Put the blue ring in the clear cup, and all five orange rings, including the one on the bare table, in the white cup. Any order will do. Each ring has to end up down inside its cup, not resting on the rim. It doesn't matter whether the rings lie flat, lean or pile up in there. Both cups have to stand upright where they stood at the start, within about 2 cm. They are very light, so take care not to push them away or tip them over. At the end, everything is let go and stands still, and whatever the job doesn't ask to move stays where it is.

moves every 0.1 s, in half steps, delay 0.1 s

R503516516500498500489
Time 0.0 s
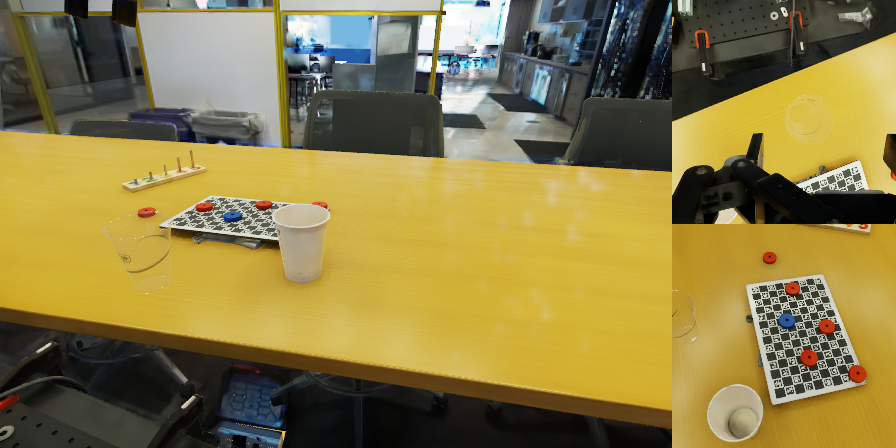C526 R437499368479596484416490554084e410428266

R506532530501498498489
R509548546503496499491
R508560556503494497500
R508564560501492496500
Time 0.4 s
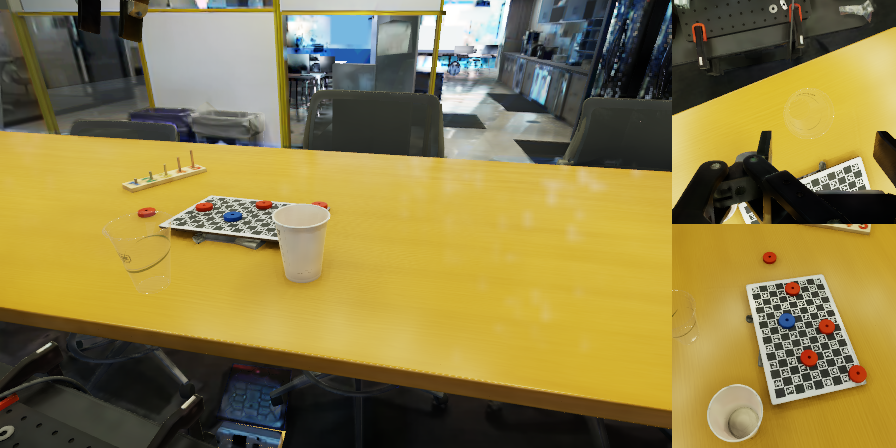C526 R438503371479597485416490554072e411427269

R508564560501492496500
R511564564502490494500
R513564564504490495500
R514566567505488493500
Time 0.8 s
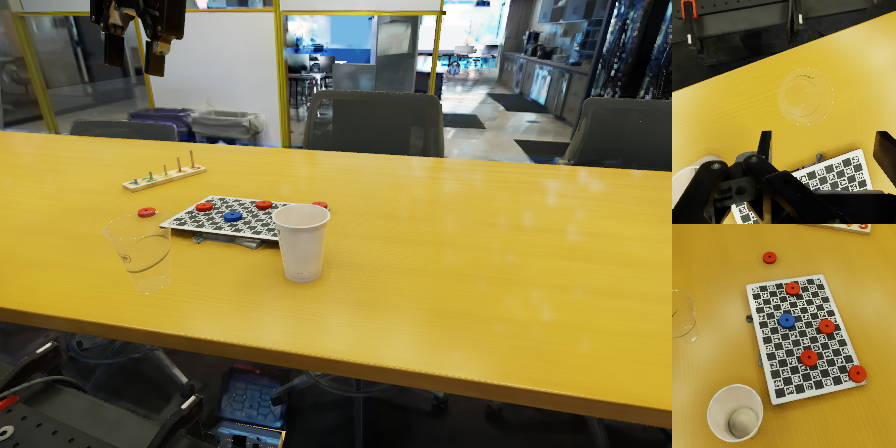C526 R439513380480597485415491552072e414426277

R516568569505488493500
R517568570505488493500
R517568572505486493500
R518568574505486491500
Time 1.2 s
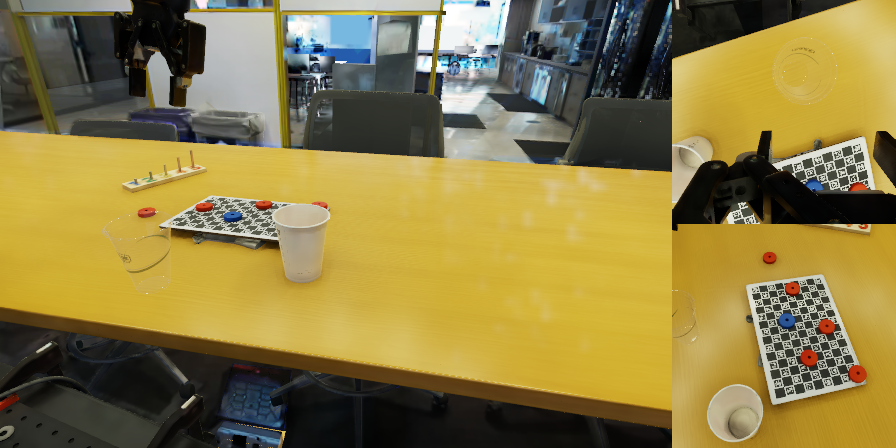C526 R440524389483598487413492548072e417425286

R518566579503486491500
R517566583503486491500
R516564585505486493500
R518566585505486493500
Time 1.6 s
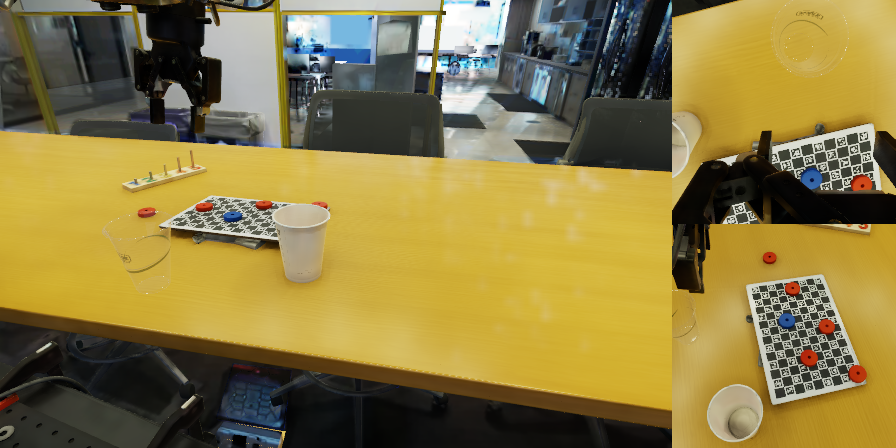C526 R442535398488599488410494543072e420426296

R518566585505486493500
R518566585505486493500
R518566587505486493500
R518566587505486493500
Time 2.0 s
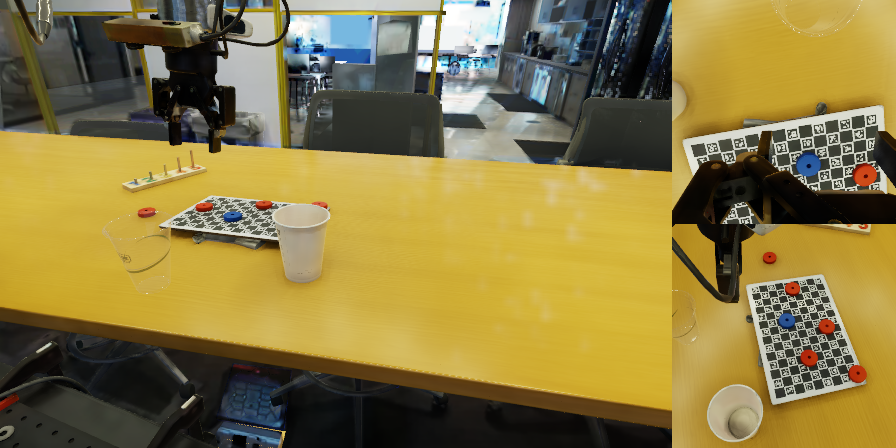C526 R444545408491599490408496538072e424429308

R518568587505486493500
R516570585505486493500
R516572585505486493500
R516576580505488493500
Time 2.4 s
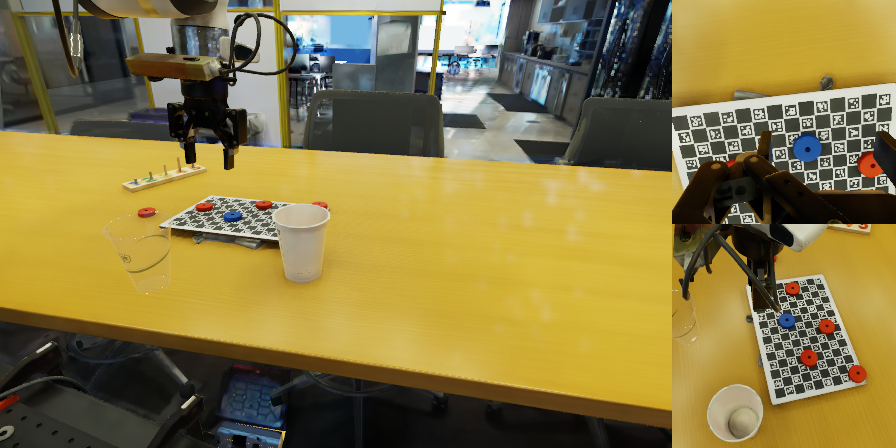C526 R446556418495599491406498533072e427433319

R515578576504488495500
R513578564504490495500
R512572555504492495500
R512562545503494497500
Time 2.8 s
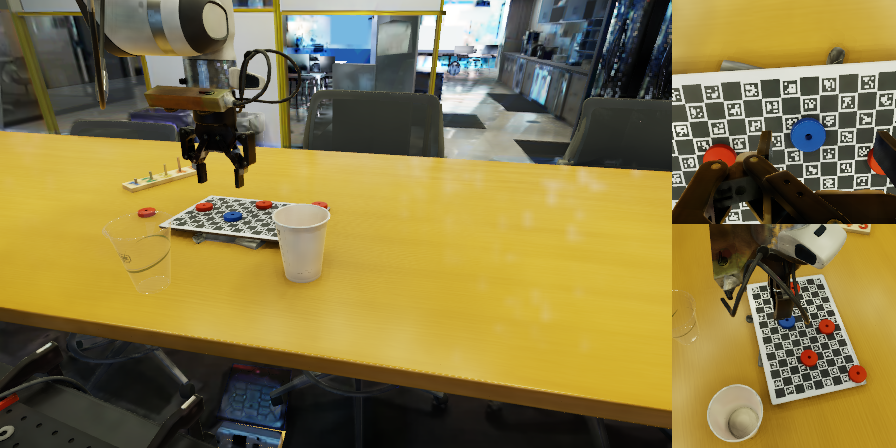C526 R447568425498600492404500529072e430439329

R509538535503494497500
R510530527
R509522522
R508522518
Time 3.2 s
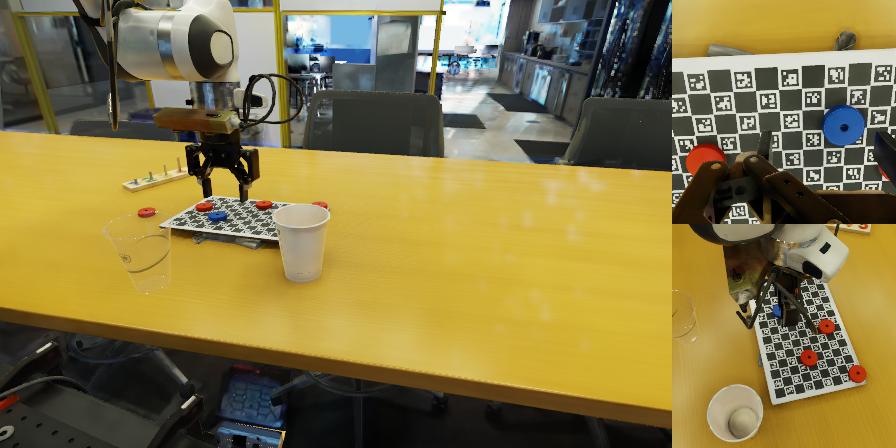C526 R448576428498600493404500527072e432443335

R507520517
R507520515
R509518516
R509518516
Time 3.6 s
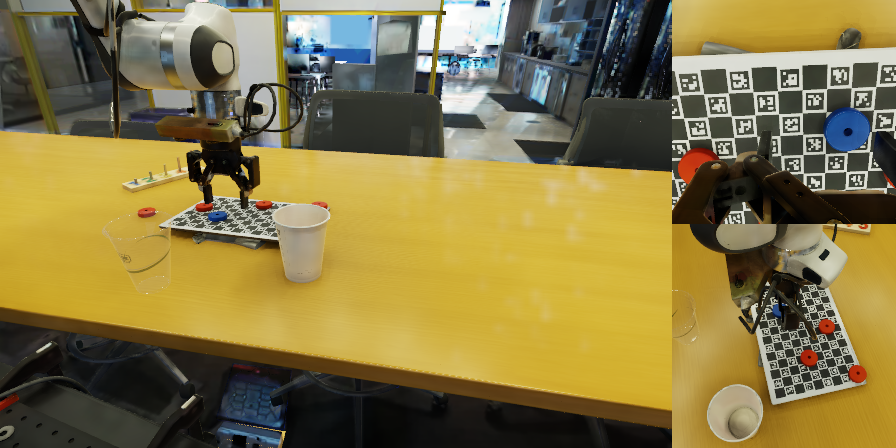C526 R447579429498600493404500527072e432445336

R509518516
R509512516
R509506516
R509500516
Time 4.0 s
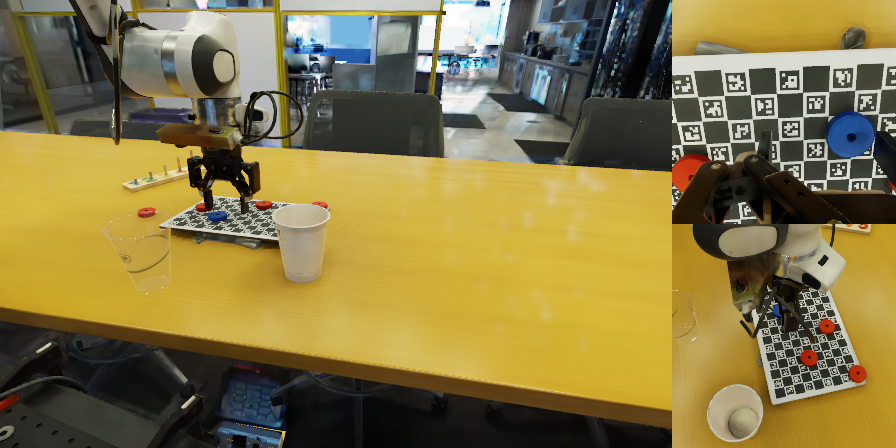C526 R447582429498600493404500527072e432446338

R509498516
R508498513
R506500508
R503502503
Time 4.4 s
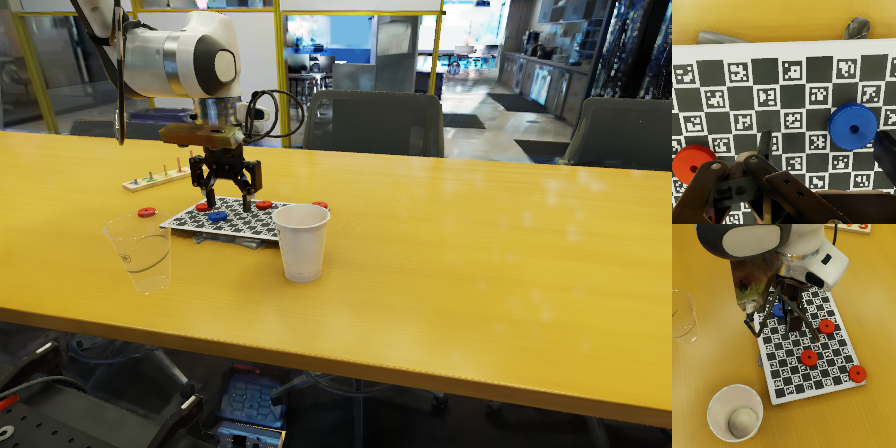C526 R448581430499600494403501526072e432446338

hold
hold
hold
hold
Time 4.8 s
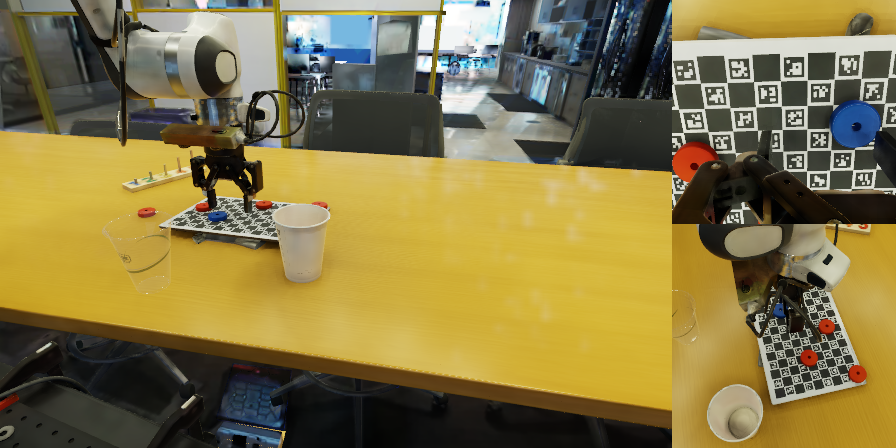C526 R449582431499600494403501526072e432447339

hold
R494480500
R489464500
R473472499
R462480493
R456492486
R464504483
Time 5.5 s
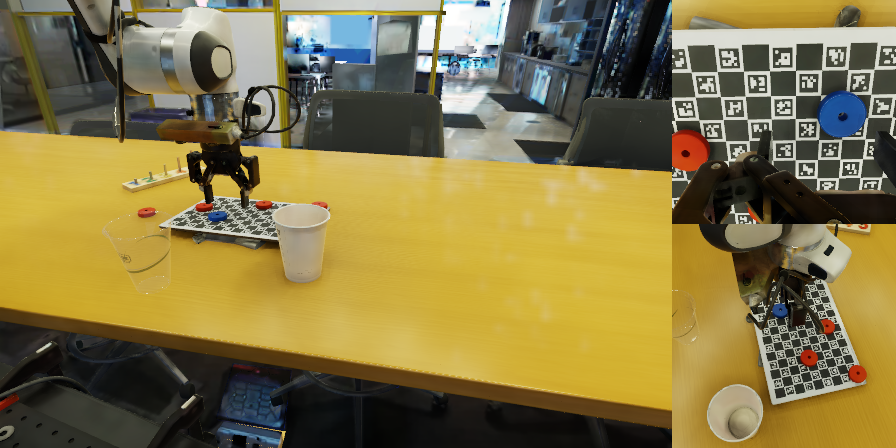C526 R446580433500600495403501524072e431446339

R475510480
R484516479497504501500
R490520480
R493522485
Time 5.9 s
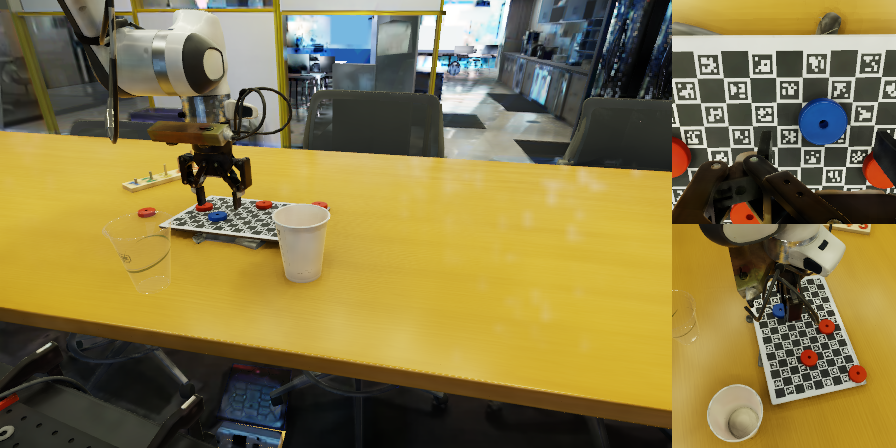C526 R443581432500600494403501524072e430447339

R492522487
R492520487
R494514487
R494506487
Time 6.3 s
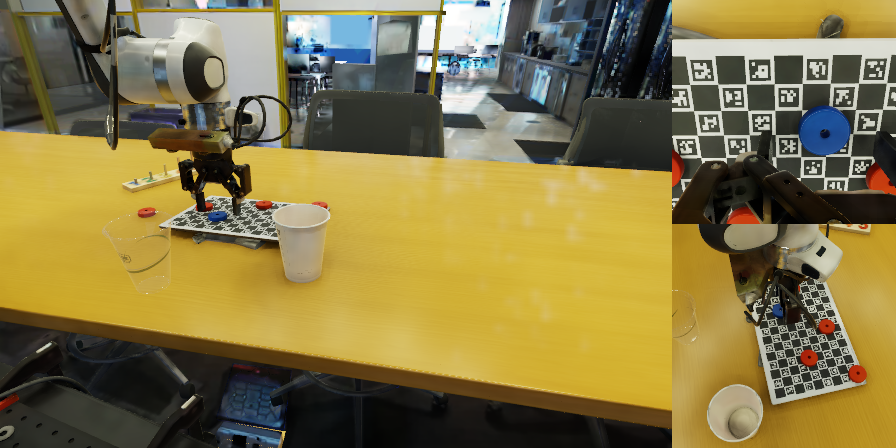C526 R442584432499600494403501524072e430448340

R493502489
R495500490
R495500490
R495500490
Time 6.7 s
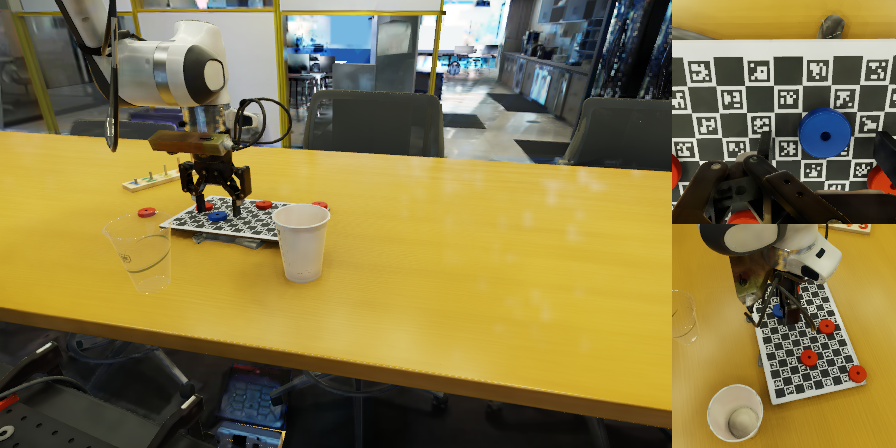C526 R442585432499600494403501524072e430448341

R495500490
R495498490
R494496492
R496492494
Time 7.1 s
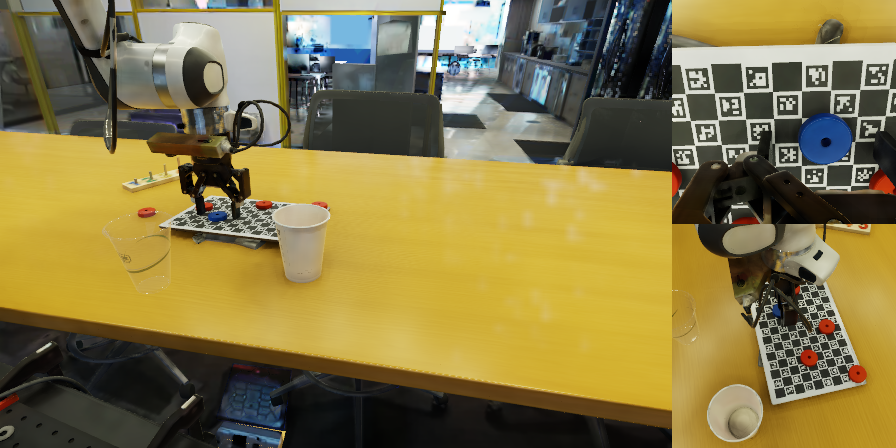C526 R442586431499600494403501525072e430448340

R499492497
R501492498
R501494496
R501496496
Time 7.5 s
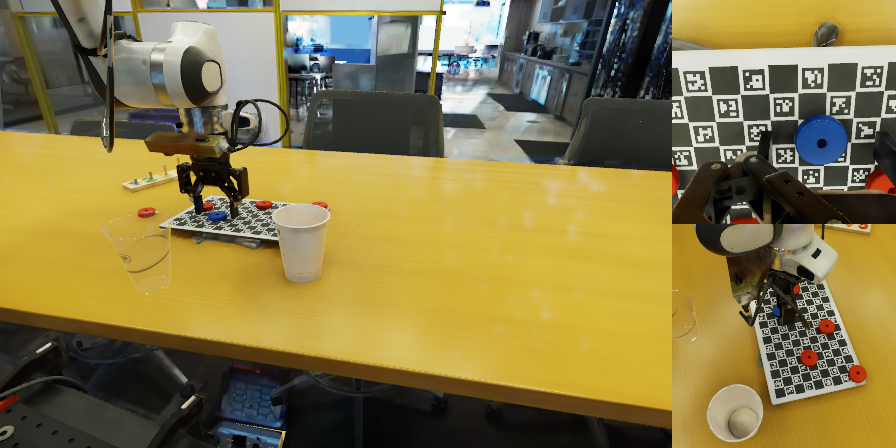C526 R441585431499600494403501525072e430447340

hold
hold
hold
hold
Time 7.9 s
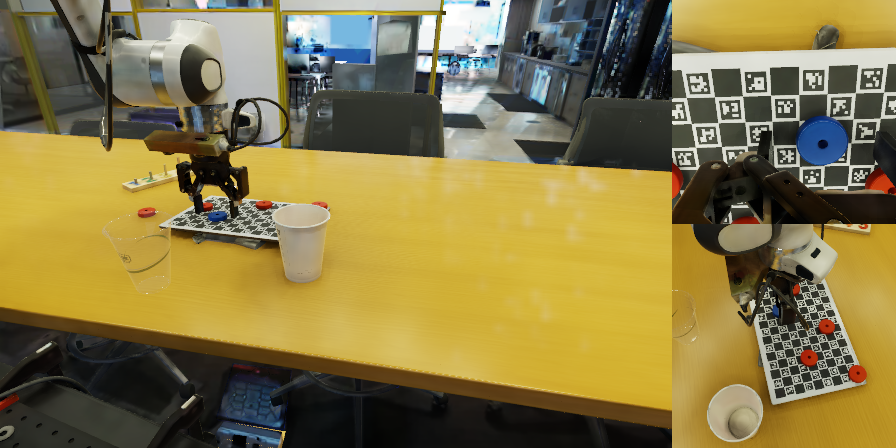C526 R442585430499600494403501526072e430447339

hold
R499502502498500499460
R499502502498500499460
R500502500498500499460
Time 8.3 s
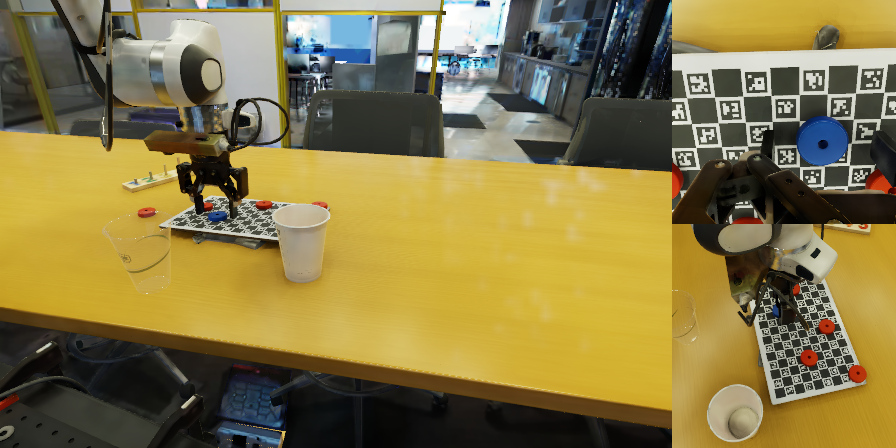C526 R442585430499600494403501525064e430447339

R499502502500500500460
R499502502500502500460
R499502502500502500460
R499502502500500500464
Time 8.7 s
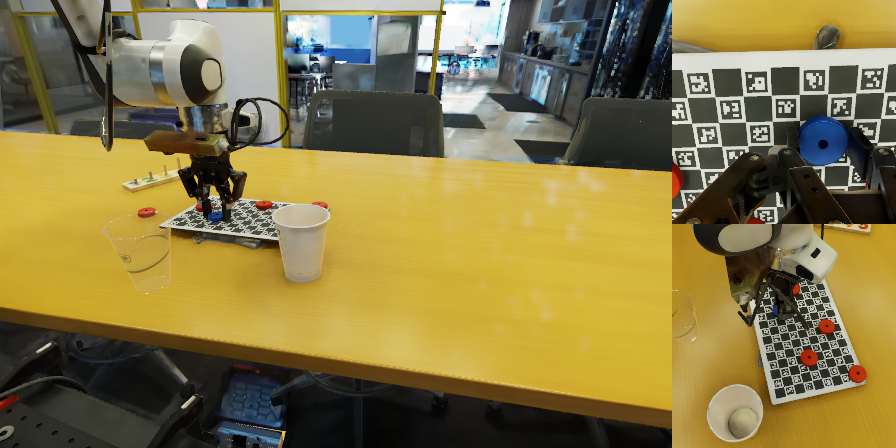C526 R442585430499600494403501526036e430447339

R499502502500500500464
R500502500500500500464
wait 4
R499480502
R499458502
R498426489
R494398476
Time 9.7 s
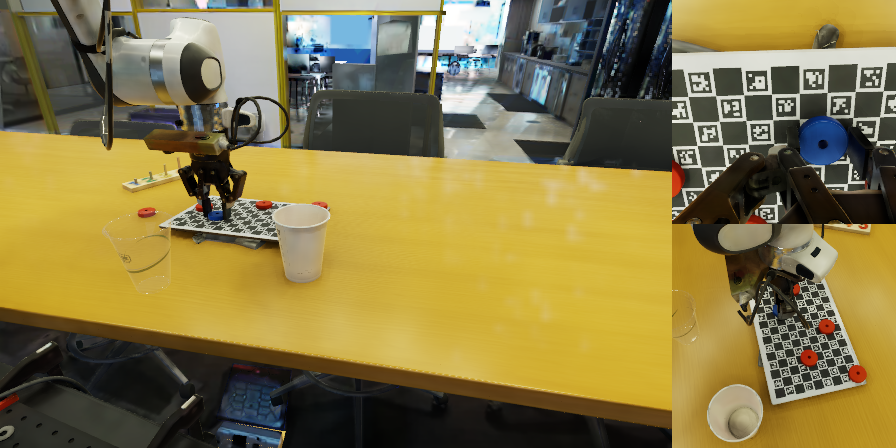C526 R442583430500600495403501526036e430446338

R486384450
R480382425502498501490
R474392399
R472402384503498503490
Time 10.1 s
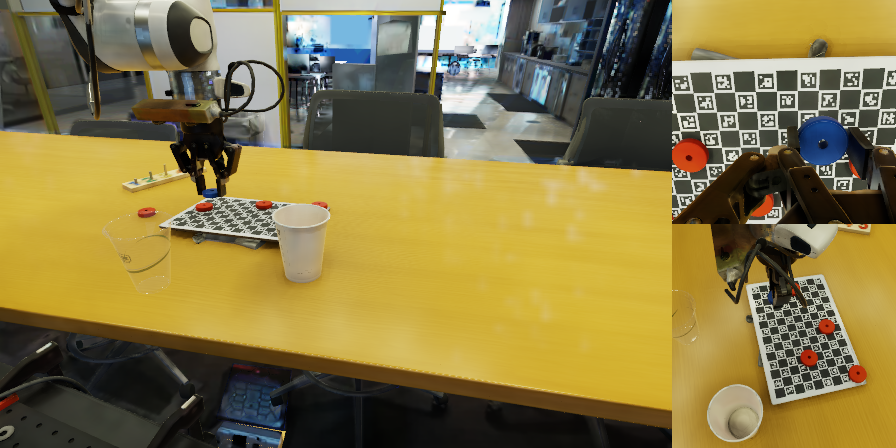C526 R441569427501600495403502525036e428439329

R472418382505498504490
R474430382505496504490
R475444385505496504490
R475454385505496504490
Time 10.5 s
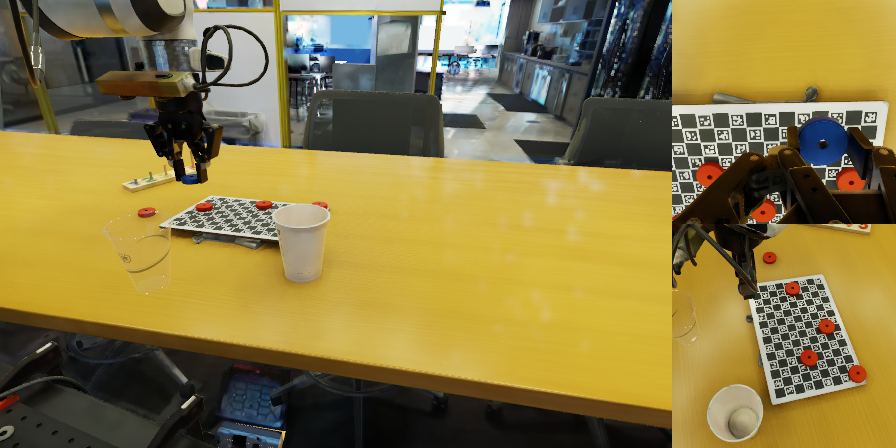C526 R437558413501600496403502525036e423431313

R475466387505496504490
R475474387505496504490
R474484389506496502490
R473490391508496503490
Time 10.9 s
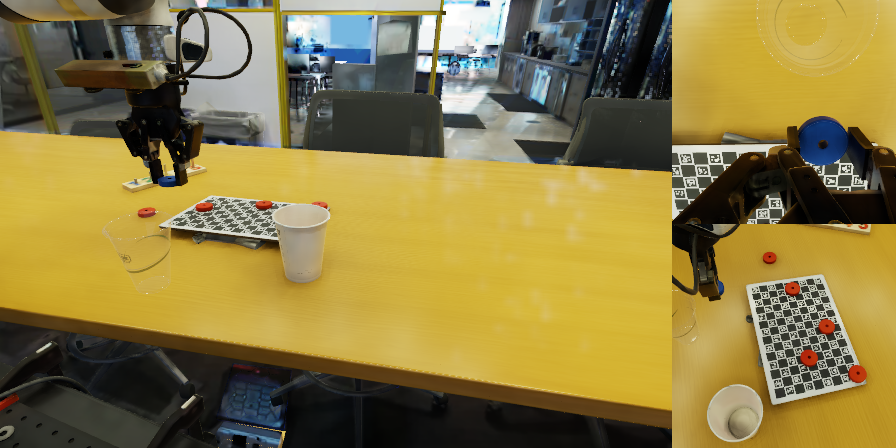C526 R434554398501600496403502524036e419427299

R475504398508496503490
R475518404510496501490
R479538429510496501490
R483548452509496503490
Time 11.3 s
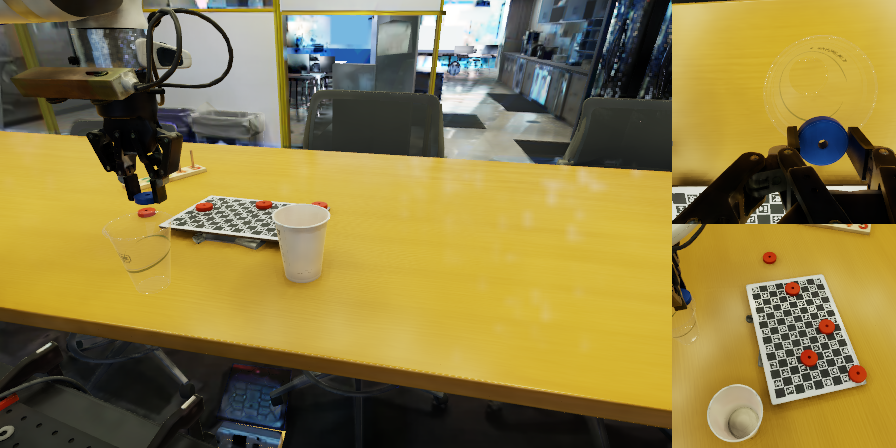C526 R432556383501600496403502524036e416425287

R487550472508496503490
R490534488508498503490
R491530501505498504490
R493528508505498504490
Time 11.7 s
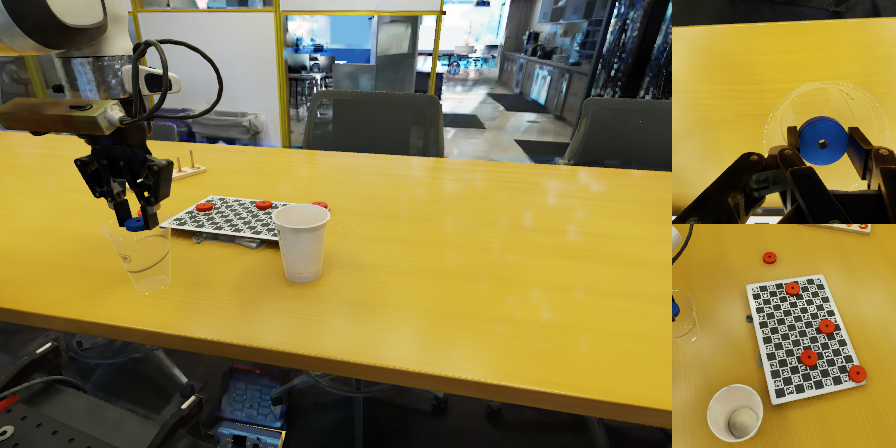C526 R431563377501600498403502523036e415425285

R494528511
R494530511
R494528511
R494526511
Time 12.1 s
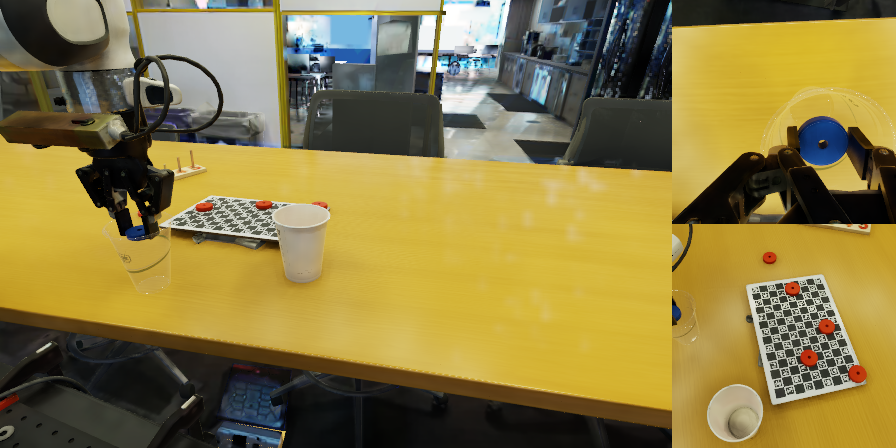C526 R430566376501600498403501523036e416425288

R496524511
R496524511
R497518509
R497512509
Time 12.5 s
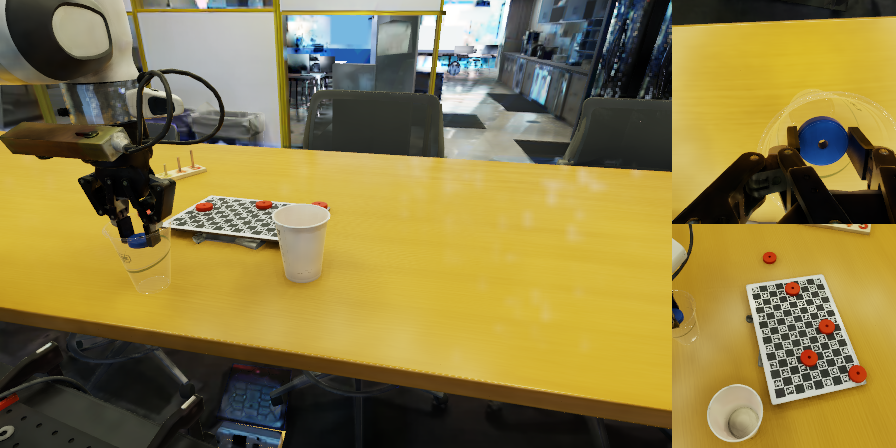C526 R430570377501600498403501523036e417425291

R497506509
R499502510
R499502510
R499502508
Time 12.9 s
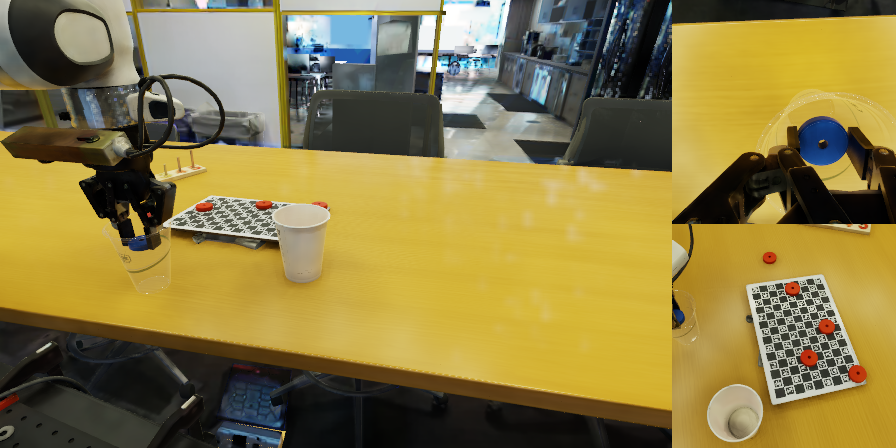C526 R430570377500600498403501523036e417426292

R499502504
hold
hold
hold
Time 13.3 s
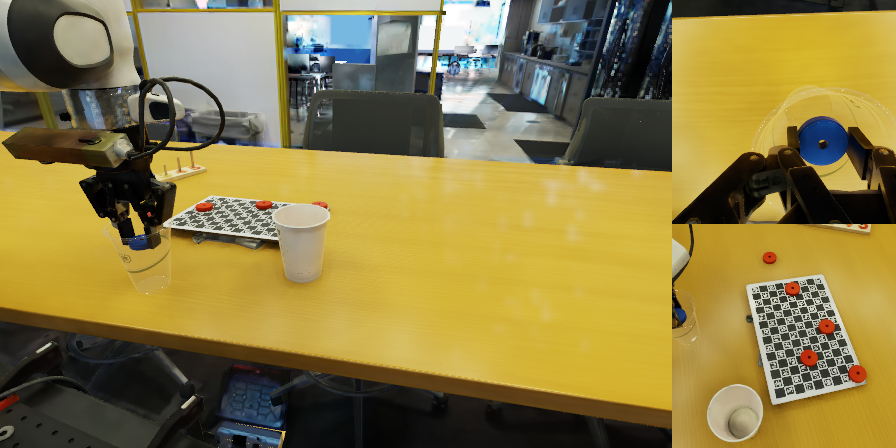C526 R429571378500600500403500523036e417426292

hold
R503500499500500500514
R502502501500500500507
R502500501500500500507
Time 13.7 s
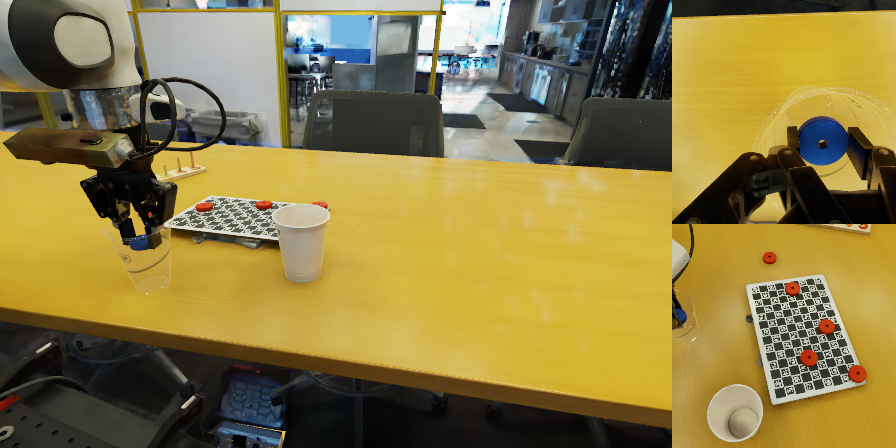C526 R430571378500600500403500523039e417426293

R500496500
R500468500
R500440500
R501410515
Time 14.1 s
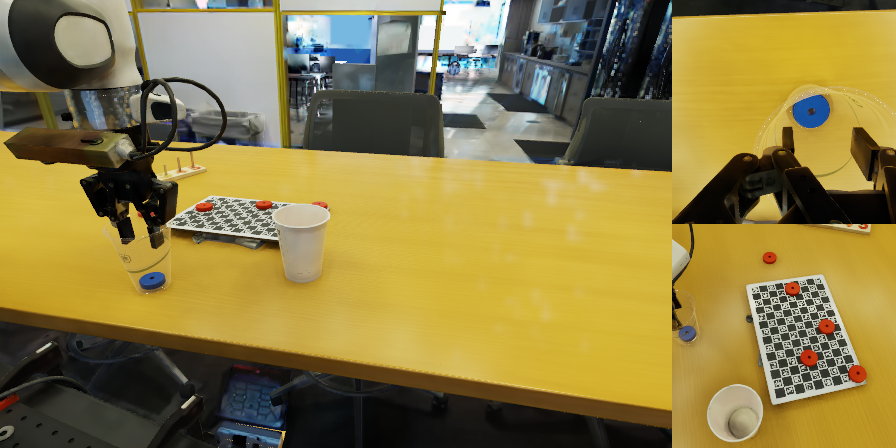C526 R430570378499600500403499523043e417426292

R499386532
R499406555498504499500
R499438574498506499500
R497478584494510500529
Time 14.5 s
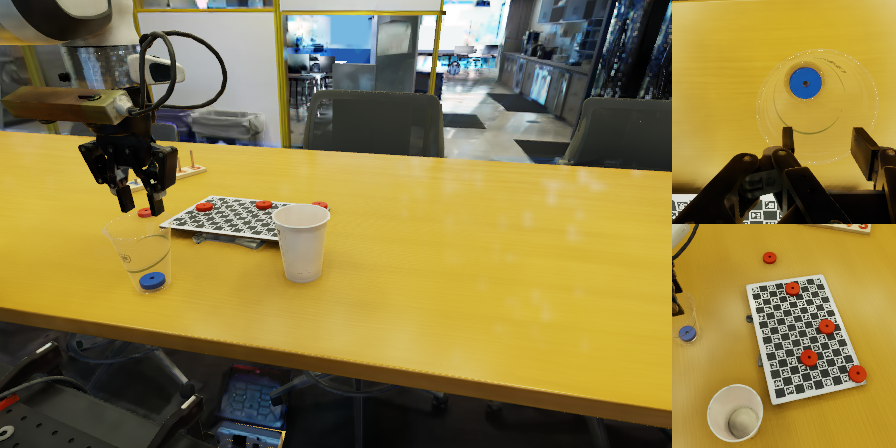C526 R430558384500600502403500523043e415425286

R497508590491514501529
R502526596489516500526
R506534602487516500517
R508536607488518498509
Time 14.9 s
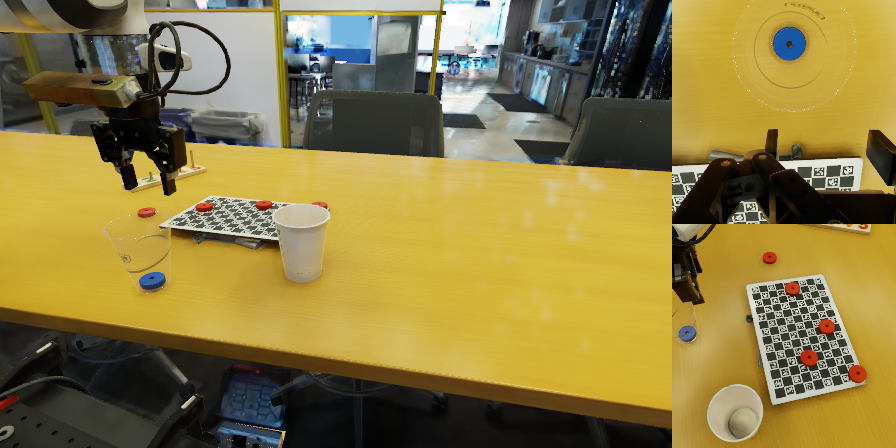C526 R429557395499600502404498527068e417426295

R508536609490518499500
R508534609490520499500
R508534607491520497500
R509532605489520496500
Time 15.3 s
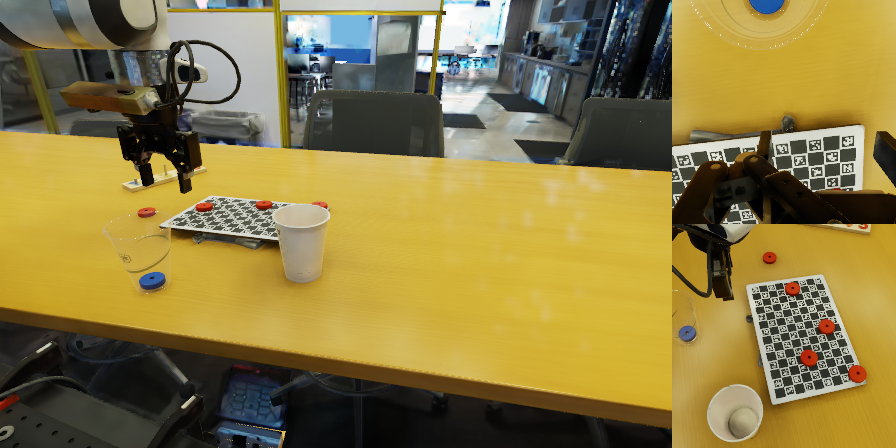C526 R429562409498600500406498535073e422430311

R509532605489518496500
R507534605489518496500
R507538605489518496500
R506542602489516494500
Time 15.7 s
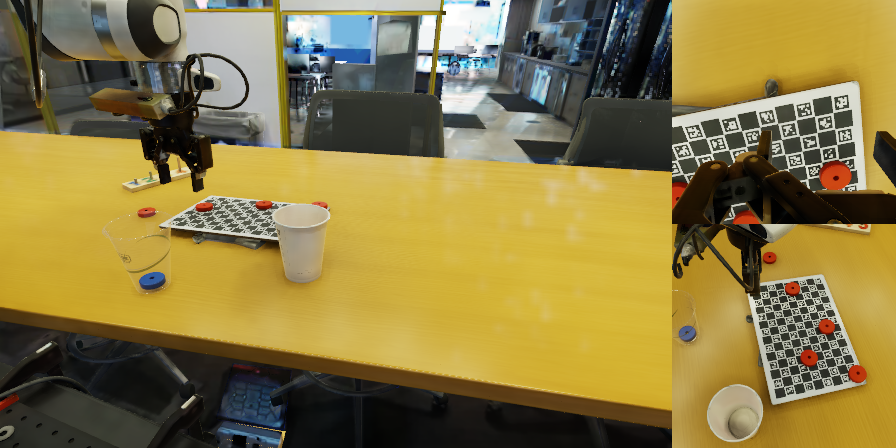C526 R430567423497600499409498542073e425436324

R508546601489516494500
R510536574492512493500
R513538564492510493500
R515536554492510493500
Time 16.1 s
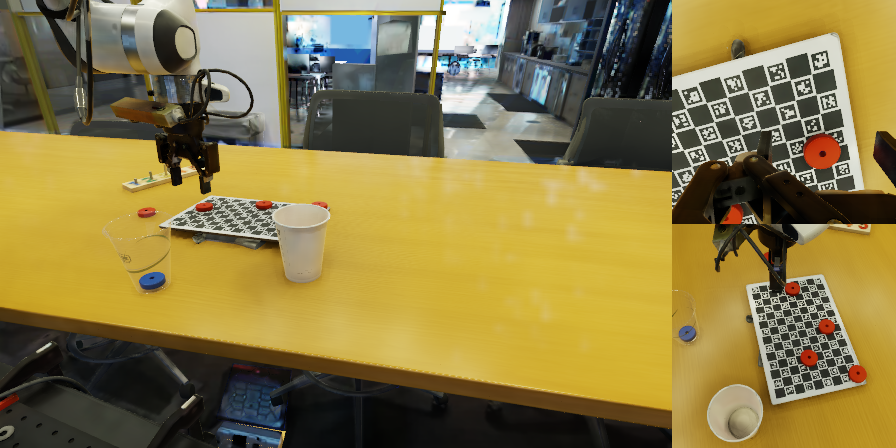C526 R429573436495600497412497548073e427444336

R514534550493508491500
R514524539493506491500
R513526528493506491500
R513526517493504491500
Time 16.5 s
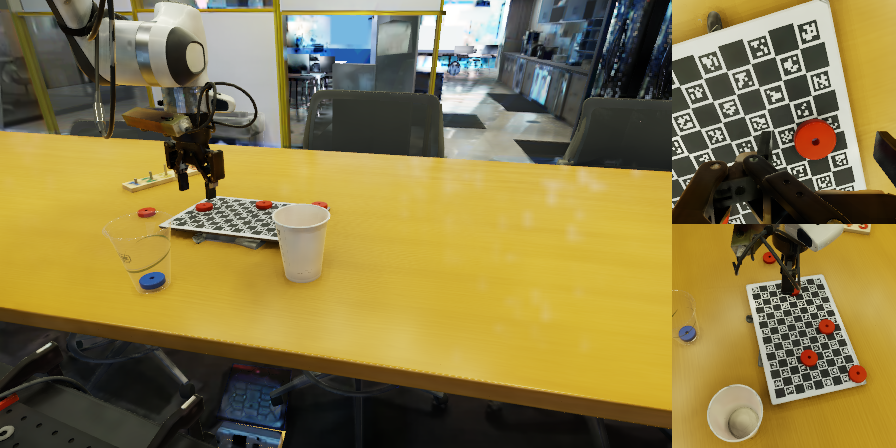C526 R429578442495600497413497550073e428449342

R515524512493504491500
R514522507493504489500
R514520507495504490500
R514518509495502490500
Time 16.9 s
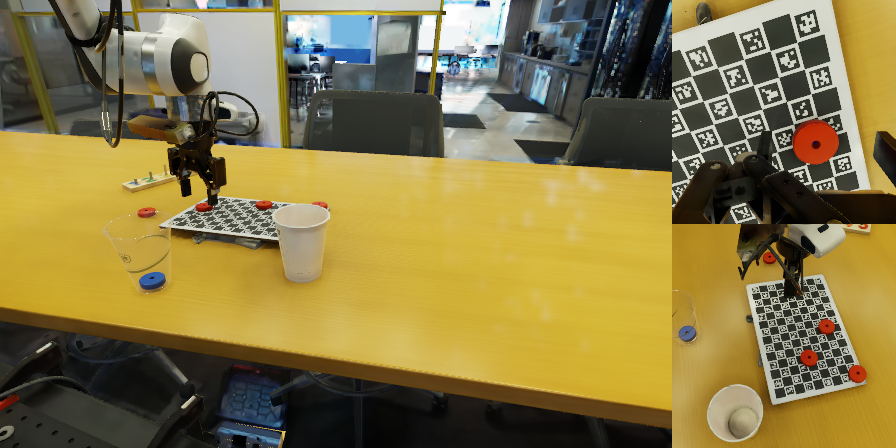C526 R429582443494600496414497551073e429452345

R513518511497502490500
R512518513497502490500
R513512511497502490500
R515508512498502489500
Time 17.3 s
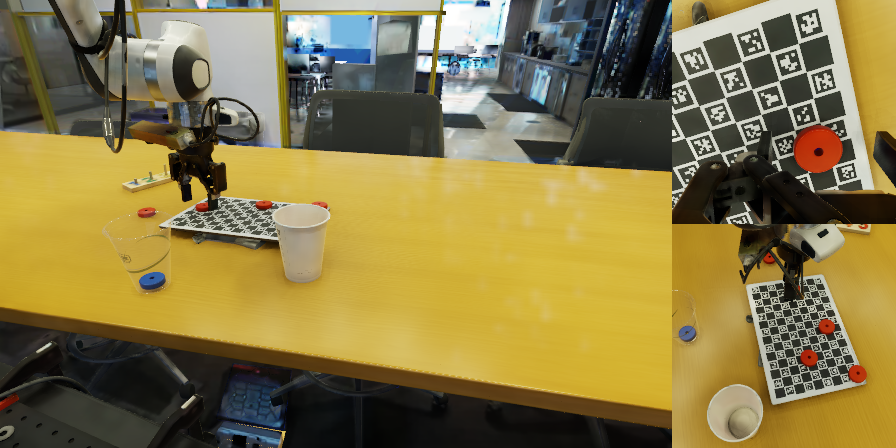C526 R429585442494600494414498551073e429453346

R515502512500502489500
R513500511500502489500
R513498511499502491500
R514498509497502490500
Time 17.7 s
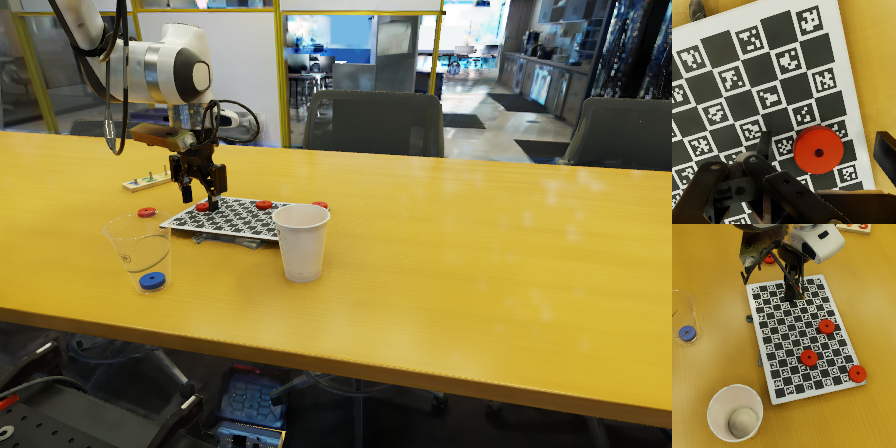C526 R429586443495600495414498551073e429454347

R510500508499502491500
R506500502498502495500
R503500499
R503500497
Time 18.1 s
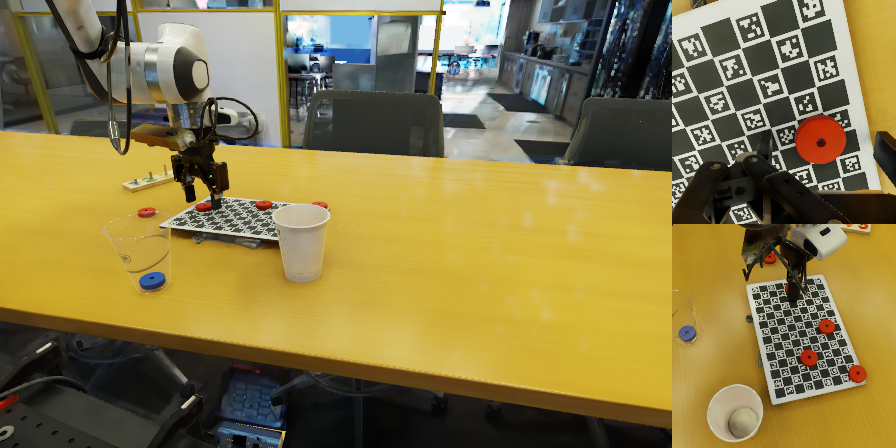C526 R430586444499600495414501551073e428455347

R503498497
hold
hold
hold
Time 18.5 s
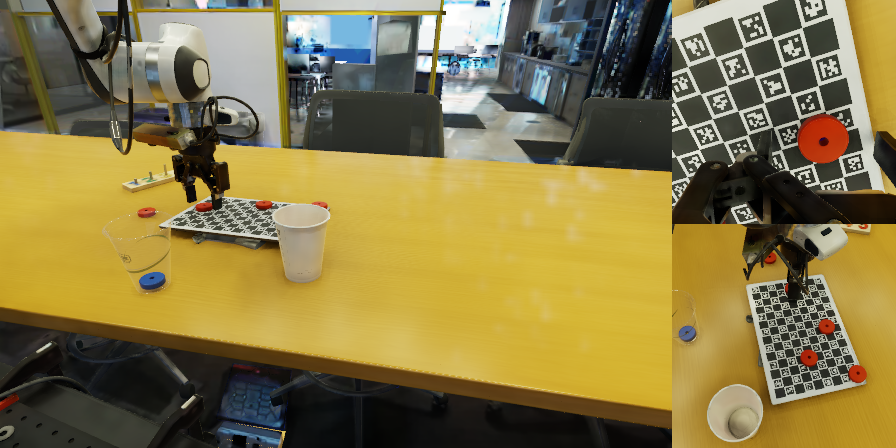C526 R431586444499600494414502552073e427455348

hold
R499500497500500500460
R498500499500500500460
R498500499500500500460
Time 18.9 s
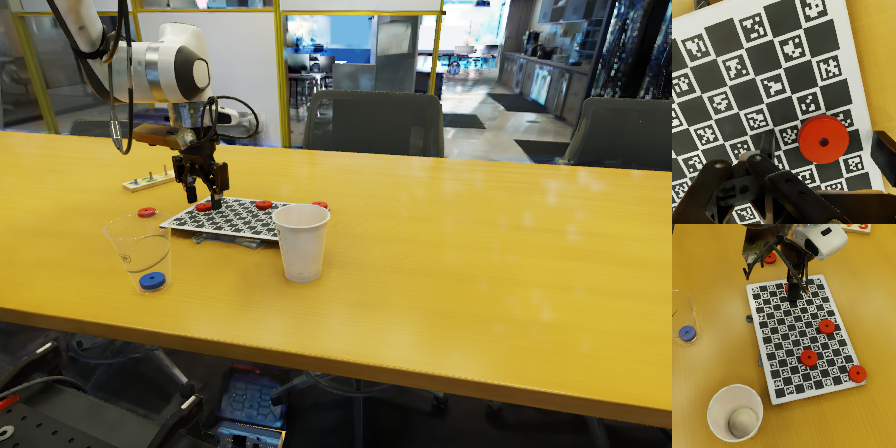C526 R431586444499600494414502552064e427455348

R498500499500500500460
R498500499500500500460
R498500499500500500460
R499500497500500500464
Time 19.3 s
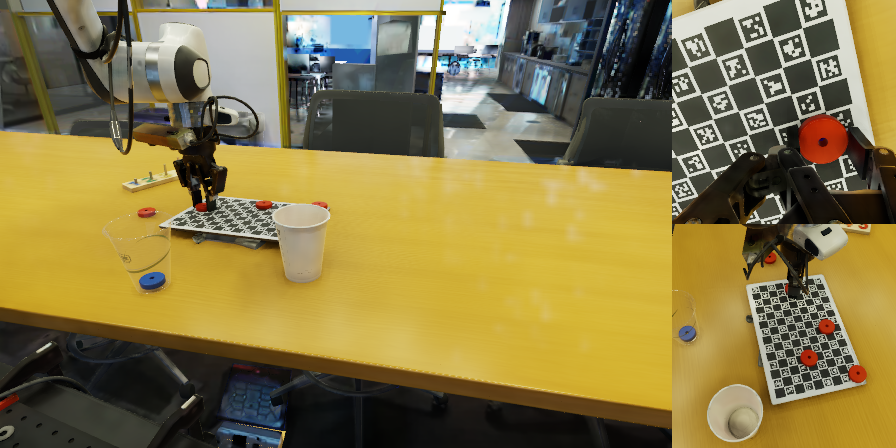C526 R431586444499600494414502552036e427455348

R499500497500500500464
R499500497500500500464
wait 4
R501472498
R503444499
R521406484
R537374469
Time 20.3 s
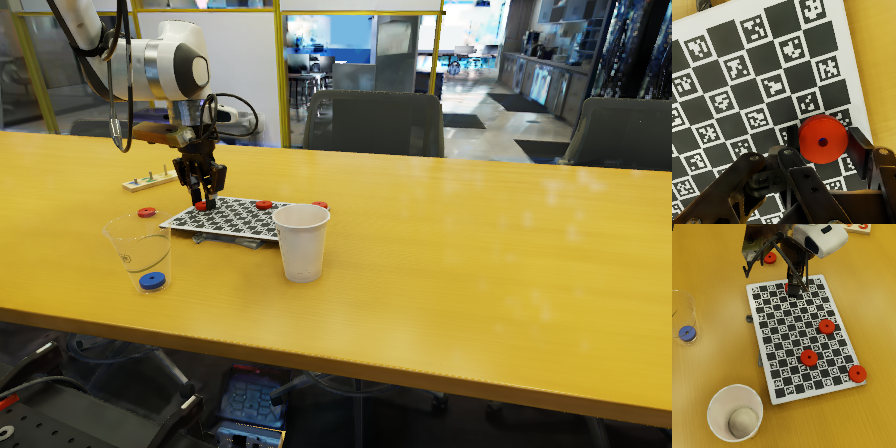C526 R431583444499600493414503552036e427453346

R558364444504500501490
R573368422
R574390406
R567410401502498505490
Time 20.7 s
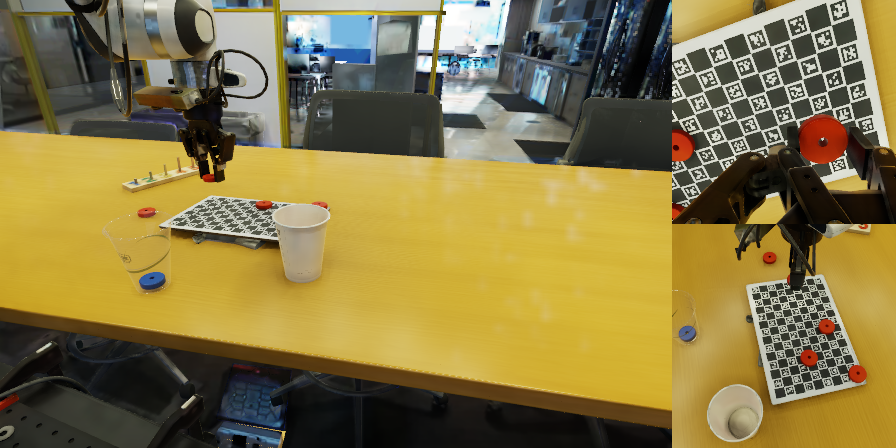C526 R440566440501600494415504553036e428445337

R560432405504496506490
R554446409505496504490
R553460411505496504490
R556470414505498504490
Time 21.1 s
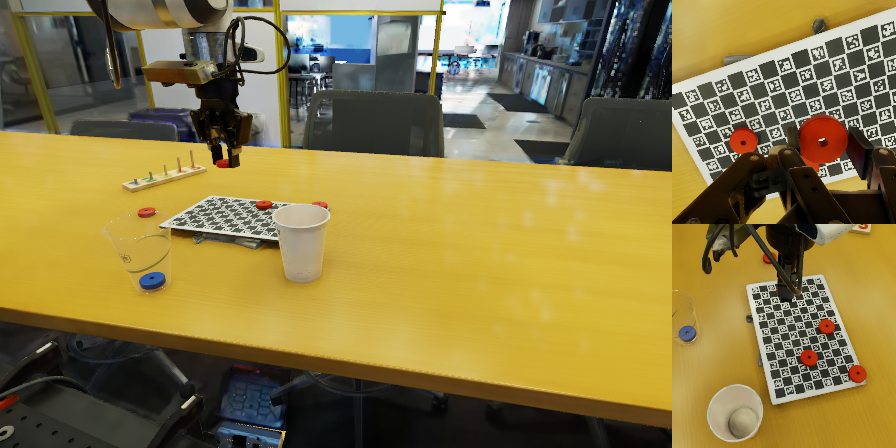C526 R451556428501600495415504553036e429437326

R559478417507498505490
R561486420507498505490
R562490422509496503490
R564492423509496503490
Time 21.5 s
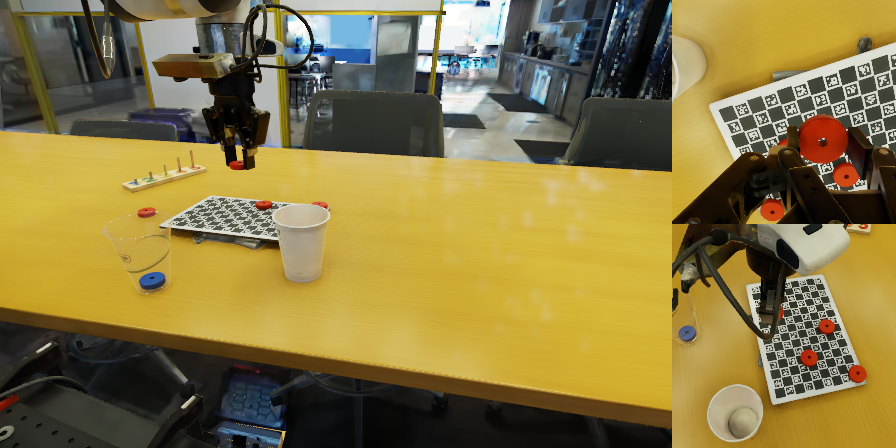C526 R461553417501600494415504553036e429433318

R563492425509496503490
R563492425511498504490
R562490427511498504490
R562490429512498502490
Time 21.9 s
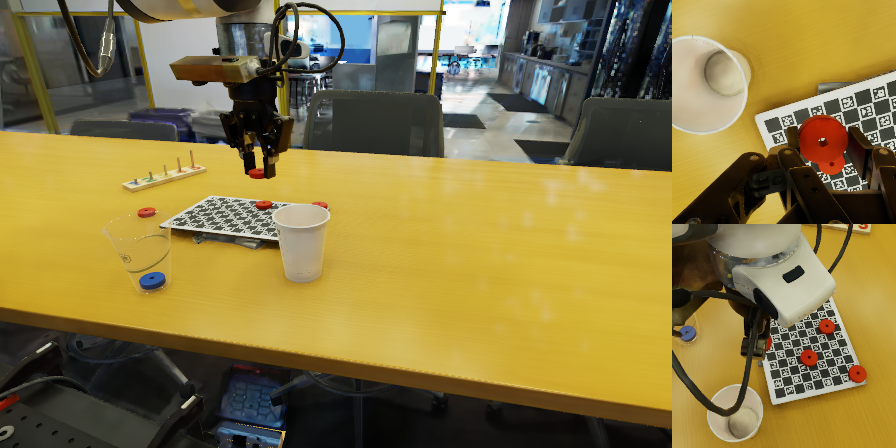C526 R471554406501600494415504552036e430431312

R562492429510498501490
R561494431510498501490
R558510434510496501490
R556522437512496502490
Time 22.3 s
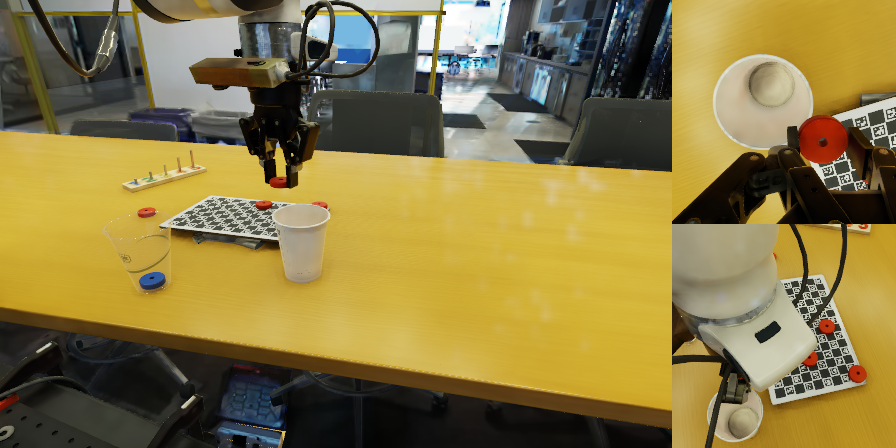C526 R482554395500600495415503553036e430429307

R540542453510498501490
R523552470510498501490
R512554485508498501490
R505540498508498501490
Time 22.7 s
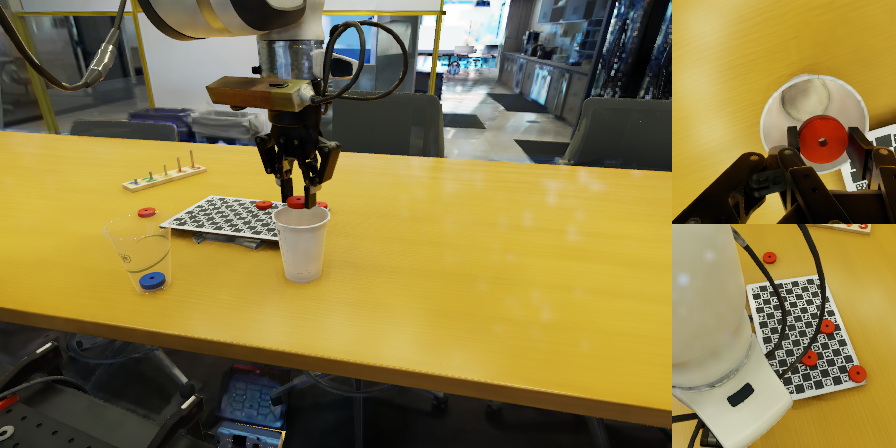C526 R488559387500600496415502553036e432429306

R505536504508498503490
R508532507508498501490
R508530507508498501490
R509528505508498501490
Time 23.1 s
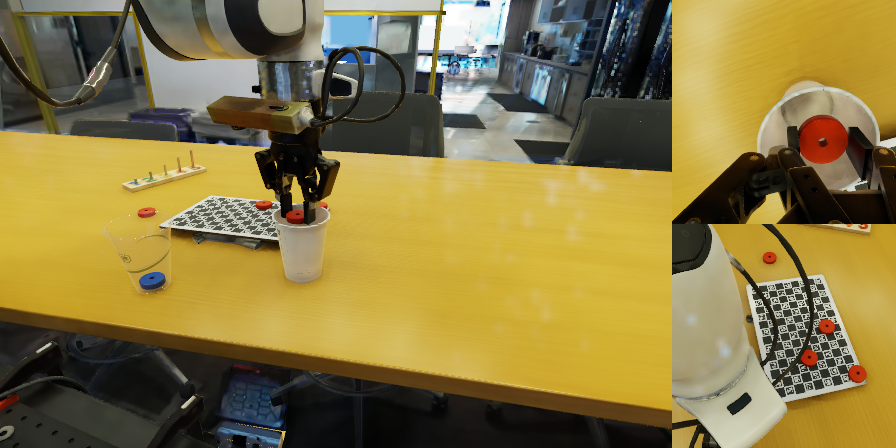C526 R488565387500600496415502552036e433430308

R509526505508498501490
R509524505508498501490
R509522505506498500490
R509522505506498500490
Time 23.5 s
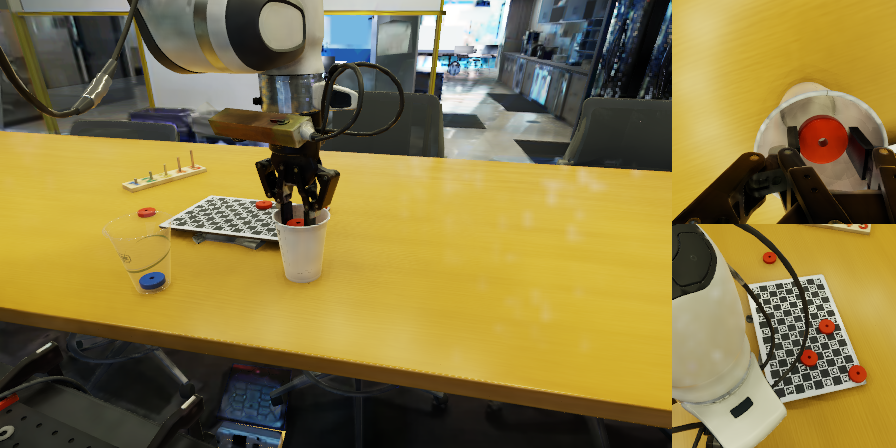C526 R487568387500600497415502552036e434431310

R509518505506498500490
R509512505506498500490
R509506505508498501490
R509502505508498501490
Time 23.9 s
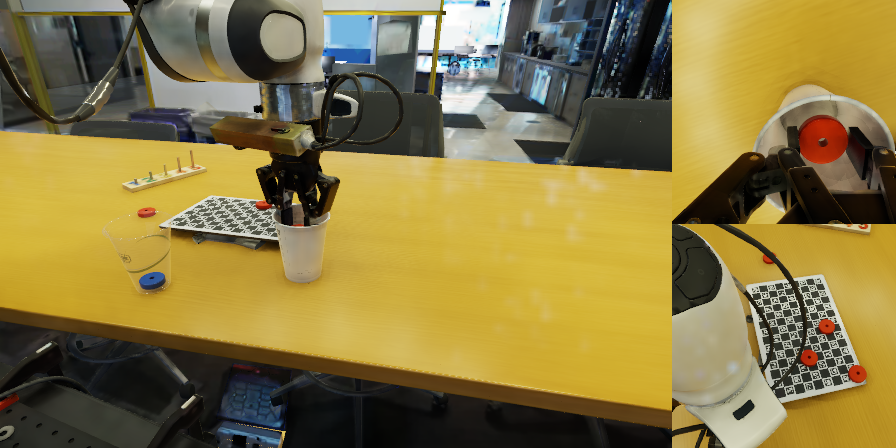C526 R487571387500600496415502552036e435432312

R509500505508498501490
R509502503506500500490
R508502501
R506502500
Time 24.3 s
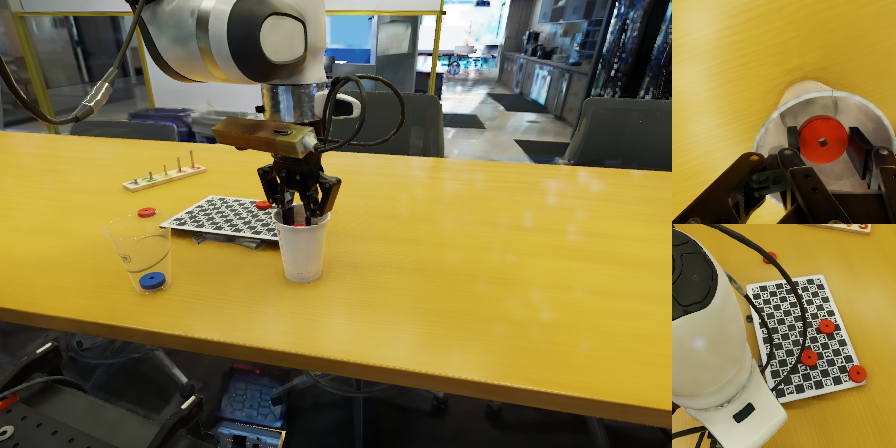C526 R488571387500600498414501552036e435432312

hold
hold
hold
hold
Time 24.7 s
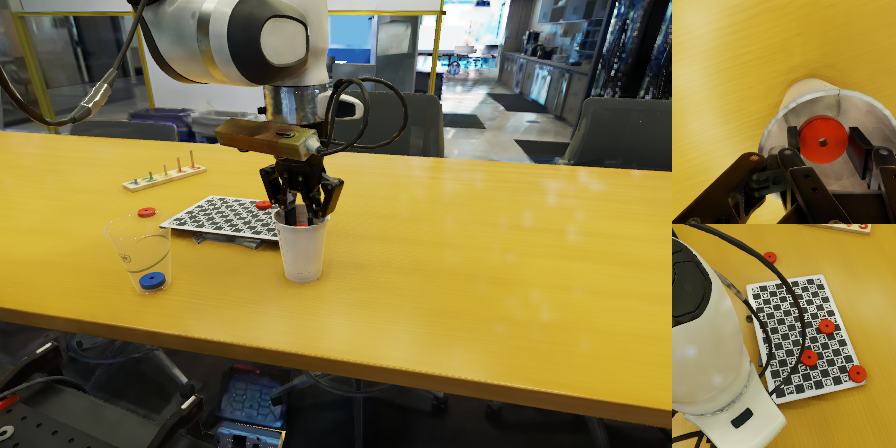C526 R489571387500600499414500552036e435432312

R498502499500500500514
R498502499500500500506
R498500499500500500506
R498496499
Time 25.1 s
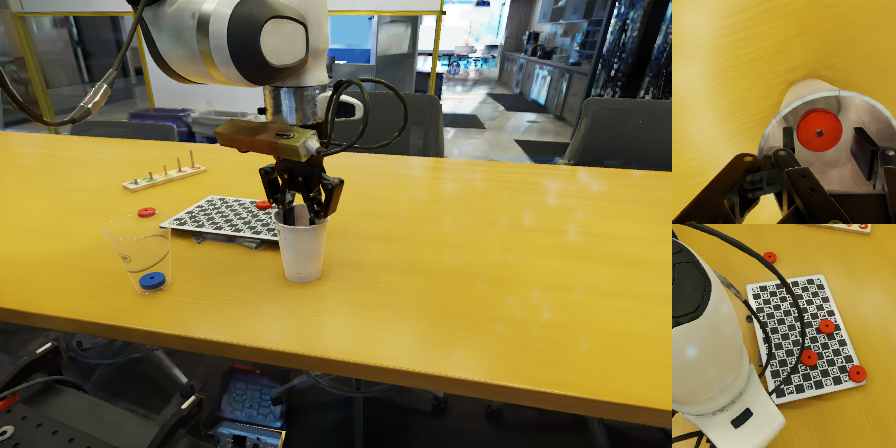C526 R489571387500600499414500552042e435432312

R498474499
R498450499
R497418508
R493392513
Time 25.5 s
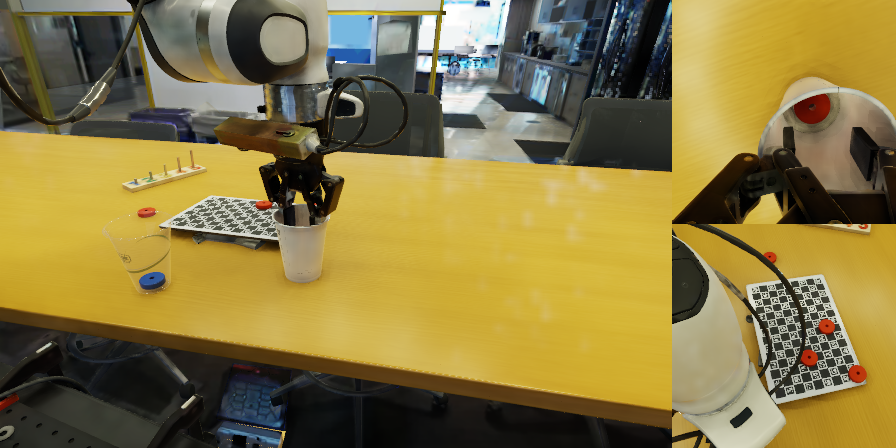C526 R489569388500600500414500552042e435431311

R484404533
R475430551
R468470565495500502530
R467502575493502502530
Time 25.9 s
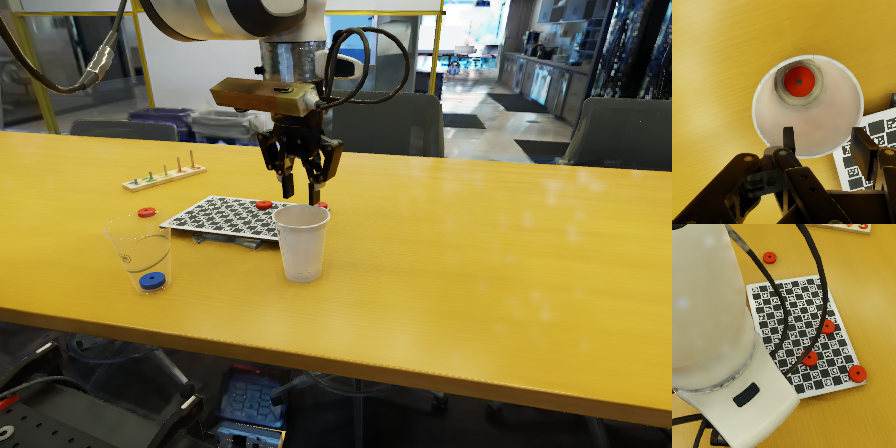C526 R488558392501600502414499551044e432429307

R468524582490504503527
R472536590490504503518
R477542594489504502509
R478542596489504502500
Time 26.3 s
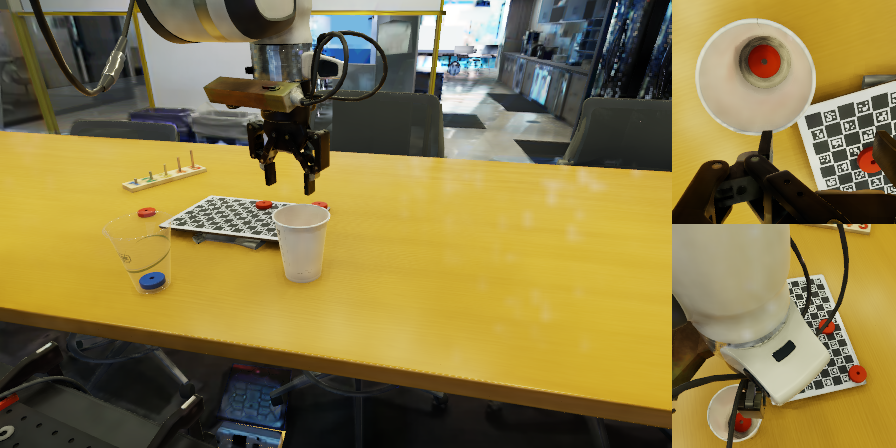C526 R482560403500600501414499550072e433432313

R479544594489504502500
R481544595489504500500
R482548591489504500500
R483550589490502499500
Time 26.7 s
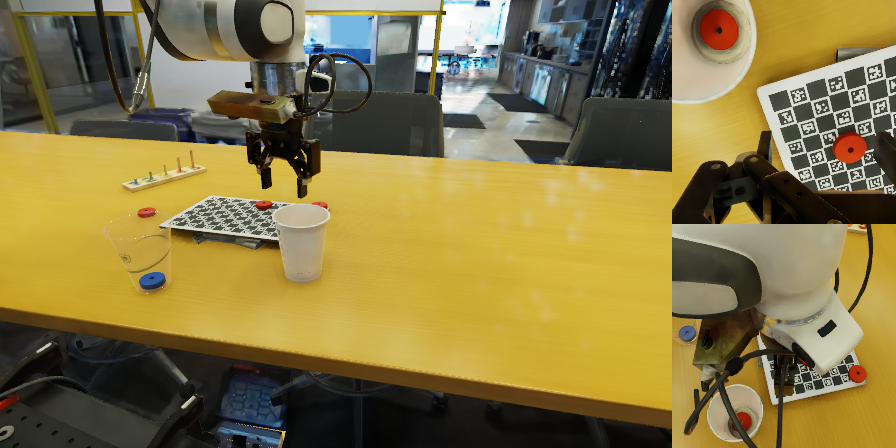C526 R478567416498600499414499551072e436438324

R490536564490502499500
R493538555490502499500
R496538545492504499500
R497536544492504497500
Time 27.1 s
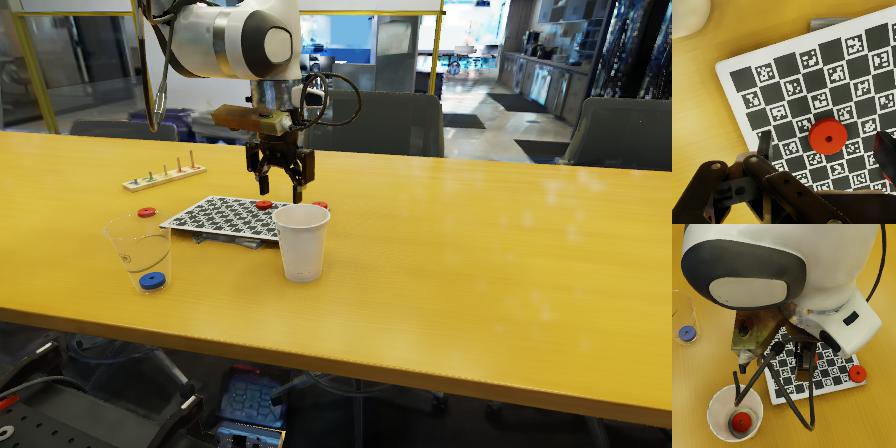C526 R475574425497600498414499550072e438444333

R499526533492504497500
R499526525492502497500
R500524517493502495500
R502522511495502496500
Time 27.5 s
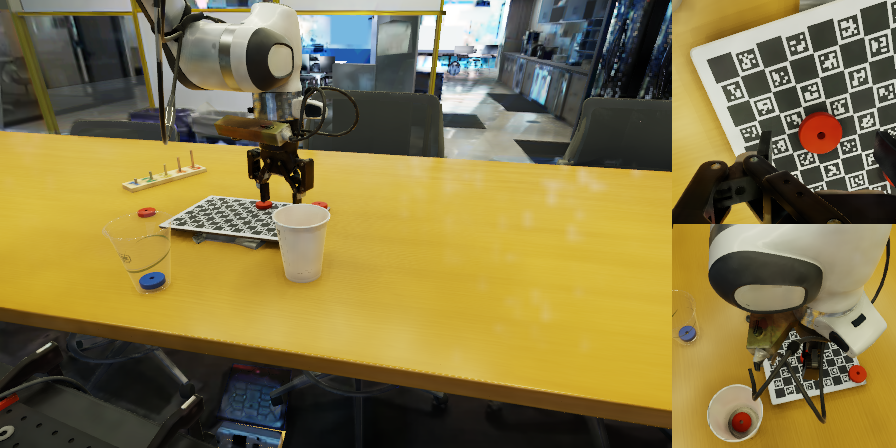C526 R474579429497600497414499551072e439448338

R503520510495502496500
R502518511
R503518514
R503518514
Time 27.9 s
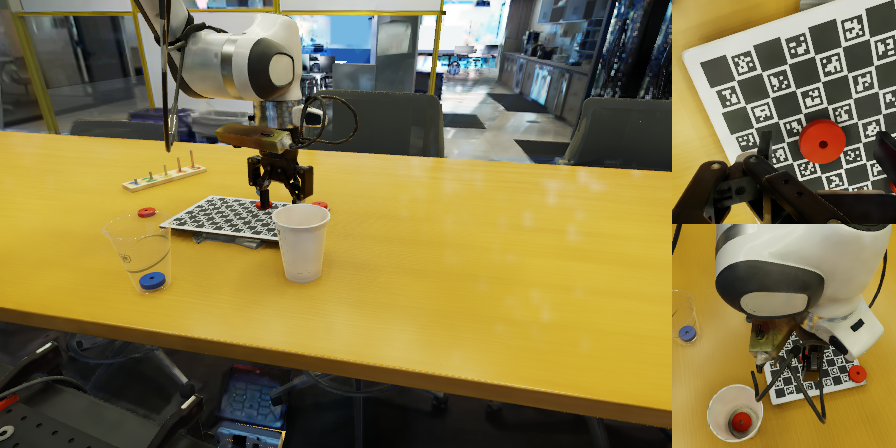C526 R474583429497600495414500551072e440450340

R503518514
R503512514
R503506514
R503500514
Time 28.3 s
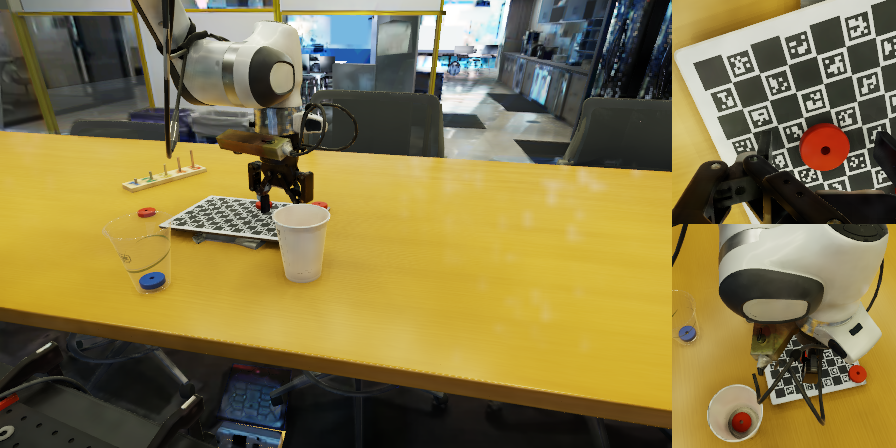C526 R474585429497600495414500551072e440451341

R503498514
R502498511
R501500504
hold
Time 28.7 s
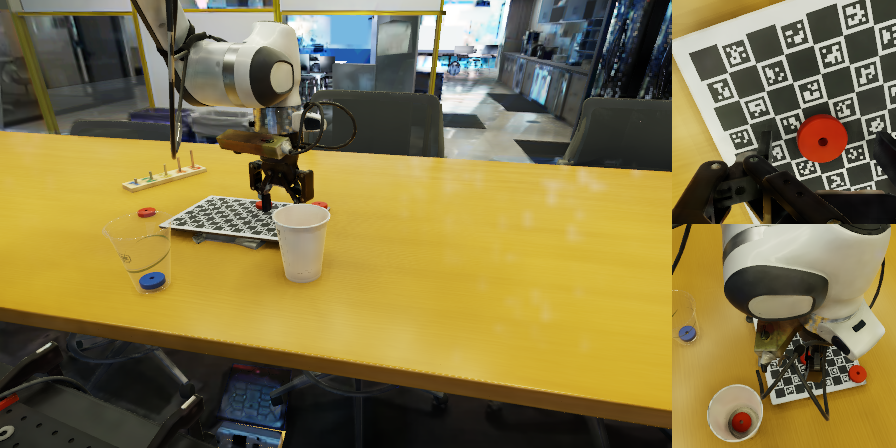C526 R475585431499600495414501551072e440452342

R499500496
R499498496
R499498496
R499498496
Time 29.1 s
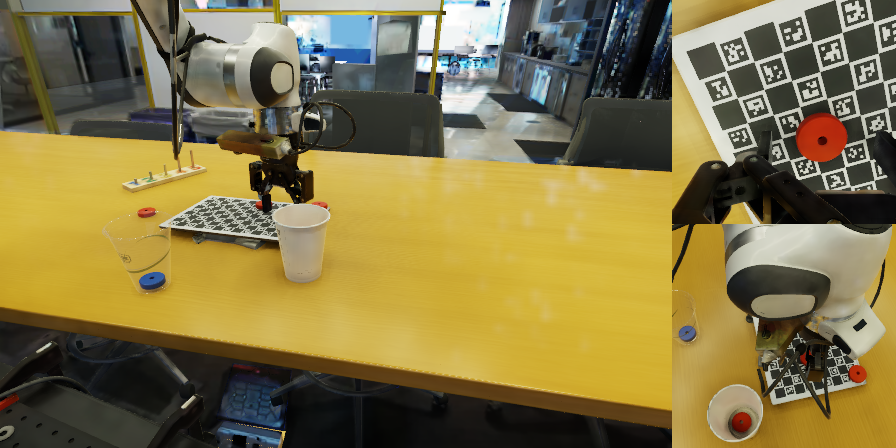C526 R475585431499600495414502552072e440453342

hold
hold
R501498498500500500460
R501498498500500500460
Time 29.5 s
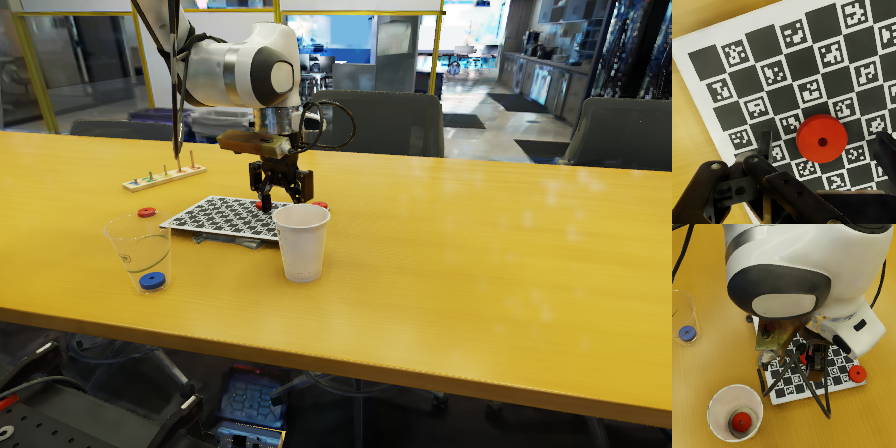C526 R475585431499600494414502552071e440453342

R501498498500500500460
R501498498500500500460
R501498498500500500460
R501498498500500500460
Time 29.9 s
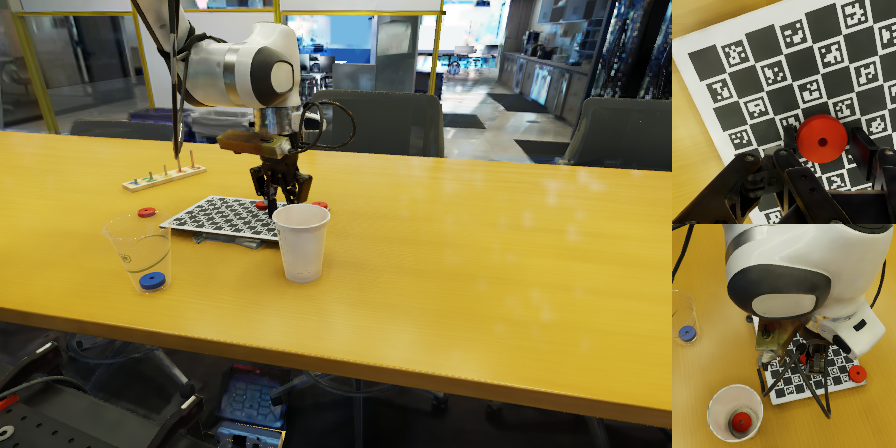C526 R475585431499600494414502552039e440453342

R501498498500500500464
R501498498500500500464
R501498498500500500464
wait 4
R500476500
R500456500
R504424489
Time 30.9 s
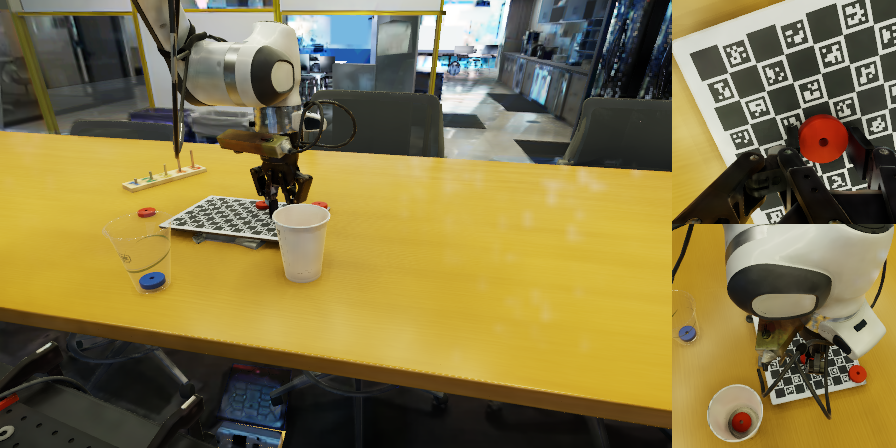C526 R475585431499600494414502552036e440452341

R509402476
R516392450504500499490
R517394428
R518404402
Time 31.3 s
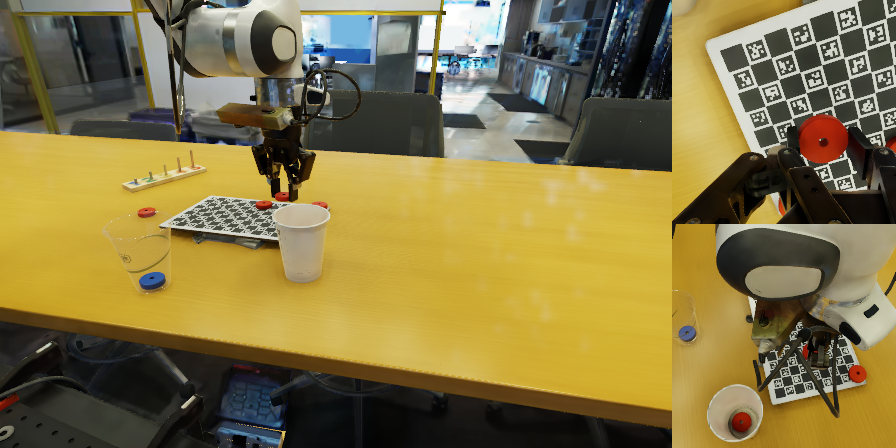C526 R477572429499600495415502553036e439446335

R517412387504496501490
R515428386506496502490
R512440390506496502490
R509454393506498502490
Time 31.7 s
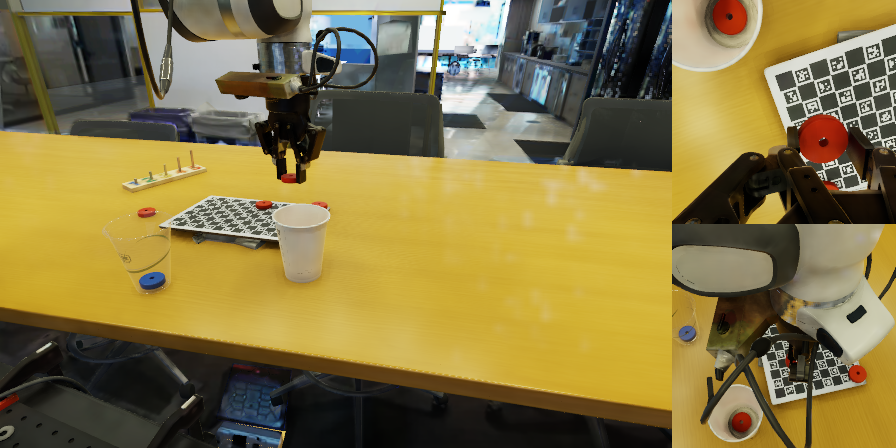C526 R483558416500600496415502553036e436437323

R507464396506498502490
R509478399508498503490
R510488400508496503490
R511510404508496501490
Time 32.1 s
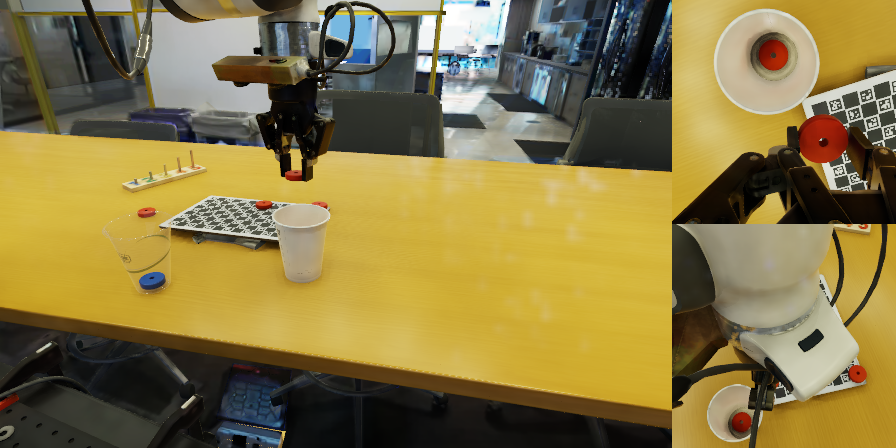C526 R486553401500600495415503553036e433431312

R510528412510498501490
R505552438510498501490
R499562461510498501490
R496562482508498501490
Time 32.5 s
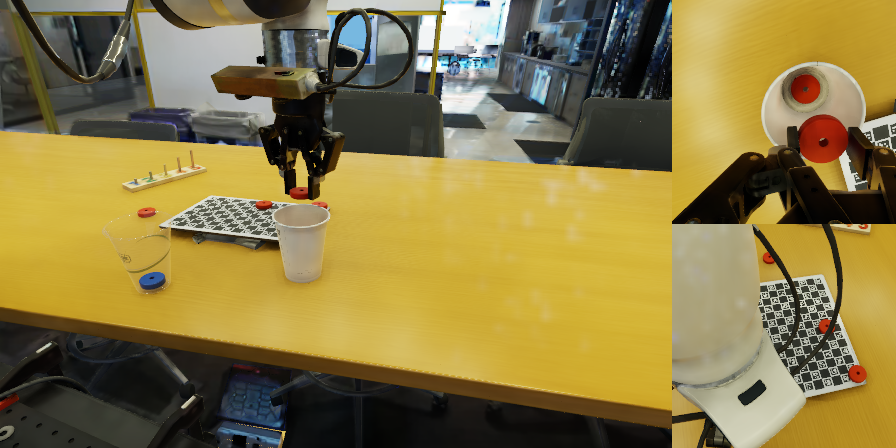C526 R489557388500600496415502553036e432429306

R495546496508498501490
R498542506508498501490
R501540509508498501490
R500538511508498501490
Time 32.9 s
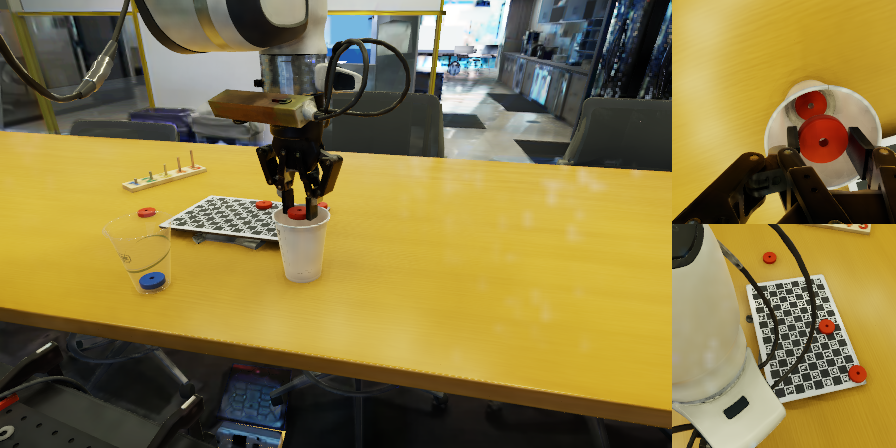C526 R488563386500600497415502552036e432430307

R501538509506498500490
R503534510506498500490
R503532510506498500490
R503532510506498500490
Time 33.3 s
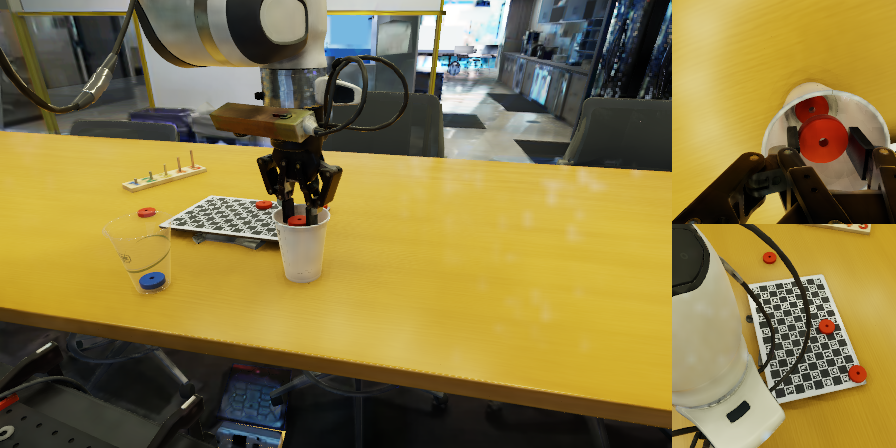C526 R488567386500600497415502552036e434430309

R501532509506498500490
R501526509506498500490
R501520509506498500490
R501514509506500500490
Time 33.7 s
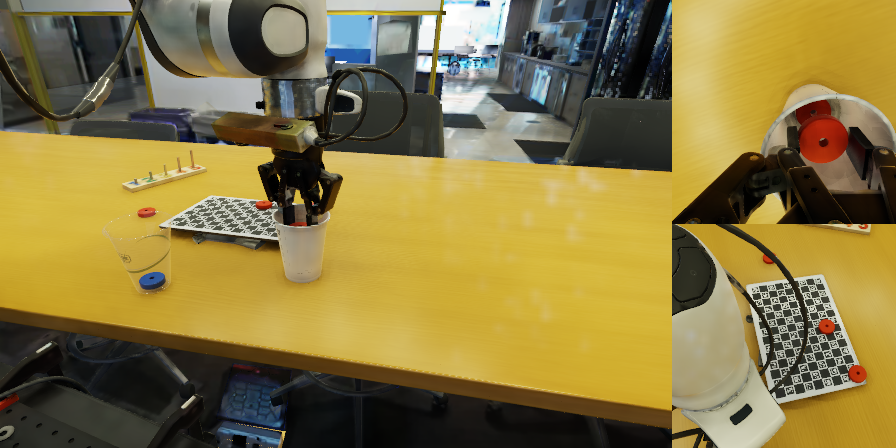C526 R488569386500600497415502552036e435431311

R501510509506500500490
R500508506
R501506504
R501504503
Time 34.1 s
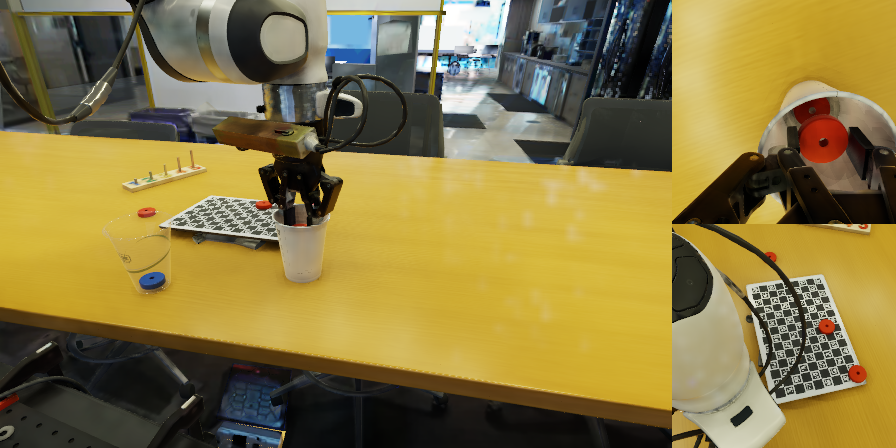C526 R488571387500600499415501552036e435432311

hold
hold
hold
hold
hold
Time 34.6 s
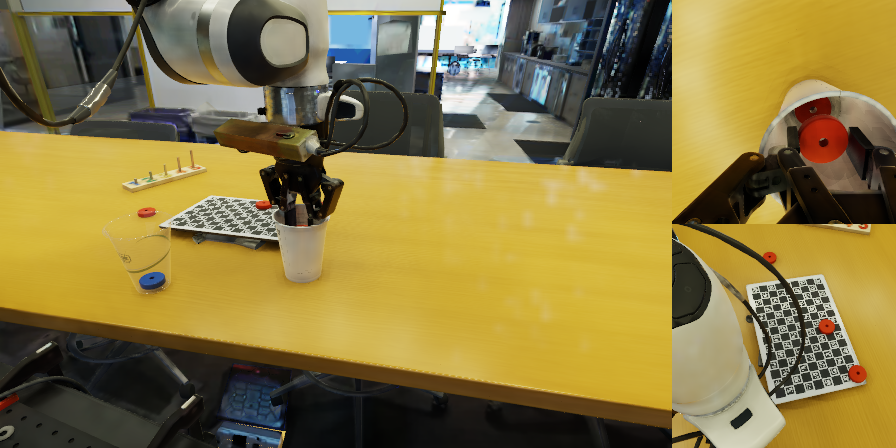C526 R489571387500600499415500552036e435432312

hold
R500500500500500500514
R501500498500500500506
R501498498500500500506
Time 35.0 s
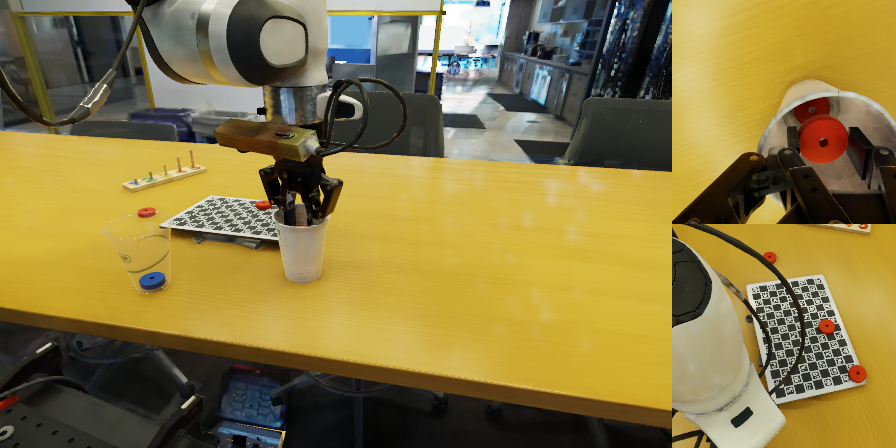C526 R489571387500600499414500552040e435432312

R500496500
R498472499
R498450499
R499416508
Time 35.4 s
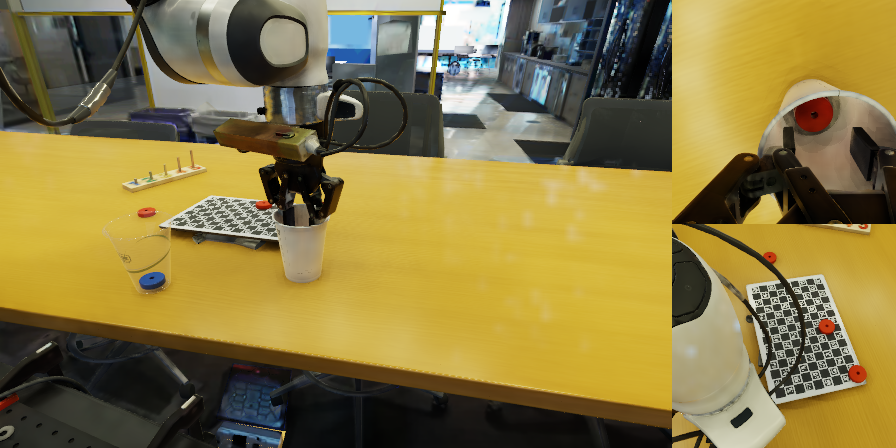C526 R489571387500600500414500552042e435431311

R499390515
R500404536
R502430554
R503470569495502502530
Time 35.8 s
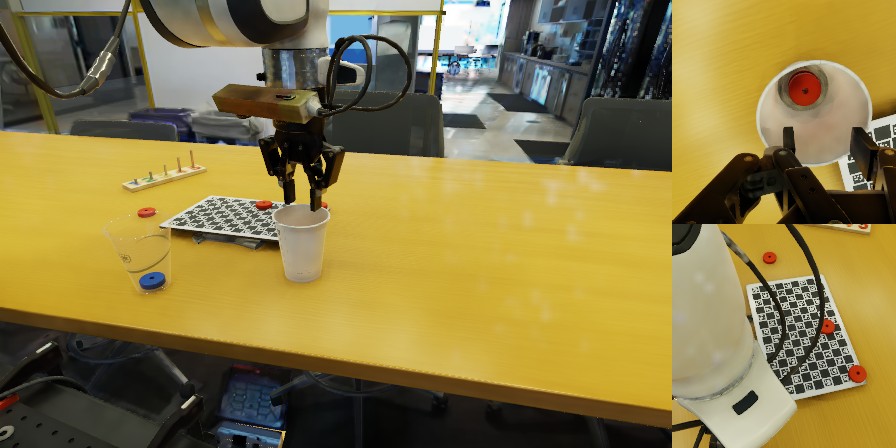C526 R489559391500600501414500551042e432430307

R504500578493502502530
R506524589492504504527
R508536596492504504518
R510540601490504503509
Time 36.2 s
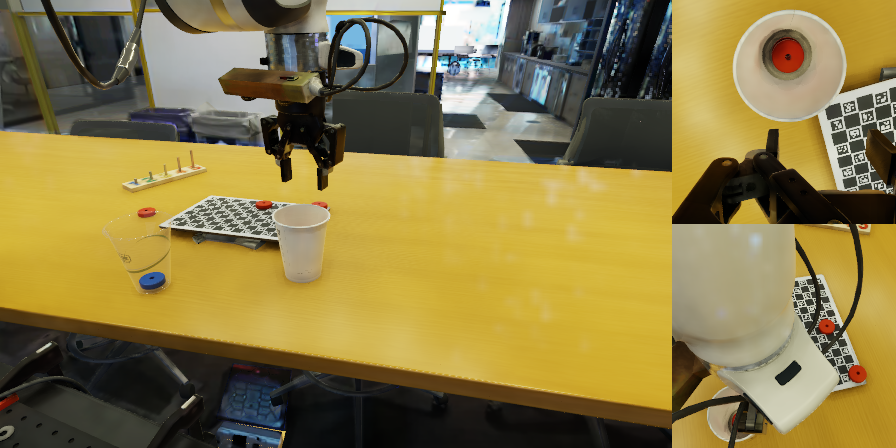C526 R489557401501600502414500550067e434432312

R512540604490504503500
R511536606490504503500
R512536604490504503500
R513536605490504503500
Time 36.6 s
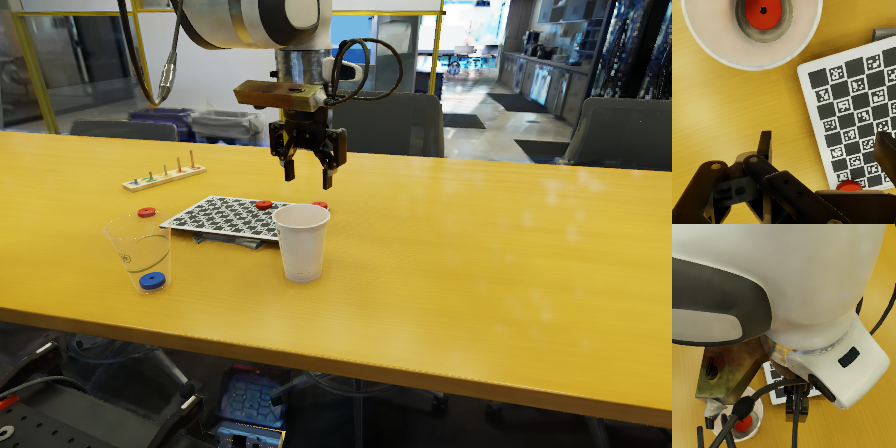C526 R490562415500600500413500550072e438438324

R514536603490504503500
R514540603493504502500
R514542603493504502500
R515546601493504502500
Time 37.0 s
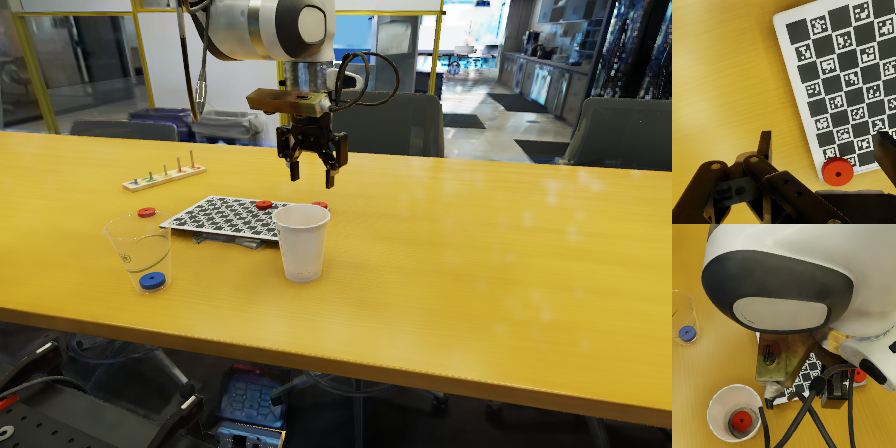C526 R491567429500600498413501550072e442447335

R514548598491504501500
R514536573493506502500
R513538564493506502500
R512538555493506502500
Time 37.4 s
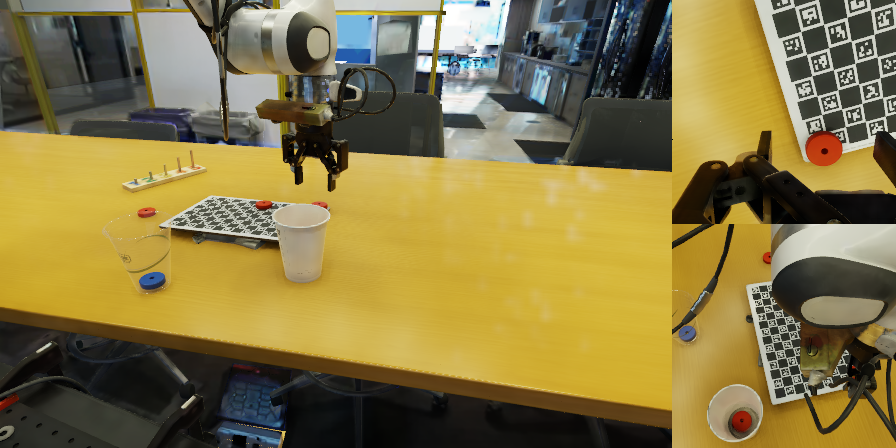C526 R491574441499600497413501550072e444457344

R512536551495506502500
R509528539496504501500
R508528526496504501500
R507528517496506501500
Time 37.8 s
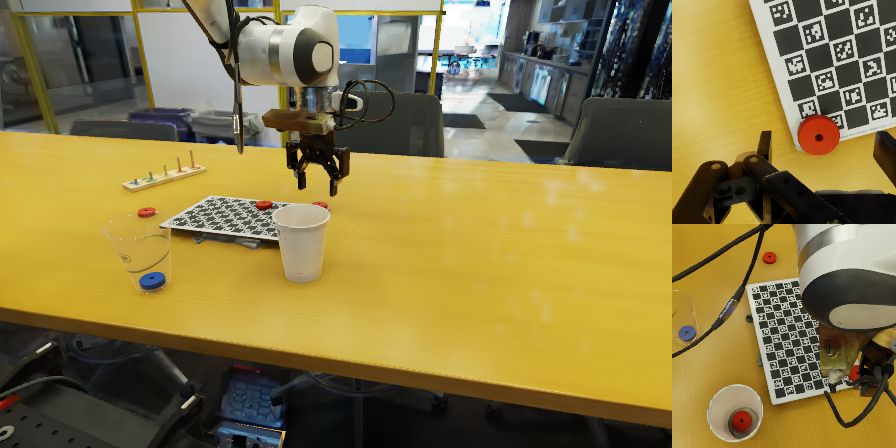C526 R492579447499600496413501550072e446464349

R507526511496506501500
R506522508496506501500
R506520508496504501500
R506518508
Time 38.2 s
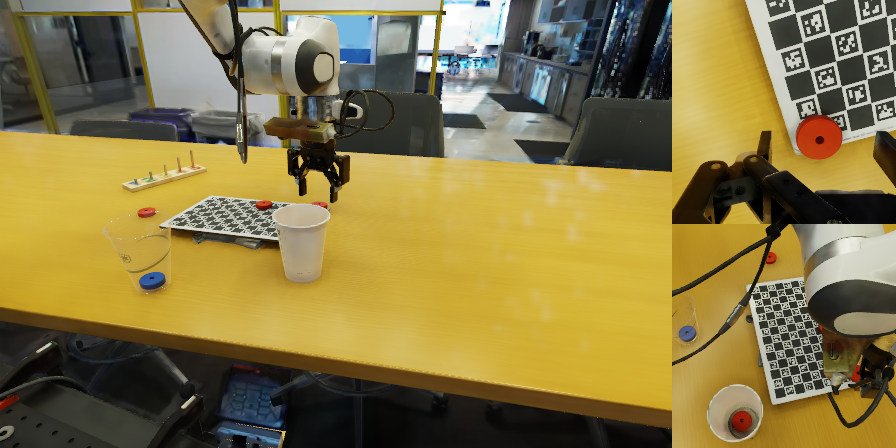C526 R492583448499600495413501550072e446468351

R506518508
R506518508
R504512506
R504508506
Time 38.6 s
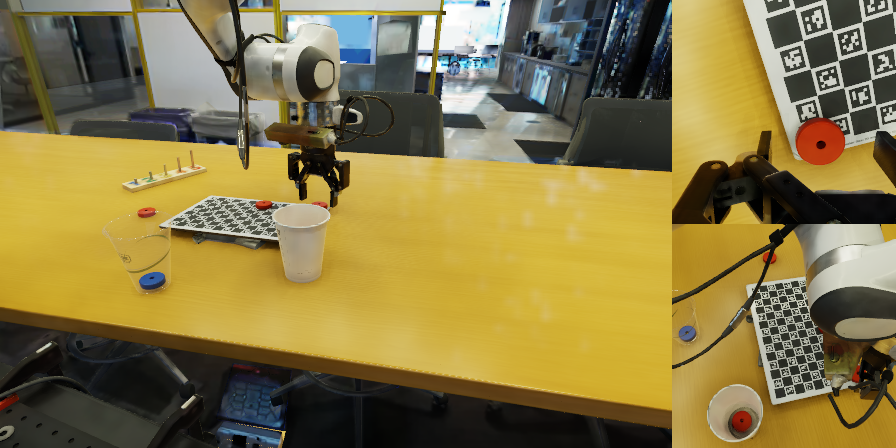C526 R492586448499600495413501550072e447470352

R506502506
R506500506
R506500506
R505500504
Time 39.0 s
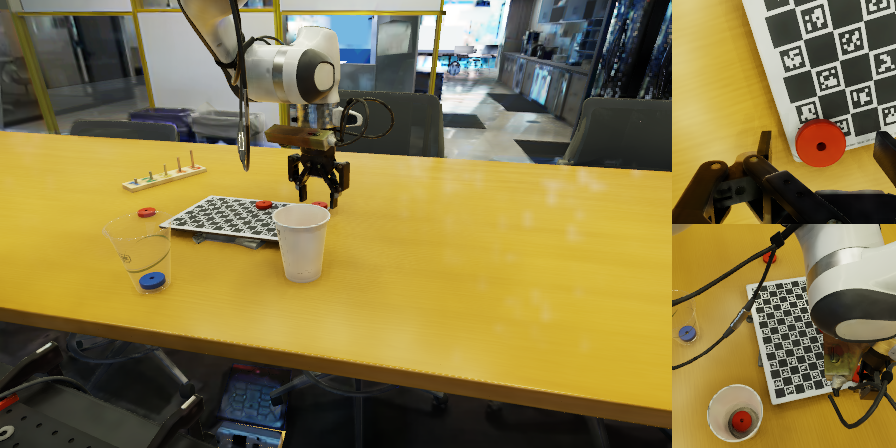C526 R492586449499600495413501550072e447470352

R505500504
R504500499
R505500498
R503500497
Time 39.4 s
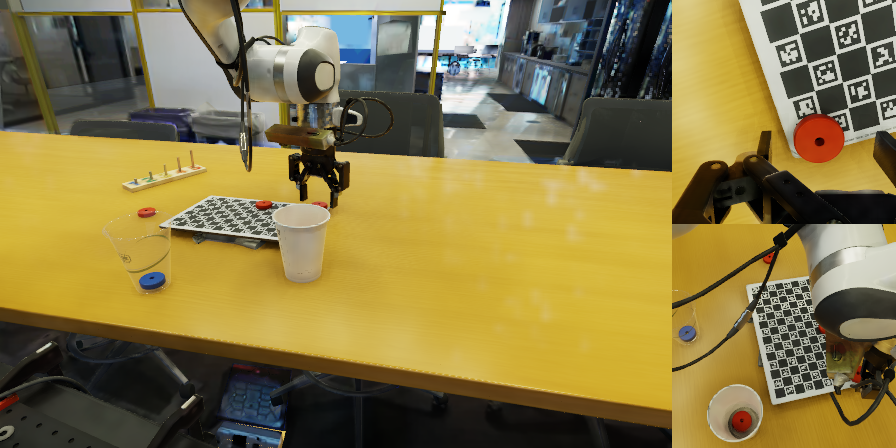C526 R493587449499600494414502551072e447471353

hold
hold
hold
hold
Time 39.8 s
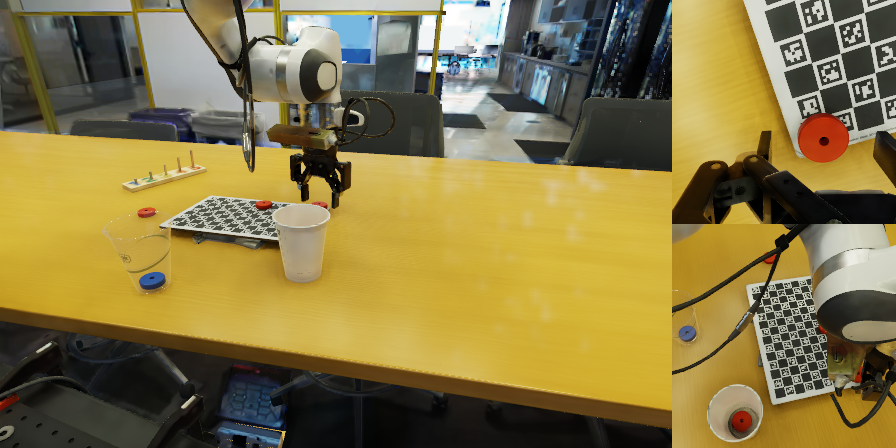C526 R493587449499600494414502551072e448472353

hold
R501498498500500500460
R501498498500500500460
R501498498500500500460
R501498498500500500460
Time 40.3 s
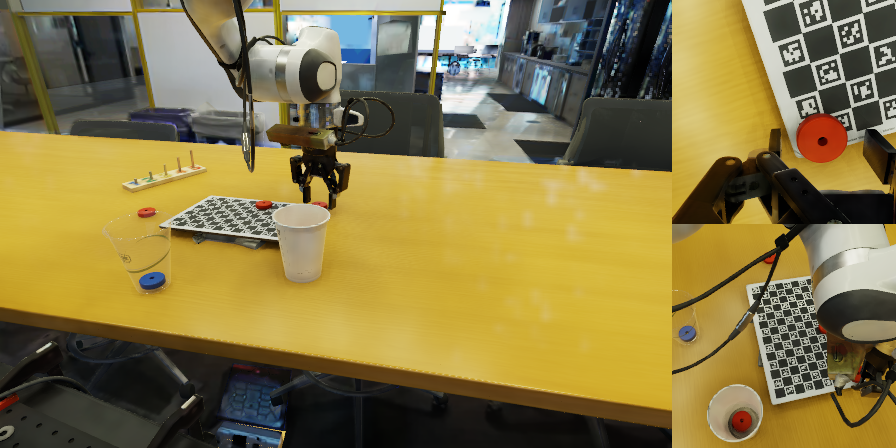C526 R493587449499600494414502551055e448472353

R501498498500500500460
R501498498500500500460
R501500498500500500464
R501500498500500500464
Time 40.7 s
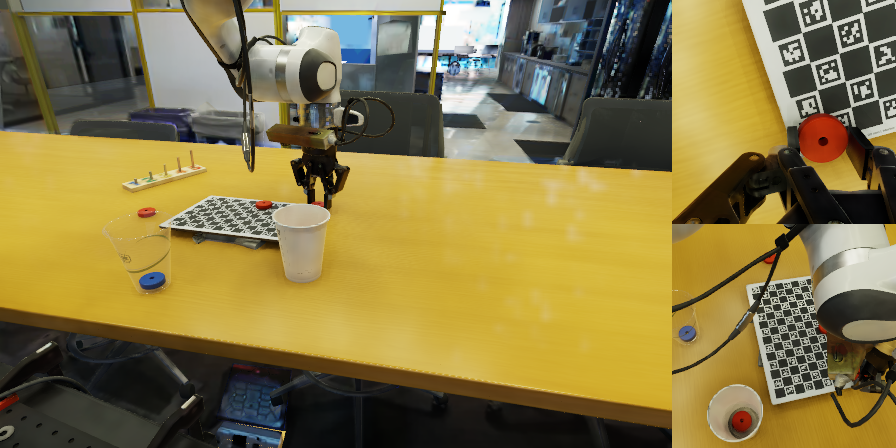C526 R493587449499600494414502551036e448472353

R501500498500500500464
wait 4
R498478499
R498456499
R498424487
R497398473
R494388445502500501490
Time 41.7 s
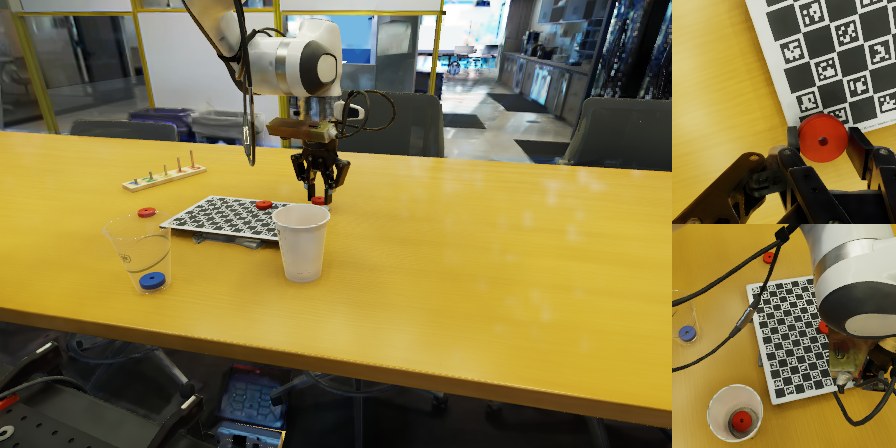C526 R493582449499600494414502551036e447469351

R491390418
R486398391502500501490
R481404374
R478418373503498499490
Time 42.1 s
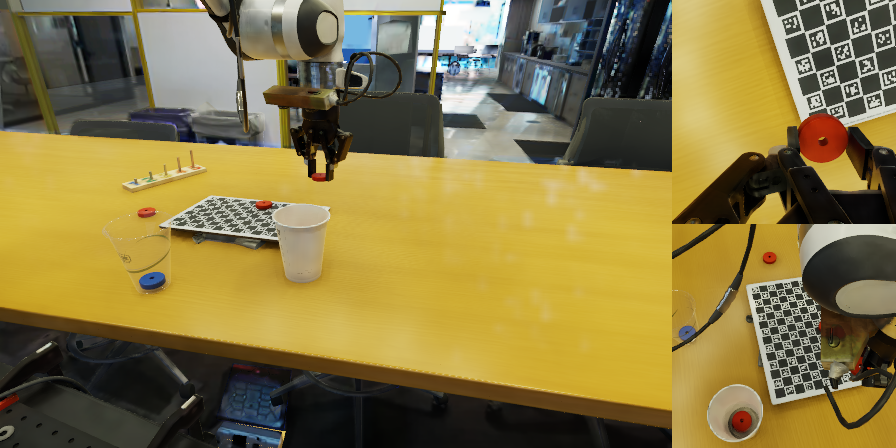C526 R494566442499600495415502553036e445457344

R478430377
R479446382507496498490
R480460384507496498490
R482472385507496498490
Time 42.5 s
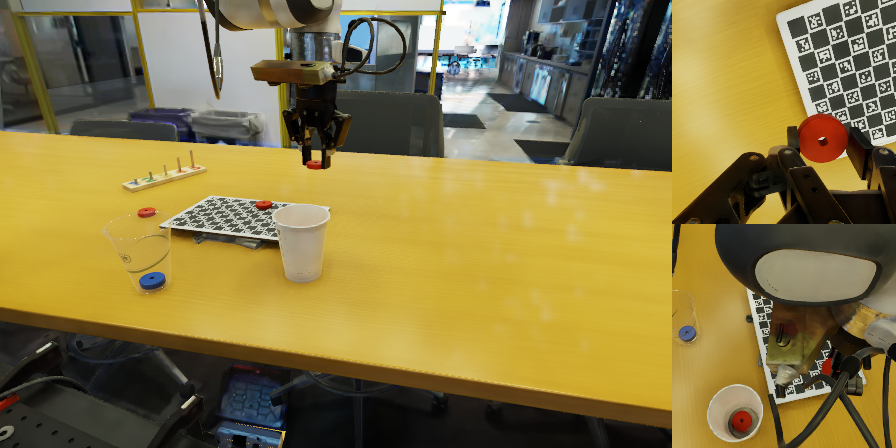C526 R493556427499600495415502553036e441444331

R482480385507496498490
R484488386509496499490
R483492388509496499490
R483496388509496499490
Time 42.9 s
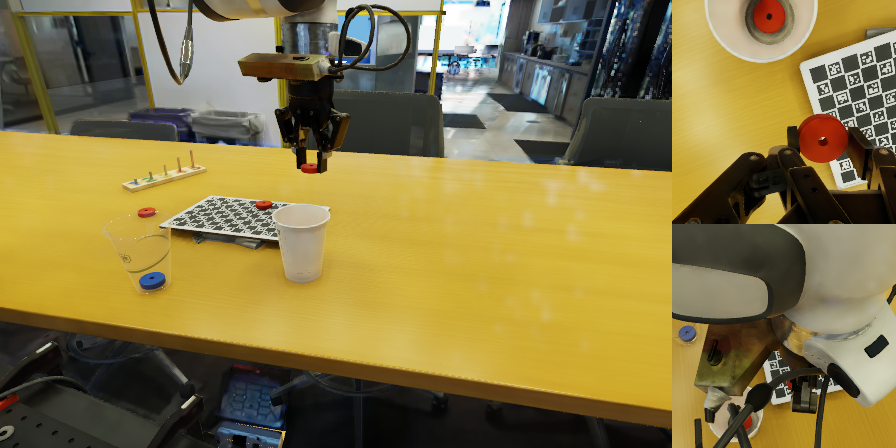C526 R491553412499600495415501553036e437436320

R482498390509496499490
R483510394510496497490
R483520398510496497490
R486538421510498497490
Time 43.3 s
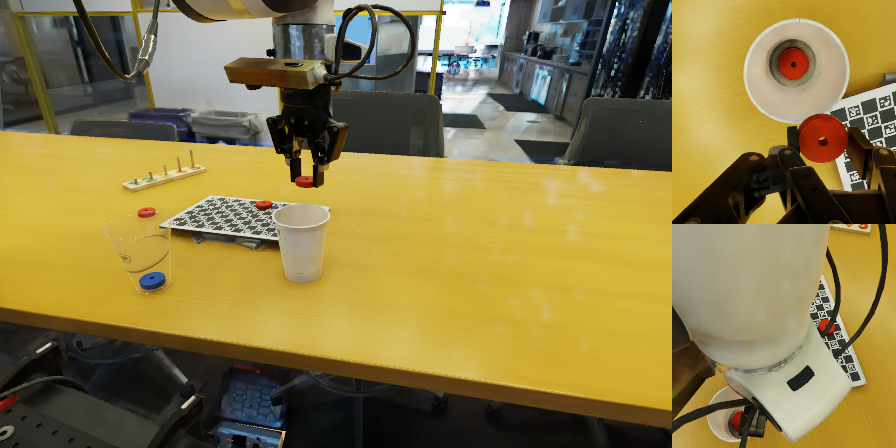C526 R490554396499600496415501553036e434431311

R489548443507498498490
R492550463507496498490
R496536482507496498490
R500532494507496498490
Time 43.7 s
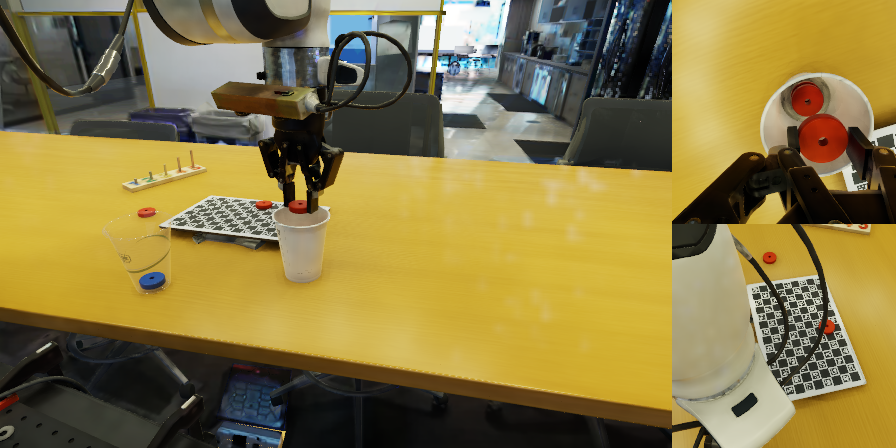C526 R488561387499600497415501553036e432430307

R502530501507498498490
R505532504
R505532504
R505530504
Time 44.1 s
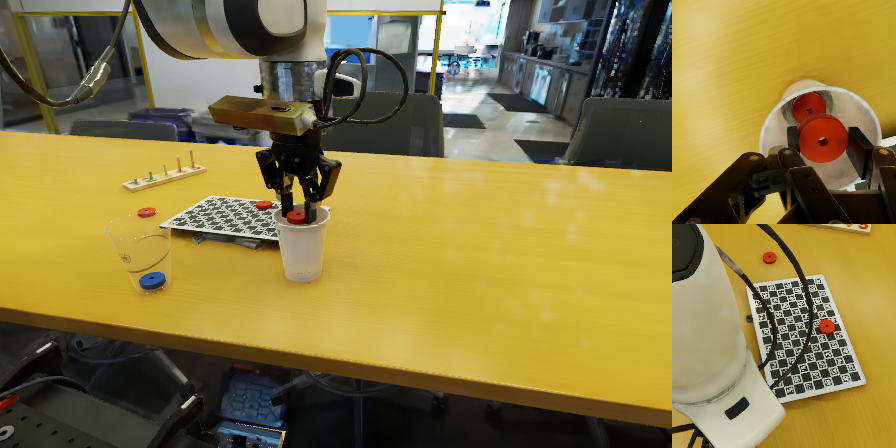C526 R488565386499600498415501552036e433430308

R505528504
R504526506
R504526506
R504520506
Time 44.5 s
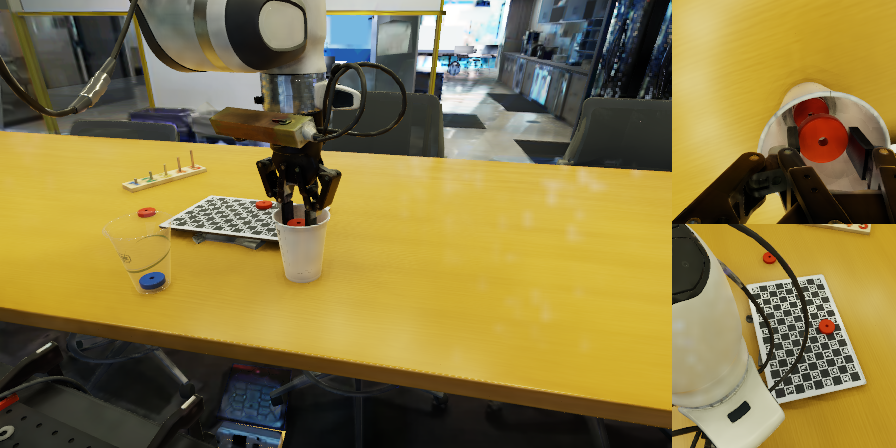C526 R488568386500600497415501552036e434431310

R504514506
R504510506
R504506506
R503504503
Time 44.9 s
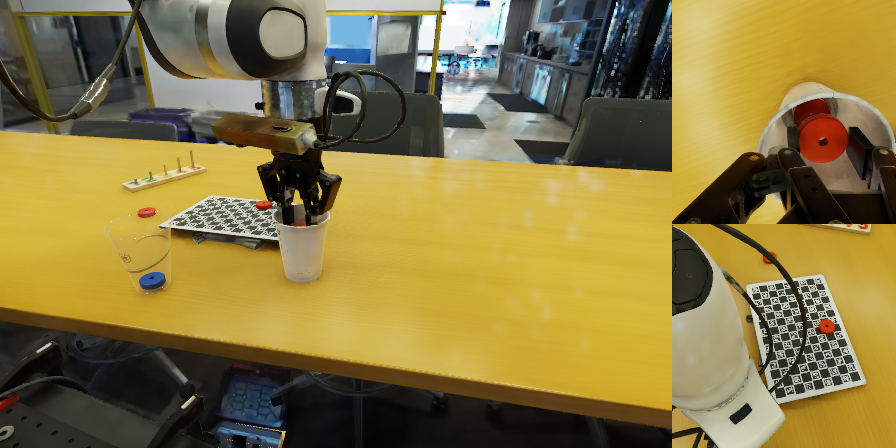C526 R488570387500600498415501552036e435431311

R504504501
hold
hold
hold
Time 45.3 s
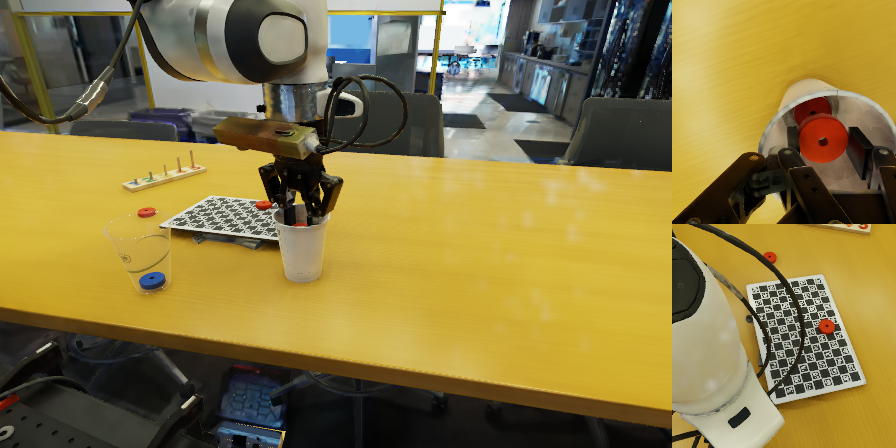C526 R489570387500600500414500552036e435431311

hold
hold
R498500499498500499514
R498502499498500499506
R498498499498500499506
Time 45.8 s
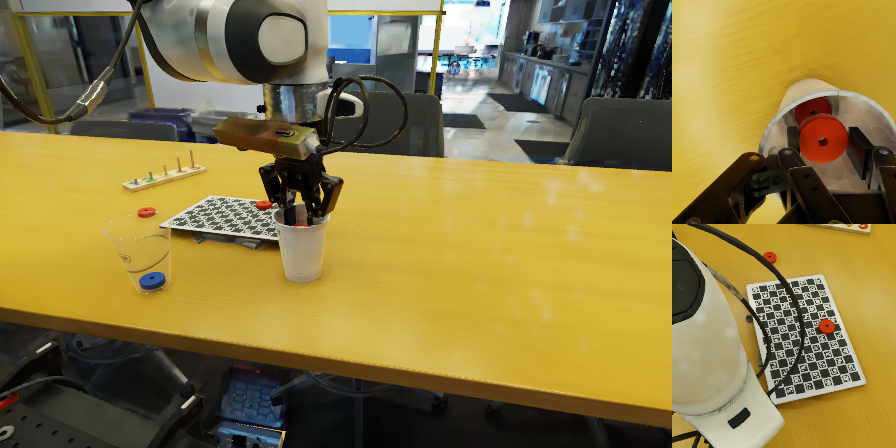C526 R489570387500600500414500552039e435431311

R500496500
R500476500
R500456500
R496424505
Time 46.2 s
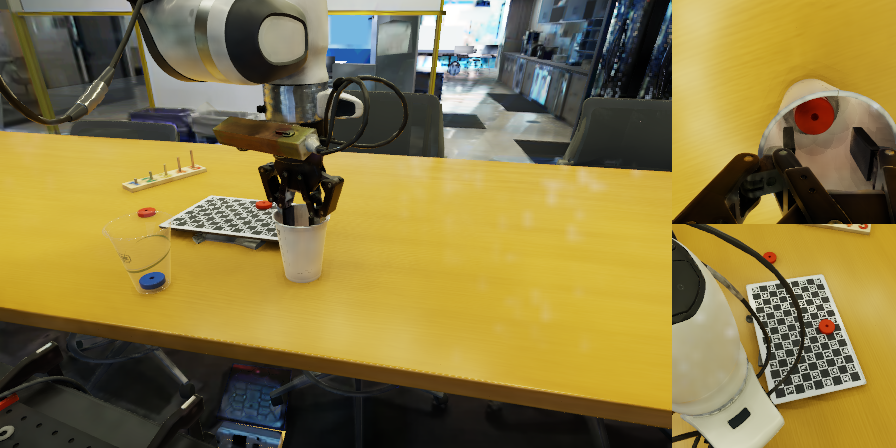C526 R489570387500600500414500552042e435431310

R492398510
R484404526
R476422542
R468456554496502501530
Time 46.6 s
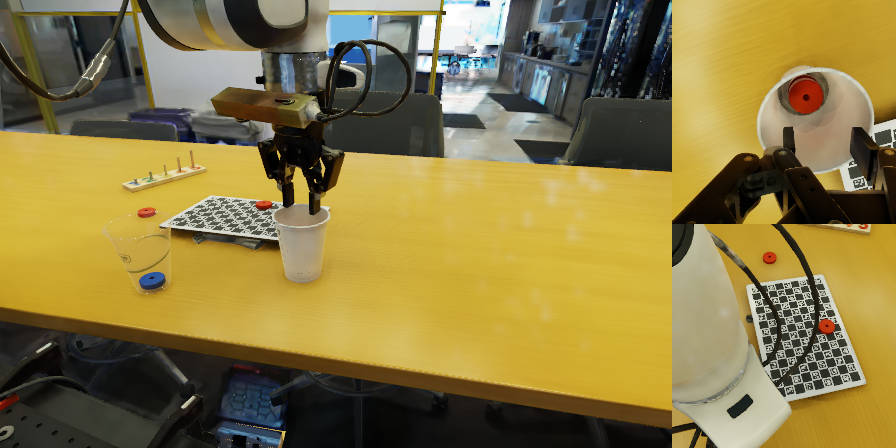C526 R488560390500600502414499551042e432429307

R465484562494502500530
R464504572493502502527
R467518581491502501518
R468526588491502501509
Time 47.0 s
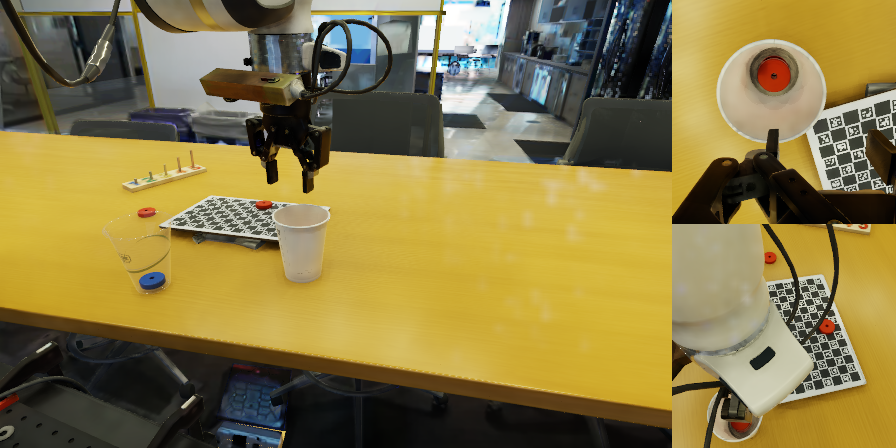C526 R483556398500600502414499550067e431430308

R469530593491504501500
R468532595489504500500
R468530595489504500500
R469528597490502499500
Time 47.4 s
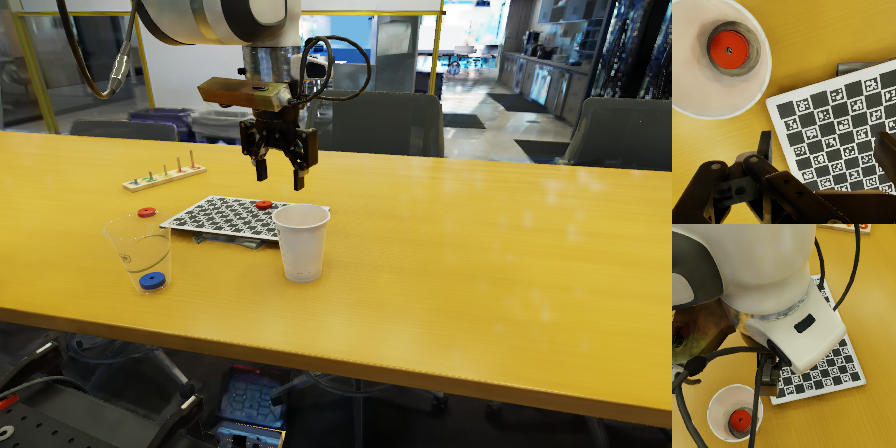C526 R477561411499600501414498551072e433434318

R472528596490502499500
R472528596490502499500
R472530596490504499500
R473532594490504499500
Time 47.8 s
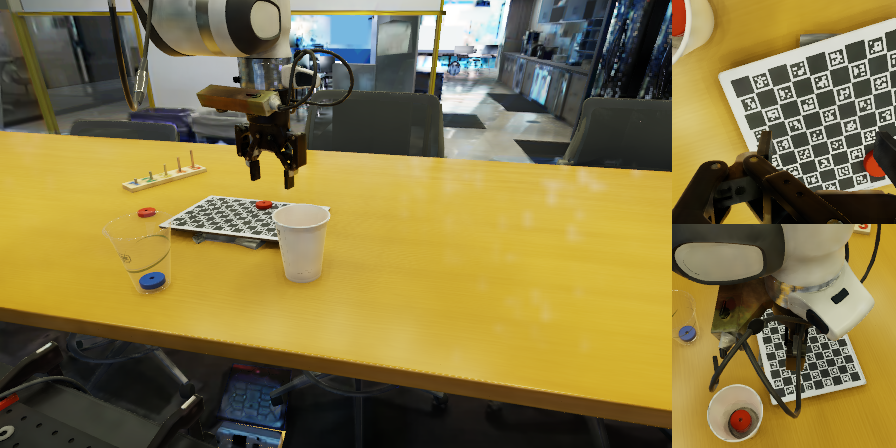C526 R471565424498600499414499550072e435439328

R473536594490504499500
R473540592491502497500
R473544592491502497500
R484532569492504497500
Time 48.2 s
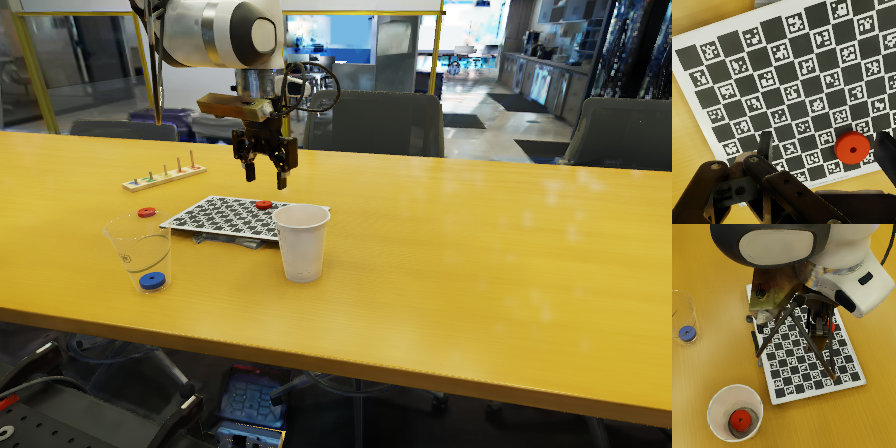C526 R466571436497600498414499550072e436447337

R487534561492504497500
R490532552492504497500
R489532547492504497500
R491522537492502497500
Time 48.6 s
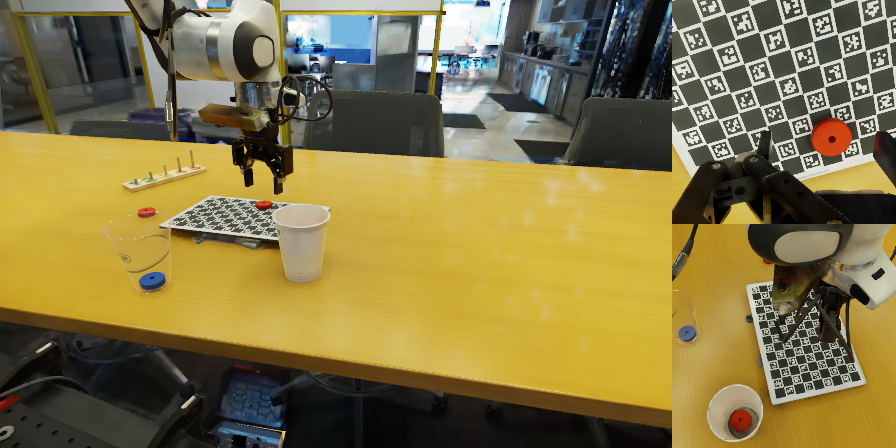C526 R463577444497600497414499551072e436453344

R495524526495502496500
R498522516495502496500
R500522513495504496500
R500520513495504496500
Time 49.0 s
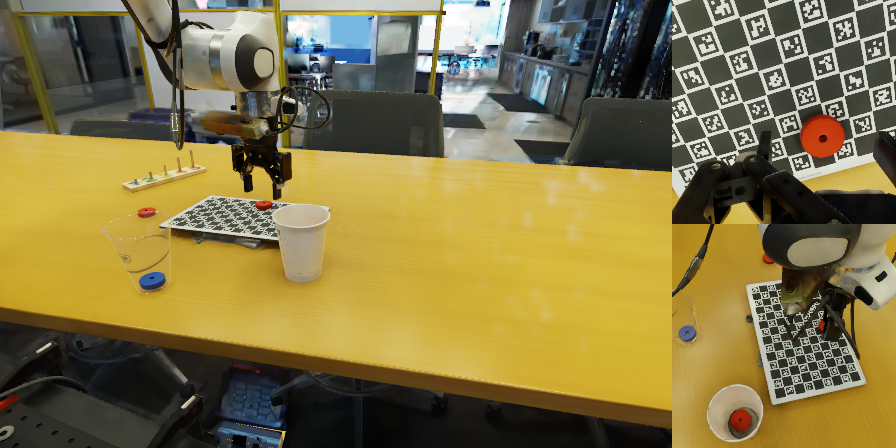C526 R462581447497600496414499550072e436458348

R502518513497504497500
R502516513498502495500
R499516515
R499516515
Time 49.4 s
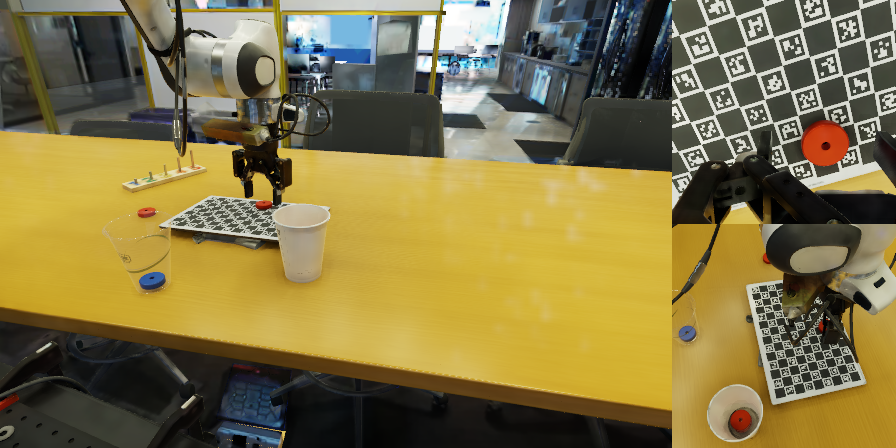C526 R462584447496600495414500551072e437460349

R499512515
R501506515
R502500513
R503498514
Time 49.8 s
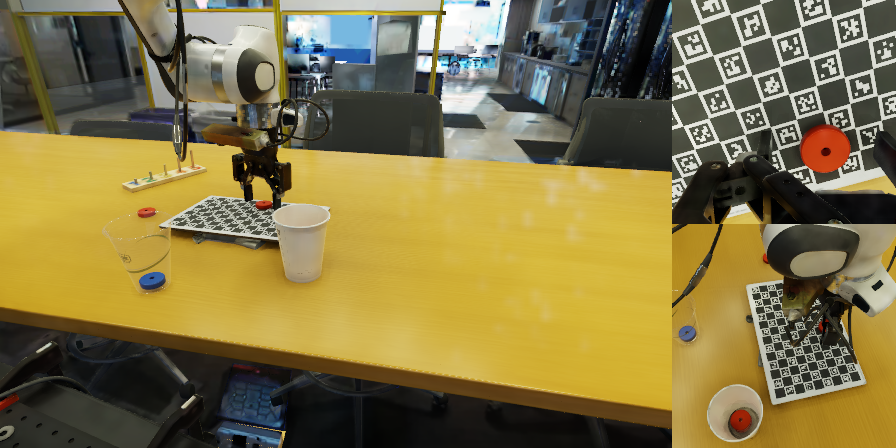C526 R462586447497600495414500550072e437461350

R502496513
R502498511
R500498511
R500500506
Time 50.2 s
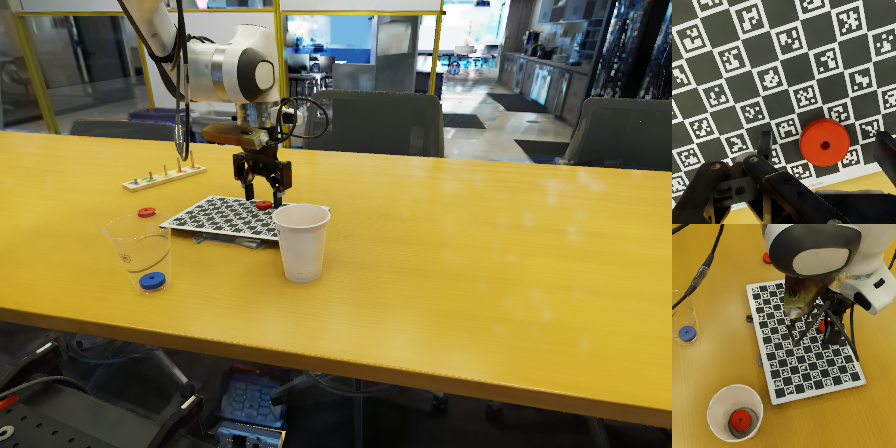C526 R462586449498600495414501551072e437461350

hold
hold
R499498496
R500498494
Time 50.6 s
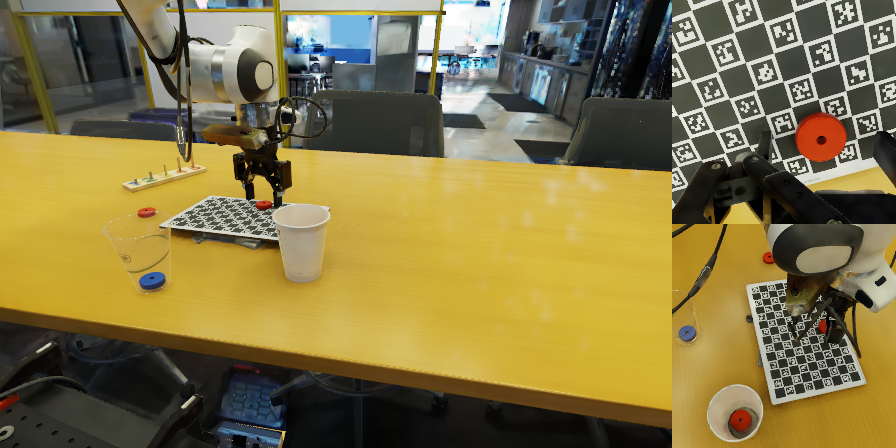C526 R462586450499600495414502551072e437462351

R499498496
R499498496
hold
hold
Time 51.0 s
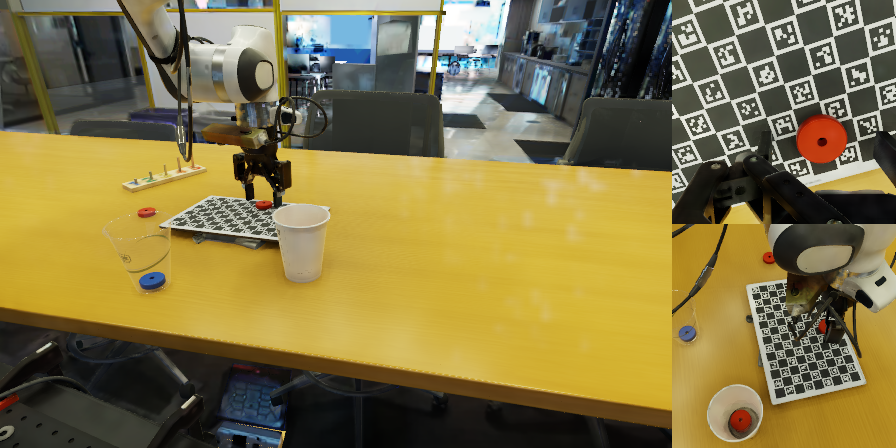C526 R462586449499600494414502551072e437462351

hold
R501498498500500500460
R501498498500500500460
R501498498500500500460
R501498498500500500460
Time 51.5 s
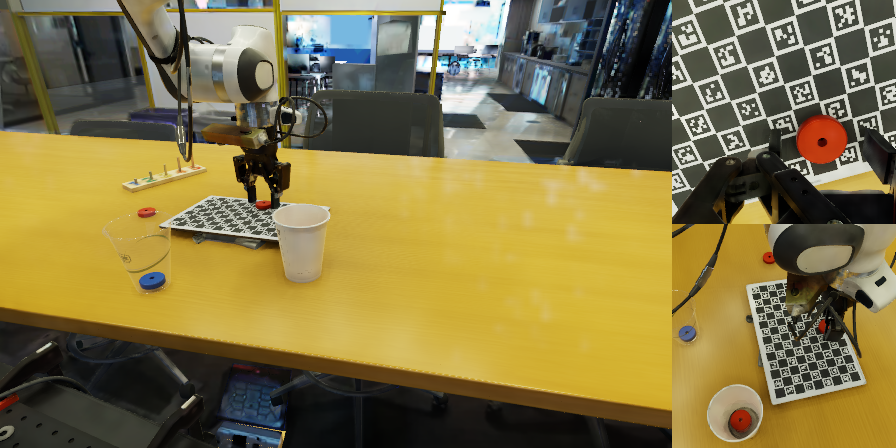C526 R462586449499600494414502551055e437462351

R501498498500500500460
R501498498500500500460
R501498498500500500464
R501498498500500500464
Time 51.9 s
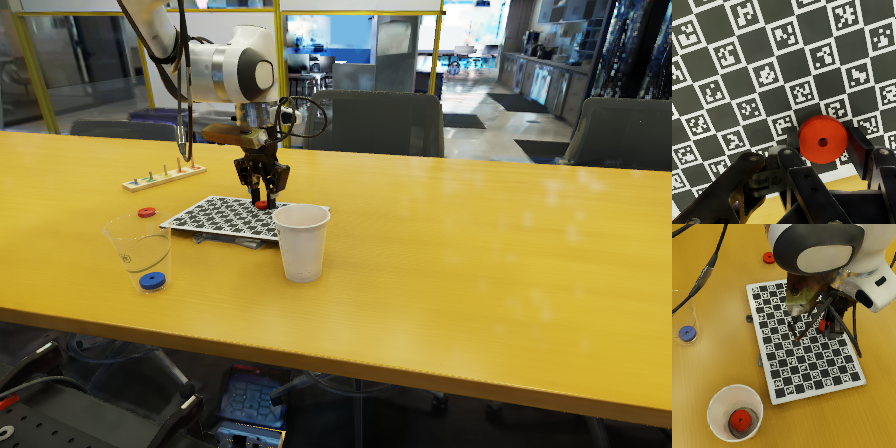C526 R462586449499600494414502551037e437462351

R501498498500500500464
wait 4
R501472498
R501444498
R510408478
R517384457
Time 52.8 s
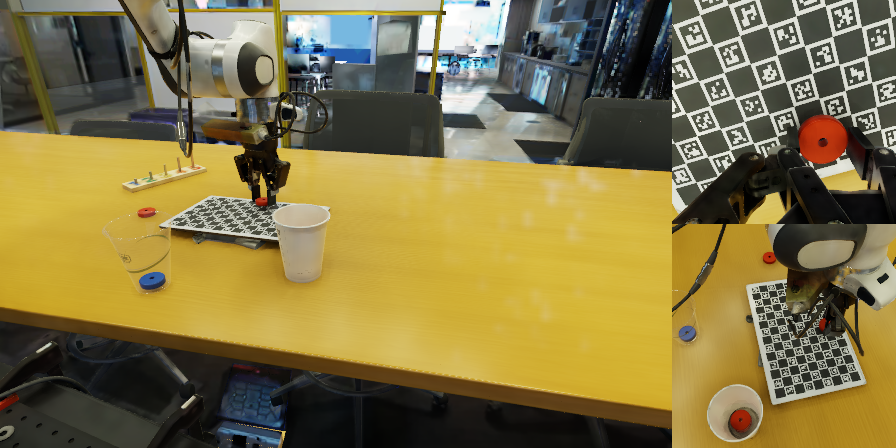C526 R462583449499600494414502552037e436460349

R528380427502500501490
R534386400
R535404385504498501490
R531418379
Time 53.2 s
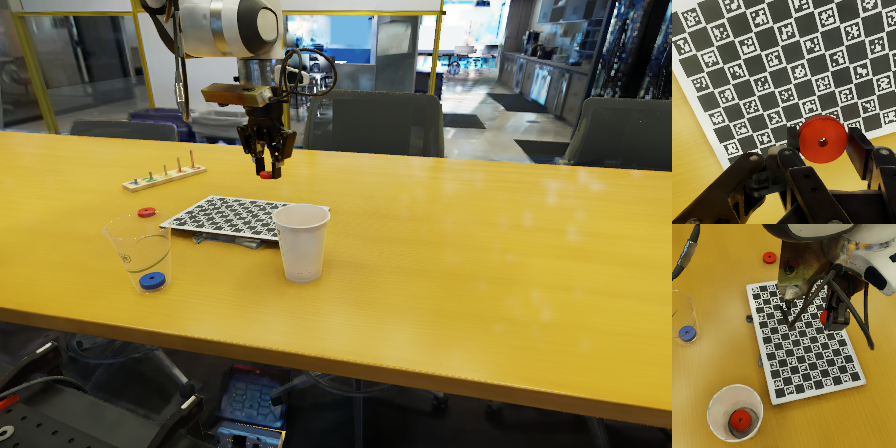C526 R468565442500600495415502553037e436450340

R525440384
R520454390504496501490
R521470395506496502490
R521480399508498503490
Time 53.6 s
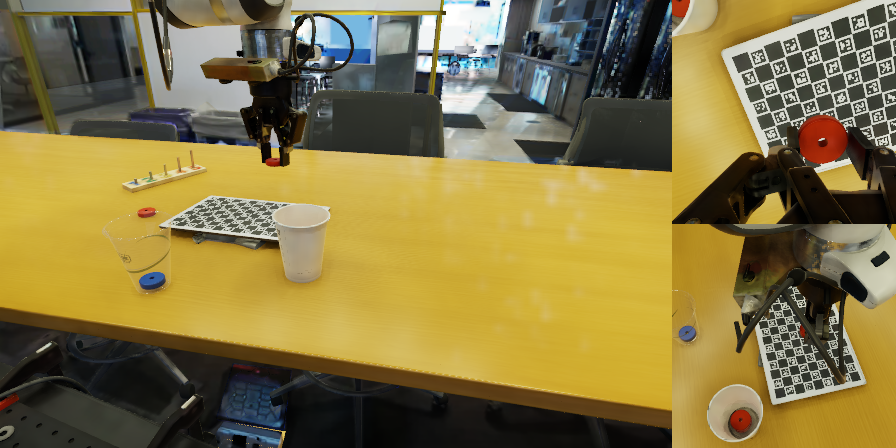C526 R474555427500600495415503552037e435439328

R524488402508498501490
R528496404510498501490
R527500406510498501490
R527500408510498501490
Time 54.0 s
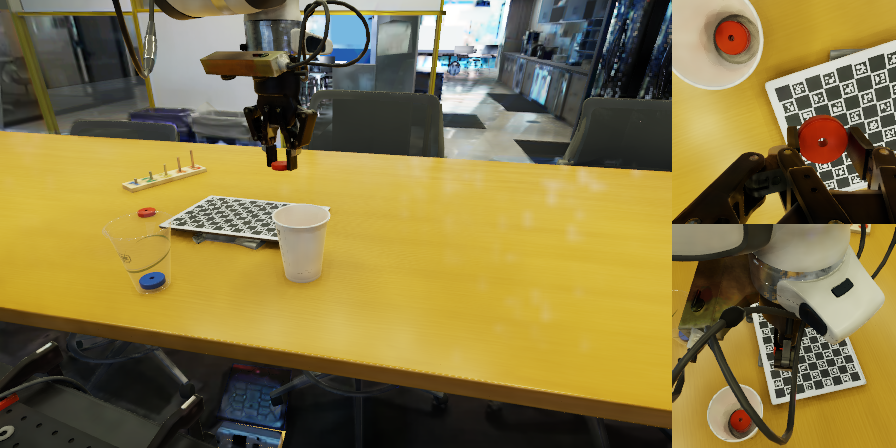C526 R479552412500600494415503552037e433434318

R526502409510498501490
R527502412512498502490
R527512414512498502490
R526520416510498501490
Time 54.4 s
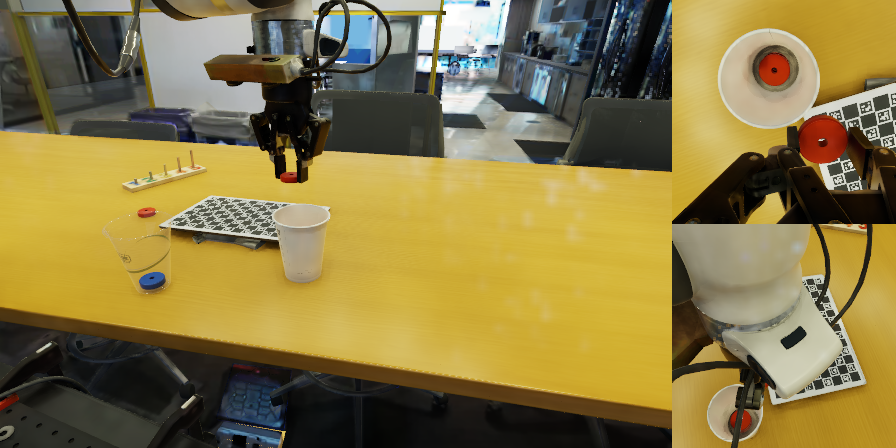C526 R485553398500600495415503552037e432430310

R519540435510498501490
R511550457510498501490
R504554476510498501490
R501540492508498501490
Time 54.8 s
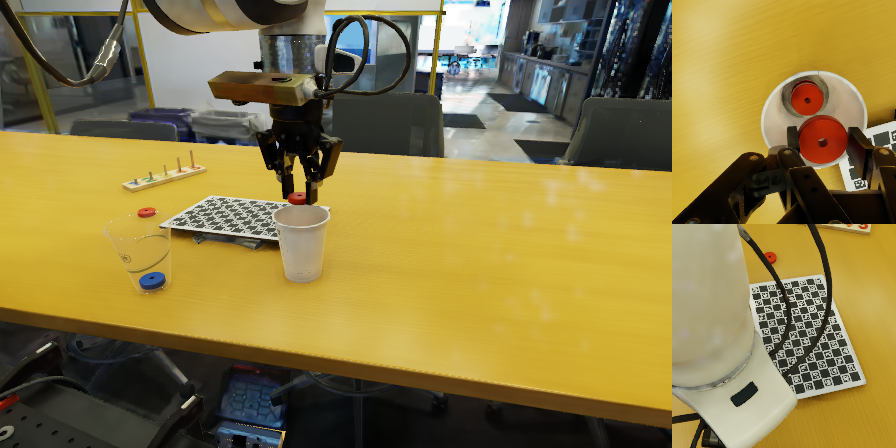C526 R488558387500600496415502552037e431429305

R503538503508500501490
R505536510508500501490
R506538513508500501490
R509536512506500500490
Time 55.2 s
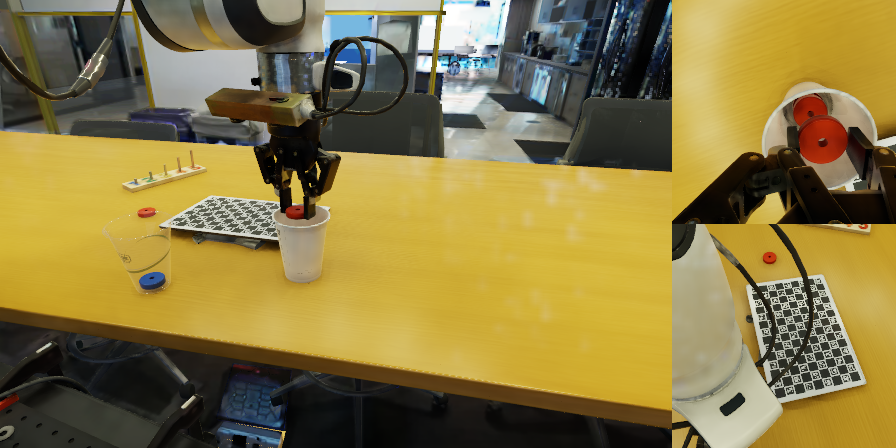C526 R488562385500600497415501552037e432429306

R509534512506500500490
R509532512506500500490
R509532512506500500490
R509532512506500500490
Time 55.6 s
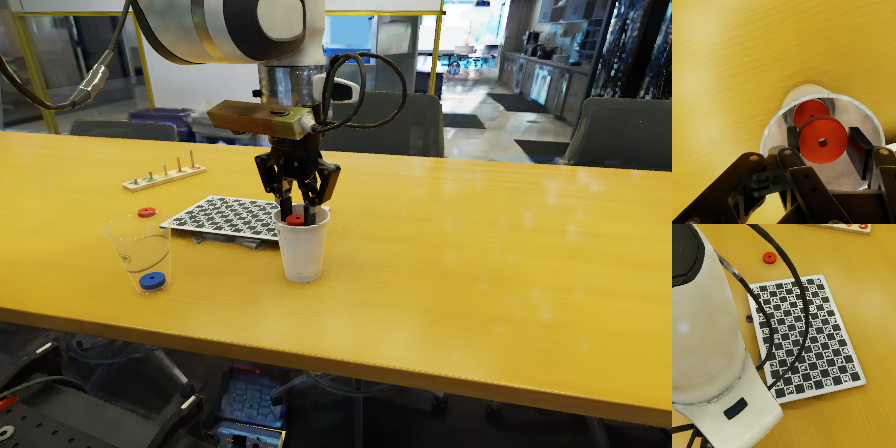C526 R488566386500600497414501552037e433430308

R509526512506500500490
R507520511506500500490
R507514511506500500490
R506510513508500501490
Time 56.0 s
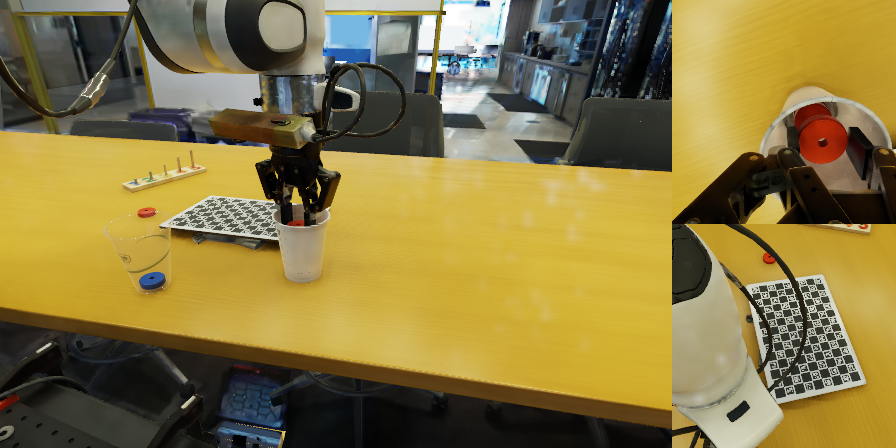C526 R488568385500600496414502552037e434431310

R508510513508500501490
R507510511506500500490
R506510506
R505508504
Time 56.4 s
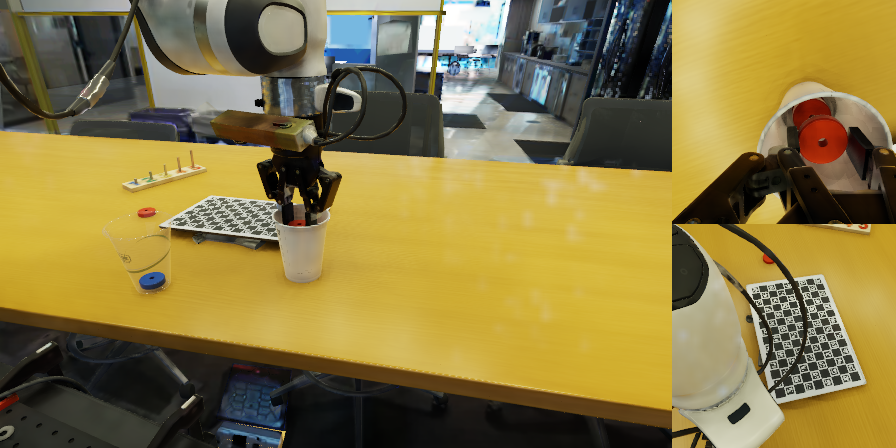C526 R488569387499600498415500552037e434431310

R503504503
hold
hold
R499498502
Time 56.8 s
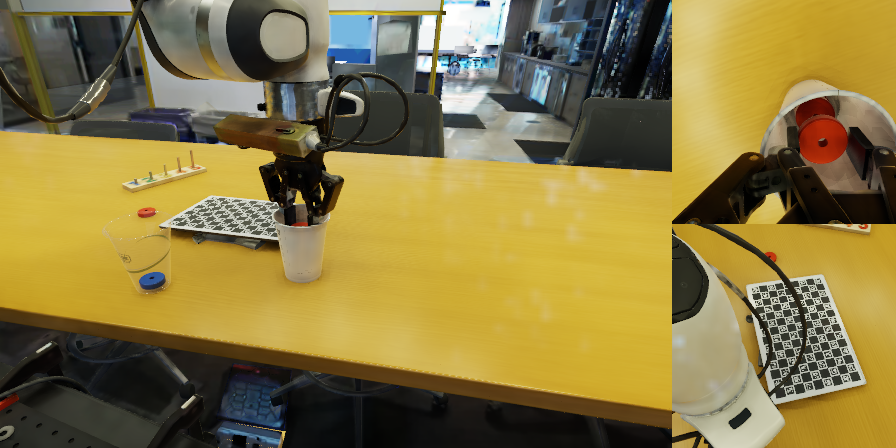C526 R489570387499600499414500552037e435431311

R497498501
R497498501
R499498502
R499498502
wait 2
R500498500500500500514
R500498500500500500506
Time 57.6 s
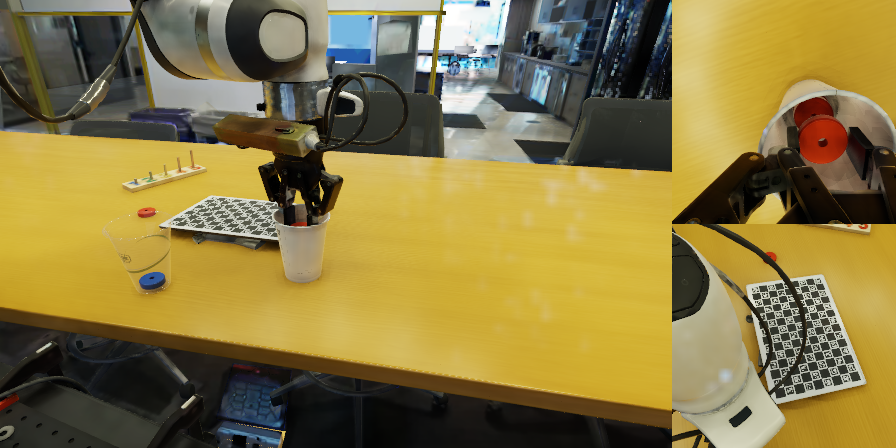C526 R488570387499600499414500552037e435431311

R500496500500500500506
R500494500
R500474500
R500454500
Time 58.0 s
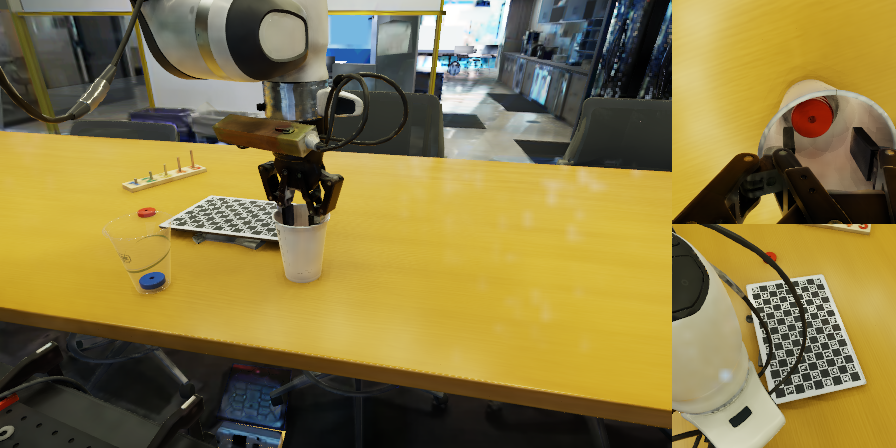C526 R489570387500600499414500552042e434431311

R492426504
R482404504
R464414512
R449432518
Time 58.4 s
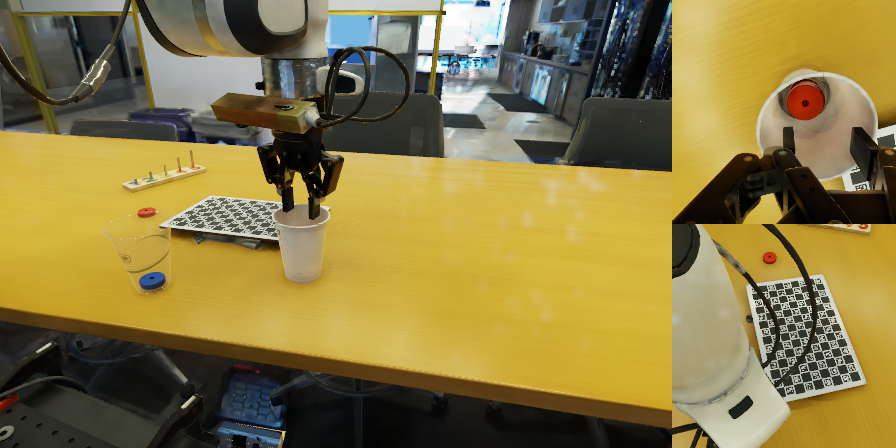C526 R488561389500600501414499551042e432430307

R436466524498502499530
R430490528496502501530
R425508531496502501527
R422518534494502500518
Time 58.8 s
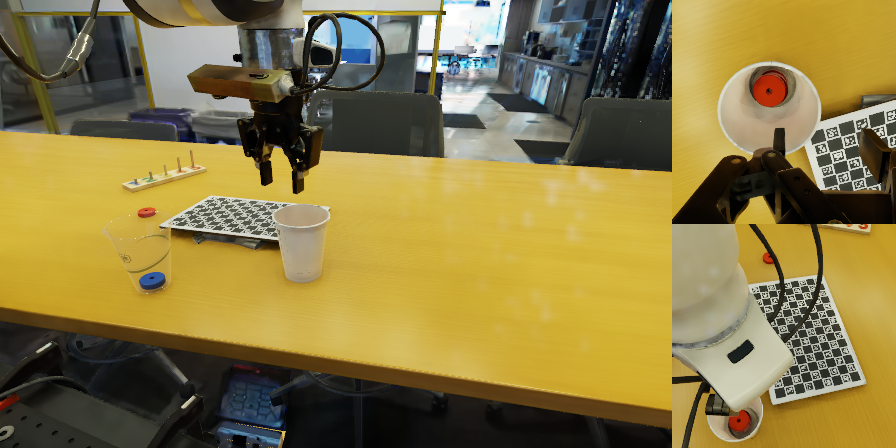C526 R480555394500600502414499551059e429428304

R419524537494502500509
R417528541
R421530544
R425530550
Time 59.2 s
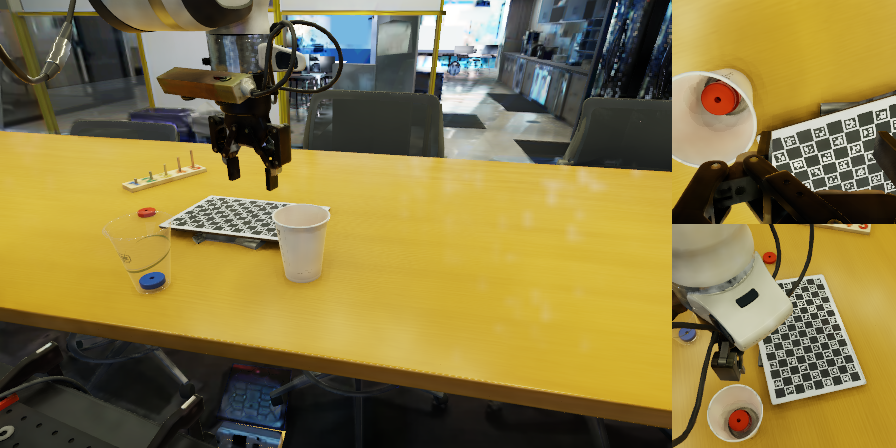C526 R467557400498600501414498550072e427429306

R430530553
R430530558
R430530558
R430530560
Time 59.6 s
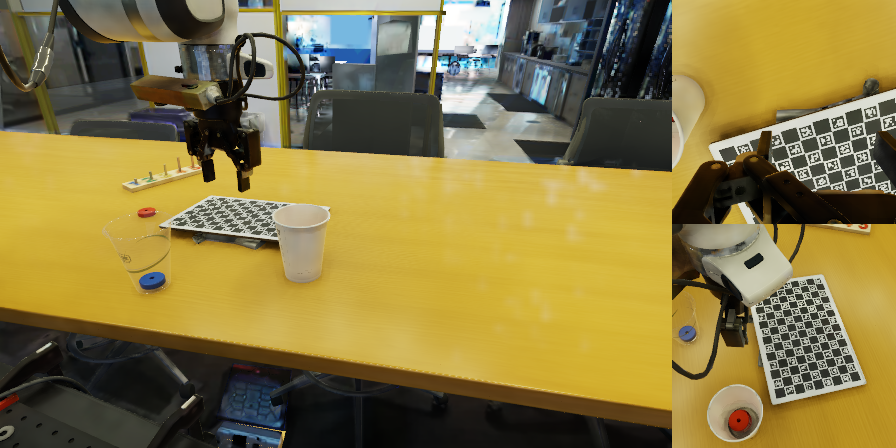C526 R454560407498600500414498551072e426430311

R430530560
R430530560
R430532560
R429532562
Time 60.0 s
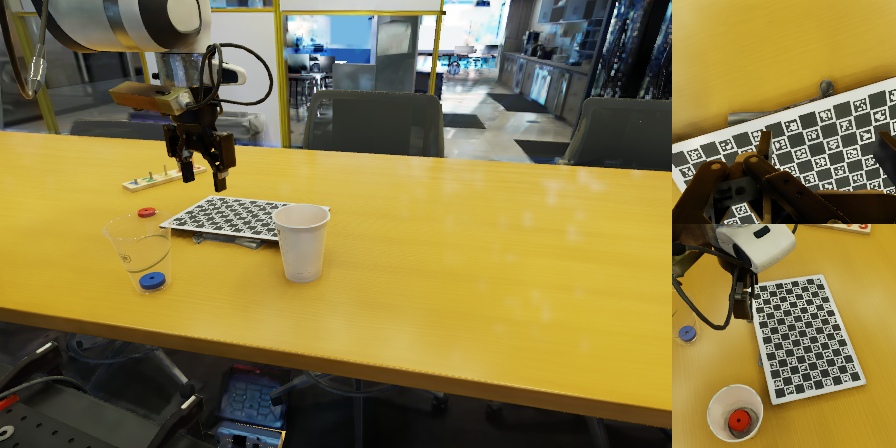C526 R442563414498600500414498551072e425432316

R429532562
R426532563
R426532563
R426532563
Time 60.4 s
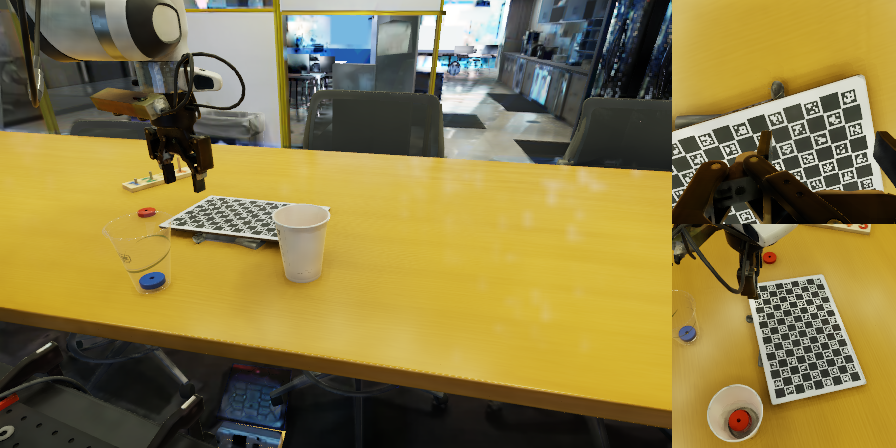C526 R430566422498600500414499551072e424435323

R426534563
R426536563
R426538563
R426540563
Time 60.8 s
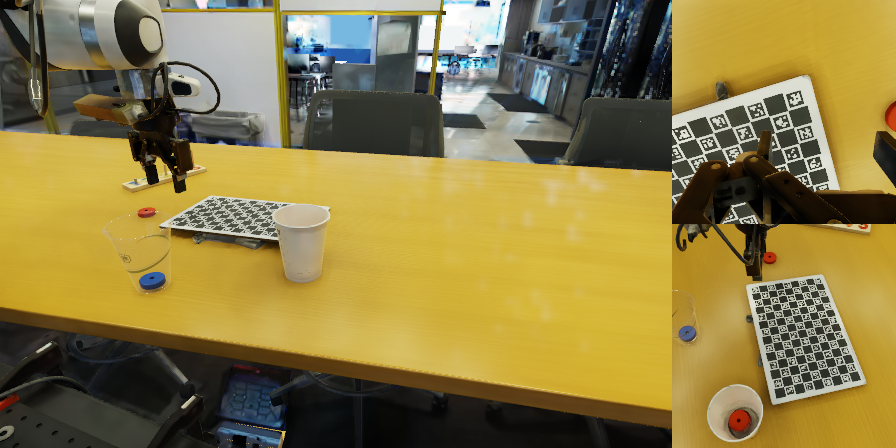C526 R418570429498600500414499551072e421439330

R427544561
R430546560
R452538544
R461542539
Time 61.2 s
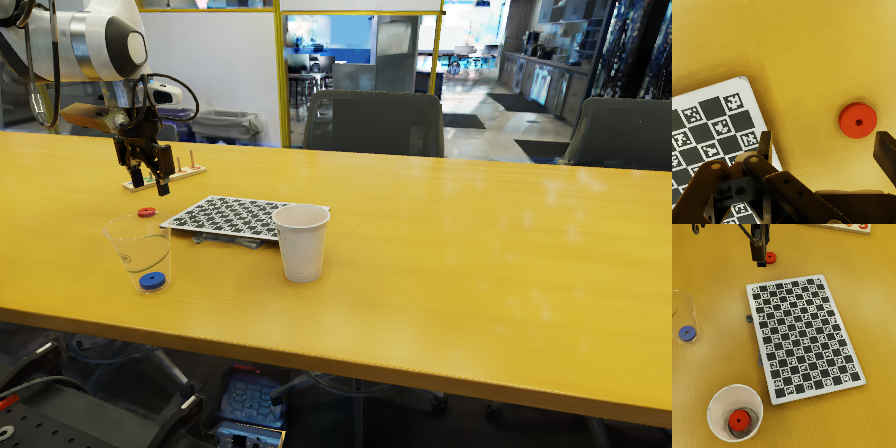C526 R406575437498600501414498550072e419444337

R466542535
R469542533
R476532525
R484534520
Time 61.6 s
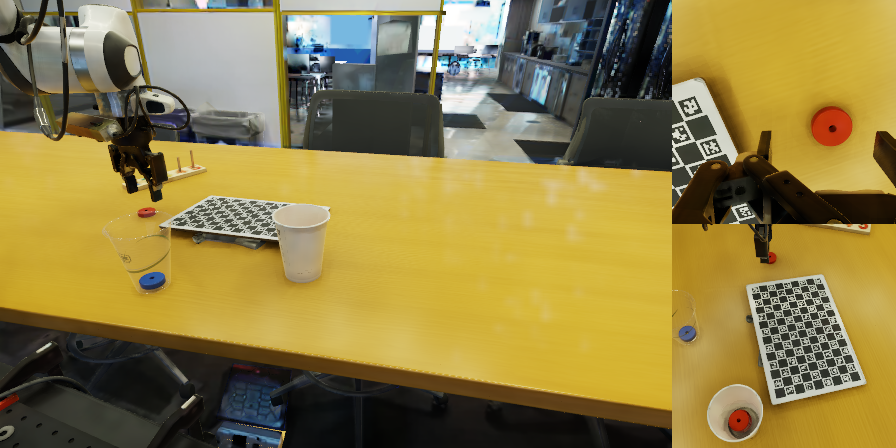C526 R400580441498600500414498551072e417448342

R493534514
R498534512
R500532511
R500530513
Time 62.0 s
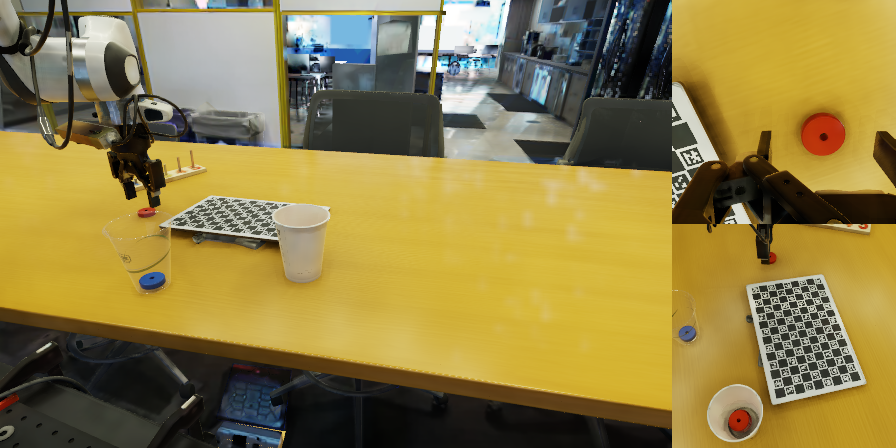C526 R399583442498600499414499551072e416451345

R498530512
R498528512
R498528512
R500522511
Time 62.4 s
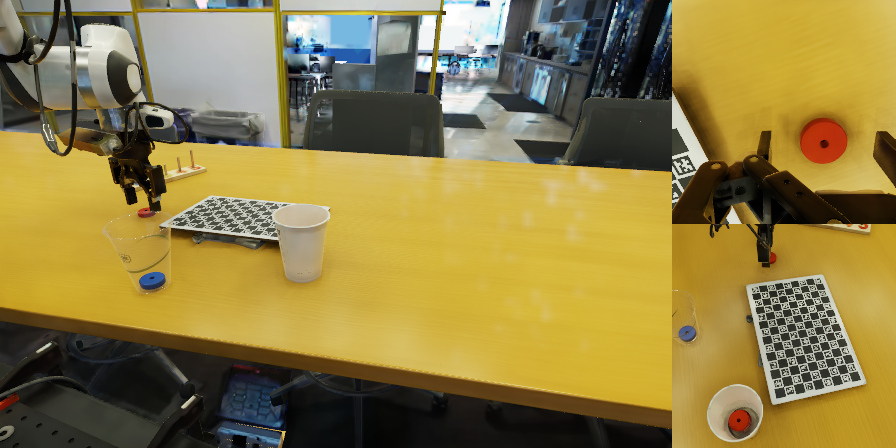C526 R398587442498600499414499551072e416453347

R502516511
R503512510
R503508510
R503508510
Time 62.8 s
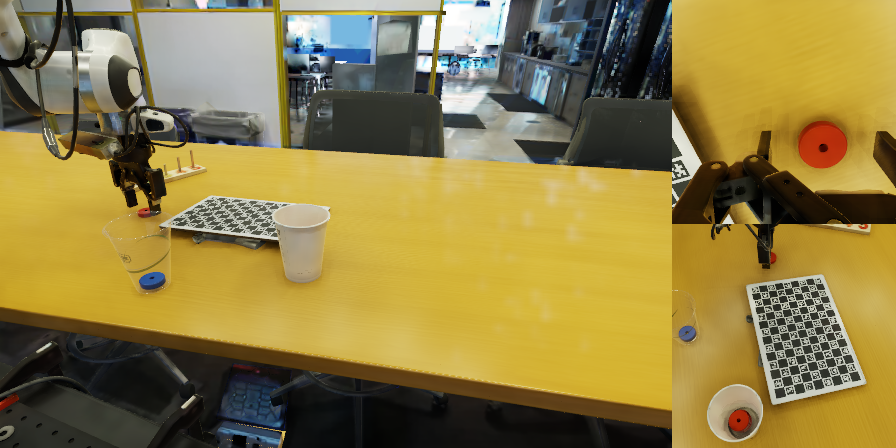C526 R398588443498600499414499551072e416454348

R504508508
R502508507
R501508504
R499504504
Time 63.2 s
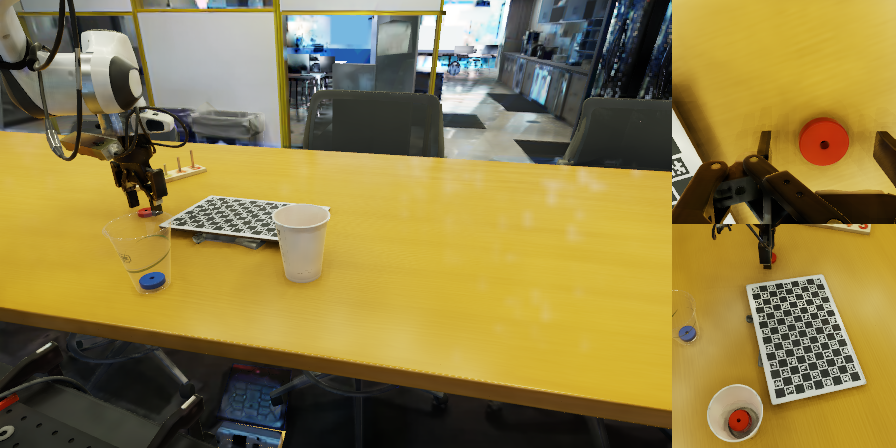C526 R398589443500600499414500551072e416455348

hold
hold
hold
hold
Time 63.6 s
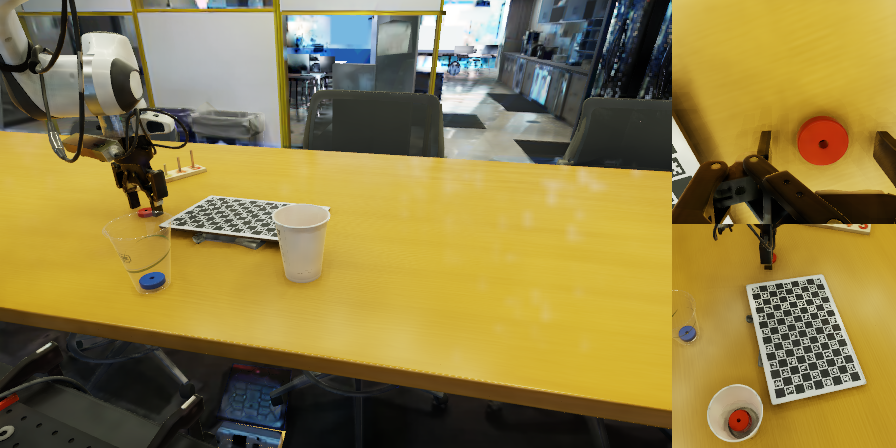C526 R398589444500600499414500551072e416455349

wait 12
R501498496500500500460
R501498496500500500460
R501498496500500500460
R501498496500500500460
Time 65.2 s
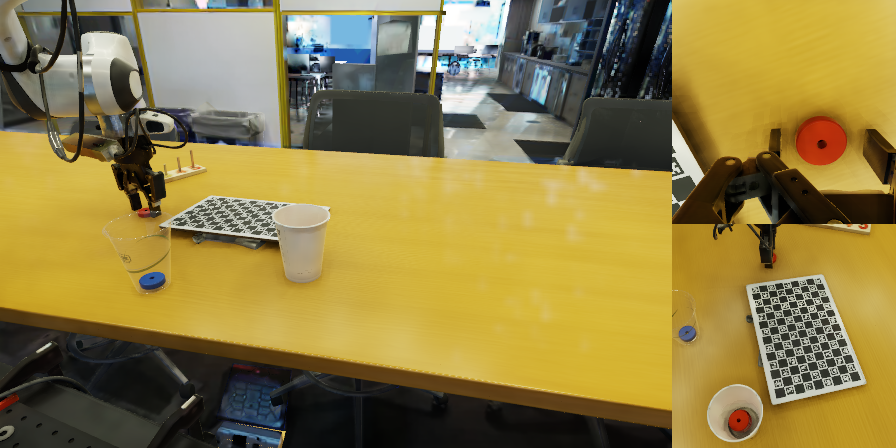C526 R398589444500600499414500551055e416455349

R501498496500500500460
R501500496500500500460
R501500496500500500464
R501500496500500500464
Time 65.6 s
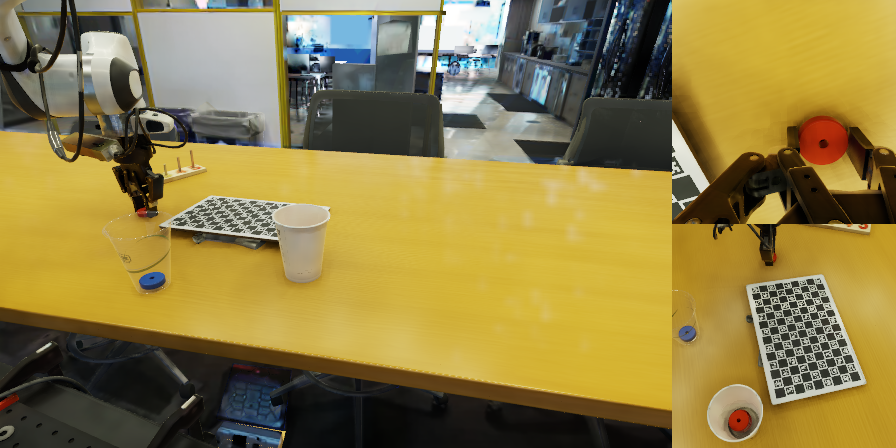C526 R398589444500600499414500551036e416455349

R501500496500500500464
R501500496
hold
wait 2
R501474498
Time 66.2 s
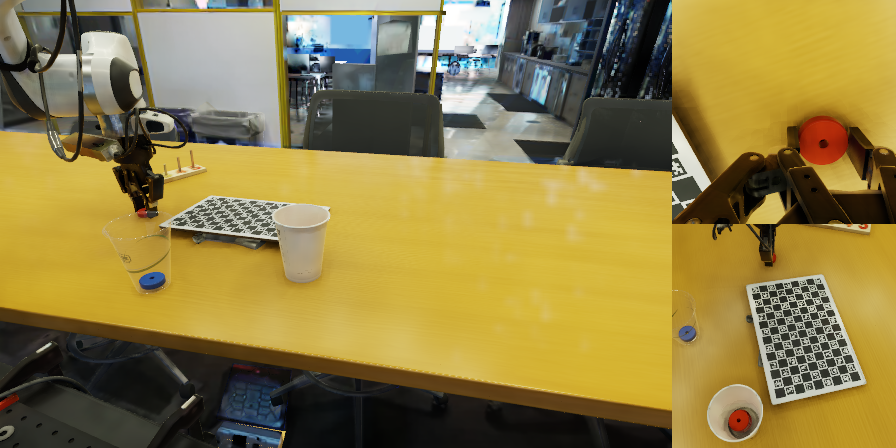C526 R398589444500600499414500551036e416455348

R503446499
R522410487
R540382472
R566374452
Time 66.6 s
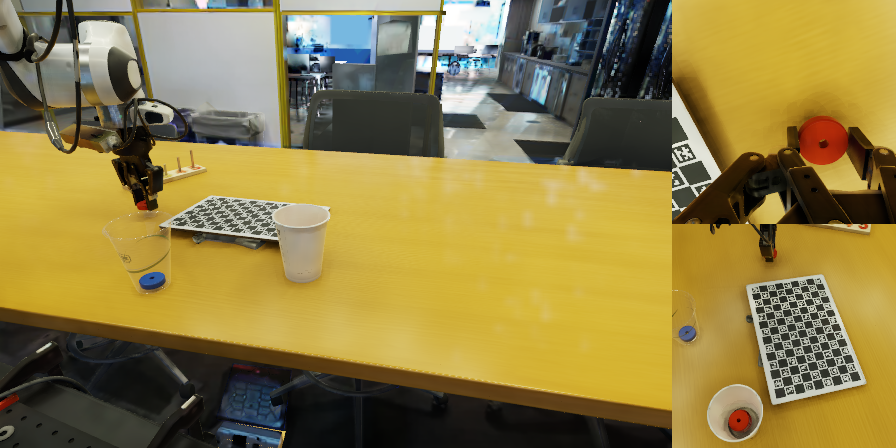C526 R400583444500600501414500552036e417451345

R582376436
R588386425
R590396420
R580416425
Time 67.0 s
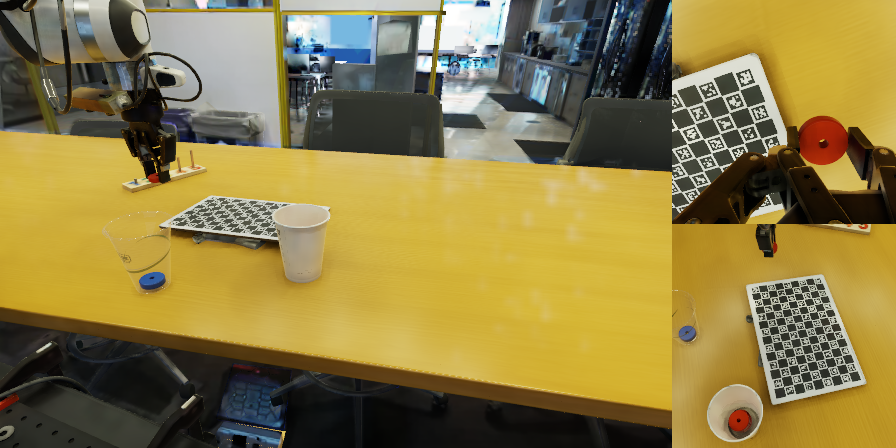C526 R413565438501600501415501552036e420441333

R571432432
R565448436
R564460440
R568472441
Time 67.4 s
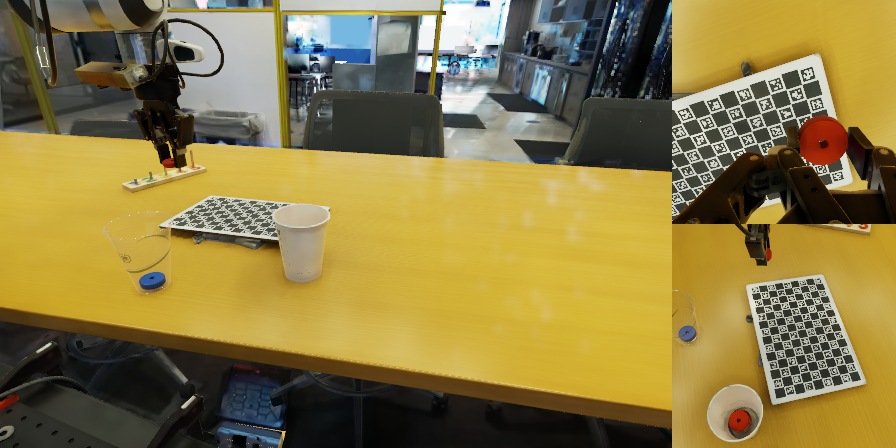C526 R426556428502600500415501552036e422434322

R572478443
R573484443
R575488446
R574490448
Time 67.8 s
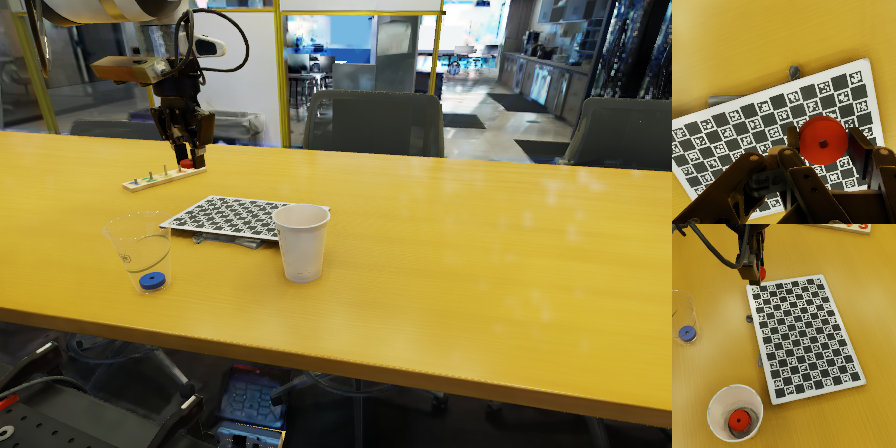C526 R438554419502600499415502552036e423431315

R573490452
R572490454
R573488456505498504490
R574488459505498504490
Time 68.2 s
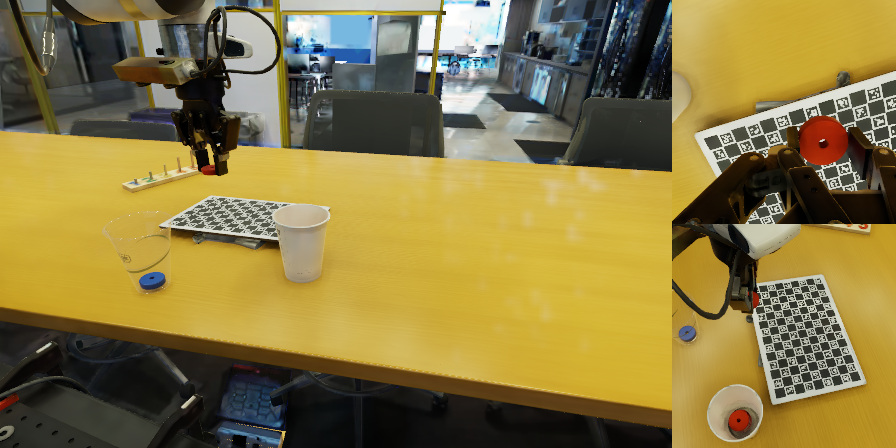C526 R450554410502600497415503552036e425429310

R574490459505498504490
R576490461505498504490
R576490461505498504490
R577490464505498504490
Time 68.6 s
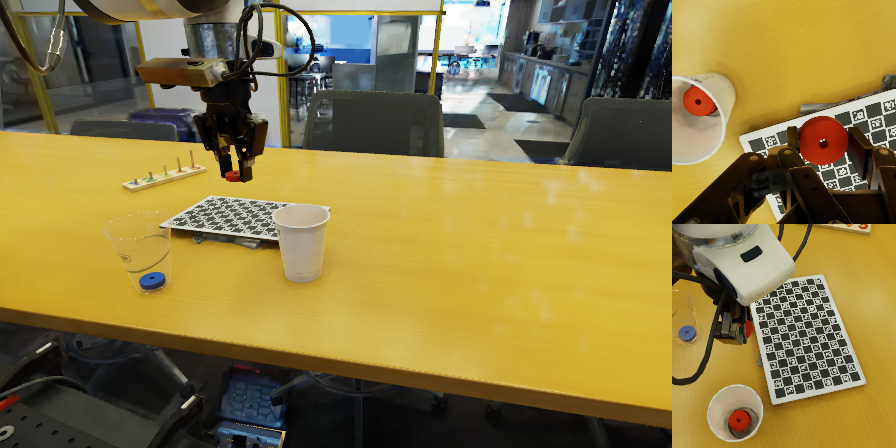C526 R463554402502600497415503553036e426428306

R577490464507498505490
R577490464507498505490
R579492464507496505490
R579502464506496502490
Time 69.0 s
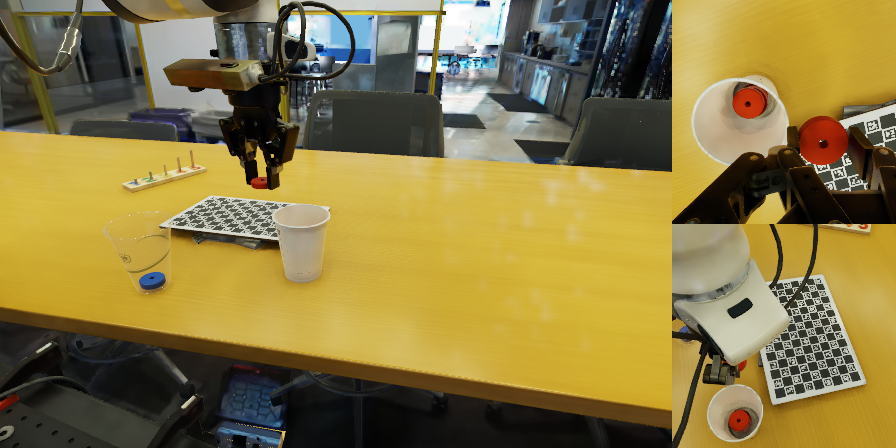C526 R475554394501600497415502553036e427428303

R576510466506498502490
R553510483506498502490
R539526493506498502490
R528538504506496502490
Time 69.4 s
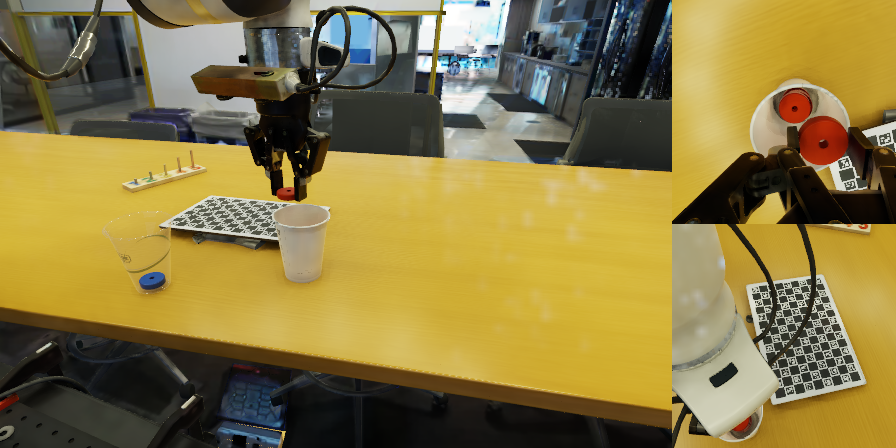C526 R485555386501600497415502553036e429428302

R524546509506496502490
R521538512
R517536517
R516532521
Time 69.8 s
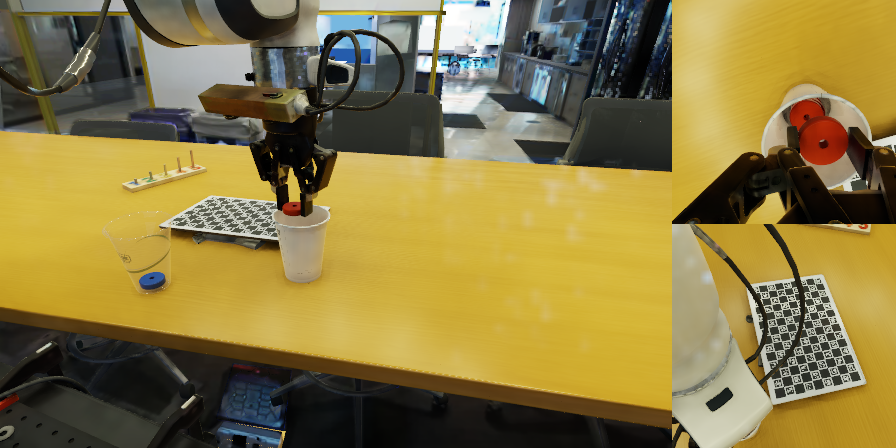C526 R487561384501600498415502552036e430428304

R513530522
R514528520
R512526519
R512524519
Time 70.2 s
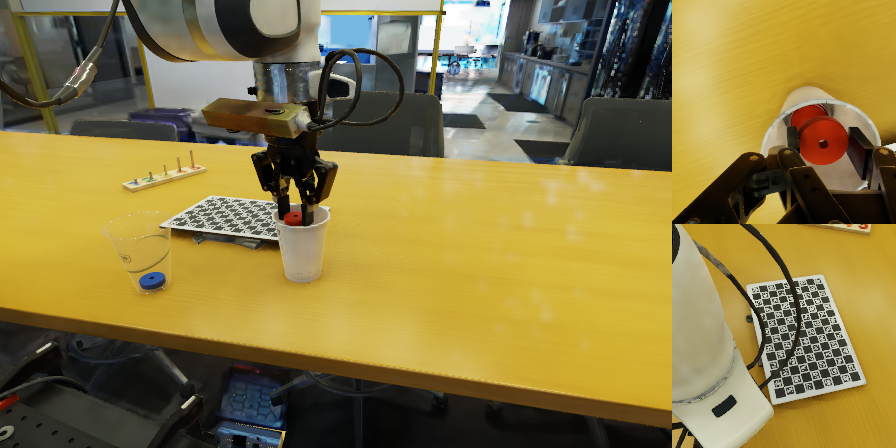C526 R487565384500600498415501552036e432429306

R514524520
R514522520
R514518520
R514512520
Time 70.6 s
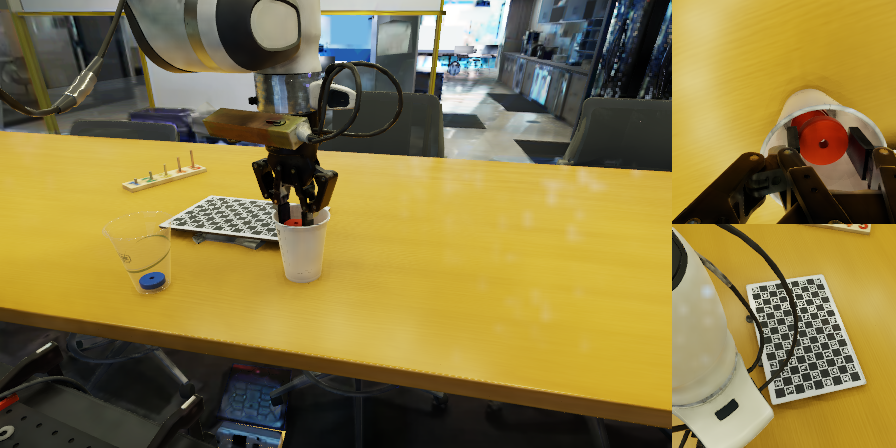C526 R487568384500600498415501552036e433430308

R514506520
R514504520
R514502520
R513502517
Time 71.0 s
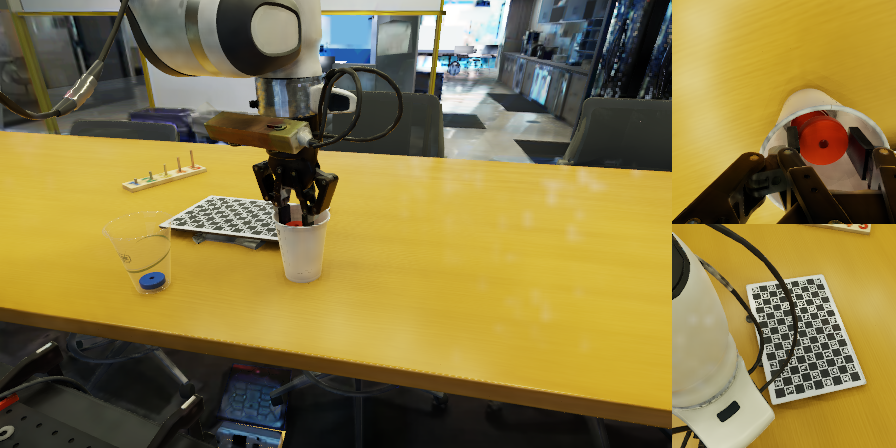C526 R487568385500600499414501552036e433430309

R512502515
R508502513
R503500510
R500500506
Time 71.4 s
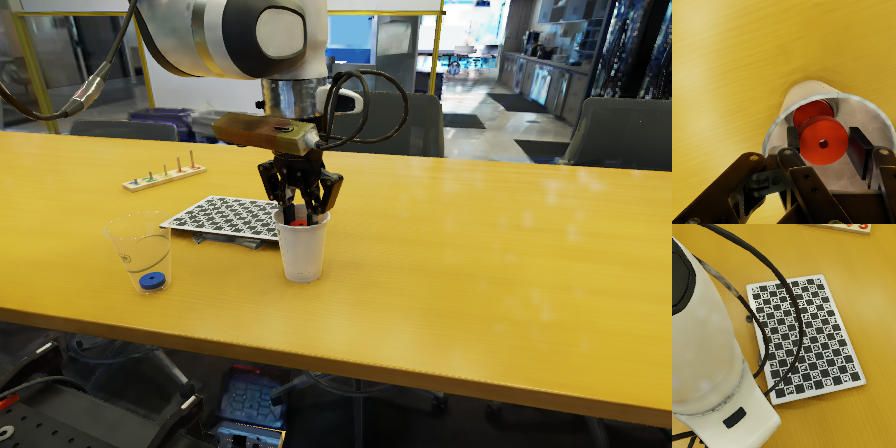C526 R489569386500600500414500551036e434431310

hold
R496498499
R497498497
R497498497
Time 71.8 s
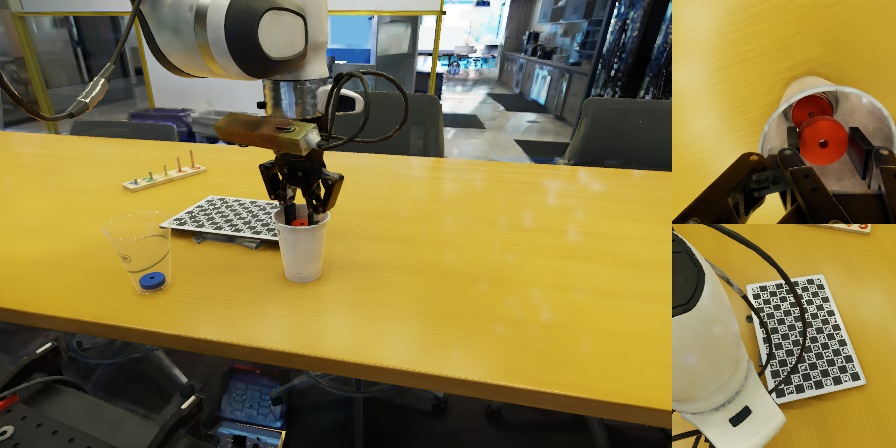C526 R489569387500600500414500551036e434431311

R497498497
R497498497
R497498497
R497498497
R497498497
R497498497
R497498497
R497498497
R497498497
R497498497
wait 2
R499498497500502500514
R499500497500502500506
R499498497500502500506
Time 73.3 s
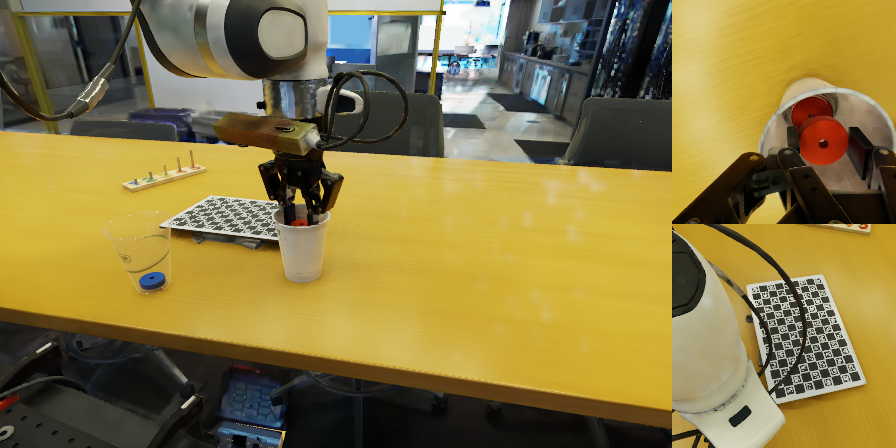C526 R489569387500600500414500551040e434431311

R499494497
R499474497
R501454498
R500420500
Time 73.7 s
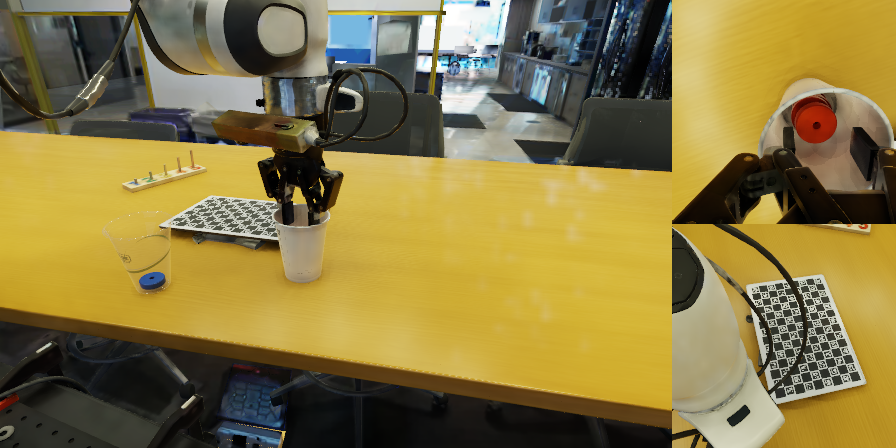C526 R488568387499600500415500552042e433430309

R502392501
R506372502
R508362501
R511372500499498496530
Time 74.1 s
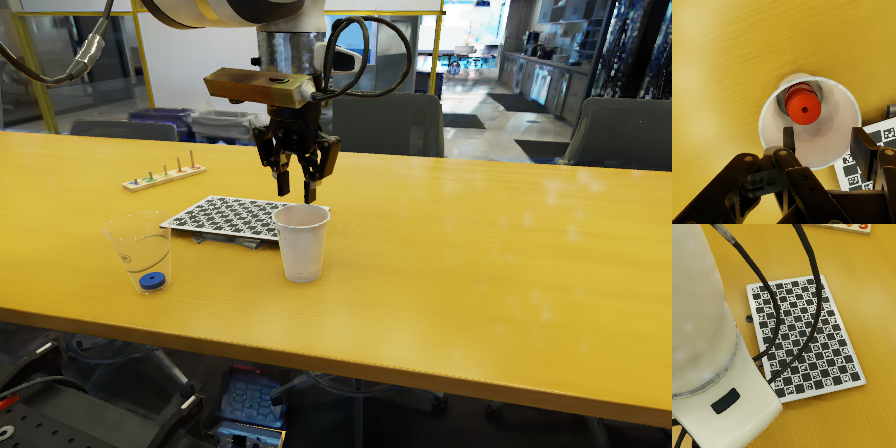C526 R487553387498600500415498552042e429428301

R511388500498498495530
R513430500498498495527
R515466501497498497518
R514492503495500496509
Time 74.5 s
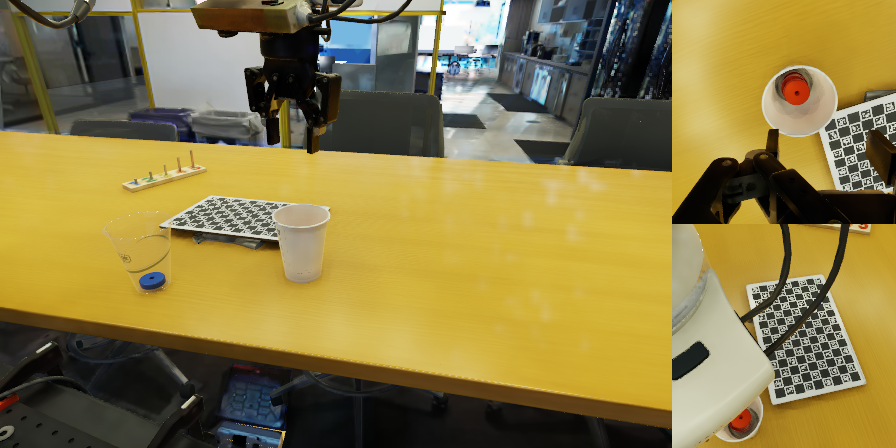C526 R487537387498600502415497552067e425426293

R516504504495500496500
R517506506495500496500
R517506506495498496500
R516506508
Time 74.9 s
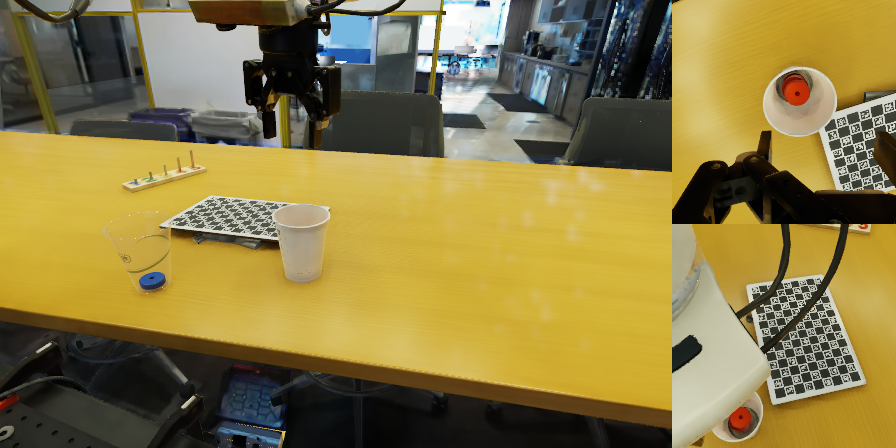C526 R487536386498600501415498552072e425426292

R513504507
R508504507
R505502504
hold
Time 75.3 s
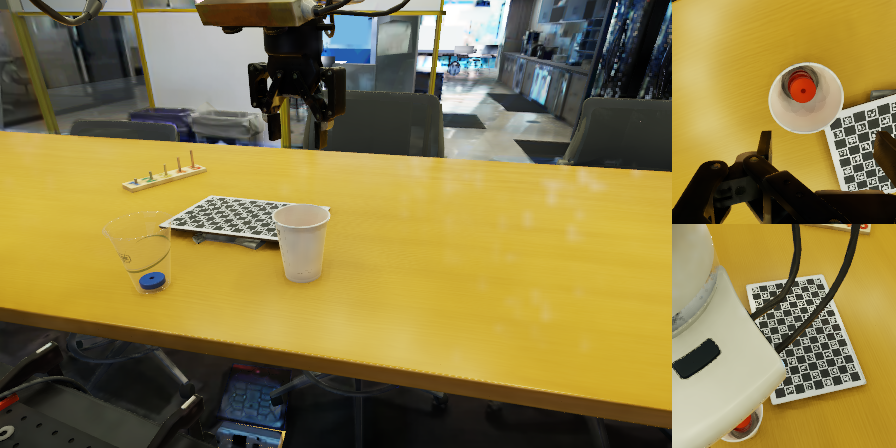C526 R488536387499600499414500551072e425426294

hold
hold
hold
hold
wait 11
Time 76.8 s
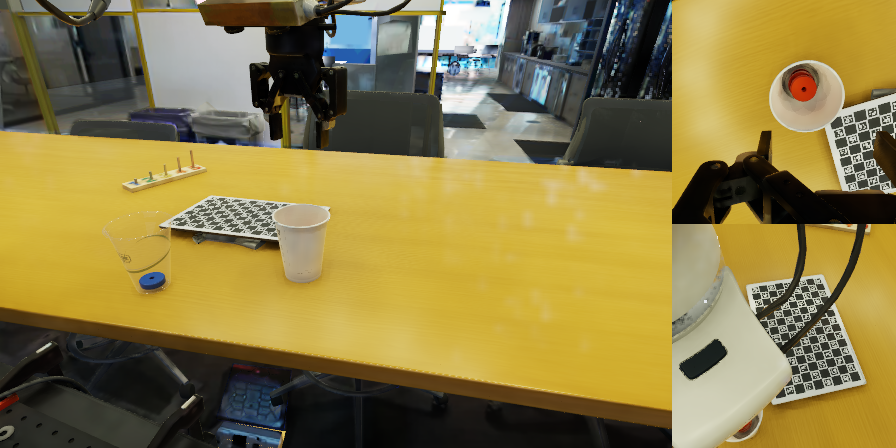C526 R489536387499600499414500551072e426426295

hold
hold
hold
hold
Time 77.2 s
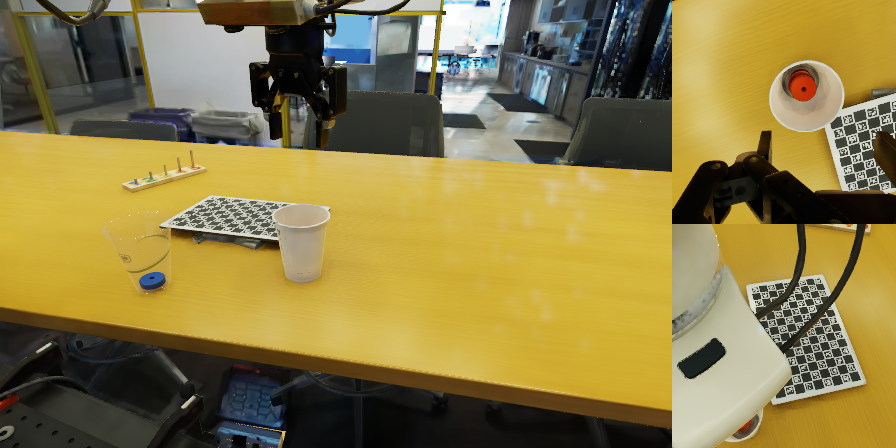C526 R489536387499600499414500551072e426426294

hold
hold
hold
hold
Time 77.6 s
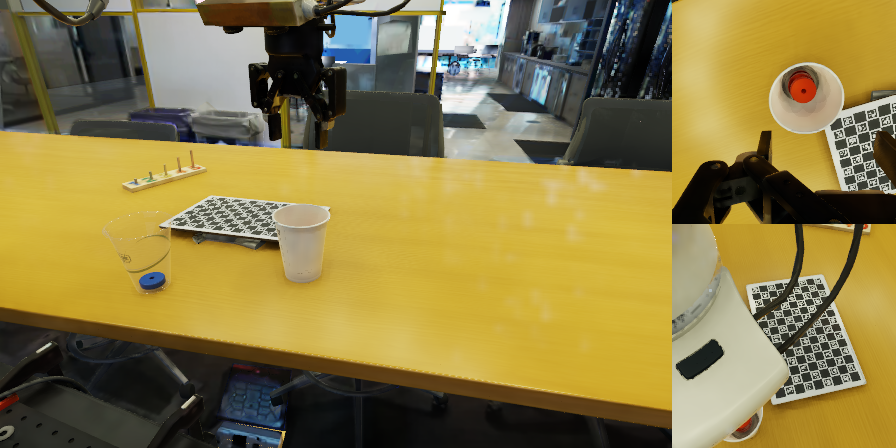C526 R488536387499600499414500551072e426426294

hold
hold
hold
hold
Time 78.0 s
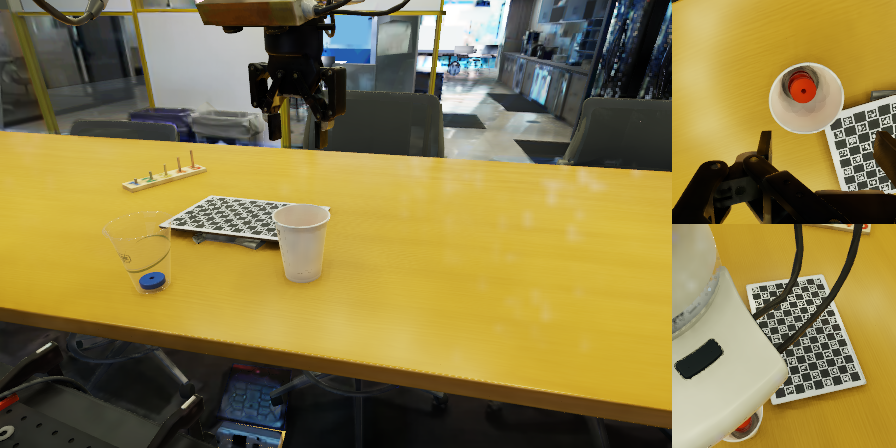C526 R488536387499600499414500551072e426426294

done
